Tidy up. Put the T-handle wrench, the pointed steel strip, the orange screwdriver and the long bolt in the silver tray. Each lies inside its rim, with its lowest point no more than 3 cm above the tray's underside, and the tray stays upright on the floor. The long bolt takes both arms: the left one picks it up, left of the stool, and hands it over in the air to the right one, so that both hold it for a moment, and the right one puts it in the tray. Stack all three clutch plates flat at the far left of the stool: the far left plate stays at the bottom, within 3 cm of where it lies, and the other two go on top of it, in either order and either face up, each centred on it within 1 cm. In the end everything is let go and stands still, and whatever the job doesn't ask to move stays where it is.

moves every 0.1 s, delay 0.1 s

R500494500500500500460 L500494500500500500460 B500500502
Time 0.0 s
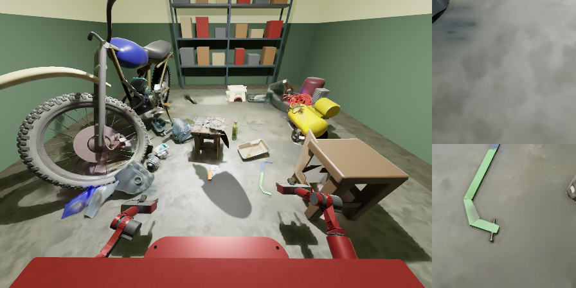C539 R608692386502568573600500498092e610654254 L392707369499569572600503498092e387656237 E500539

R503486501500500500460 L500492498499500500460
R503484502500500500478 L500490498499500500478
R504484502501501500490 L500490498499500500490
R504490502 L500496498
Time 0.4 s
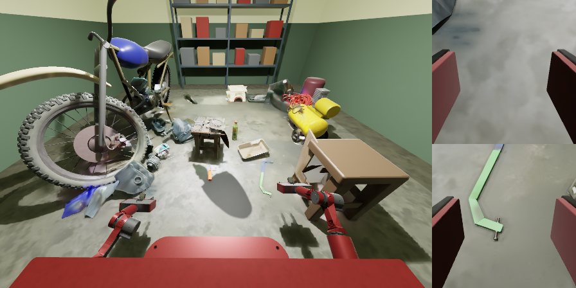C539 R607687386501568573600501498046e610654255 L392701369499569573600504498047e386656237 E500539

R503496501 L501502498
R503498501 L501503498
R504499501 L500503498
R504498502 L500504498
R503498502 L500504498
R502499500 L500502499
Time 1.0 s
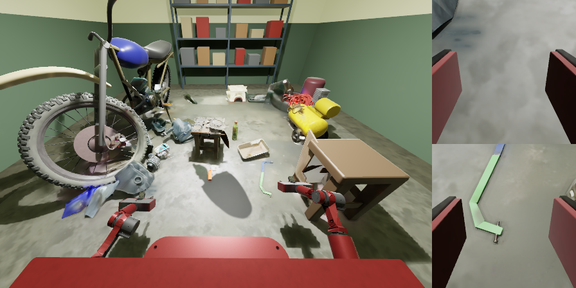C539 R608686386501568573600501498046e610653255 L392700369499569573600504498047e386656237 E500539

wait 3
L501500499e500500500
L503500496497502502500e500500502
L504499493494504505500e500500505
L506498490493506506500e501500506
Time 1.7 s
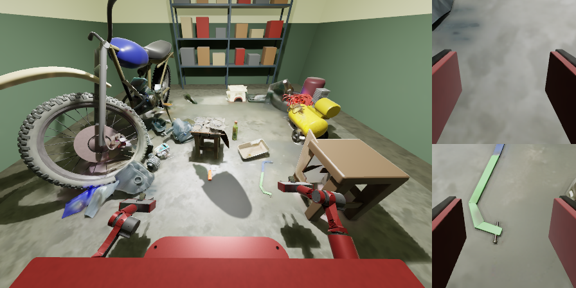C539 R608686386501568573600501498046e610653255 L393701367498573569600507495047e386656238 E500539

L509498485491508508500e501500506
L510497481489509509500e501500508
L510495478488511510500e501500510
L509493474487512511500e501500511
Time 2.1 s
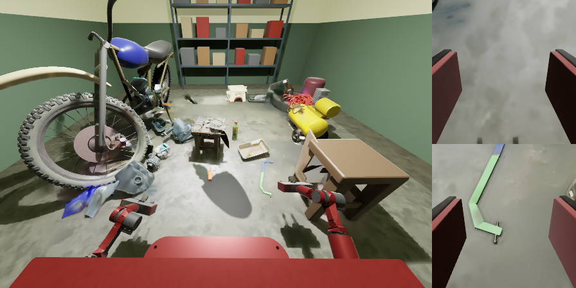C539 R608686386501568573600501498046e610653255 L396700360497581558596518480047e386656241 E500539

L508491471486513510500e501500512
L507490469485514510500e502499512
L507488467485515510500e502499512
L505487466486515509500e501499511
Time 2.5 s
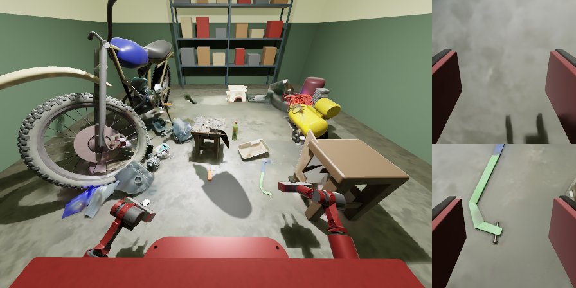C539 R608686386501568573600501498046e610653255 L399697347493591540586526456047e386656246 E500539

L503486467487514508500e501499509
L501486469488513507500e502499509
L500487473489511505500e502499508
L500489478491509504500e501499507
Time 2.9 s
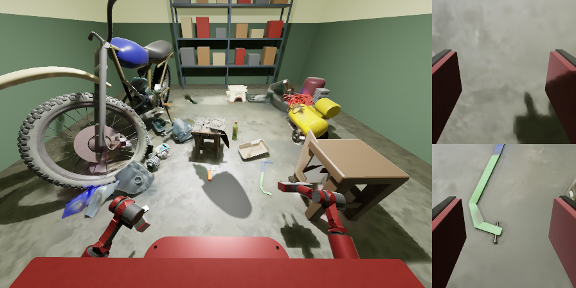C539 R608686386501568573600501498046e610653255 L400691333488597523571524434047e387656250 E500539

L500491484494507503500e501499505
L500495490496504502500e501500502
L500499497e500500501
hold
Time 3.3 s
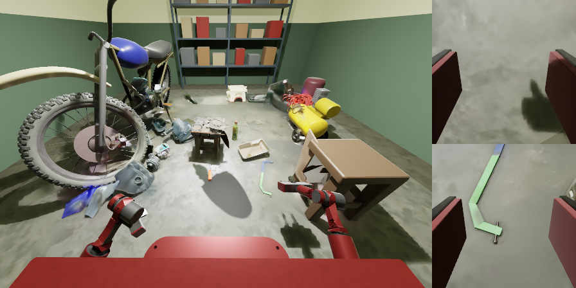C539 R608686386501568573600501498046e610653255 L400688327486598516564521426047e388656252 E500539

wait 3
R487509496496499502500e498500503
R454533484486498507500e491500509
R424555466476499510500e484499515
R413562448470500508500e480499518
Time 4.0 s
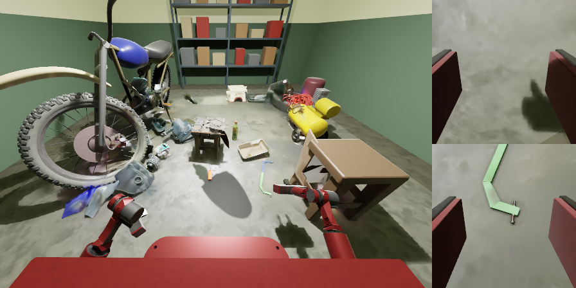C539 R591700378494581558600509497046e607653259 L400688327486598516564521426047e388656252 E500539

R423555439469501504500e479498519
R445540444474502499500e482497517
R471522463484502497500e489498511
R490507486494500499500e496499504
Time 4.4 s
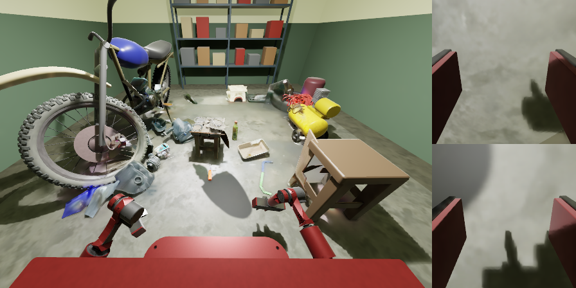C539 R567717357493596527599510491046e600653264 L400688327486598516564521426047e388656252 E500539

hold
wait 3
B505499504
B510499509
B515499512
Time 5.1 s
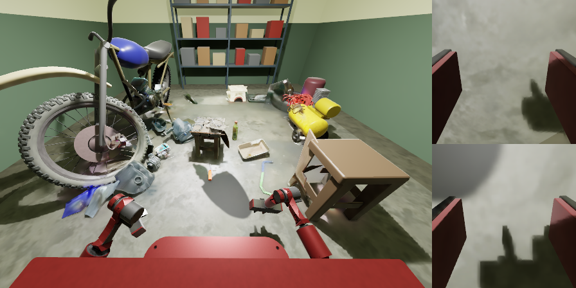C539 R564718356493597524599510491046e599652267 L400688327486598516564521426047e387656252 E500539

B518498515
B519498516
B519497516
B519497516
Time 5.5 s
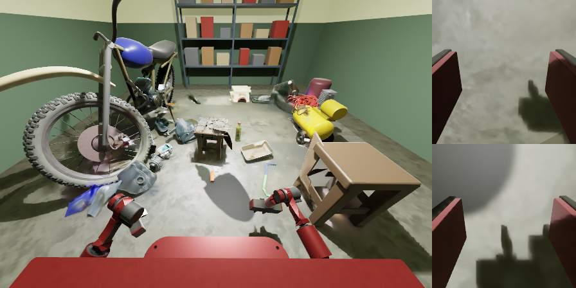C539 R567721354493597524599510492046e602656264 L403691324486598516564521426047e391659250 E500539

B519497516
B519498516
B518498516
B518498517
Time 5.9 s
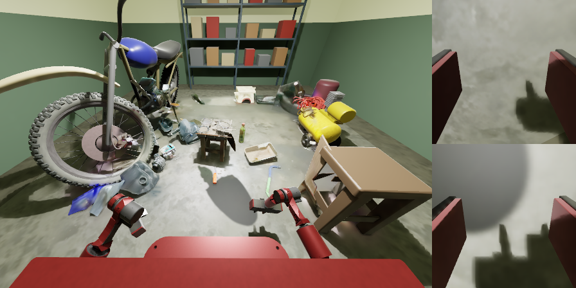C539 R564722357493597524599510492046e599656267 L400692327486598516564521426047e388660252 E500539

B518498517
B519497517
B519497517
B519497516
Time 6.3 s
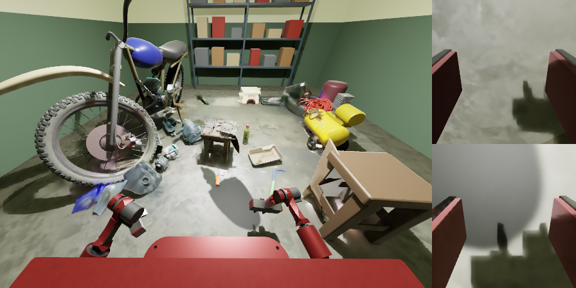C539 R567720357492597523599510493046e604655268 L404690325486598515565521427047e393658250 E500539

B519497516
B519497516
B519498517
B519498517
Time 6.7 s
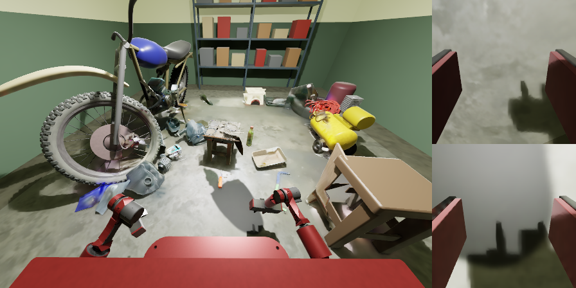C539 R566722355493597524599510490046e600657264 L402692327486598516563521425047e388660253 E500539

B518498517
B518498517
B518498516
B519498516
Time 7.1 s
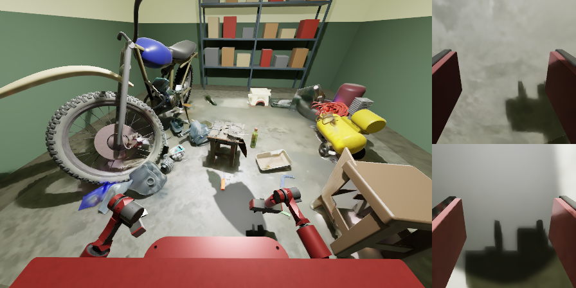C539 R565724359492597523599510493046e601659270 L401695328486598516565521427047e390663253 E500539

B519498516
B519499517
B519499517
B519499517
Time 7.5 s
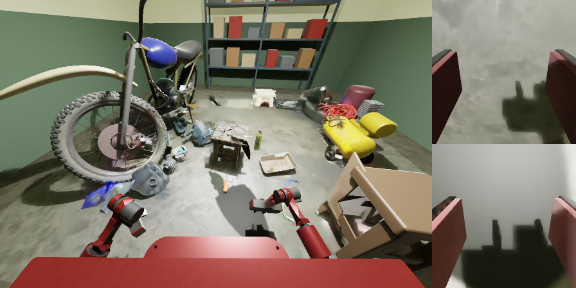C538 R567719357493597524599510491046e601654267 L403690327486598516564521426047e390658253 E500539

B519499517
B519499516
B519499516
B519499516
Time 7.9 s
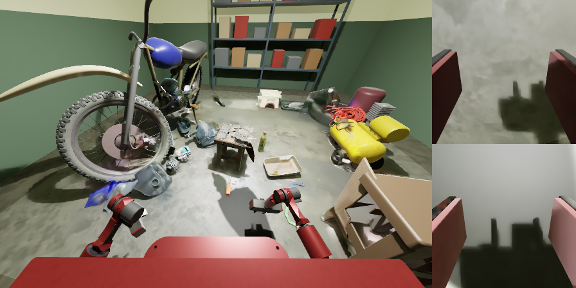C538 R567720359492597523599510493046e603654270 L403690328486598516565521427047e392658253 E500539

B519500517
B519500517
B519500517
B519499517
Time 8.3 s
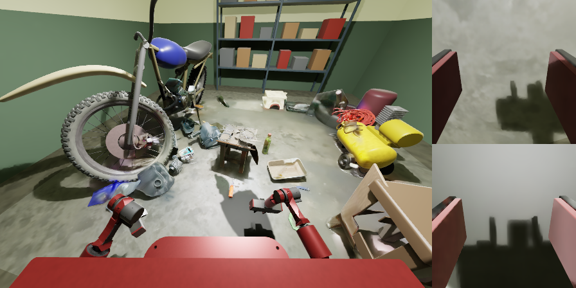C539 R563722357493597524599510492046e598656267 L399692327486598516564521426047e387660252 E500539

B519499516
B519499516
B519499516
B519499516
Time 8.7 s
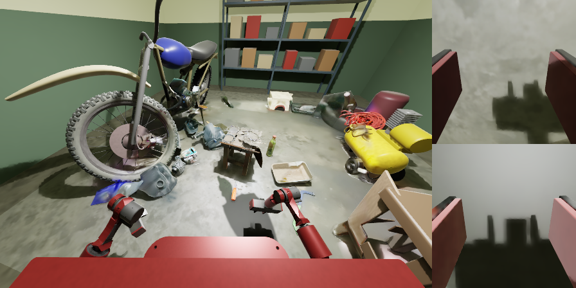C539 R567721359492597523599510493046e603656270 L403691326486598515565521427047e392659251 E500539

B519499517
B519499517
B519499517
B519499517
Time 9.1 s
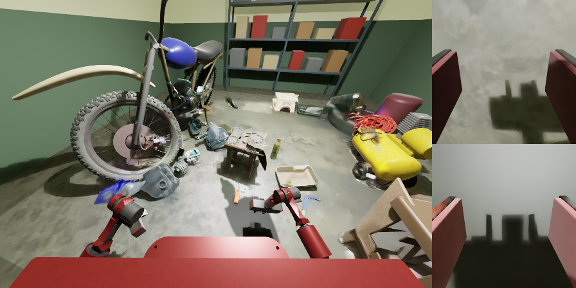C539 R565720357492597523599510492046e601655268 L402690326486598516565521427047e390658251 E500539

B519499516
B519499516
B519499516
B519499516
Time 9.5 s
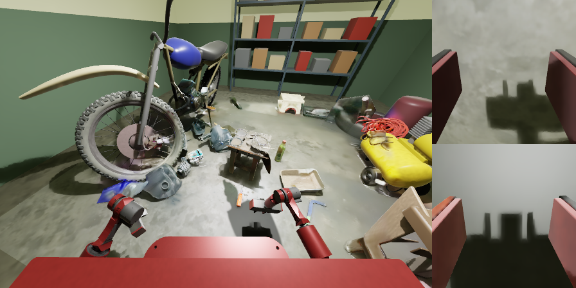C539 R565721356493597524599510491046e600656266 L401691327486598516564521426047e389659252 E500539

B519499516
B519499517
B519499517
B519499517
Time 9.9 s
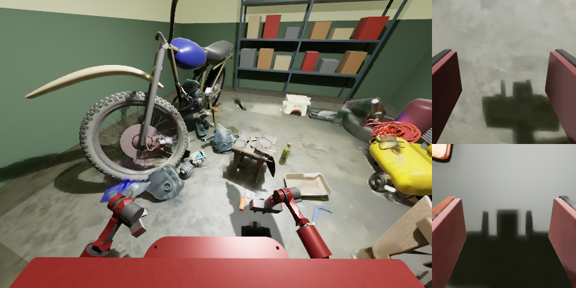C539 R566723356493597524599510492046e601657267 L402693327486598516564521426047e390661252 E500539

B519499517
B519499516
B519499516
B519500516
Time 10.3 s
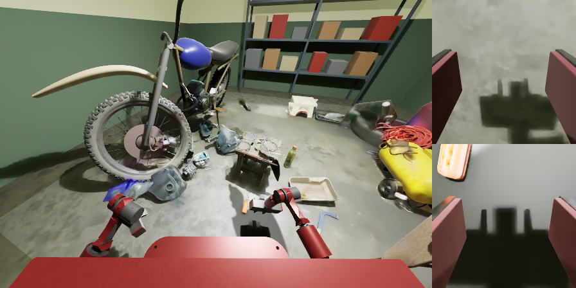C539 R566721358493597524599510492046e601656268 L402691328486598516564521426047e390659253 E500539

B519500517
B519499517
B519499517
B519499516
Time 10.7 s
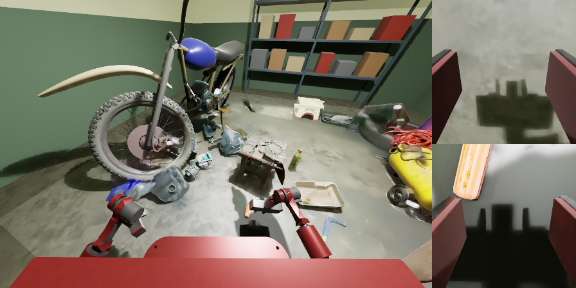C539 R567720355493597524599510490046e601655265 L402691327486598516563521426047e389659252 E500539

B519499516
B519499516
B519499516
B519499517
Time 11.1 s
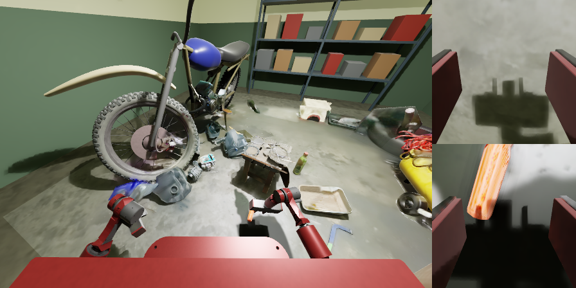C539 R565722358492597523599510492046e600656269 L401692328486598516565521427047e389660253 E500539

B519499517
B519499517
B514499512
B510500507
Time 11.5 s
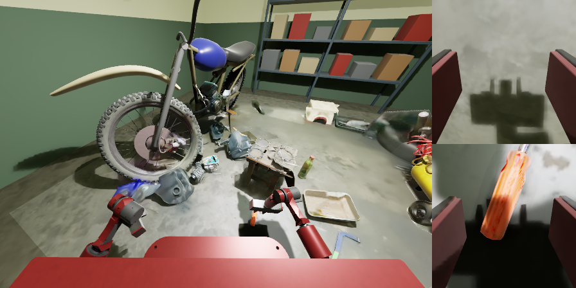C539 R566721357492597523599510492046e602656267 L402691327486598516565521427047e390659252 E500539

B505500504
hold
hold
hold
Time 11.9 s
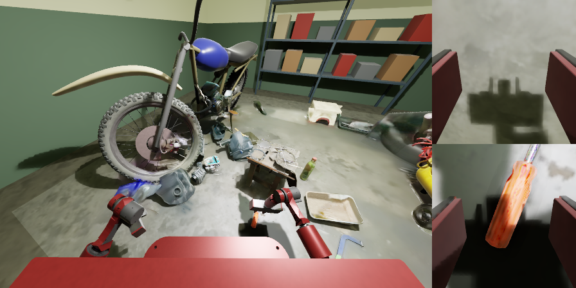C539 R566721357493597524599510492046e601655268 L402691326486598516564521426047e390659252 E500539

hold
R498505500498503500500e498498505
R495517498492511501500e493494516
R492526495486519501500e488490527
R492528493485522499500e486487533
R495522493487520497500e487487529
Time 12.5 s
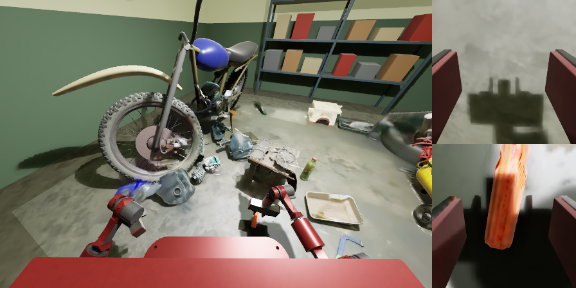C539 R566730355497599510595506469046e599653274 L403691326486598516564521426047e390659252 E500539

R499512495491513497500e491490519
R499504499497504499500e496496508
hold
hold
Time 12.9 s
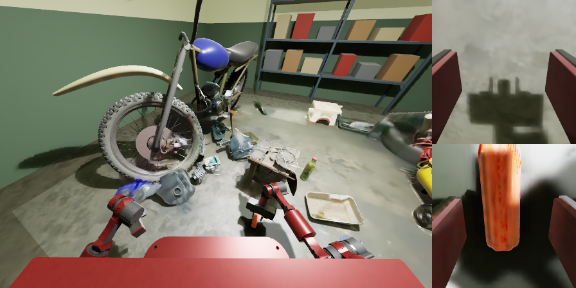C539 R566734353500600500589499454046e596649282 L403691326486598516564521426047e390659252 E500539

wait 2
R500505503
R501511505500499500500
R500512506500498500500
R499512506500498500500
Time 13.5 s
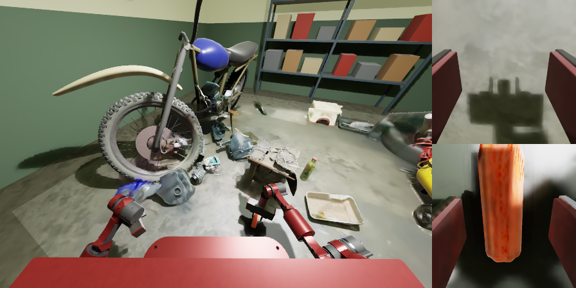C539 R566738354500600500589500455046e595649283 L403691326486598516564521426047e390659252 E500539

R499510505
R500510503
R500511501
R500511500
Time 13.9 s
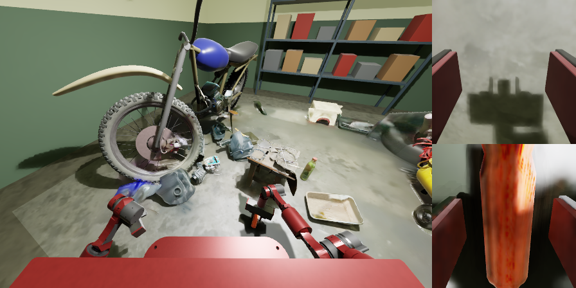C539 R566743356500600500590499456046e593647286 L403691326486598516564521426047e390659252 E500539

R499511500
R499508500
R500504500
R500502500500499500460
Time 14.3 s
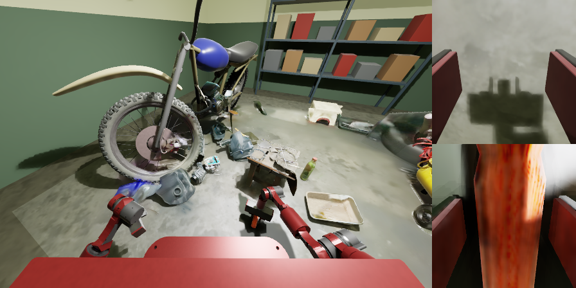C539 R566747356500600500590499456046e592646287 L403691326486598516564521426047e390659252 E500539

R500500500500499500460
R500500500500500500471
R499500500500500500471
R500499501500500500471
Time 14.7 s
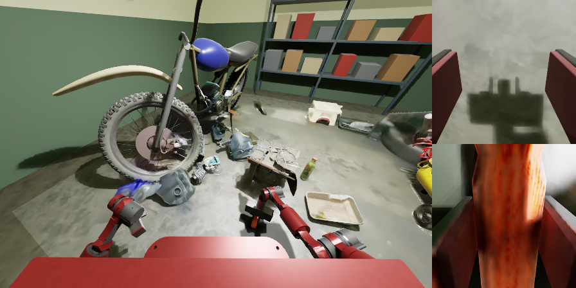C539 R566747356500600499590499457030e592646287 L403691326486598516564521426047e390659252 E500539

R500494500
R500488500
R500487500
R500487500
R501486499
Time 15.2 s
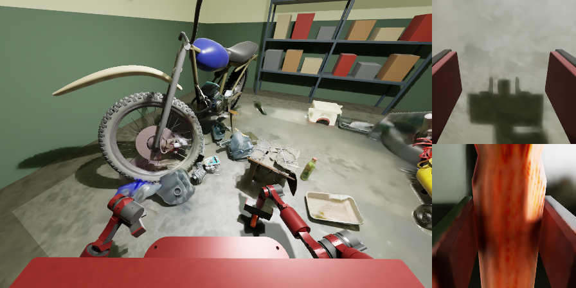C539 R564742356500600499590500457030e593647286 L403691326486598516564521426047e390659252 E500539

R501486499
R500487500
R500487500
R501492500
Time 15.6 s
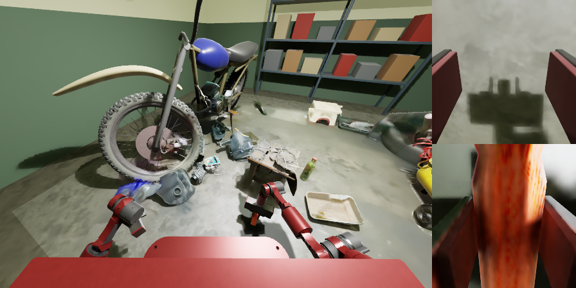C539 R564735356500600499590500457030e594647285 L403691326486598516564521426047e390659252 E500539

hold
hold
hold
R518499500500506500490e509502496
R567495498501521499490e534508484
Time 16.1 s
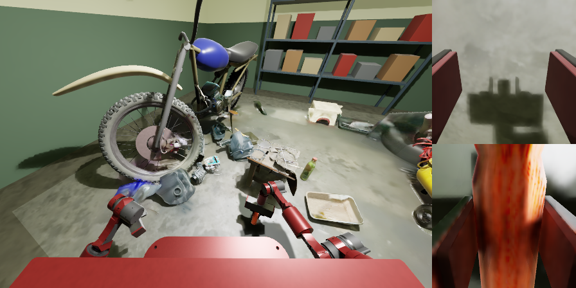C539 R565735356500600499590500456030e597648283 L402691326486598516564521426047e390659252 E500539

R628487491502536496490e562511468
R672472481505545492490e579507457
R608481484503527494490e548502472
R605471478504524492490e545497472
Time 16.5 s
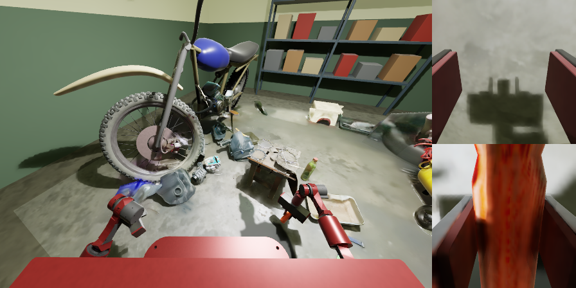C539 R618728351507600502556498417030e620651271 L403691327486598516564521426047e390659252 E500539

R632452470507532490490e557492463
R606459473506523490490e545491471
R540484487502509496490e516496488
R506497497
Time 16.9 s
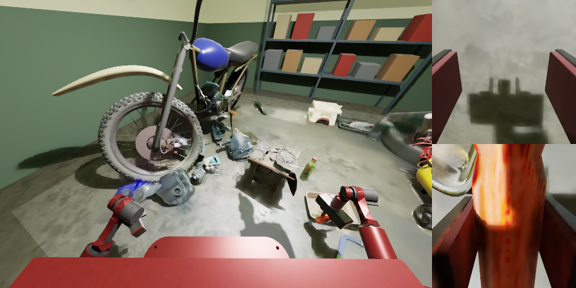C539 R660713342521598505525500403030e637648261 L403691327486598516564521426047e390659252 E500539

hold
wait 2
B505498501
B510496501
B514495501
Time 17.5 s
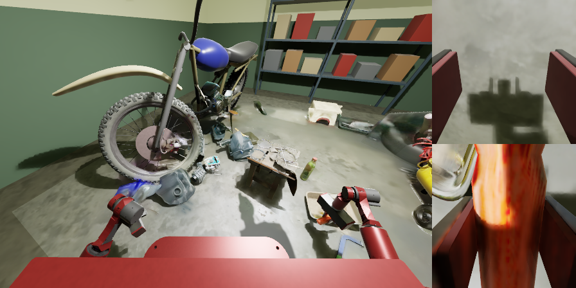C539 R660712341521598505524500403030e638648260 L403691327486598516564521426047e391659252 E500539

B517494502
B518494502
B518494502
B518494502
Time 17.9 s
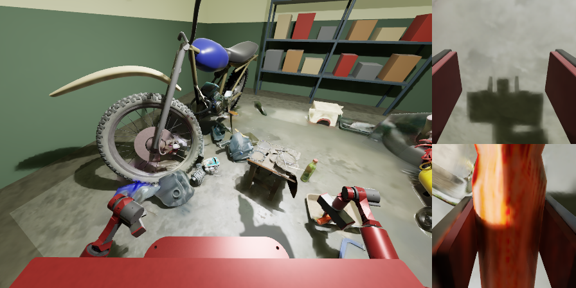C539 R660712340521598505523500403030e637648259 L402691327486598516564521426047e389659253 E500539

B518495502
B518495501
B518495501
B518494501
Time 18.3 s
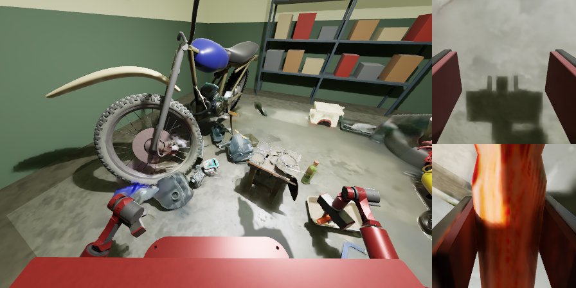C539 R661711343521598505524500403030e639647262 L404689329486598516564521426047e391657254 E500539

B518494502
B518494502
B518494502
B519494502
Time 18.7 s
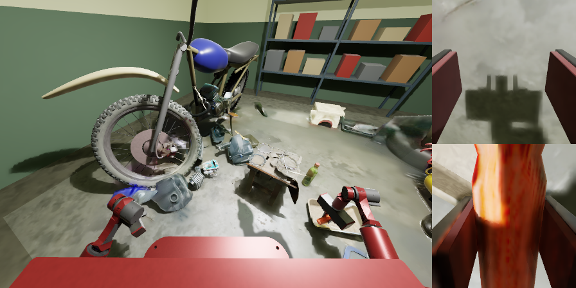C538 R660712342521598505524500403030e637648261 L402690329486598516564521426047e390659254 E500539

B519494502
B519494502
B518494501
B518494501
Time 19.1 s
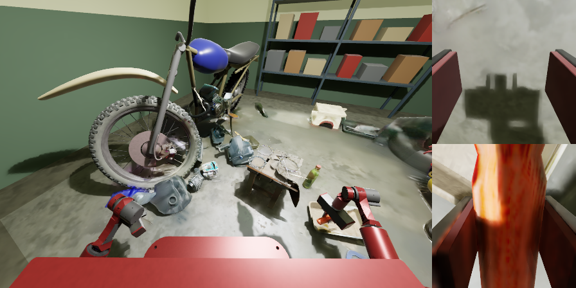C539 R662713339521598505524500403030e639649258 L404691325486598516564521426047e392660250 E500539

B518495501
B518495502
B518495502
B518494502
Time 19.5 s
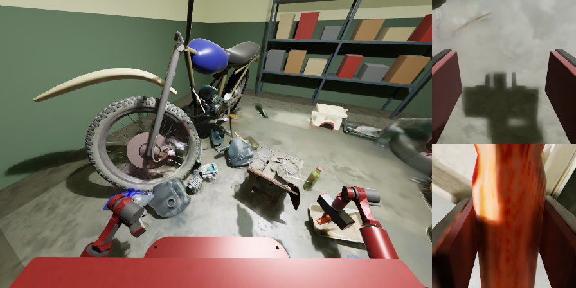C539 R656713340521598505524500403030e634649259 L398692326486598516564521426047e386660251 E500539

B518494502
B518494502
B518494501
B518494501
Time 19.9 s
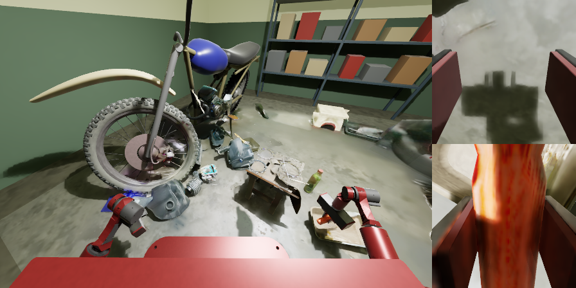C539 R657714339521598505525500403030e635650258 L400692323486598516565521427047e388661248 E500539

B518494502
B518494502
B518495502
B518495502
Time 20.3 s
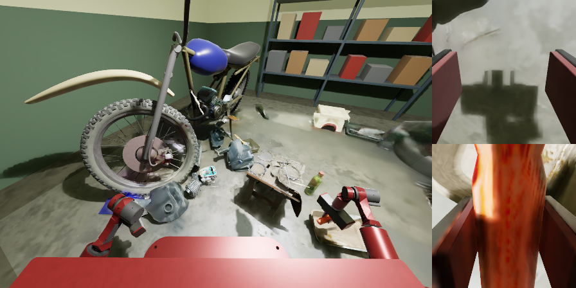C538 R660711343521598505525500403030e638647262 L402689327486598516565521427046e390657252 E500539

B518495502
B518494501
B518494501
B518494502
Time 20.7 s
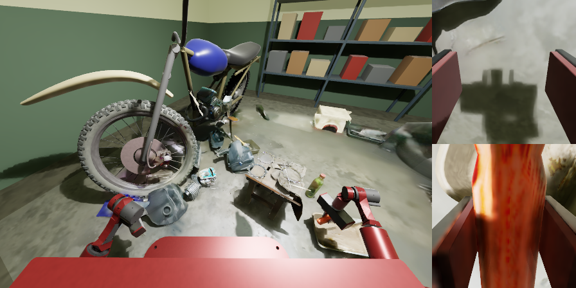C538 R660712342521598505524500403030e638648261 L403690328486598516564521426046e390658253 E500539

B518494502
B518494502
B518494501
B518494501
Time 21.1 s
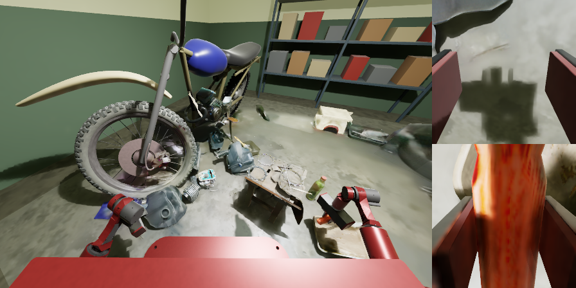C539 R660712341521598505524500403030e637648260 L402690327486598516564521426046e390658252 E500539

B518494501
B518494502
B519495502
B519495502
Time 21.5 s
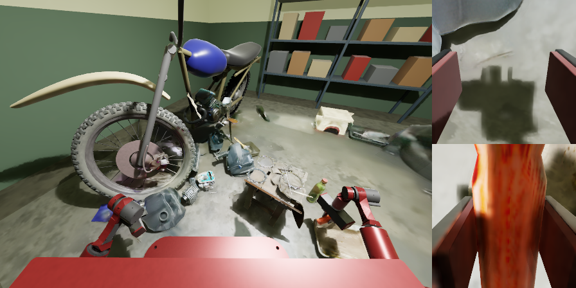C539 R661714346521598505524500403030e639650265 L403693332486598516564521426046e391661257 E500539

B519495502
B518494501
B518494501
B518494502
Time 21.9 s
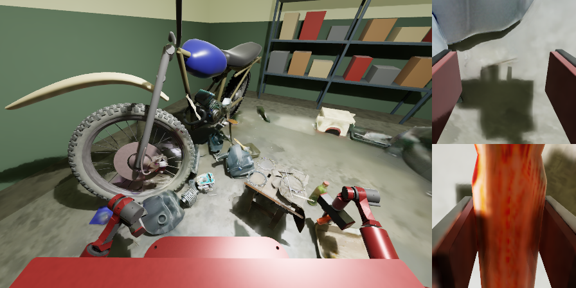C539 R664712342521598505523500403030e641648261 L406690330486598516564521426046e393659255 E500539

B518494502
B518494502
B518494502
B513496501
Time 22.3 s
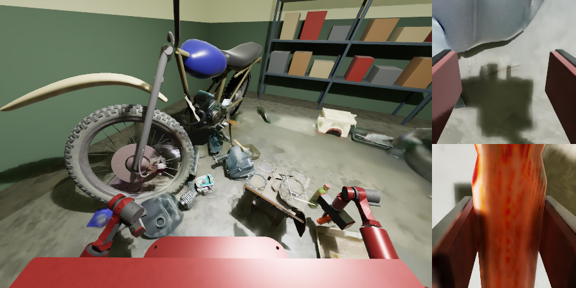C538 R657713342521598505525500403030e635649260 L399692326486598516565521427046e388660251 E500539

B509498501
hold
hold
hold
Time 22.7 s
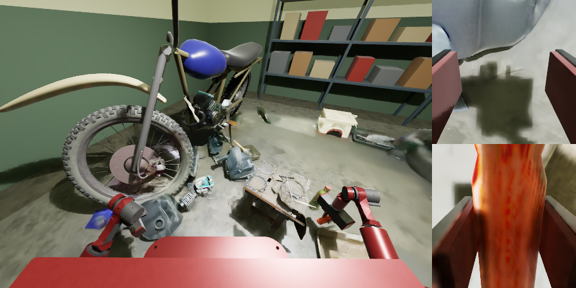C539 R662712342521598505524500403030e640648260 L404691328486598516564521426046e392659253 E500539

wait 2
R506510486500506504490e502501491
R519531454498522512490e504504473
R529543430497533516490e506503461
R524532441497526512490e506502467
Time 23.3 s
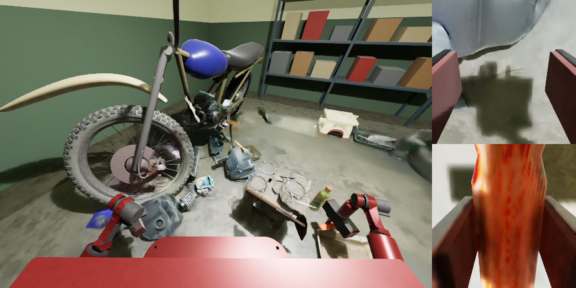C539 R666720330509600501502501400030e640649255 L404691328486598516564521426046e392659253 E500539

R510513473499511505490e503500485
R502502496
hold
hold
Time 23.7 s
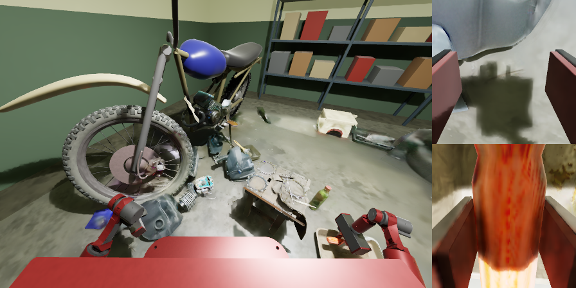C539 R671727318502600498485498401030e641650247 L404691328486598516564521426046e392659253 E500539

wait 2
R502509499500501500490e500500500
R505530495501505501490e501500499
R507543491501508502490e501500498
R506535490501507502490e501500499
R503514495500503501490e500500499
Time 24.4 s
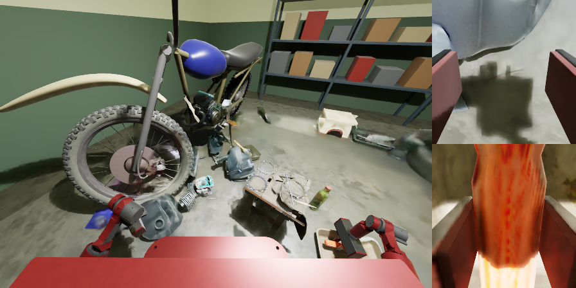C539 R673741316499600499476499403030e641650247 L404691328486598516564521426046e392659253 E500539

R500502499
hold
hold
hold
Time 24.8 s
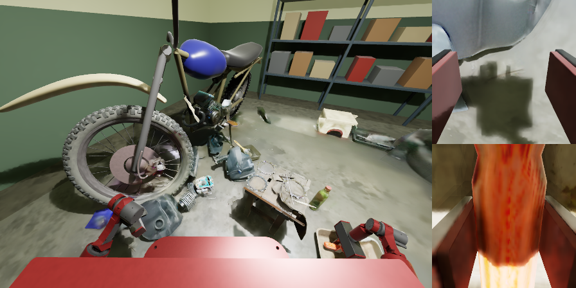C539 R673741316499600499476499403030e641650247 L404691328486598516564521426046e392659253 E500539

R501505500
R500510500
R500508501
R500503501500500500514
R500500500500500500513
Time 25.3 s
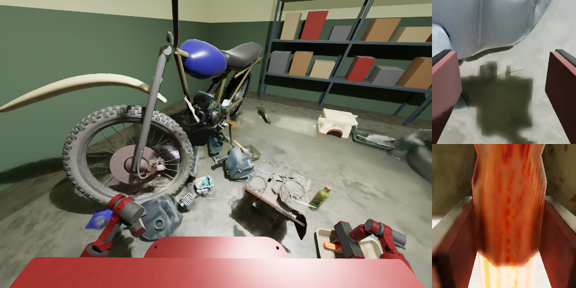C539 R674744316499600499475499403036e641649248 L404691328486598516564521426046e392659253 E500539

R500500500500500499505
hold
hold
hold
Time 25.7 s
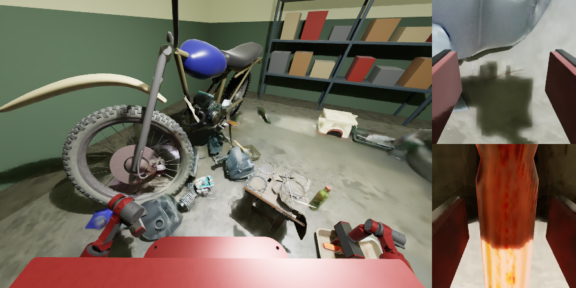C539 R674744316500600499475499403042e641650248 L404691328486598516564521426046e392659253 E500539

hold
R500494500
R500488500
R500488500
R500488500
R501487500
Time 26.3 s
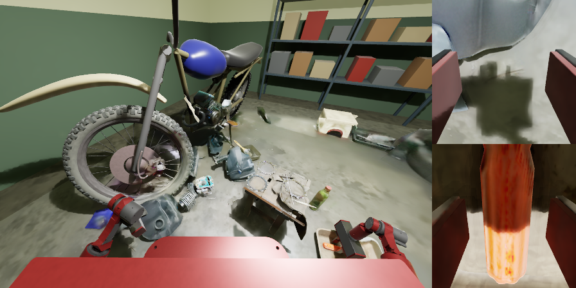C539 R673739316500600499476499403042e641650247 L404691328486598516564521426046e392659253 E500539

R501487500
R500486499
R500492500
hold
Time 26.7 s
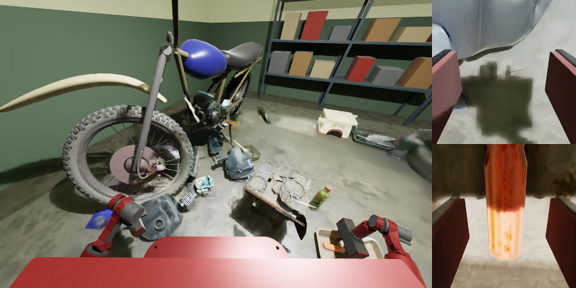C539 R673734316500600499476499403042e642649245 L404691328486598516564521426046e392659253 E500539

hold
hold
R496494500500497501500e501500498
R486479501500488504500e502499497
R475464500500478507500e504498497
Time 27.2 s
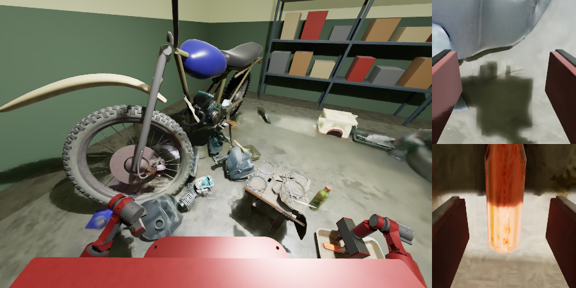C539 R670730316497600499484498401042e643649245 L404691328486598516564521426046e392659253 E500539

R469458497499474508500e504498497
R472461494499476506500e504498498
R482474495500484504500e503499498
R494490498500494502500e501499500
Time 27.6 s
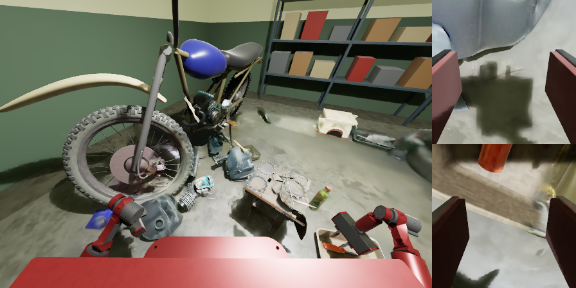C539 R659714315488599496518499402042e644649244 L404691328486598516564521426046e392659253 E500539

R499498500
hold
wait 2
R493487512502496501500e500499508
R477451541508486502500e501496528
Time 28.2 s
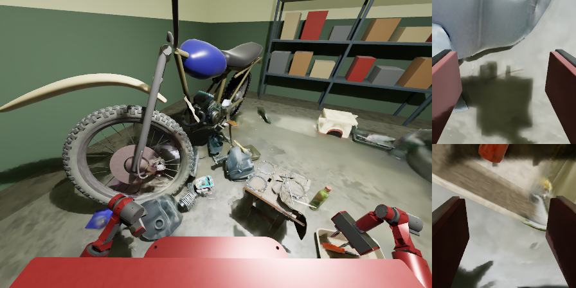C539 R658713315487599496520499402042e644648246 L404691328486598516564521426046e392659253 E500539

R459411564514475503500e502491550
R451387565518468502500e502484562
R453384547518466499500e503478563
R463404526514471496500e503477553
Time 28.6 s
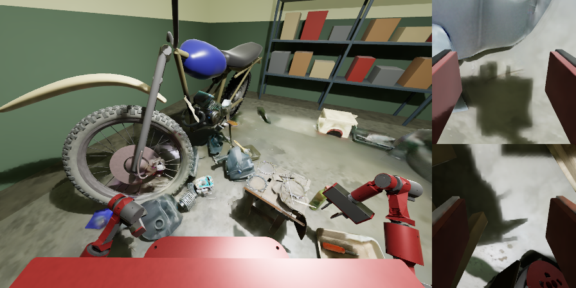C539 R641674339483598511557519420042e645644264 L404691328486598516564521426046e392659253 E500539

R479441512509482495500e502483534
R493477504504494498500e500493513
R499496500
hold
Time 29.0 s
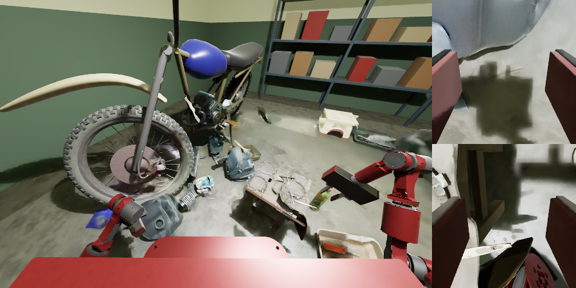C539 R633653344484597518574524437042e645638278 L404691328486598516564521426046e392659253 E500539

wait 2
R493501508499497499500e495498510
R475503527497488498500e481493532
R455502546494479496500e466484555
R443495555493473492500e456473567
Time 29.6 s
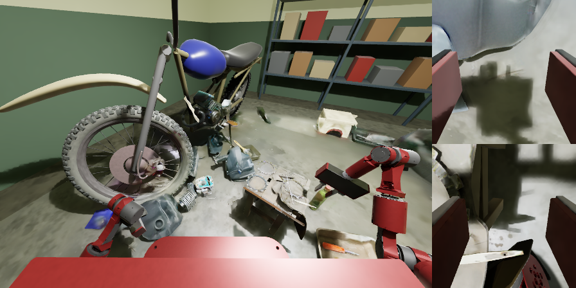C539 R624654354485598510585518450042e638633290 L404691328486598516564521426046e392659253 E500539

R445485554494472489500e454464566
R456481544496477488500e461463553
R474484527498486491500e475473532
R490492511499495496500e490489513
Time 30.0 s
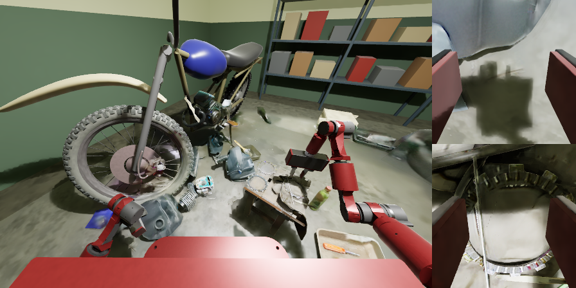C539 R604648372499600500598501482042e624623311 L404691328486598516564521426046e392659253 E500539

R499498502
hold
hold
hold
R498502495500500500469
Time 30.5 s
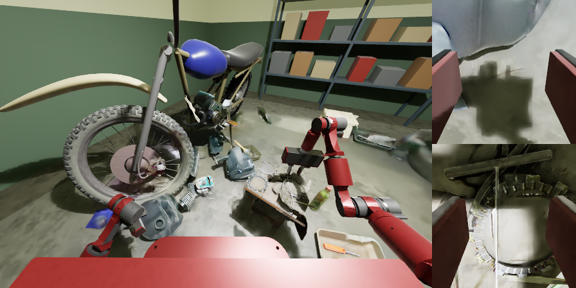C539 R604648373500600500598500482042e622621312 L404691328486598516564521426046e392659253 E500539

R497504489500500500469
R497505488500500500493
R497505488
R496505487
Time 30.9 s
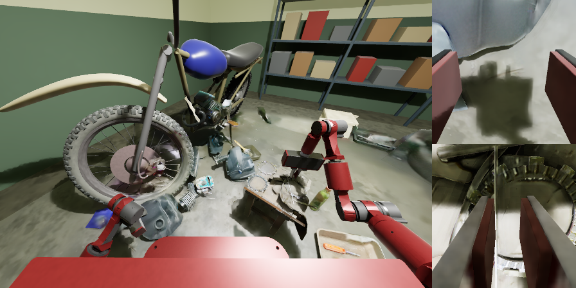C539 R603650369500600499598500482013e622624310 L404691328486598516564521426046e392659253 E500539

R496506487
R497505488
R498504490
R497504490e494509493
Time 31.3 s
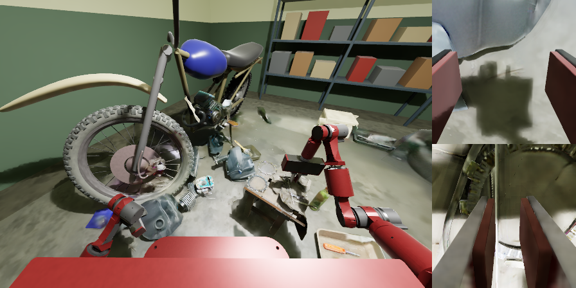C539 R602652363500600499598500482013e622627307 L404691328486598516564521426046e392659253 E500539

R496505488e494510492
R497505487
R497505487
R496505488500501500500
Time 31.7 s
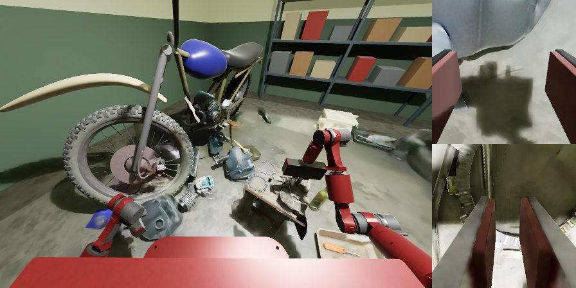C539 R602654358501600499598499481013e621631304 L404691328486598516564521426046e392659253 E500539

R496505488
R497505487
R497504490
R497504490
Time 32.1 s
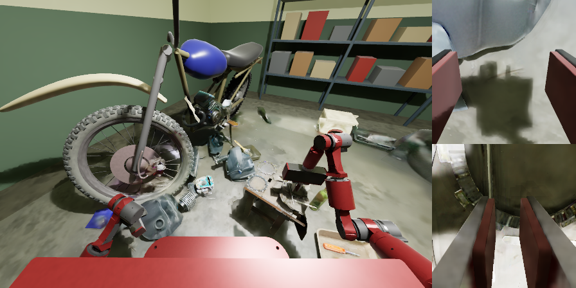C539 R600656353501600499598499480013e621635299 L404691328486598516564521426046e392659253 E500539

R497505488
R497505488
R496505487
R496505487
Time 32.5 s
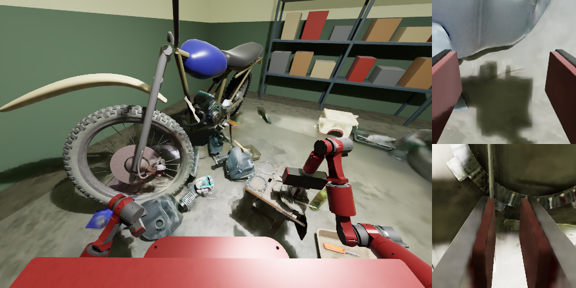C539 R599658347501600500598499480013e620638296 L404691328486598516564521426046e392659253 E500539

R496505488
R497505488
R497504490
R498506495
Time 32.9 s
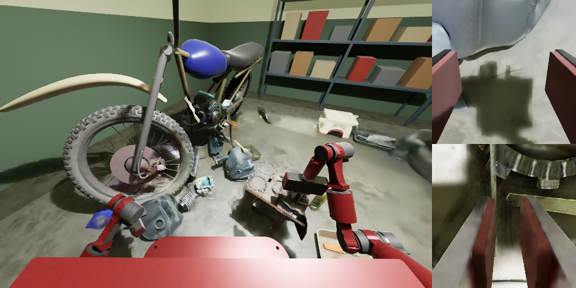C539 R597660342501600499598499480013e620640293 L404691328486598516564521426046e392659253 E500539

R500509499e506503494
R500506500e507501497
R500503500
R501503500
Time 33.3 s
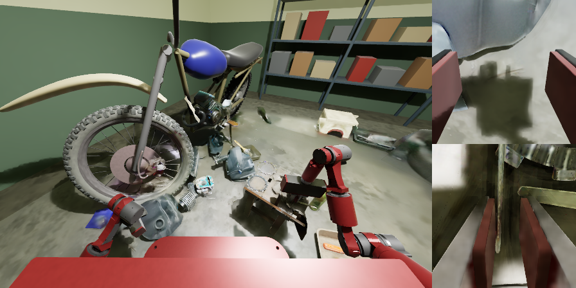C539 R596662342500600500598500481013e620641291 L404691328486598516564521426046e392659253 E500539

R500502500500501500487
R500500500500501500487
hold
hold
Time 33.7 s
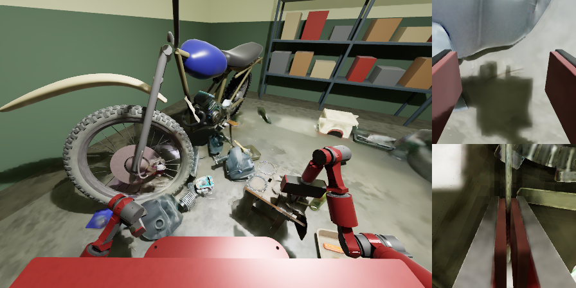C539 R596662342500600500598500480002e621641291 L404691328486598516564521426046e392659253 E500539

hold
R500494500
R500488500
R500486500
R500486500
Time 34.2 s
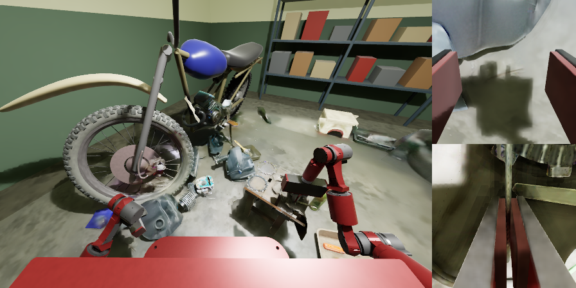C539 R596660342500600499598499480002e621640292 L404691328486598516564521426046e392659253 E500539

R500486500
R500486500
R500492501
R500498501
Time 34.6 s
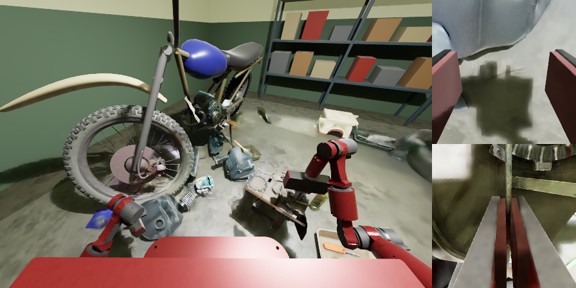C539 R597654342501600499598499479002e621638296 L404691328486598516564521426046e392659253 E500539

hold
hold
R499500500501501501498e499502497
R499500500505506504498e495508491
R500500500509514506498e491514482
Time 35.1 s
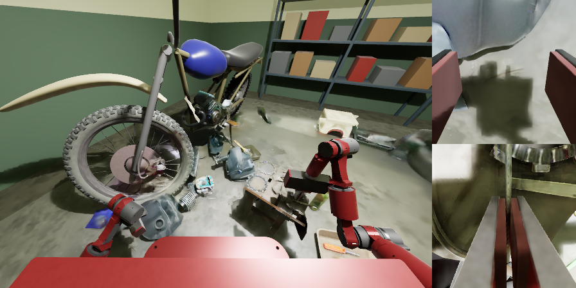C539 R597654342499600501597501477002e620639294 L404691328486598516564521426046e392659253 E500539

R503499498512521508498e488519474
R511498495514526509498e486522467
R522498492514531510498e484523462
R533499486513535509498e484521459
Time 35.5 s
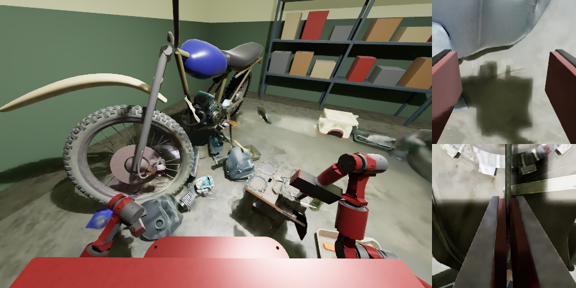C539 R602653341491596525579523443002e614647281 L404691328486598516564521426046e392659253 E500539

R542499479512536507498e486519458
R545500474510534504498e487515461
R543501471507531502498e489512466
R535501474505524502498e492508474
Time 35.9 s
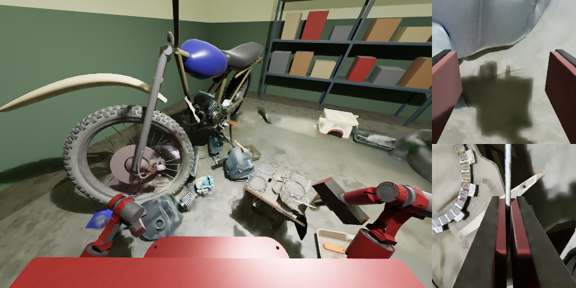C539 R620652331502590543539538416002e609654266 L404691328486598516564521426046e392659253 E500539

R522501483503514501498e495504483
R508501493501505500498e498502494
R501500498
hold
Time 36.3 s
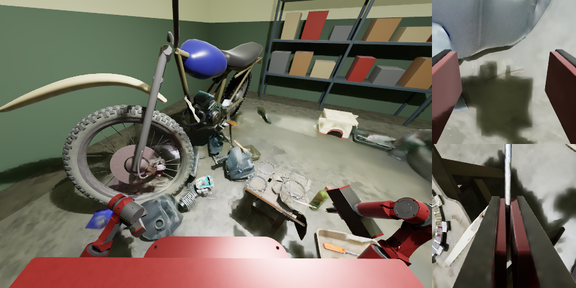C539 R626652326507589544529541413002e607656260 L404691328486598516564521426046e392659253 E500539

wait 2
R505502502500501500498e500500501
R516509506499504501498e499500501
R529520509497508503498e497499501
R541532510495510504498e495499501
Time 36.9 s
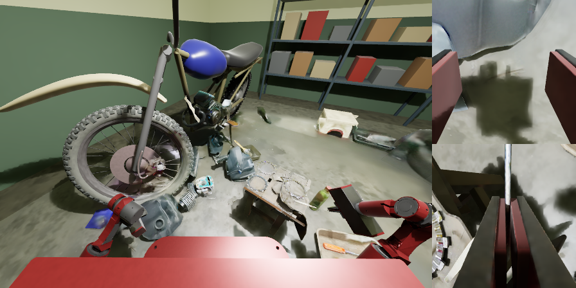C539 R633656329508590543522540411002e606656261 L404691328486598516564521426046e392659253 E500539

R549545506494512504498e494500501
R552558499492513504498e492500499
R551571490489512504498e492499500
R545580480488510504498e493499500
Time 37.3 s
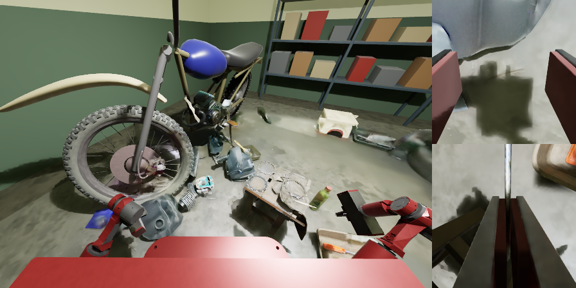C539 R652677330510594532505531405002e604655261 L404691328486598516564521426046e392659253 E500539

R535585471488508504498e492500499
R523586465487506505498e493500499
R511582462488504505498e494499500
R501573463489502504498e494500499
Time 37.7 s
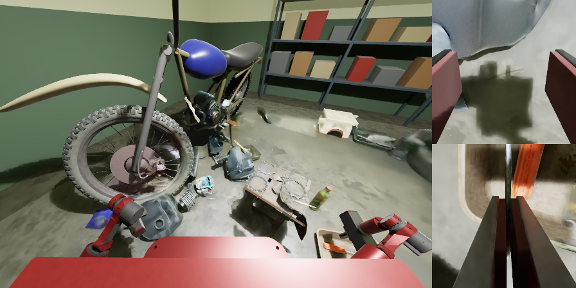C539 R667718315505599510493511401002e601655261 L404691328486598516564521426046e392659253 E500539

R494560468491500504498e495500499
R491543476494499504498e497500499
R493525486497500502498e498500499
R498509494e499500500
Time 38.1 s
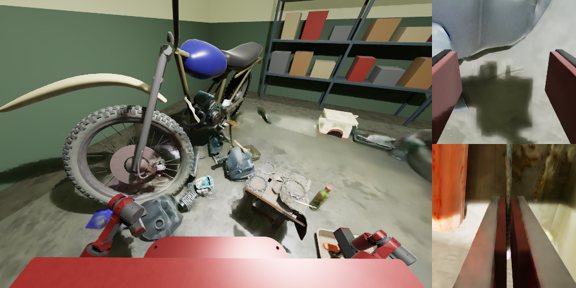C539 R664737305500600501493501400002e599655261 L404691328486598516564521426046e392659253 E500539

R500501498
hold
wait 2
R501505499
R502510498
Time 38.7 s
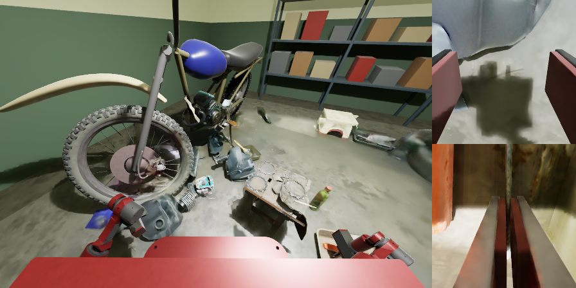C539 R664738304500600501493501400002e599655261 L404691328486598516564521426046e392659253 E500539

R502509499
R501504500500500500523
R500500500500500500523
R500500500500500500506
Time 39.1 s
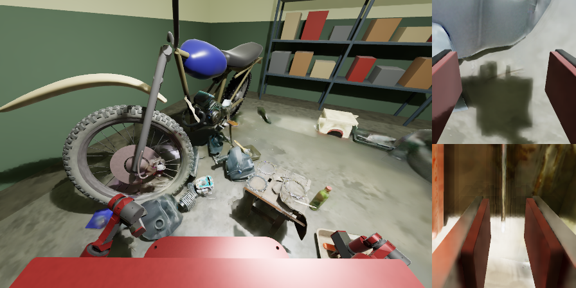C539 R663741304500600500493500400025e599655260 L404691328486598516564521426046e392659253 E500539

hold
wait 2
R500493500
R500487500
R500489500
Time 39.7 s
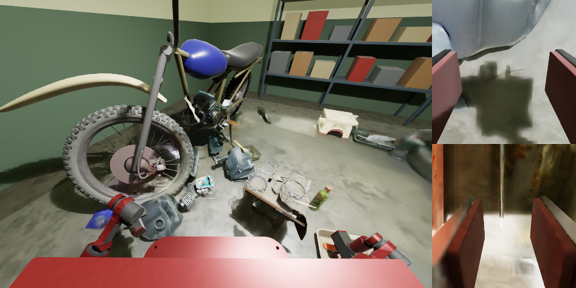C539 R663739303500600500493500400025e599655260 L404691328486598516564521426046e392659253 E500539

R500489500500500500520
R500487500500500500520
R500486500
R500486500
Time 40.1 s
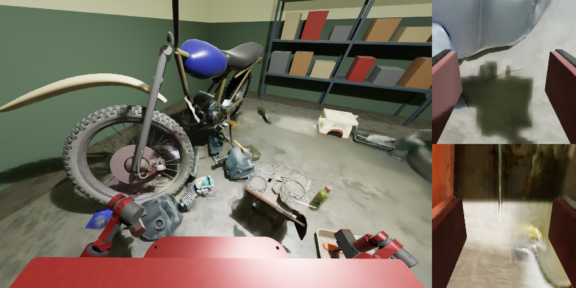C539 R664734303500600500492500400045e599655260 L404691328486598516564521426046e392659253 E500539

R500492500
hold
hold
hold
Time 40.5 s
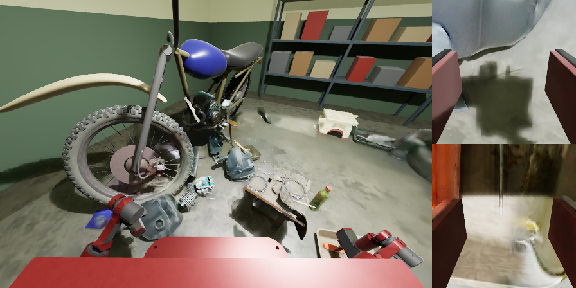C539 R664731303500600500492500400045e597654263 L404691328486598516564521426046e392659253 E500539

R496488511499499499500e496498508
R485453537498498495500e486492525
R472410561499499490500e475484543
R462378568502503487500e469476553
R457369557506508487500e470472553
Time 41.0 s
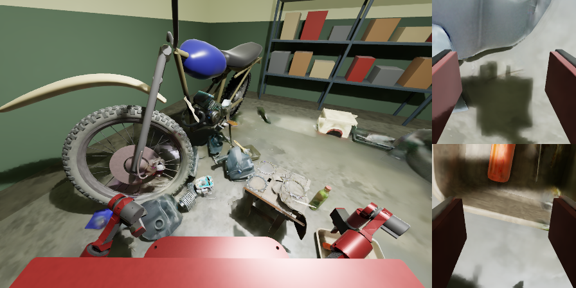C539 R656703321511599498493499400045e591650273 L404691328486598516564521426046e392659253 E500539

R459386539508510490500e475473544
R472427520507508494500e484481527
R489472506503504498500e493493510
R498496501
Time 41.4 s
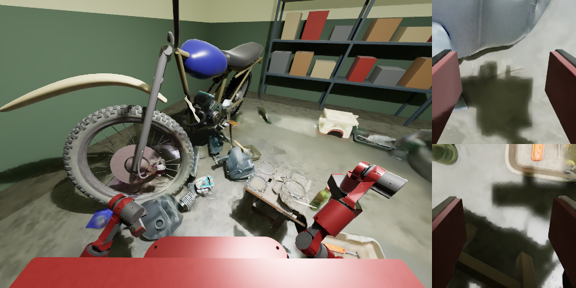C539 R642663335524597505482510402045e582641289 L404691328486598516564521426046e392659253 E500539

hold
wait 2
R493497500500502502500e498498502
R476490502500506507500e495492510
R458481503500510513500e492485518
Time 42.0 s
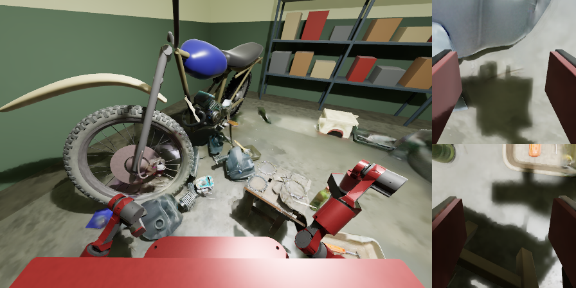C539 R637661335519598504476508403045e581639292 L404691328486598516564521426046e392659253 E500539

R450475503499512515500e491481521
R455475503498512513500e492482519
R470482502498507508500e494487513
R488492501500502503500e497495505
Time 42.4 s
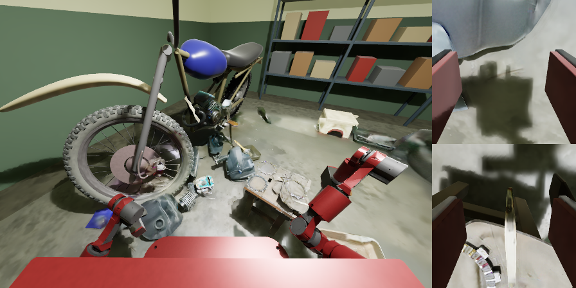C539 R620653336502600500460501408045e578634298 L404691328486598516564521426046e392659253 E500539

R498498500
hold
hold
hold
R500506500500499500477
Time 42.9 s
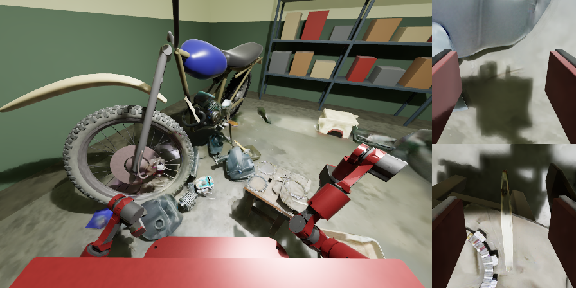C539 R618651336500600500460500409045e577633299 L404691328486598516564521426046e392659253 E500539

R501512500500499500477
R501514500499499500494
R501514500499498500500
R501510500
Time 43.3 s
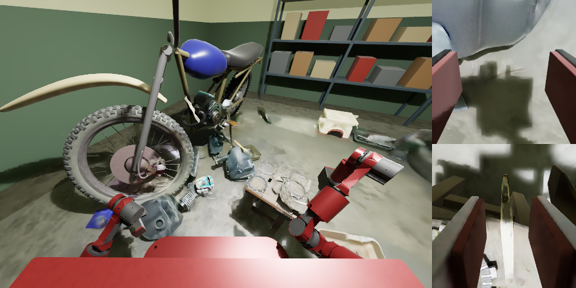C539 R619656336501600500461500408023e577634297 L404691328486598516564521426046e392659253 E500539

R500510499500499500500
R501513500500498500500
R501514500
R500513499500498500500
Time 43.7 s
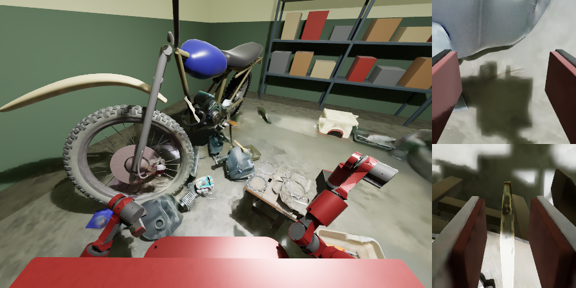C539 R619661336501600500463500407023e576636294 L404691328486598516564521426046e392659253 E500539

R500511499
R500510500
R500510500
R500505500
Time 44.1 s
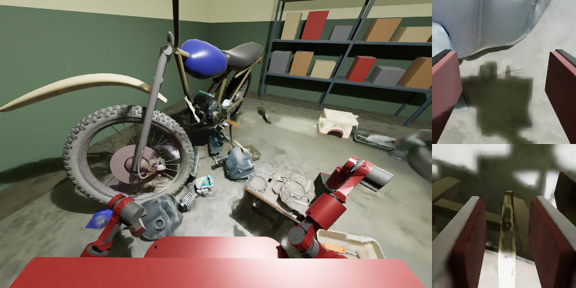C539 R619666336501600500465500406023e575638292 L404691328486598516564521426046e392659253 E500539

R500502500
R500503500
R500502500500500500477
R500501500500500500477
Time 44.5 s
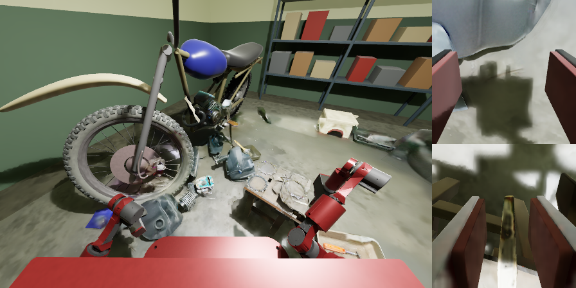C539 R619667336501600500465500406007e575638291 L404691328486598516564521426046e392659253 E500539

R500500500500500500493
R500500500500500500493
R500500500500500500493
R500494500
R500488500
R500486500
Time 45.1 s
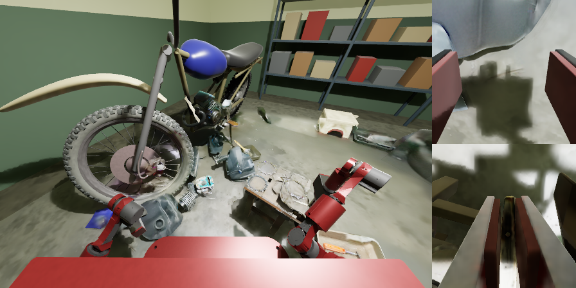C539 R618666336500600499465499406007e575638292 L404691328486598516564521426046e392659253 E500539

R500486500
R501486501
R500486501
R500492500
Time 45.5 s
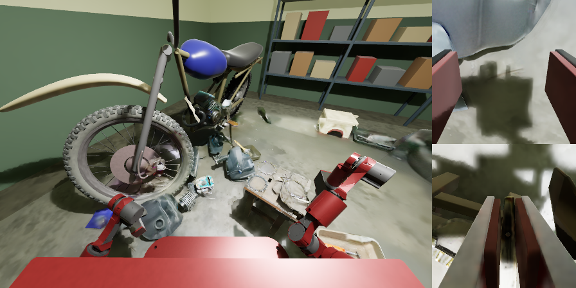C539 R618661336500600499466499406007e576636294 L404691328486598516564521426046e392659253 E500539

hold
hold
hold
R516495502501496496493e510501503
R552484506501487488493e534502509
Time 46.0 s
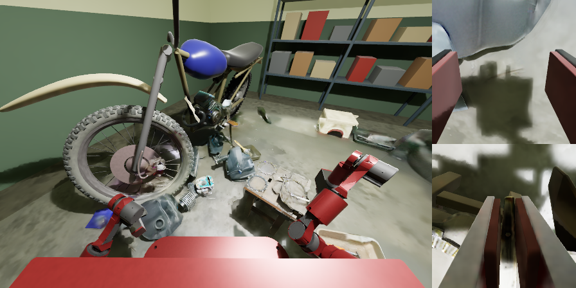C539 R620659337502600500469500405007e580636296 L404691328486598516564521426046e392659253 E500539

R577474506500482482493e551502512
R563477503499487484493e542500508
R527489501500495493493e518500503
R505498500
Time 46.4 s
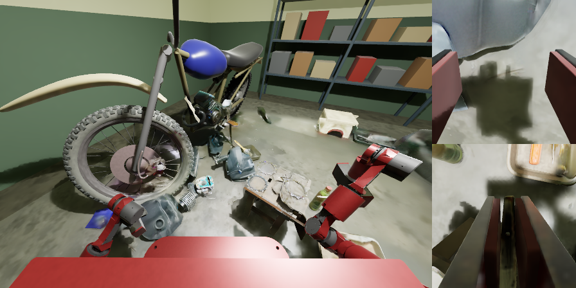C539 R645650338522597502487505401007e593636299 L405691328486598516564521426046e392659253 E500539

hold
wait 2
R504506500499500500493e502501499
R516523499497499501493e507506493
R529545496495498502493e514512484
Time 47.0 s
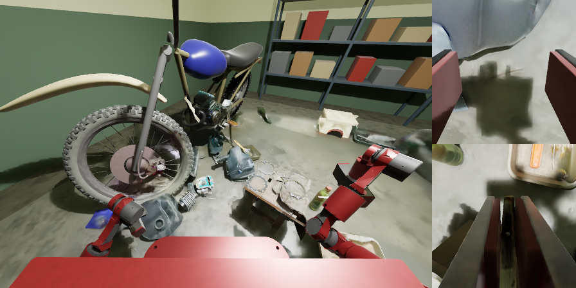C539 R646653339521598502488504401007e595637297 L404691328486598516564521426046e392659253 E500539

R539566490494497503493e519518476
R545583483494497505493e523521469
R545595473496499506493e527521463
R543600464498502507493e528521459
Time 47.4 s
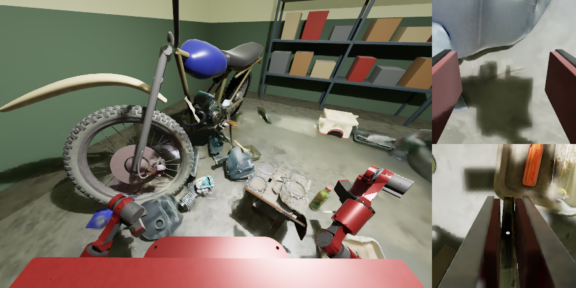C539 R665689332514599495493496400007e604645285 L404691328486598516564521426046e392659253 E500539

R540599455500504508493e530517458
R534590450503507508493e528514458
R529577449504509506493e525511460
R524560454503509504493e522507466
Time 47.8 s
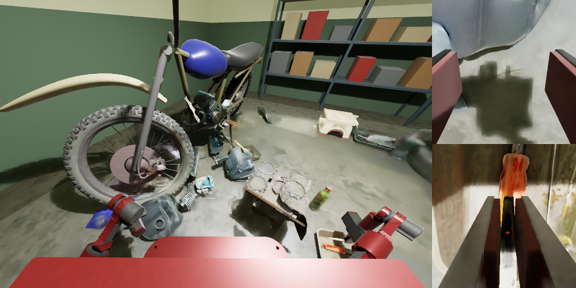C539 R679725315504600497485497401007e614651270 L404691328486598516564521426046e392659253 E500539

R517543464503508503493e517504474
R510524478502505502493e510502485
R504508491e504500494
hold
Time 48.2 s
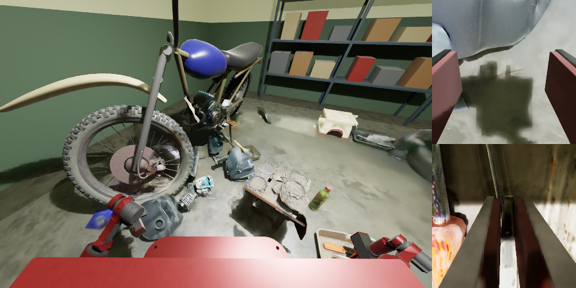C539 R685741301499600500476500403007e620653260 L405691328486598516564521426046e392659253 E500539

hold
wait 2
R500505501
R500510501
R501508500
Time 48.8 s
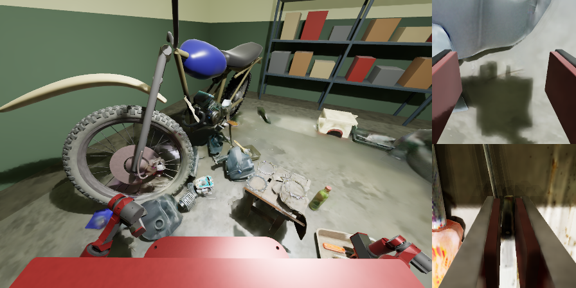C539 R685742302499600500476500403007e621653260 L404691328486598516564521426046e392659253 E500539

R501503500500500500518
R500500500500500500518
R500499500500500500505
hold
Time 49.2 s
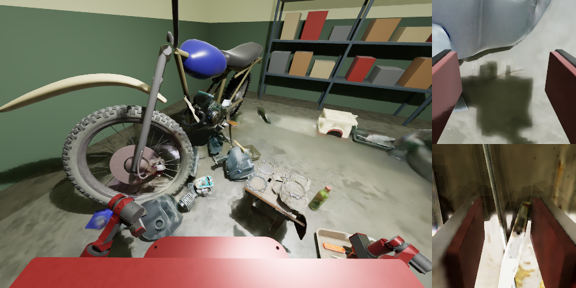C539 R685744302499600500476500403025e621653260 L404691328486598516564521426046e392659253 E500539

hold
hold
R500494500
R500488500
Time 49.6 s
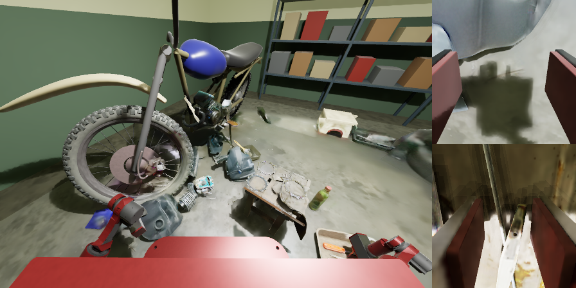C539 R685743302499600500476500403025e621653260 L404691328486598516564521426046e392659253 E500539

R500489500
R500489500500500500520
R500486500500500500520
R500486500
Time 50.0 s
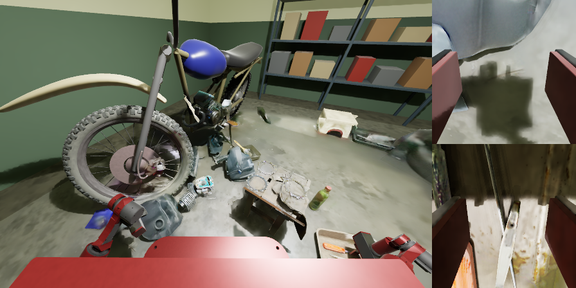C539 R687737301500600500475500403045e621653260 L404691328486598516564521426046e392659253 E500539

R500487500
R500492500
R500498501
hold
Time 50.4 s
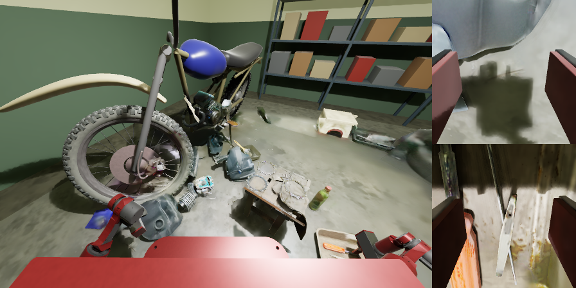C539 R687733301500600500475500403045e620653261 L404691328486598516564521426046e392659253 E500539

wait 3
R492495510499498500500e496499506
R474480536498492501500e488495524
R454459565497485502500e479489546
R441434585496481501500e472480563
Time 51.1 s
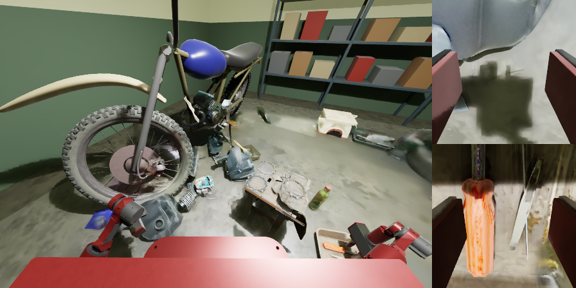C539 R676724316498600496488496401045e615649271 L404691328486598516564521426046e392659253 E500539

R436409590496480498500e468470570
R438389586497481494500e466461571
R443382570498486492500e467455565
R452388551500491491500e472455554
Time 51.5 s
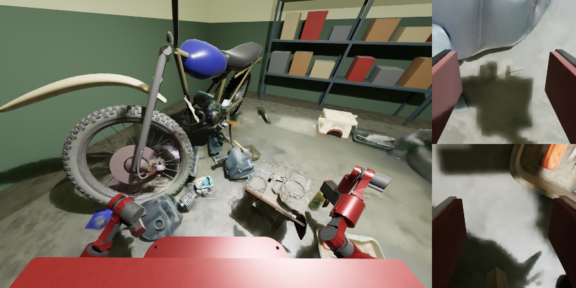C539 R652686348506599491512490401045e604639295 L404691328486598516564521426046e392659253 E500539

R463408534501495492500e478461539
R478443518501497495500e487475523
R492478506e495490509
R498496501
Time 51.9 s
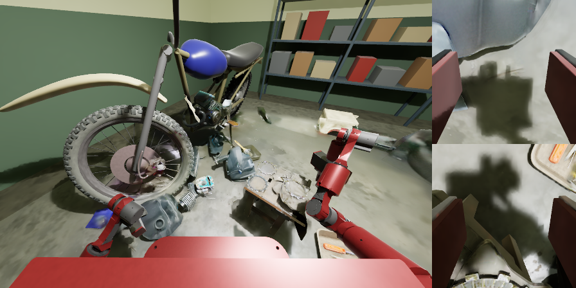C539 R638654361516598492519489402045e595625311 L404691328486598516564521426046e392659253 E500539

hold
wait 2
R484500511500496501500e494498502
R440502534501483504500e479493504
R389502551502470507500e461488505
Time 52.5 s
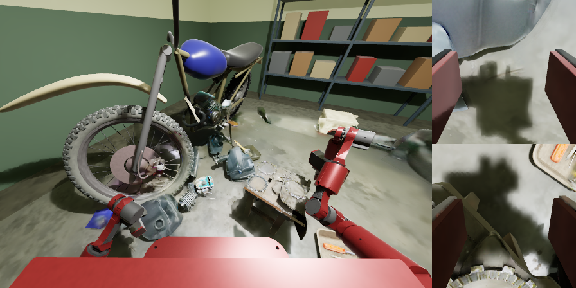C539 R632654364515599493525490404045e592624311 L405691328486598516564521426046e392659253 E500539

R355500547501463508500e451483504
R348499528499463508500e451481502
R371500508498470506500e458483500
R421500498498482503500e474489499
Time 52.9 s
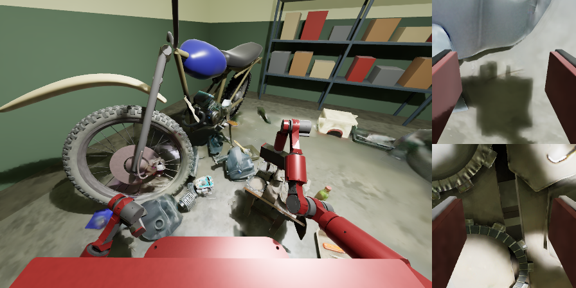C539 R566655381504600498574496433045e574617313 L404691328486598516564521426046e392659253 E500539

R470499497499494502500e490496499
R495499500
hold
hold
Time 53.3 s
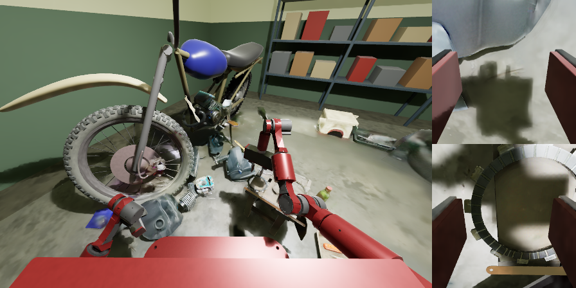C539 R558654380502600497578496437045e568615312 L404691328486598516564521426046e392659253 E500539

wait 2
R497505500500500500483
R494510500500500500483
R493511501500500500495
R492512501
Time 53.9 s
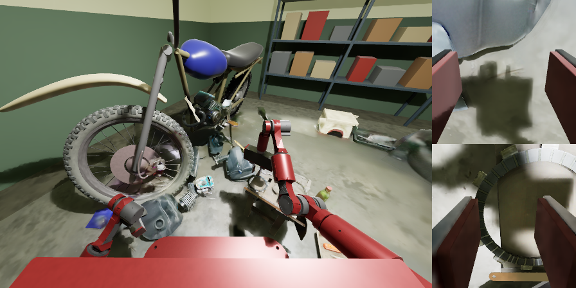C539 R558657381503600498577497437029e568615312 L404691328486598516564521426046e392659253 E500539

R493510500
R493510500
R493511500
R493511500
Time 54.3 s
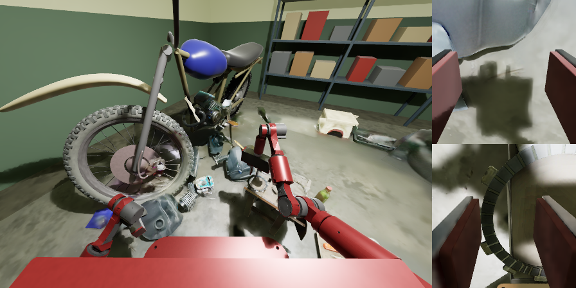C539 R555661381503600498577497436028e567616311 L404691328486598516564521426046e392659253 E500539

R493511501
R493510500
R496509500
R499510500
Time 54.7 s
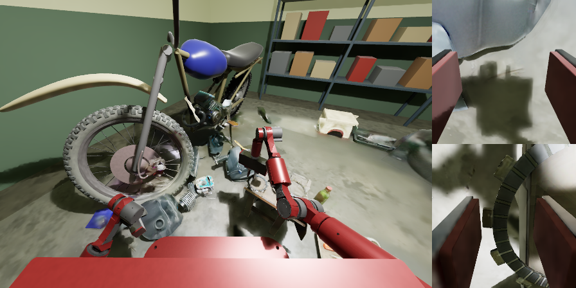C539 R553666381503600498577497436028e566617310 L404691328486598516564521426046e392659253 E500539

R500506500
R500503500
R500503500
R500502500500500500471
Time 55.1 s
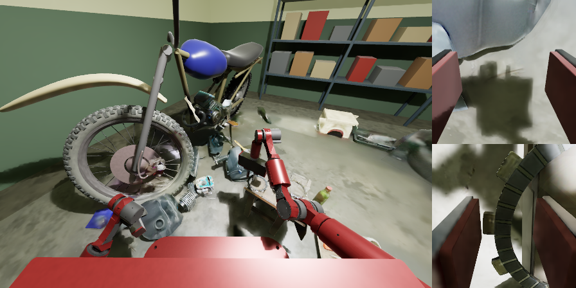C539 R552668381503600498577496437028e566618309 L404691328486598516564521426046e392659253 E500539

R500501500501500500471
R500501499500500500484
R500499499500499500484
R500500500500500500484
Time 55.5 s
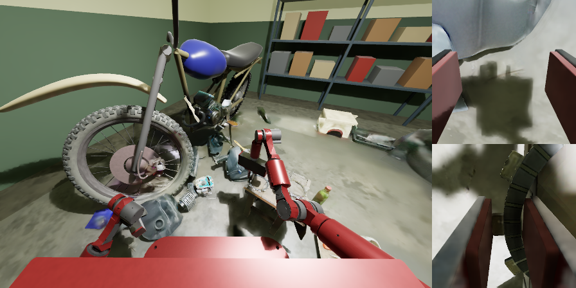C539 R552668381503600499577497437016e566618309 L404691328486598516564521426046e392659253 E500539

R500495500
R500488500
R500492500
R500492500500492500490
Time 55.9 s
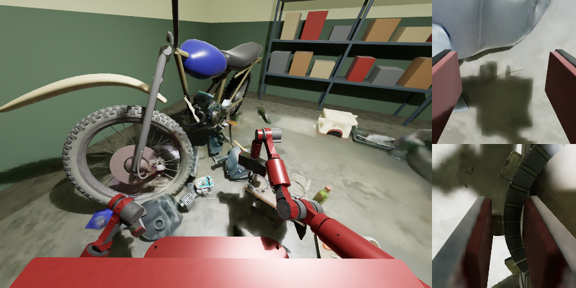C539 R552666380503600498577496437016e566617310 L404691328486598516564521426046e392659253 E500539

R500488500500483500490
R500492501500490500490
R500498500499475500490e501499501
R500500499499452500490e505502501
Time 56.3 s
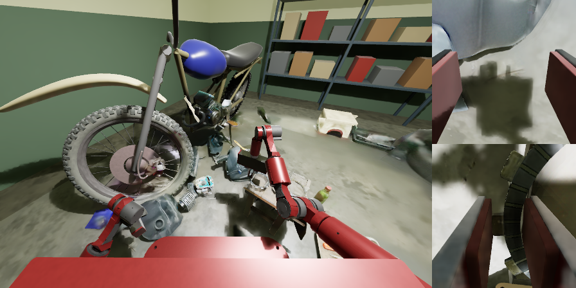C539 R551663380503600498590497456016e566616310 L404691328486598516564521426046e392659253 E500539

R500494500500464500490
R500488501501480500490
R500492501501490500490
hold
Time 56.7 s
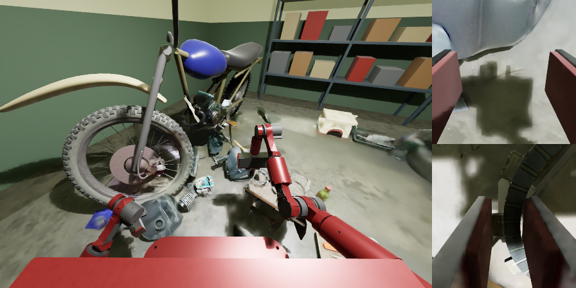C539 R551660380503600500600497502016e567617311 L404691328486598516564521426046e392659253 E500539

hold
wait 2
R501498502500497500490e502498502
R504492508499489500490e507492509
R508486513499480500490e512484516
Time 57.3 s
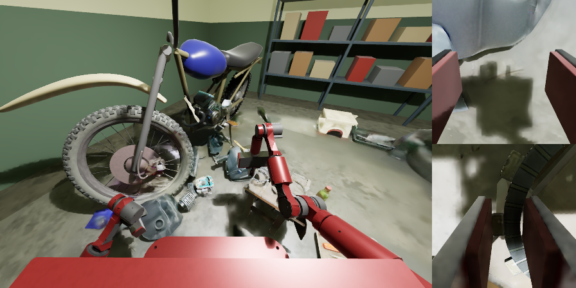C539 R552658382503600500599497511016e569615313 L404691328486598516564521426046e392659253 E500539

R512481517499476500490e516480519
R513480517498476500490e517477520
R512481514498480501490e515479517
R508488509499488501490e509487510
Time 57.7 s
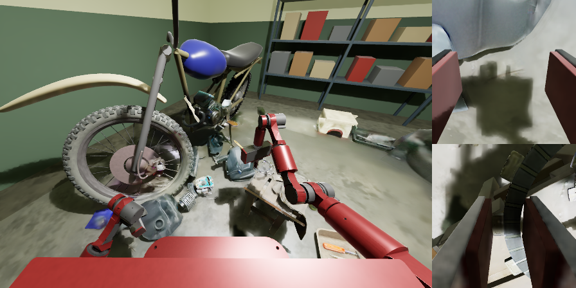C539 R556652388503600499591498542016e574608319 L404691328486598516564521426046e392659253 E500539

R504495504500496500490e504495504
hold
hold
hold
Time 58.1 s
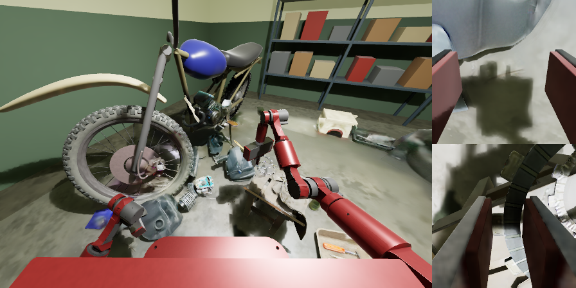C539 R557649390503600499587498548016e577605322 L404691328486598516564521426046e392659253 E500539

hold
R503504501
R507509503
R509510504
R509510504
R509510504
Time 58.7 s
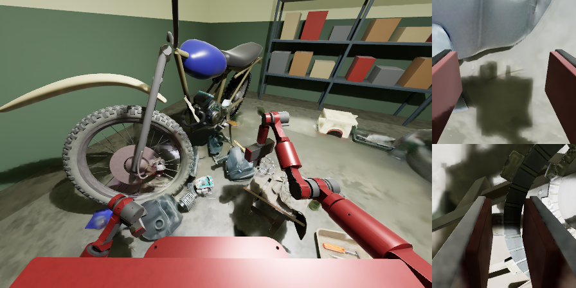C539 R560653391503600498588498548016e578606322 L404691328486598516564521426046e392659253 E500539

R509510503
R507508503
R506508503
R508510503e499501499
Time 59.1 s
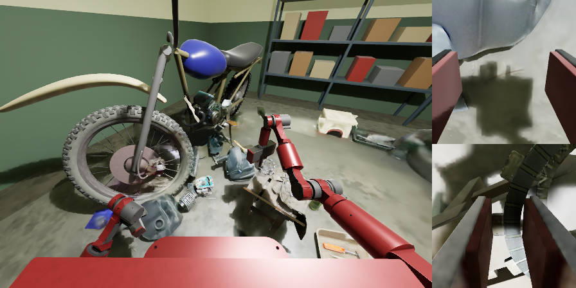C539 R564657392503600498588498548016e580607321 L404691328486598516564521426046e392659253 E500539

R509510504e499501499
R508510503
R508510503
R508510504
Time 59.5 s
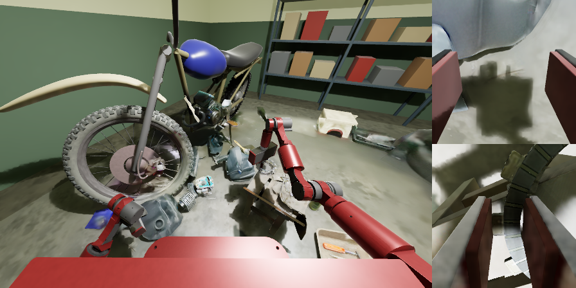C539 R568662394503600498588498548016e581608321 L404691328486598516564521426046e392659253 E500539

R507508503
R504507501
R501509501
R500505500
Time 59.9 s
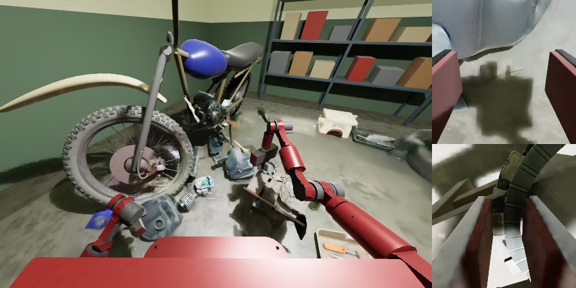C539 R569665395503600498588498548016e583609321 L404691328486598516564521426046e392659253 E500539

hold
R500500500500500500514
R500500500500500500511
hold
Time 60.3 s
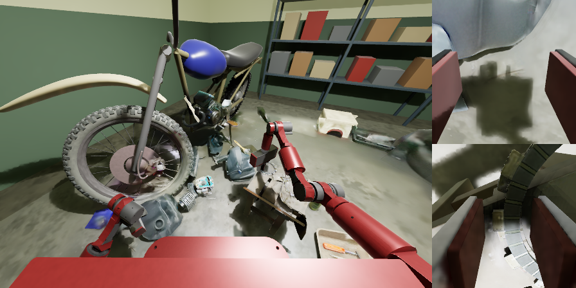C539 R569666394503600498588498548028e583609321 L404691328486598516564521426046e392659253 E500539

hold
hold
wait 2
R500494501
R500488500
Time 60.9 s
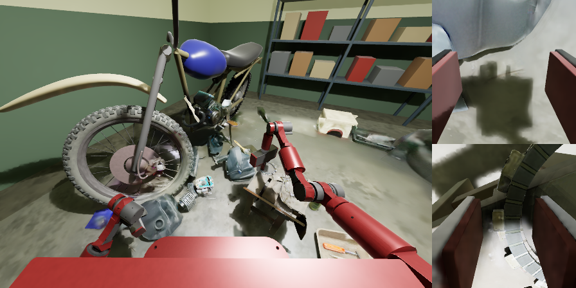C539 R569666394503600497588499548027e583609321 L404691328486598516564521426046e392659253 E500539

R500492500
R500492500500499500518
R500488500500499500518
R500486501e494493502
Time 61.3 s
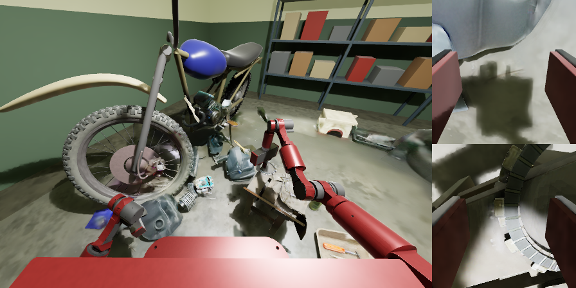C539 R570661394503600498587499549045e582608322 L404691328486598516564521426046e392659253 E500539

R500486500e493493502
R500492500
hold
hold
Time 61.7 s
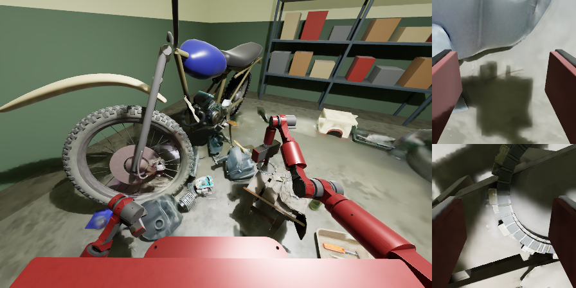C539 R571658394503600498588499548045e582606322 L404691328486598516564521426046e392659253 E500539

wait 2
R503499499500503500500e501501500
R510498496500509501500e504506498
R521496492500517503500e509512495
R531495486500524504500e513518492
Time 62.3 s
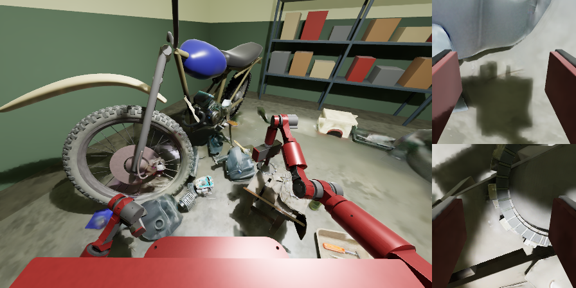C539 R572656393501600498592500540045e582608321 L404691328486598516564521426046e392659253 E500539

R540495480500530504500e516522489
R547496475499535504500e517524487
R552496469499538504500e519524485
R552497464499538504500e519525483
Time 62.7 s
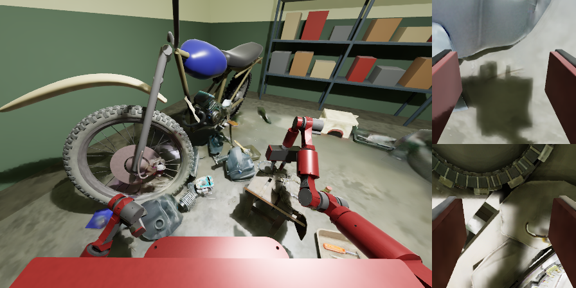C539 R593653382493600499598507484045e590618316 L404691328486598516564521426046e392659253 E500539

R550498461498537503500e519523483
R545498461498534503500e517520484
R537498464498529502500e515517485
R526499471498522501500e511513488
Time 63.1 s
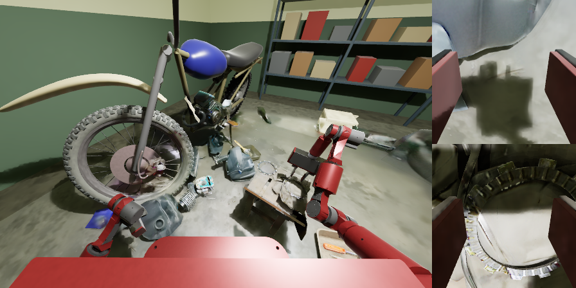C539 R612652366489599501577510437045e596626309 L404691328486598516564521426046e392659253 E500539

R515500483499512501500e506508493
R506500494500504500500e502503497
hold
hold
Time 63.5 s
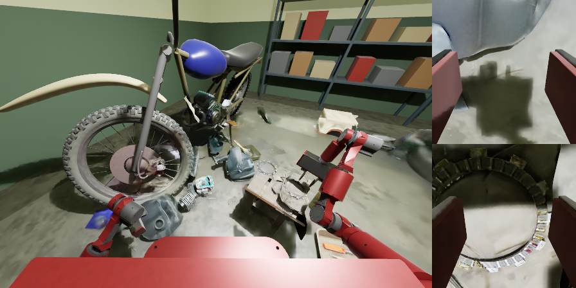C539 R616652362488599502570510429045e599629307 L404691328486598516564521426046e392659253 E500539

hold
hold
R500504496500500500483
R500509492501500500483
R499510490501500500495
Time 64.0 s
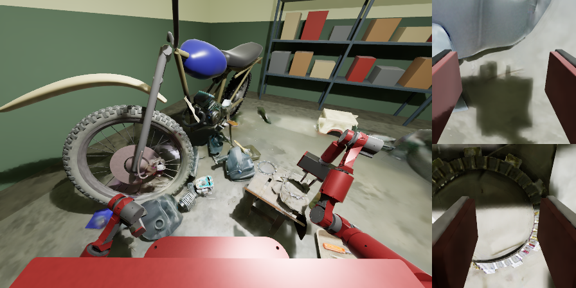C539 R617653360489599502569509428031e599630306 L404691328486598516564521426046e392659253 E500539

R499510490
R500510491
R500510491
R500510490
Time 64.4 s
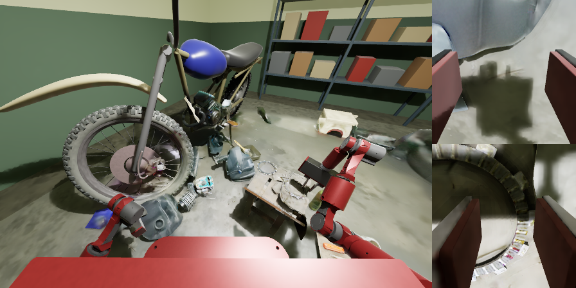C539 R617658355489599502569509428028e598635301 L404691328486598516564521426046e392659253 E500539

R500510490
R499510491501500500500
R499509491
R500505494
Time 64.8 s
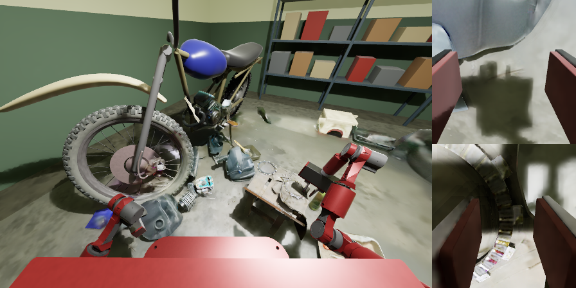C539 R617662352489599503569510428028e598638297 L404691328486598516564521426046e392659253 E500539

R500506499
R499509500
R499506500
R499503500
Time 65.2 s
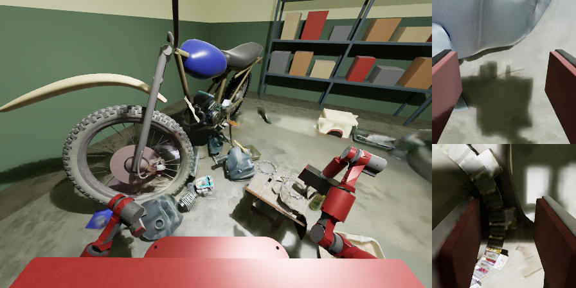C539 R617664351489599504569510428028e597640295 L404691328486598516564521426046e392659253 E500539

R499503500
R500502500500500500471
R500500500500500500471
R500500500500500500484
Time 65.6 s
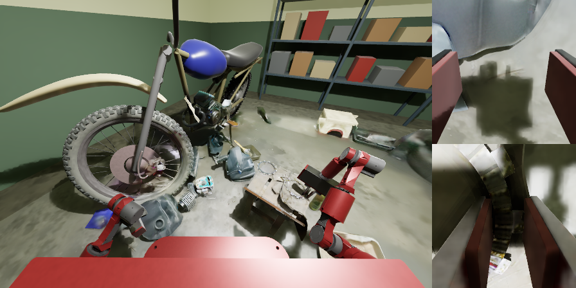C539 R617665351489599504569511428016e597640294 L404691328486598516564521426046e392659253 E500539

R500500500500500500484
R500500500500500500484
R500494500
R500488500
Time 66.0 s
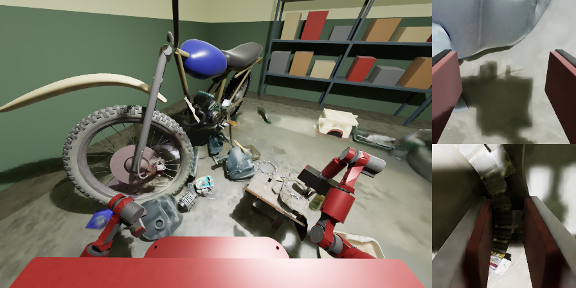C539 R617665351489599503569510428016e597640295 L404691328486598516564521426046e392659253 E500539

R500486501
R500486501
R500486500
R500486500
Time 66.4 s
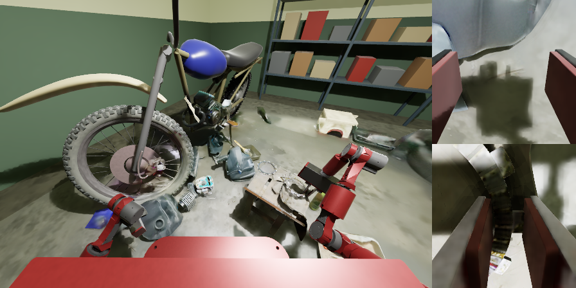C539 R616659351488599503569510429016e597638297 L404691328486598516564521426046e392659253 E500539

R500492501
R500498501
hold
hold
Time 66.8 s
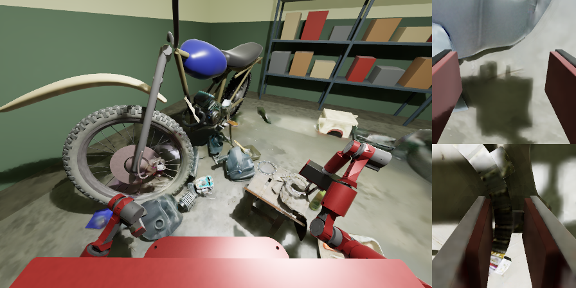C539 R616657351488599503569511429016e596635300 L404691328486598516564521426046e392659253 E500539

R495499508499502500490e496495505
R482496526497507500490e485484517
R467491545496512498490e472470529
R456485555496513494490e464460534
R453479554497511491490e464456532
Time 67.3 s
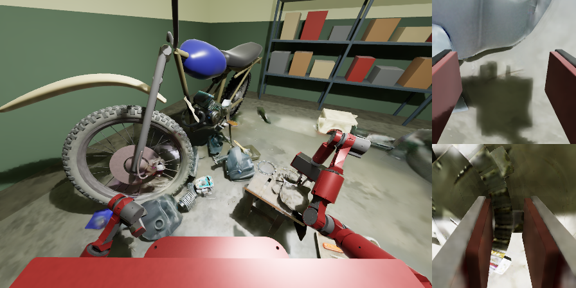C539 R607654365492600500558504418016e590628307 L404691328486598516564521426046e392659253 E500539

R459478543499509491490e469460525
R473484527500505494490e480474514
R489493510e492489505
R498499502
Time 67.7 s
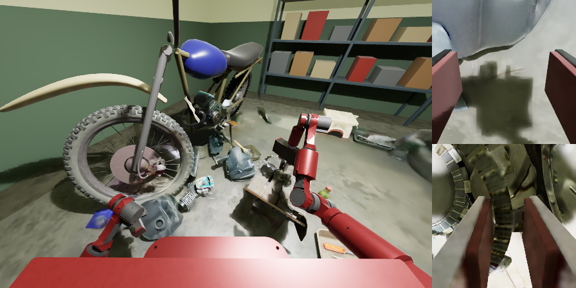C539 R591647380502600498549497413016e579614316 L404691328486598516564521426046e392659253 E500539

hold
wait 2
R499505503
R498510506
R497511506
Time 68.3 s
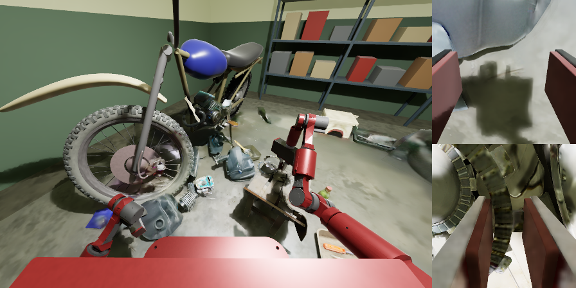C539 R592649382503600498549497413016e578614316 L404691328486598516564521426046e392659253 E500539

R498511506
R498511507
R497512507
R498507504
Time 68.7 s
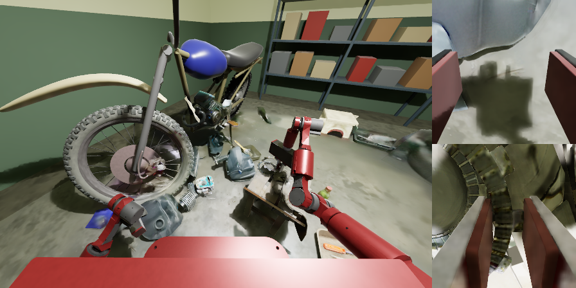C539 R590654384503600498549497413016e578614316 L404691328486598516564521426046e392659253 E500539

R499507504
R498510506
R498511507
R498512507
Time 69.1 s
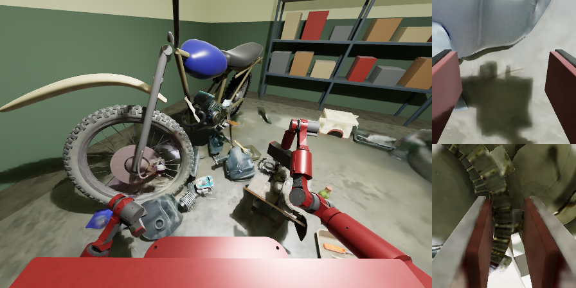C539 R590658386503600498549497413016e579614316 L404691328486598516564521426046e392659253 E500539

R497512506
R498510506
R499507504
R500506501
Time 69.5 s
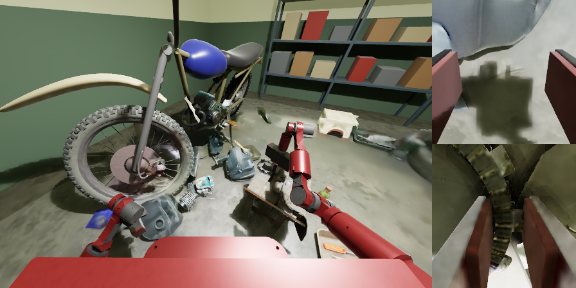C539 R589663389503600498549497413016e579614316 L404691328486598516564521426046e392659253 E500539

R500508500
R500505500
hold
R500500500500500500514
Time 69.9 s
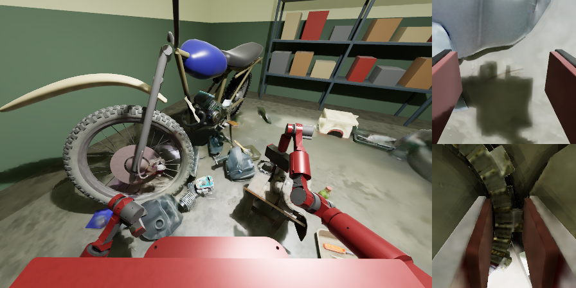C539 R589665389503600498549497413016e580614316 L404691328486598516564521426046e392659253 E500539

R500500500500500500511
hold
hold
hold
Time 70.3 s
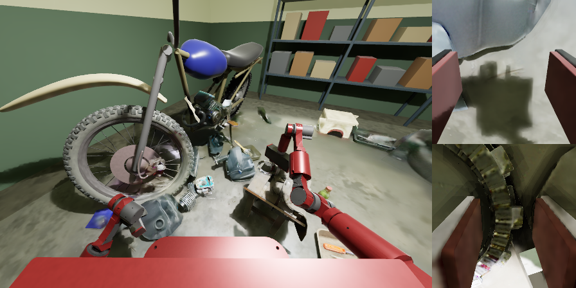C539 R589665389503600498549497413027e580614316 L404691328486598516564521426046e392659253 E500539

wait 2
R500494500
R500488500
R500492500
R500492501500500500518
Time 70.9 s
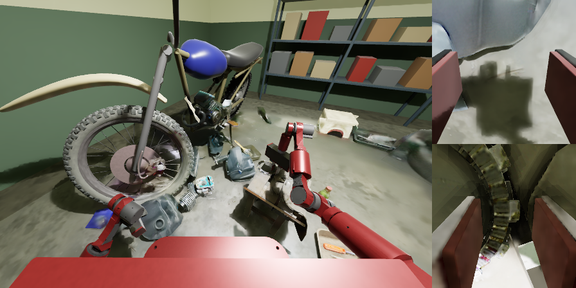C539 R589662389502600498549497413027e580613317 L404691328486598516564521426046e392659253 E500539

R500488500500500500518
R500486500
R500486500
R500492500
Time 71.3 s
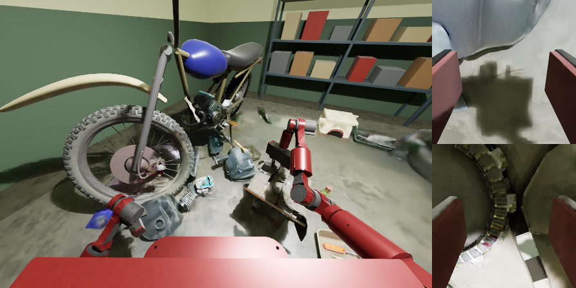C539 R589657389502600498548497412045e580612318 L404691328486598516564521426046e392659253 E500539

R500498500
hold
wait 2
R498500501501499500500e499500500
R490500505503497500500e497502498
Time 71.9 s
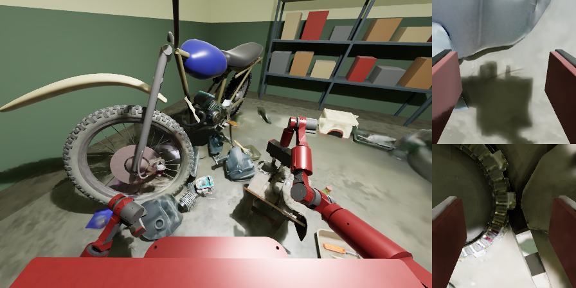C539 R589656389502600498549497413045e579611318 L404691328486598516564521426046e392659253 E500539

R478499509505495500500e495505496
R466499512508492501500e492507494
R455498513510489502500e489510491
R444497512511487503500e487511489
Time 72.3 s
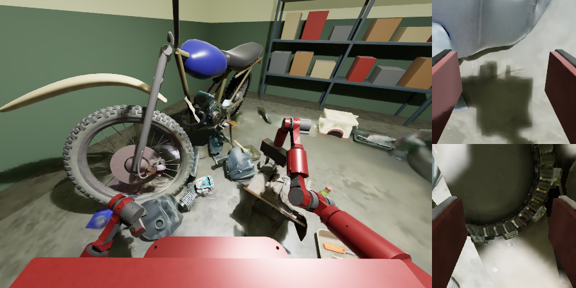C539 R576656394501599510559508419045e576614315 L404691328486598516564521426046e392659253 E500539

R432497509512484504500e486513487
R420496502512482506500e486515485
R411495494512481507500e485516484
R403495483512479508500e485516482
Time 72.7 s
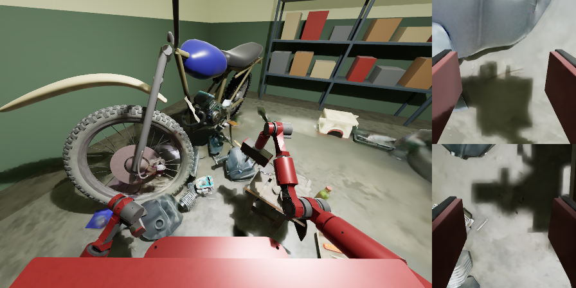C539 R542654396487595527576527441045e570620309 L404691328486598516564521426046e392659253 E500539

R398495471510477510500e485516481
R396495459508476511500e486514482
R399495447506477511500e487513482
R405495436504477511500e487513482
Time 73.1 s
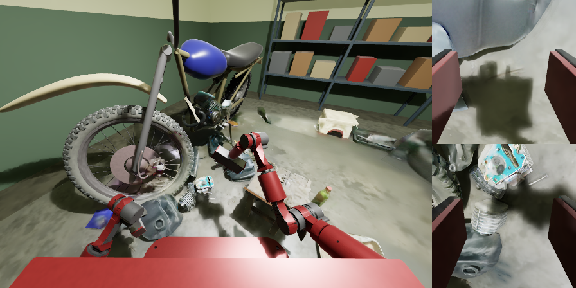C539 R497651379462587530585546474045e564627302 L404691328486598516564521426046e392659253 E500539

R413495430503478511500e489512482
R423496427501480510500e490510483
R436496428499481509500e491508485
R449496434498484508500e493507487
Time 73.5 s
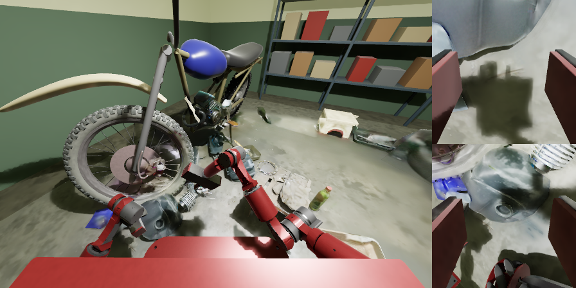C539 R463650348441579516581559502045e560631295 L404691328486598516564521426046e392659253 E500539

R462497444498488507500e496506490
R474497457499491505500e497505492
R486499475499494502500e498502495
R495500492e499500499
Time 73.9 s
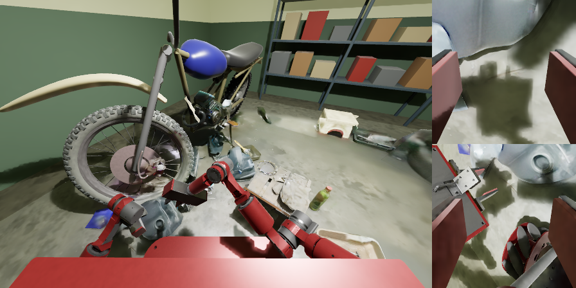C539 R451649330434575507575565511045e558633291 L404691328486598516564521426046e392659253 E500539

hold
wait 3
B500498494
B499495489
B499493484
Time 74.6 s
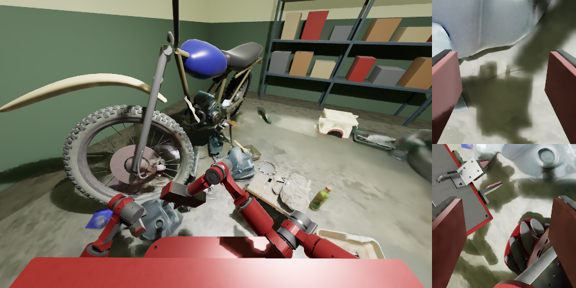C539 R451648329434575506575565512045e559633290 L405691328486598516564521426046e393659254 E500539

B498491481
B498491480
B498491479
B498491479
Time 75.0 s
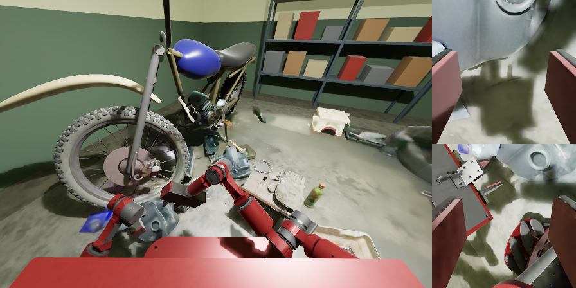C539 R452647326434575506575565512045e559631287 L406689325486598516564521426046e394657250 E500539

B498490479
B498490480
B498490480
B498491480
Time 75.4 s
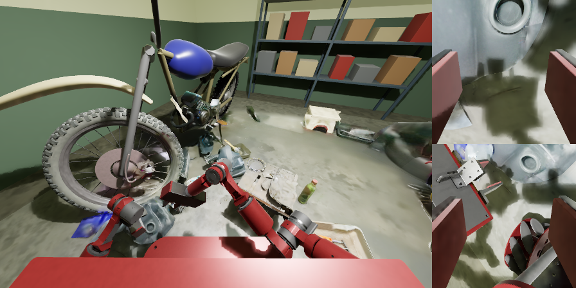C538 R450647330434575506575565511045e556632291 L403689329486598516563521426046e390657254 E500539

B499491479
B499491479
B499490479
B498490479
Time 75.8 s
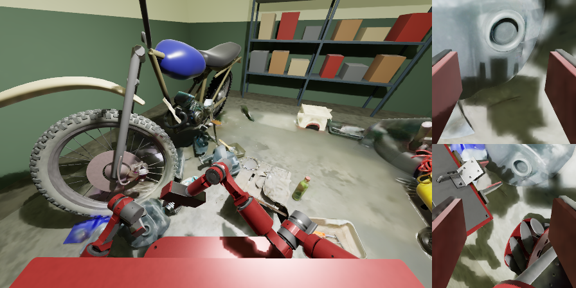C539 R451647328434575506575565511045e557631288 L405689327486598516563521425046e391657253 E500539

B498490479
B498490479
B498491479
B498491480
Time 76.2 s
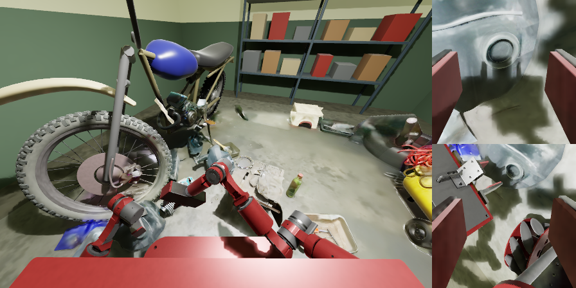C539 R452650328434575506575565511045e559634288 L406692327486598516563521425046e393660253 E500539

B498491479
B499490479
B499490479
B503493479
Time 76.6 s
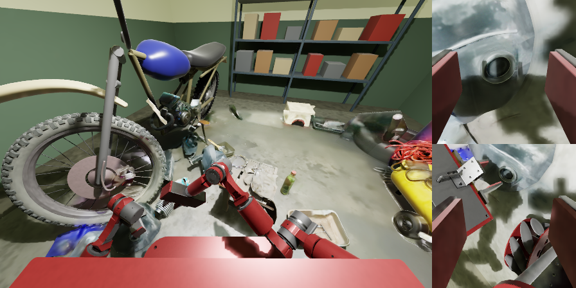C539 R451648332434575505575565512045e558632294 L405690331486598516564521426046e392658256 E500539

B507496479
B510498479
B512500479
B513501479
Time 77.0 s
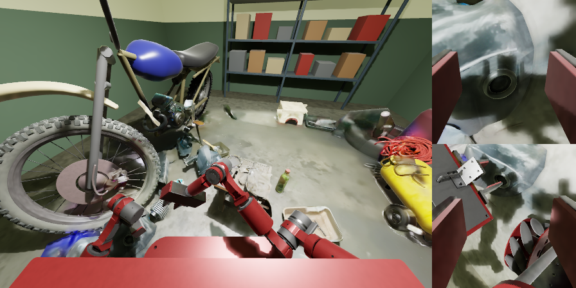C539 R450647326434575506575565511045e557632287 L404690325486598516564521426046e391658251 E500539

B513501479
B513501479
B513501479
B513502479
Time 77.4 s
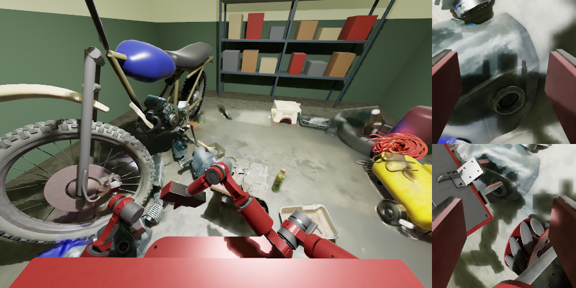C538 R450648326434575505575565513045e557632289 L404690324486598516565521427046e392658249 E500539

B513502479
B513502479
B513502479
B514502479
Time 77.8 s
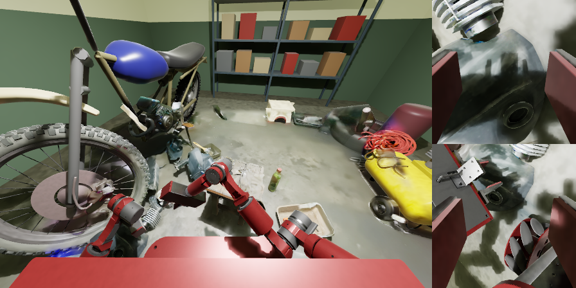C539 R451646324434575505575565513045e559631288 L405689323486598516565521427046e394657248 E500539

B514502479
B514502478
B513501478
B513501479
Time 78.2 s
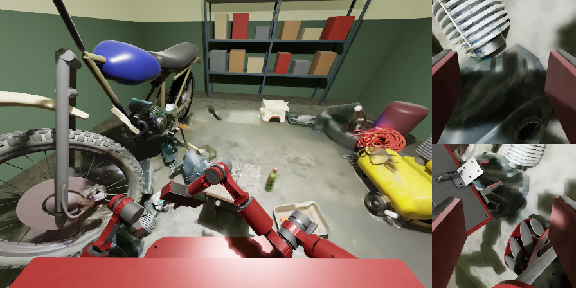C538 R452648331434575506575565511045e558633291 L405690331486598516563521425046e392658257 E500539

B513501479
B513502479
B513502479
B513502479
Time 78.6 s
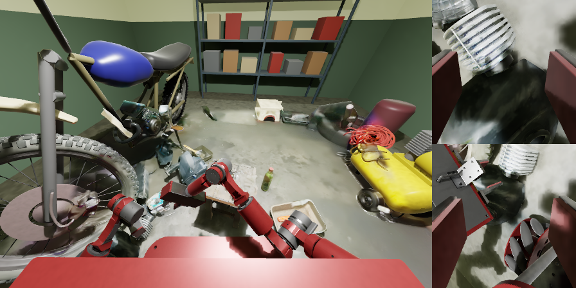C539 R450649331434575506575565511045e557634292 L404691330486598516564521426046e392659256 E500539

B513502479
B513502479
B513502478
B513502478
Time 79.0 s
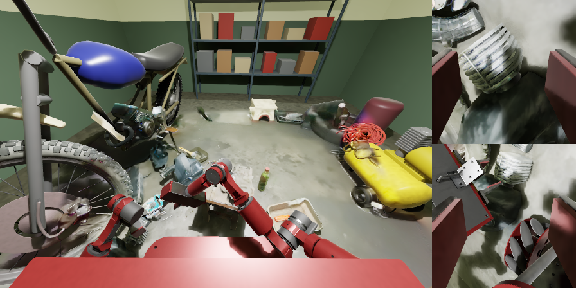C539 R446647329434575506575565511045e553632290 L400690328486598516564521426046e387658254 E500539

B513502479
B513502479
B513502479
B513502479
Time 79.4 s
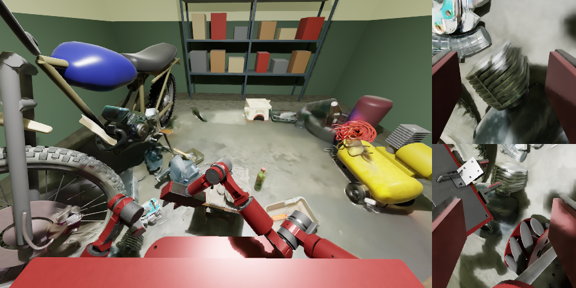C539 R450648325434575506575565512045e557633286 L404691324486598516564521426046e391659249 E500539

B513502478
B513502478
B513502479
B513502479
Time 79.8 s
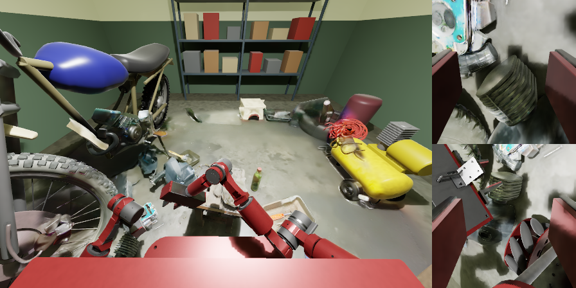C539 R450649328434575506575565512045e557634289 L404691327486598516564521426046e391659252 E500539

B513502479
B513502479
B513502479
B513502479
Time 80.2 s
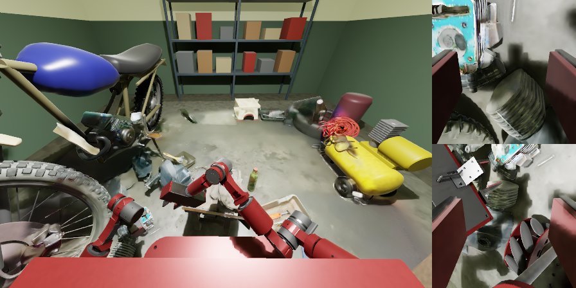C538 R447647331434575507575565511045e553632291 L401690331486598516563521425046e387658256 E500539

B513502479
B513502478
B513502478
B510501484
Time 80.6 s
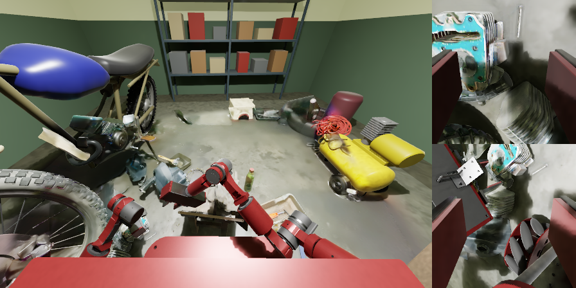C538 R446643333434575506575565511045e553628293 L400686332486598516563521426046e387654257 E500539

B506501490
B503501495
hold
hold
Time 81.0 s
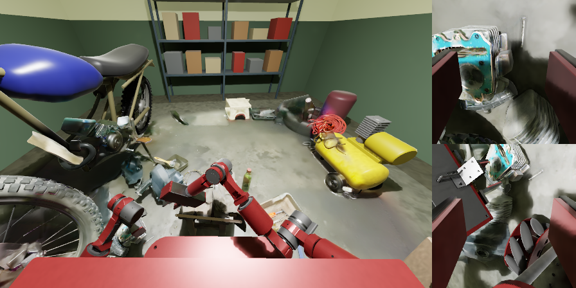C538 R445643331434575505575565512045e552628293 L399686330486598516564521426046e387654255 E500539

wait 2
L501505501e499500499
L505520505498502499500e497500499
L508539509496503497500e494499500
L509555508495503496500e492499500
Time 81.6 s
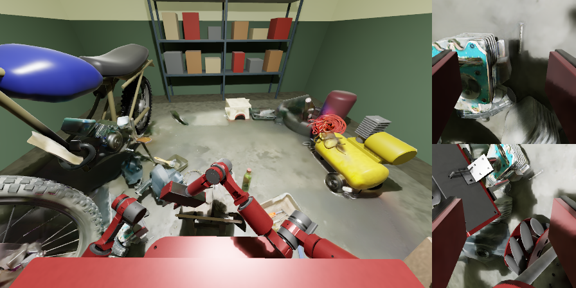C538 R445643331434575505575565512045e552628293 L401692332488598514563519425046e386654255 E500539

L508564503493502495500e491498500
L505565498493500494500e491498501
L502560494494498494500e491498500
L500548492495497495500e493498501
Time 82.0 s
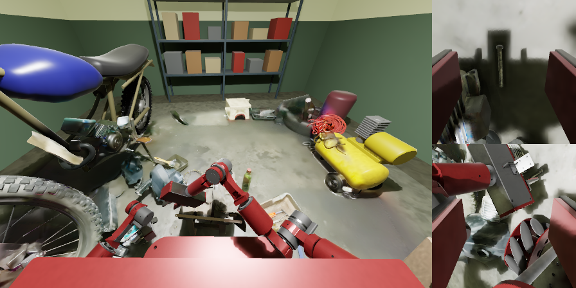C538 R445643331434575505575565512045e552628293 L404719332496600505562506422046e382653255 E500539

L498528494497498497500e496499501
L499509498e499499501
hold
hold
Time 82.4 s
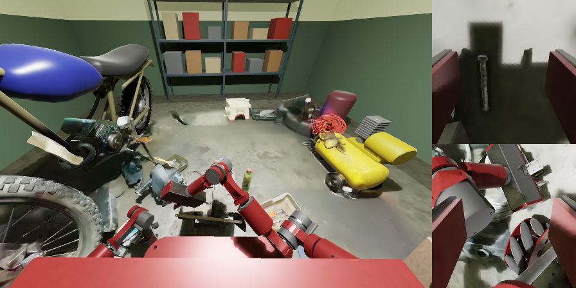C538 R445643331434575505575565512045e552628293 L404730330500600501564501423046e381653255 E500539

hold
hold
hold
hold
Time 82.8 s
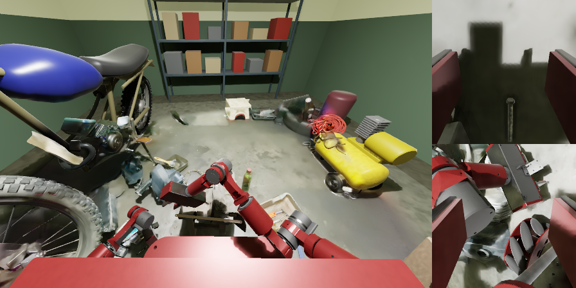C538 R445643331434575505575565512045e552628293 L404730330500600501564501423046e381653255 E500539

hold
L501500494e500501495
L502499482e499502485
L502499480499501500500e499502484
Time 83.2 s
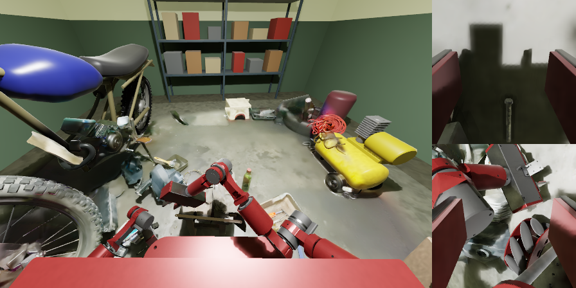C538 R445643331434575505575565512045e552628293 L405729328501600501564500423046e380653253 E500539

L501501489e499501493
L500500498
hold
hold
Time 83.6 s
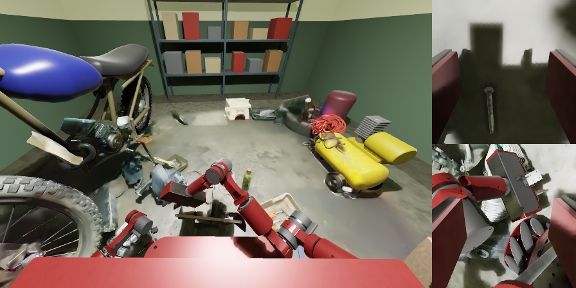C538 R449649329434575506575565512045e555633290 L408735322500600500563500423046e383659247 E500539

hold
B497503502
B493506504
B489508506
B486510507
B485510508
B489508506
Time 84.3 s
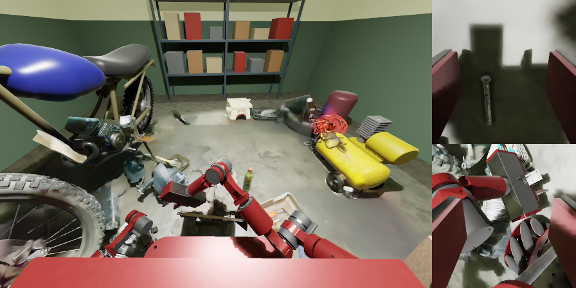C538 R449646329434575505575565512045e556631291 L408733322500600500564500423046e384657248 E500539

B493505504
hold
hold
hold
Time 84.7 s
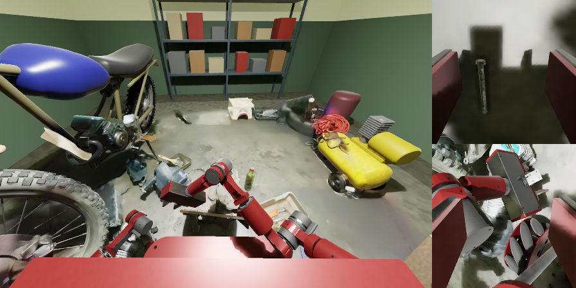C539 R451647329434575505575565512045e558632291 L410734322500600500564500423046e386657248 E500539

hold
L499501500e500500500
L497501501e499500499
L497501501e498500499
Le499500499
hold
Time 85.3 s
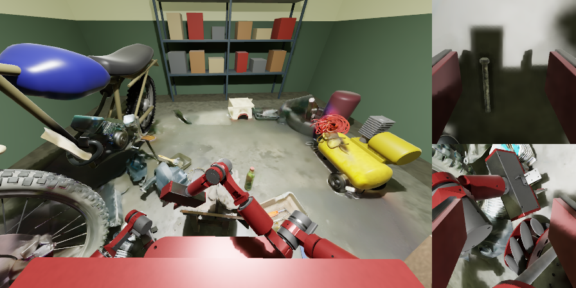C539 R451647329434575505575565512045e558632291 L410734323500600500564500423046e386657247 E500539

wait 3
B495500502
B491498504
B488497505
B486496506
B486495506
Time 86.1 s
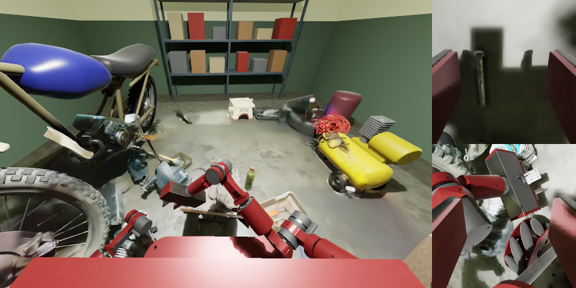C538 R443646329434575505575565512045e550631291 L402733323500600500564500423046e377656248 E500539

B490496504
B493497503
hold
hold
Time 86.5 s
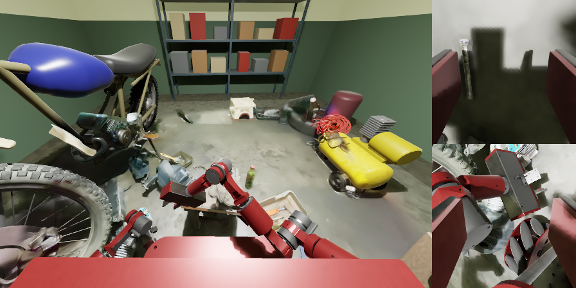C539 R450649327434575505575565512045e557634289 L408736320500600500564500423046e384659245 E500539

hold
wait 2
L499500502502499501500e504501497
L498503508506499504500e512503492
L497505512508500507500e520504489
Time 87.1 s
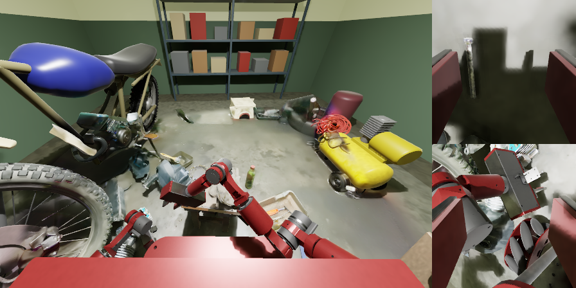C539 R450649327434575505575565512045e557634289 L408736323497600505564505424046e387659244 E500539

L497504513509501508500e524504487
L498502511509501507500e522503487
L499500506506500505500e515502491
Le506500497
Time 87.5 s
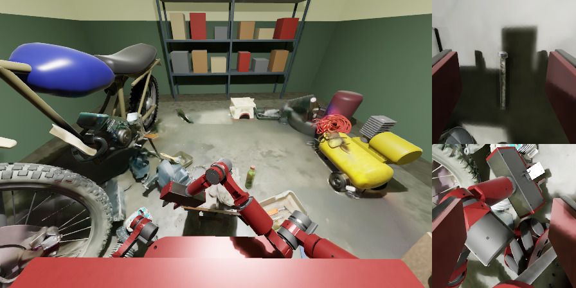C539 R450649327434575505575565512045e557634289 L406737327488598516562520424046e394661240 E500539

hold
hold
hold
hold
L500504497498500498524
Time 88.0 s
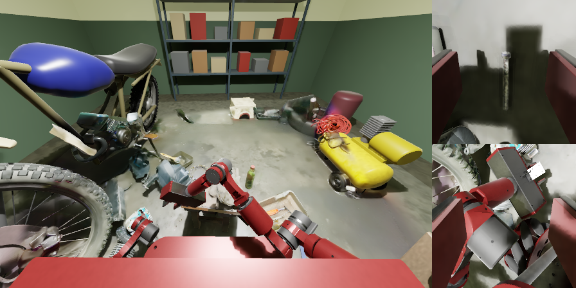C539 R450649327434575505575565512045e557634289 L406737327487598517562522425046e395661239 E500539

L500507495496500497524
L500507495496501497500
L499506495497501497500
L499505496497500498500
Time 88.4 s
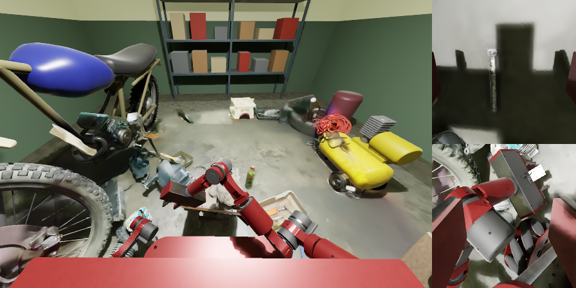C539 R450649327434575505575565512045e557634289 L406740325491599512562515423070e394661240 E500539

L499505496497500498500
L499503497
L500503497499500498500
L500504497498500498500
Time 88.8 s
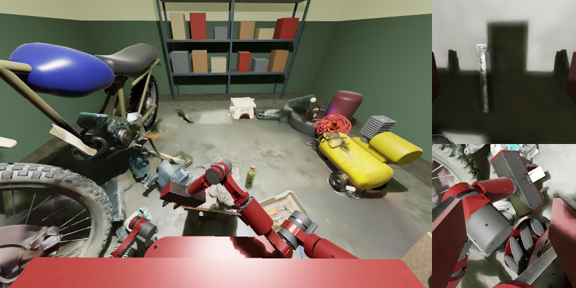C539 R450649327434575505575565512045e557634289 L406742324493599509563511423070e393661241 E500539

L499504498498500499500
L499503498498501499500
L499502498
L500502498499500499500
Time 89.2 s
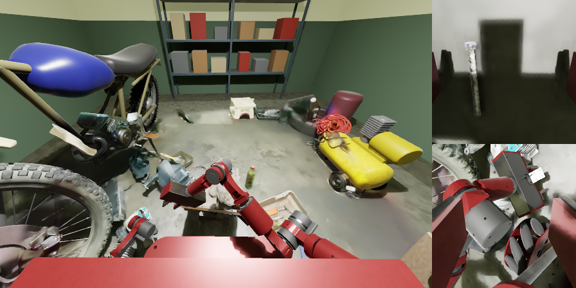C539 R450649327434575505575565512045e557634289 L406743322495600506562508422070e392660242 E500539

L500502498
L500502498499500499500
L500502498
L499502499499500499500
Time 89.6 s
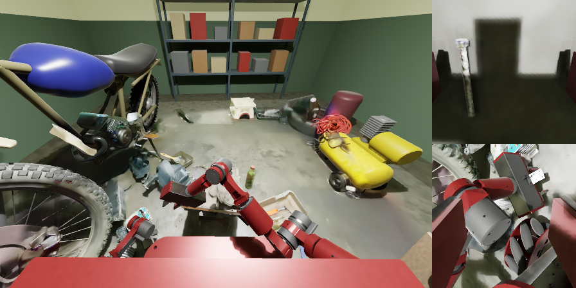C539 R450649327434575505575565512045e557634289 L406744321497600504563506422070e392660242 E500539

L499502499
L500501499499500499500
L500502498
L500502499499500499500
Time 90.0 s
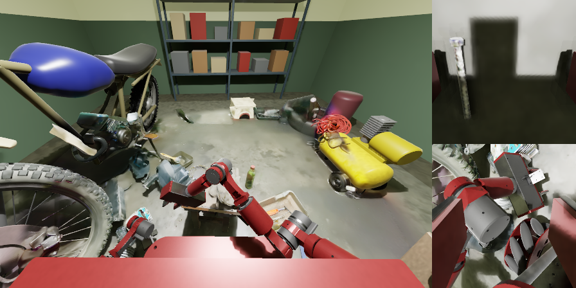C539 R450649327434575505575565512045e557634289 L406745321498600503563504422070e392660242 E500539

L500502499498500499500
L499501499
L499501499499501499500
hold
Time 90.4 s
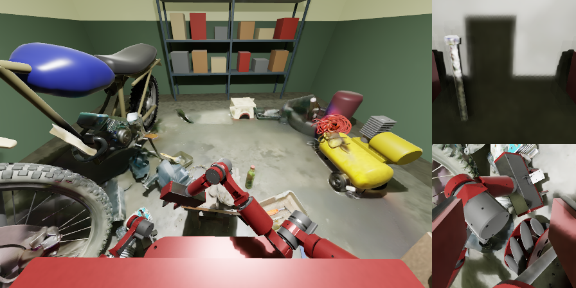C539 R450649327434575505575565512045e557634289 L406746320499600501562501422070e391660243 E500539

hold
hold
hold
L500504499
L500507499
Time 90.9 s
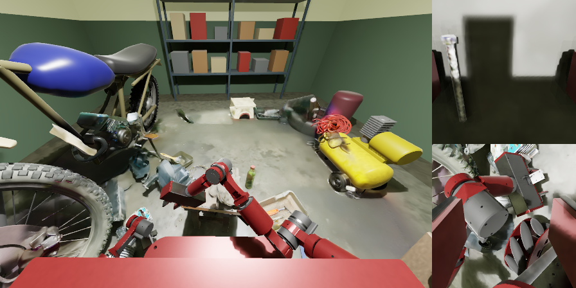C539 R450649327434575505575565512045e557634289 L406746320500600501562501422070e391660243 E500539

L500506499
L500504500
L500502500500500500460
L500500500500500500460
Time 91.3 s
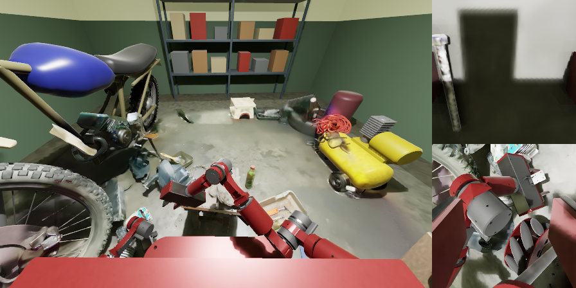C539 R450649327434575505575565512045e557634289 L405749320500600501562501422045e391660243 E500539

L500500500500500500460
L500500500500500500466
L500500500500500500491
L500500500500500500494
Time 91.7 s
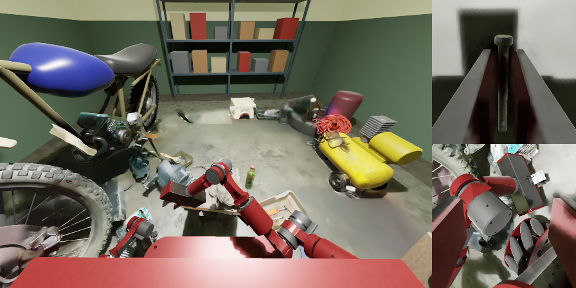C539 R450649327434575505575565512045e557634289 L405749320500600501562501422007e391660243 E500539

L500500500500500500494
L500500500500500500494
L500494500
L500488500
L500486500
L500486500
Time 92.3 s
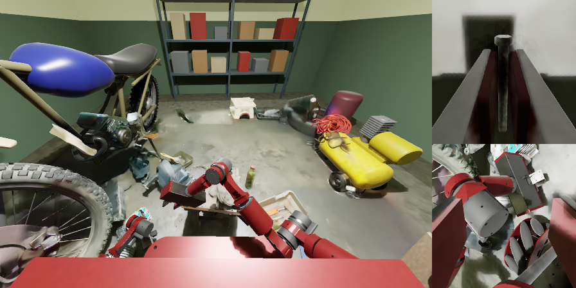C539 R450649327434575505575565512045e557634289 L405745320500600501562501422007e391660243 E500539

L500487500
L500487500
L500486500
L500486500
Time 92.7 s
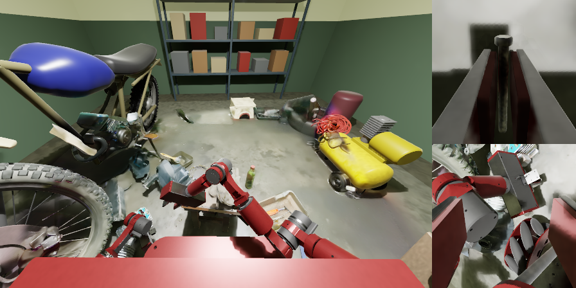C539 R450649327434575505575565512045e557634289 L405739320500600501562501422007e390660243 E500539

L500492500
hold
hold
hold
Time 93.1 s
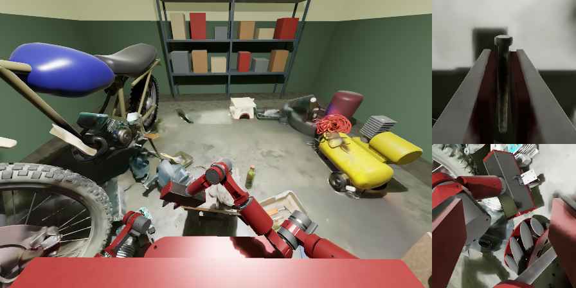C539 R450649327434575505575565512045e556633289 L405737320500600501562501422007e390660242 E500539

R503495517500506502500e499500499
R513486555499517505500e497498499
R525483579498524506500e495495500
R525489562498519504500e496496501
R511497525499508502500e499498500
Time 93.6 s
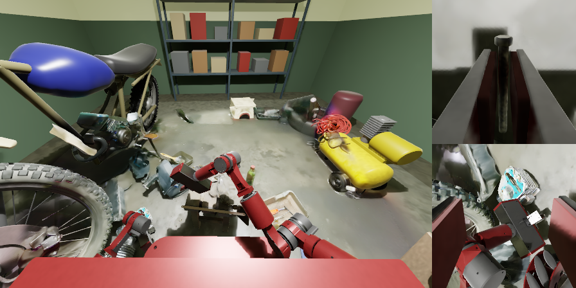C539 R458643353432570523570571491045e555632289 L405737320500600501562501422007e390660242 E500539

R502500504
hold
hold
hold
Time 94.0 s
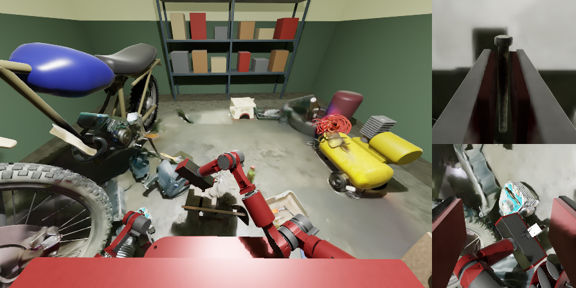C539 R458643354432570524570571489045e555632289 L405737320500600501562501422007e390660243 E500539

L500499502499498499494e501500503
L500496509497493497494e504499514
L503491519495487493494e508497528
L509483528492482488494e511494541
L519472536490478484494e514490552
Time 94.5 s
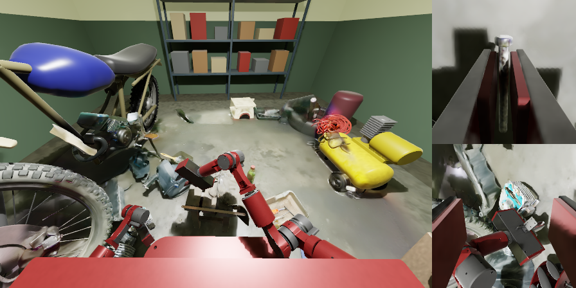C539 R458643354432570524570571489045e555632289 L406733326511599493575487435007e393658254 E500539

L531459543489477479494e516484559
L544444547488479473494e518478563
L553428550488481469494e520472564
L559413551489485466494e521467562
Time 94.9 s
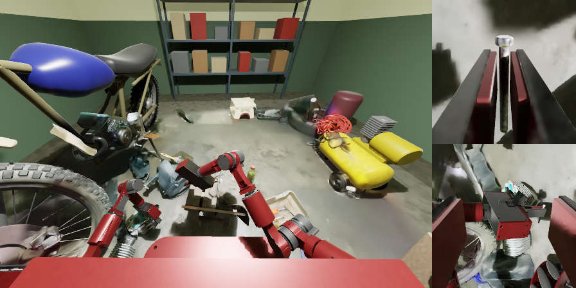C539 R458643354432570524570571489045e555632289 L421715342546588485580452464007e400651275 E500539

L560401548491490464494e520463557
L554396541493495465494e519462550
L545398532495499468494e518463543
L535410523497501473494e516467533
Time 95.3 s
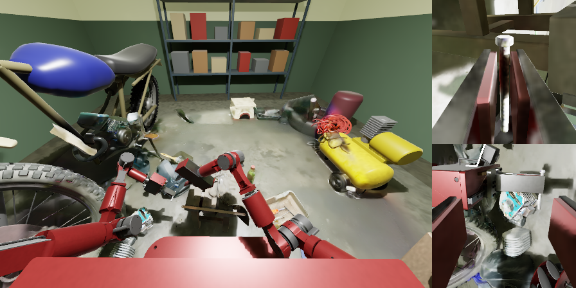C539 R458643354432570524570571489045e555632289 L448668361588545482542411484007e408636299 E500539

L523430515499502480494e512474524
L513458507500502489494e507485513
L505484503501501496494e502494505
L501497501
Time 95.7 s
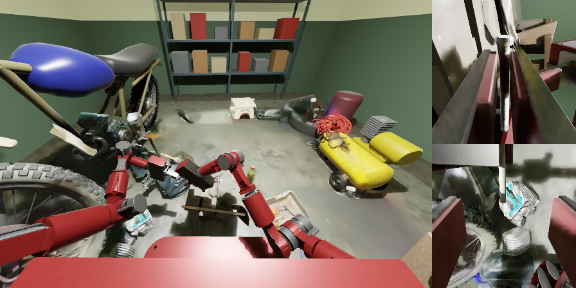C539 R458643354432570524570571489045e555632289 L454648365594527479524404484007e412627307 E500539

hold
hold
hold
R497503501500500500481
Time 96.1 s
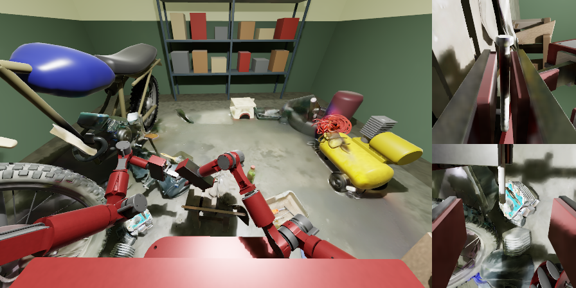C539 R458643354432570524570571489045e555632289 L454648365594527479524404484007e412627308 E500539

R494505502500500500481
R493505502500500500495
R494504502
R495504502
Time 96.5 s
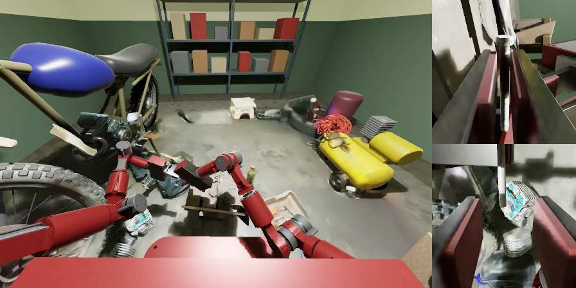C539 R456645355432570523569571489027e555632289 L454648365594527479524404484007e412627308 E500539

R495504502
R495503501
R496503501
R497503501
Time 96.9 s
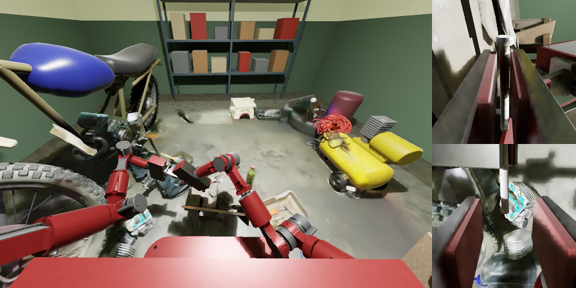C539 R454647355432570523569571489027e554631289 L454648365594527479524404484007e412627308 E500539

R497502501
R497502501
R498502501
R498502501
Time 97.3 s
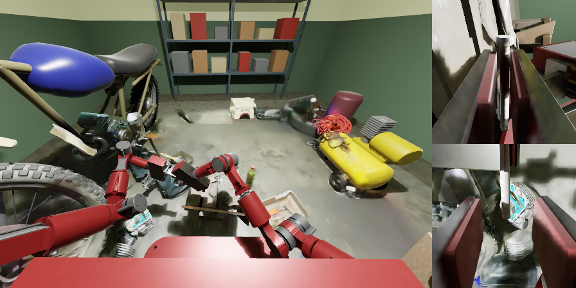C539 R453648356432570523569571489027e553631289 L454648365594527479524404484007e412627308 E500539

R497501501
R498501501
R498501501
R498501500
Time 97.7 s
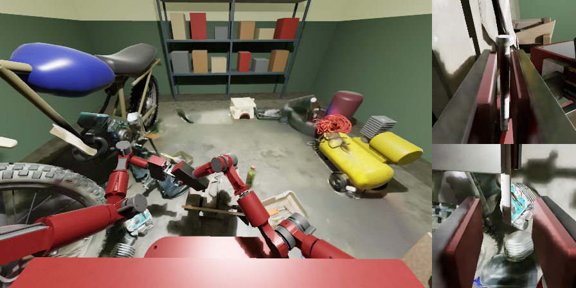C539 R452649356432570523569571489027e553631289 L454648365594527479524404484007e412627308 E500539

R498501500
R498502501
R498502501
R498501501
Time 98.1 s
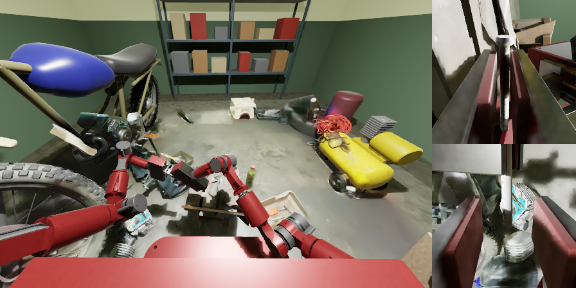C539 R451650356432570523569571489027e552630289 L454648365594527479524404484007e412627308 E500539

R498501501
R498501500
R499501500500500500473
R500500500500500500473
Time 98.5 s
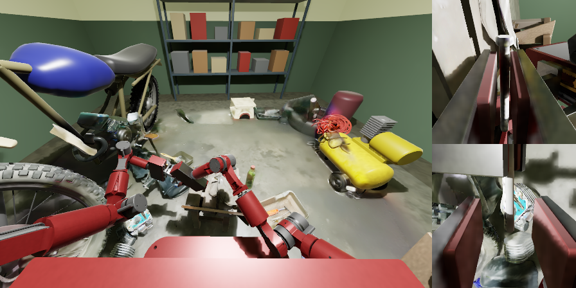C539 R450650357432570523569571489005e552630289 L454648365594527479524404484007e412627308 E500539

hold
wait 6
L500500500500500500520
L499500500500500500520
L499500500499500500505
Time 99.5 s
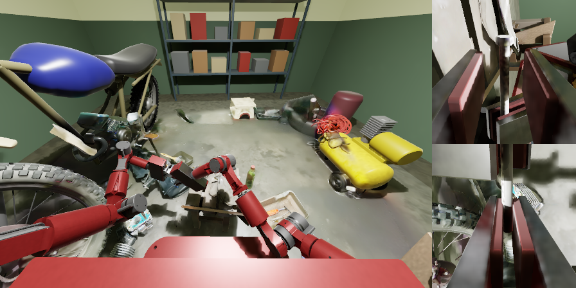C539 R450650357432570523569571489005e552630289 L454648365594527479524404484023e412627308 E500539

hold
hold
hold
L495499501
L490498502
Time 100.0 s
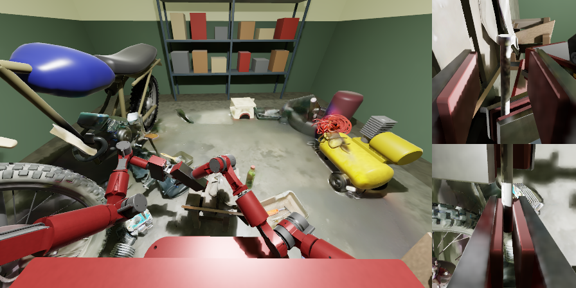C539 R450650357432570523569571489005e552630289 L454648365594526479523404485026e412627308 E500539

L492498502
L495493501
L496488501
L496487501
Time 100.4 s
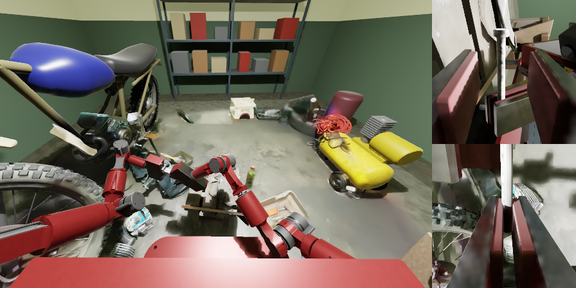C539 R450650357432570523569571489005e552630289 L451646365594526479523404485026e410626309 E500539

L495487501
L495487501
L496487501
L495487501
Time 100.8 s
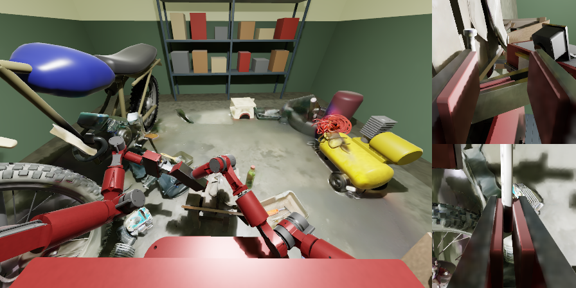C539 R450650357432570523569571489005e552630289 L449640366594526479523404485026e410624310 E500539

L497492501
L499498501
hold
hold
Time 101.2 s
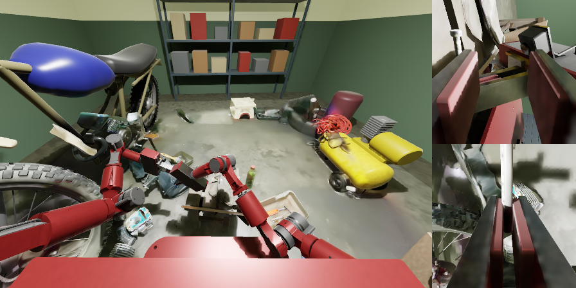C539 R450650357432570523569571489005e553630290 L448638366594526479523404485026e410623311 E500539

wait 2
R511502508499502499496e504500502
R540505527497506497496e514502508
R576508547494511496496e527504515
R608510559491516495496e538504520
R628509558489519495496e544503521
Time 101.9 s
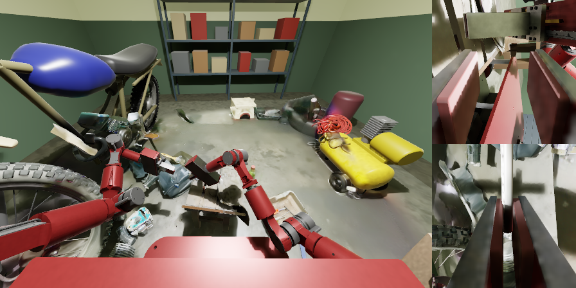C539 R479653373440576526570565472004e562631294 L448638366594526479523404485026e410623311 E500539

R634505549489520496496e547502520
R624501536490518497496e544500517
R600499522492514498496e536499513
R562499511495509499496e523499507
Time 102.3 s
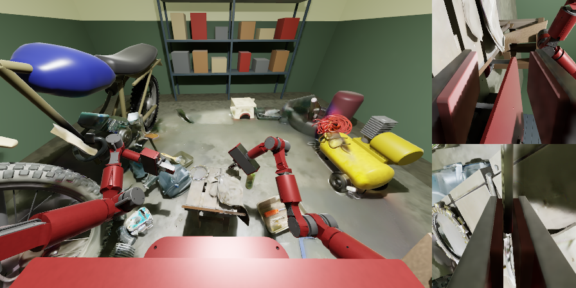C539 R527655389450582528563557447004e577632300 L448638366594526479523404485026e410623311 E500539

R523499504498503500496e508500502
R503499501
hold
hold
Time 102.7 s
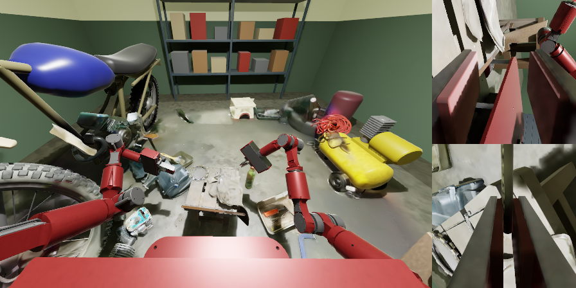C539 R538654391452583529561555442004e583632302 L448638366594526479523404485026e410623311 E500539

hold
R521529500496506497496e507508493
R574602493486520490496e524526476
R559582492489515493496e519521480
R590614466484519488496e529526469
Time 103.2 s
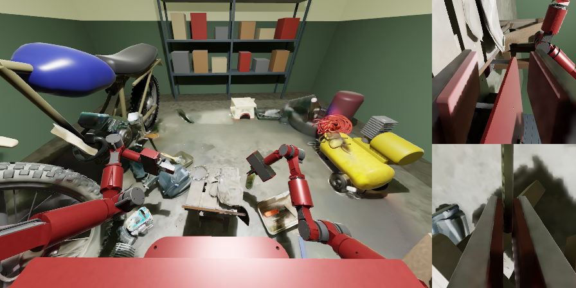C539 R554677389463589526554543428004e588637296 L448638366594526479523404485026e410623311 E500539

R573591472487515490496e523520476
R600613437483517485496e532524464
R575583452488513488496e523518472
R585584429486511486496e526517468
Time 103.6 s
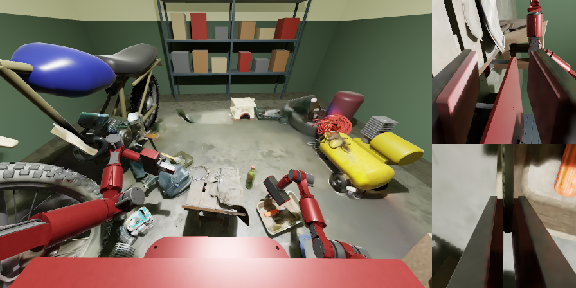C539 R595724368488599509538513408004e600647283 L448638367594526479524404485026e410623311 E500539

R582577429487511486496e525515468
R542538458493505493496e513507483
R507505495
hold
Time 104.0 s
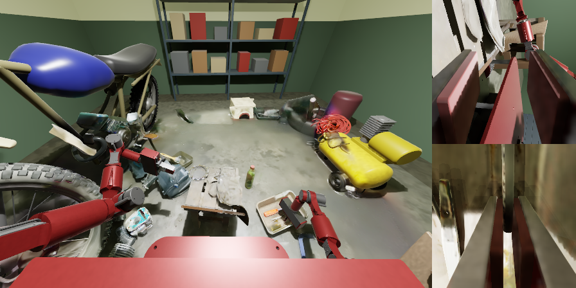C539 R615743350500600499530499405004e606651275 L448638366594526479524404485026e410623311 E500539

hold
hold
hold
R500505502
R499509504
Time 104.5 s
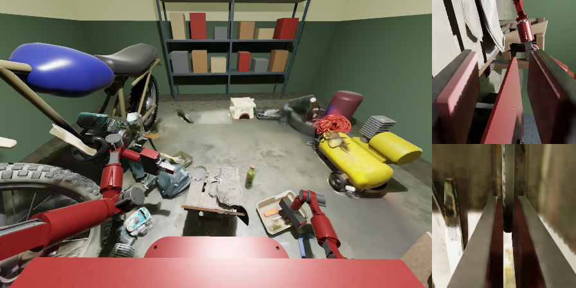C539 R615744351500600500530500405004e606651275 L448638366594526479524404485026e410623311 E500539

R499508504
R499504502500500500518
R500500501500500500518
R501500500500500500505
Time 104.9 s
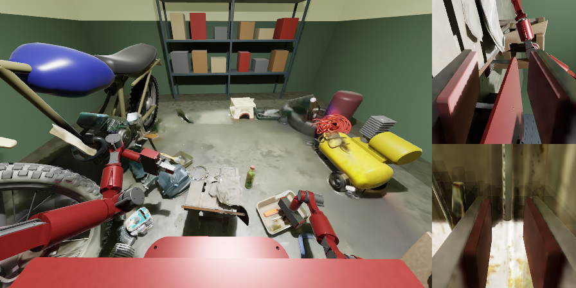C539 R614746352500600500530500405020e606650277 L448638366594526479524404485026e410623311 E500539

hold
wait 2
R500494500
R500488500
R500488500
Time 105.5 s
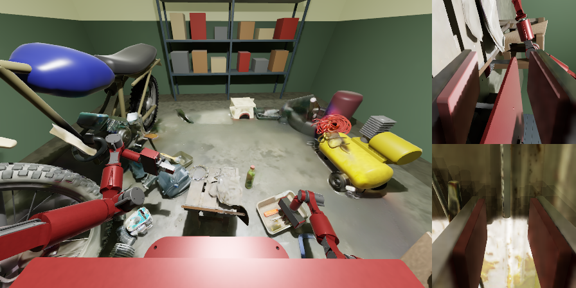C539 R615743352500600500530500405022e606650277 L448638366594526479524404485026e410623311 E500539

R500488500500500500508
R500487500500500500508
R500487500
R500487500
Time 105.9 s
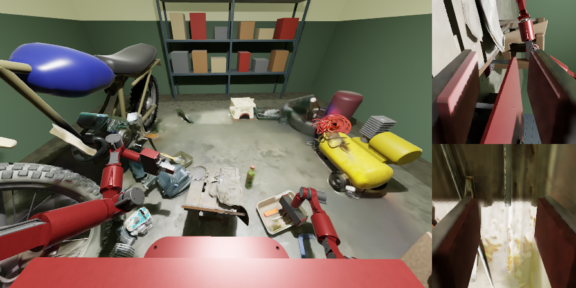C539 R615738352500600500530500405030e606651276 L448638366594526479524404485026e410623311 E500539

R500493500
hold
hold
hold
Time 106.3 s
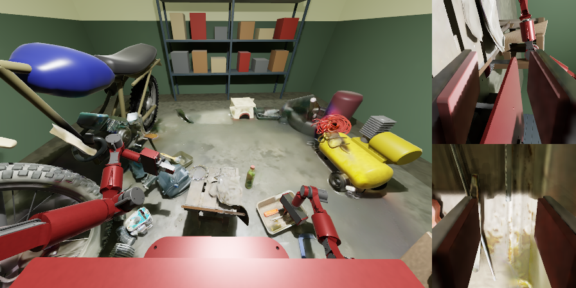C539 R615736353500600500530500405030e606651275 L448638366594526479524404485026e410623311 E500539

hold
R500492501e500500501
R501474504e500499502
R502454505e501498504
R501442503e501498504
R500440499e501498505
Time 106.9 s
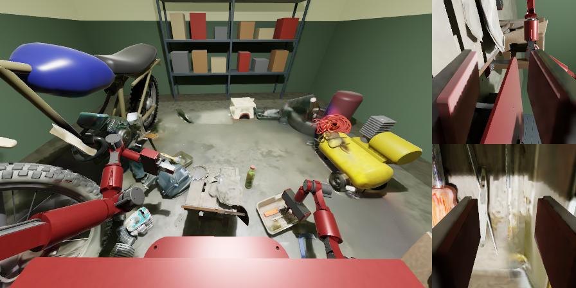C539 R615722353500600499530499405030e606651276 L448638366594526479524404485026e410623311 E500539

R499449496e501498504
R499468496e500499503
R500488499e500499501
hold
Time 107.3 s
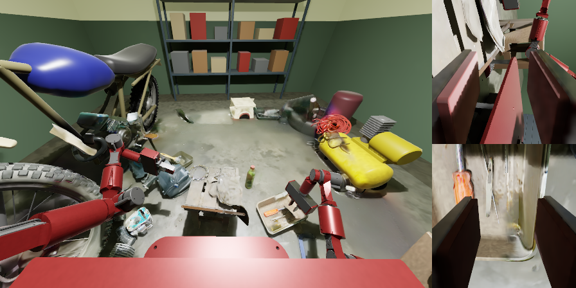C539 R614703353500600500531500405030e606650277 L448638366594526479524404485026e410623311 E500539

hold
hold
hold
hold
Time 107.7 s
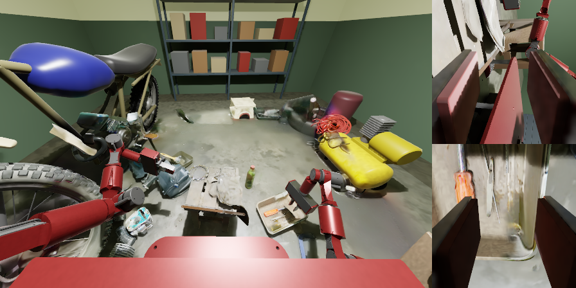C539 R614703353500600500531500405030e606650277 L448638366594526479524404485026e410623311 E500539

hold
hold
hold
hold
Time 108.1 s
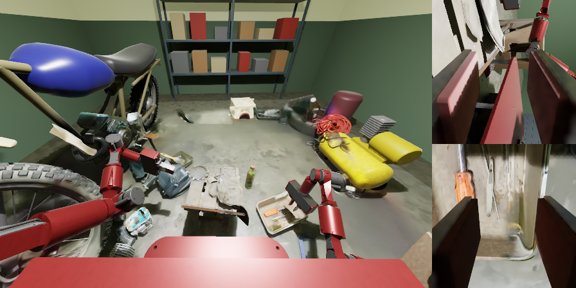C539 R614703353500600500531500405030e606650277 L448638366594526479524404485026e410623311 E500539

hold
hold
hold
hold
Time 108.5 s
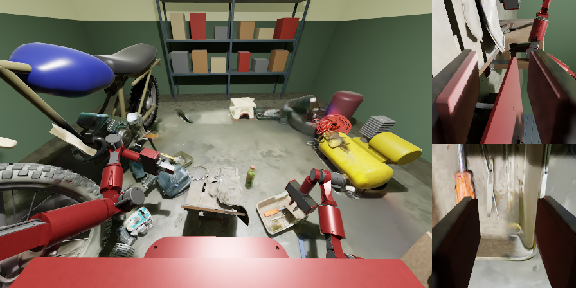C539 R614703353500600500531500405030e606650277 L448638366594526479524404485026e410623311 E500539

done
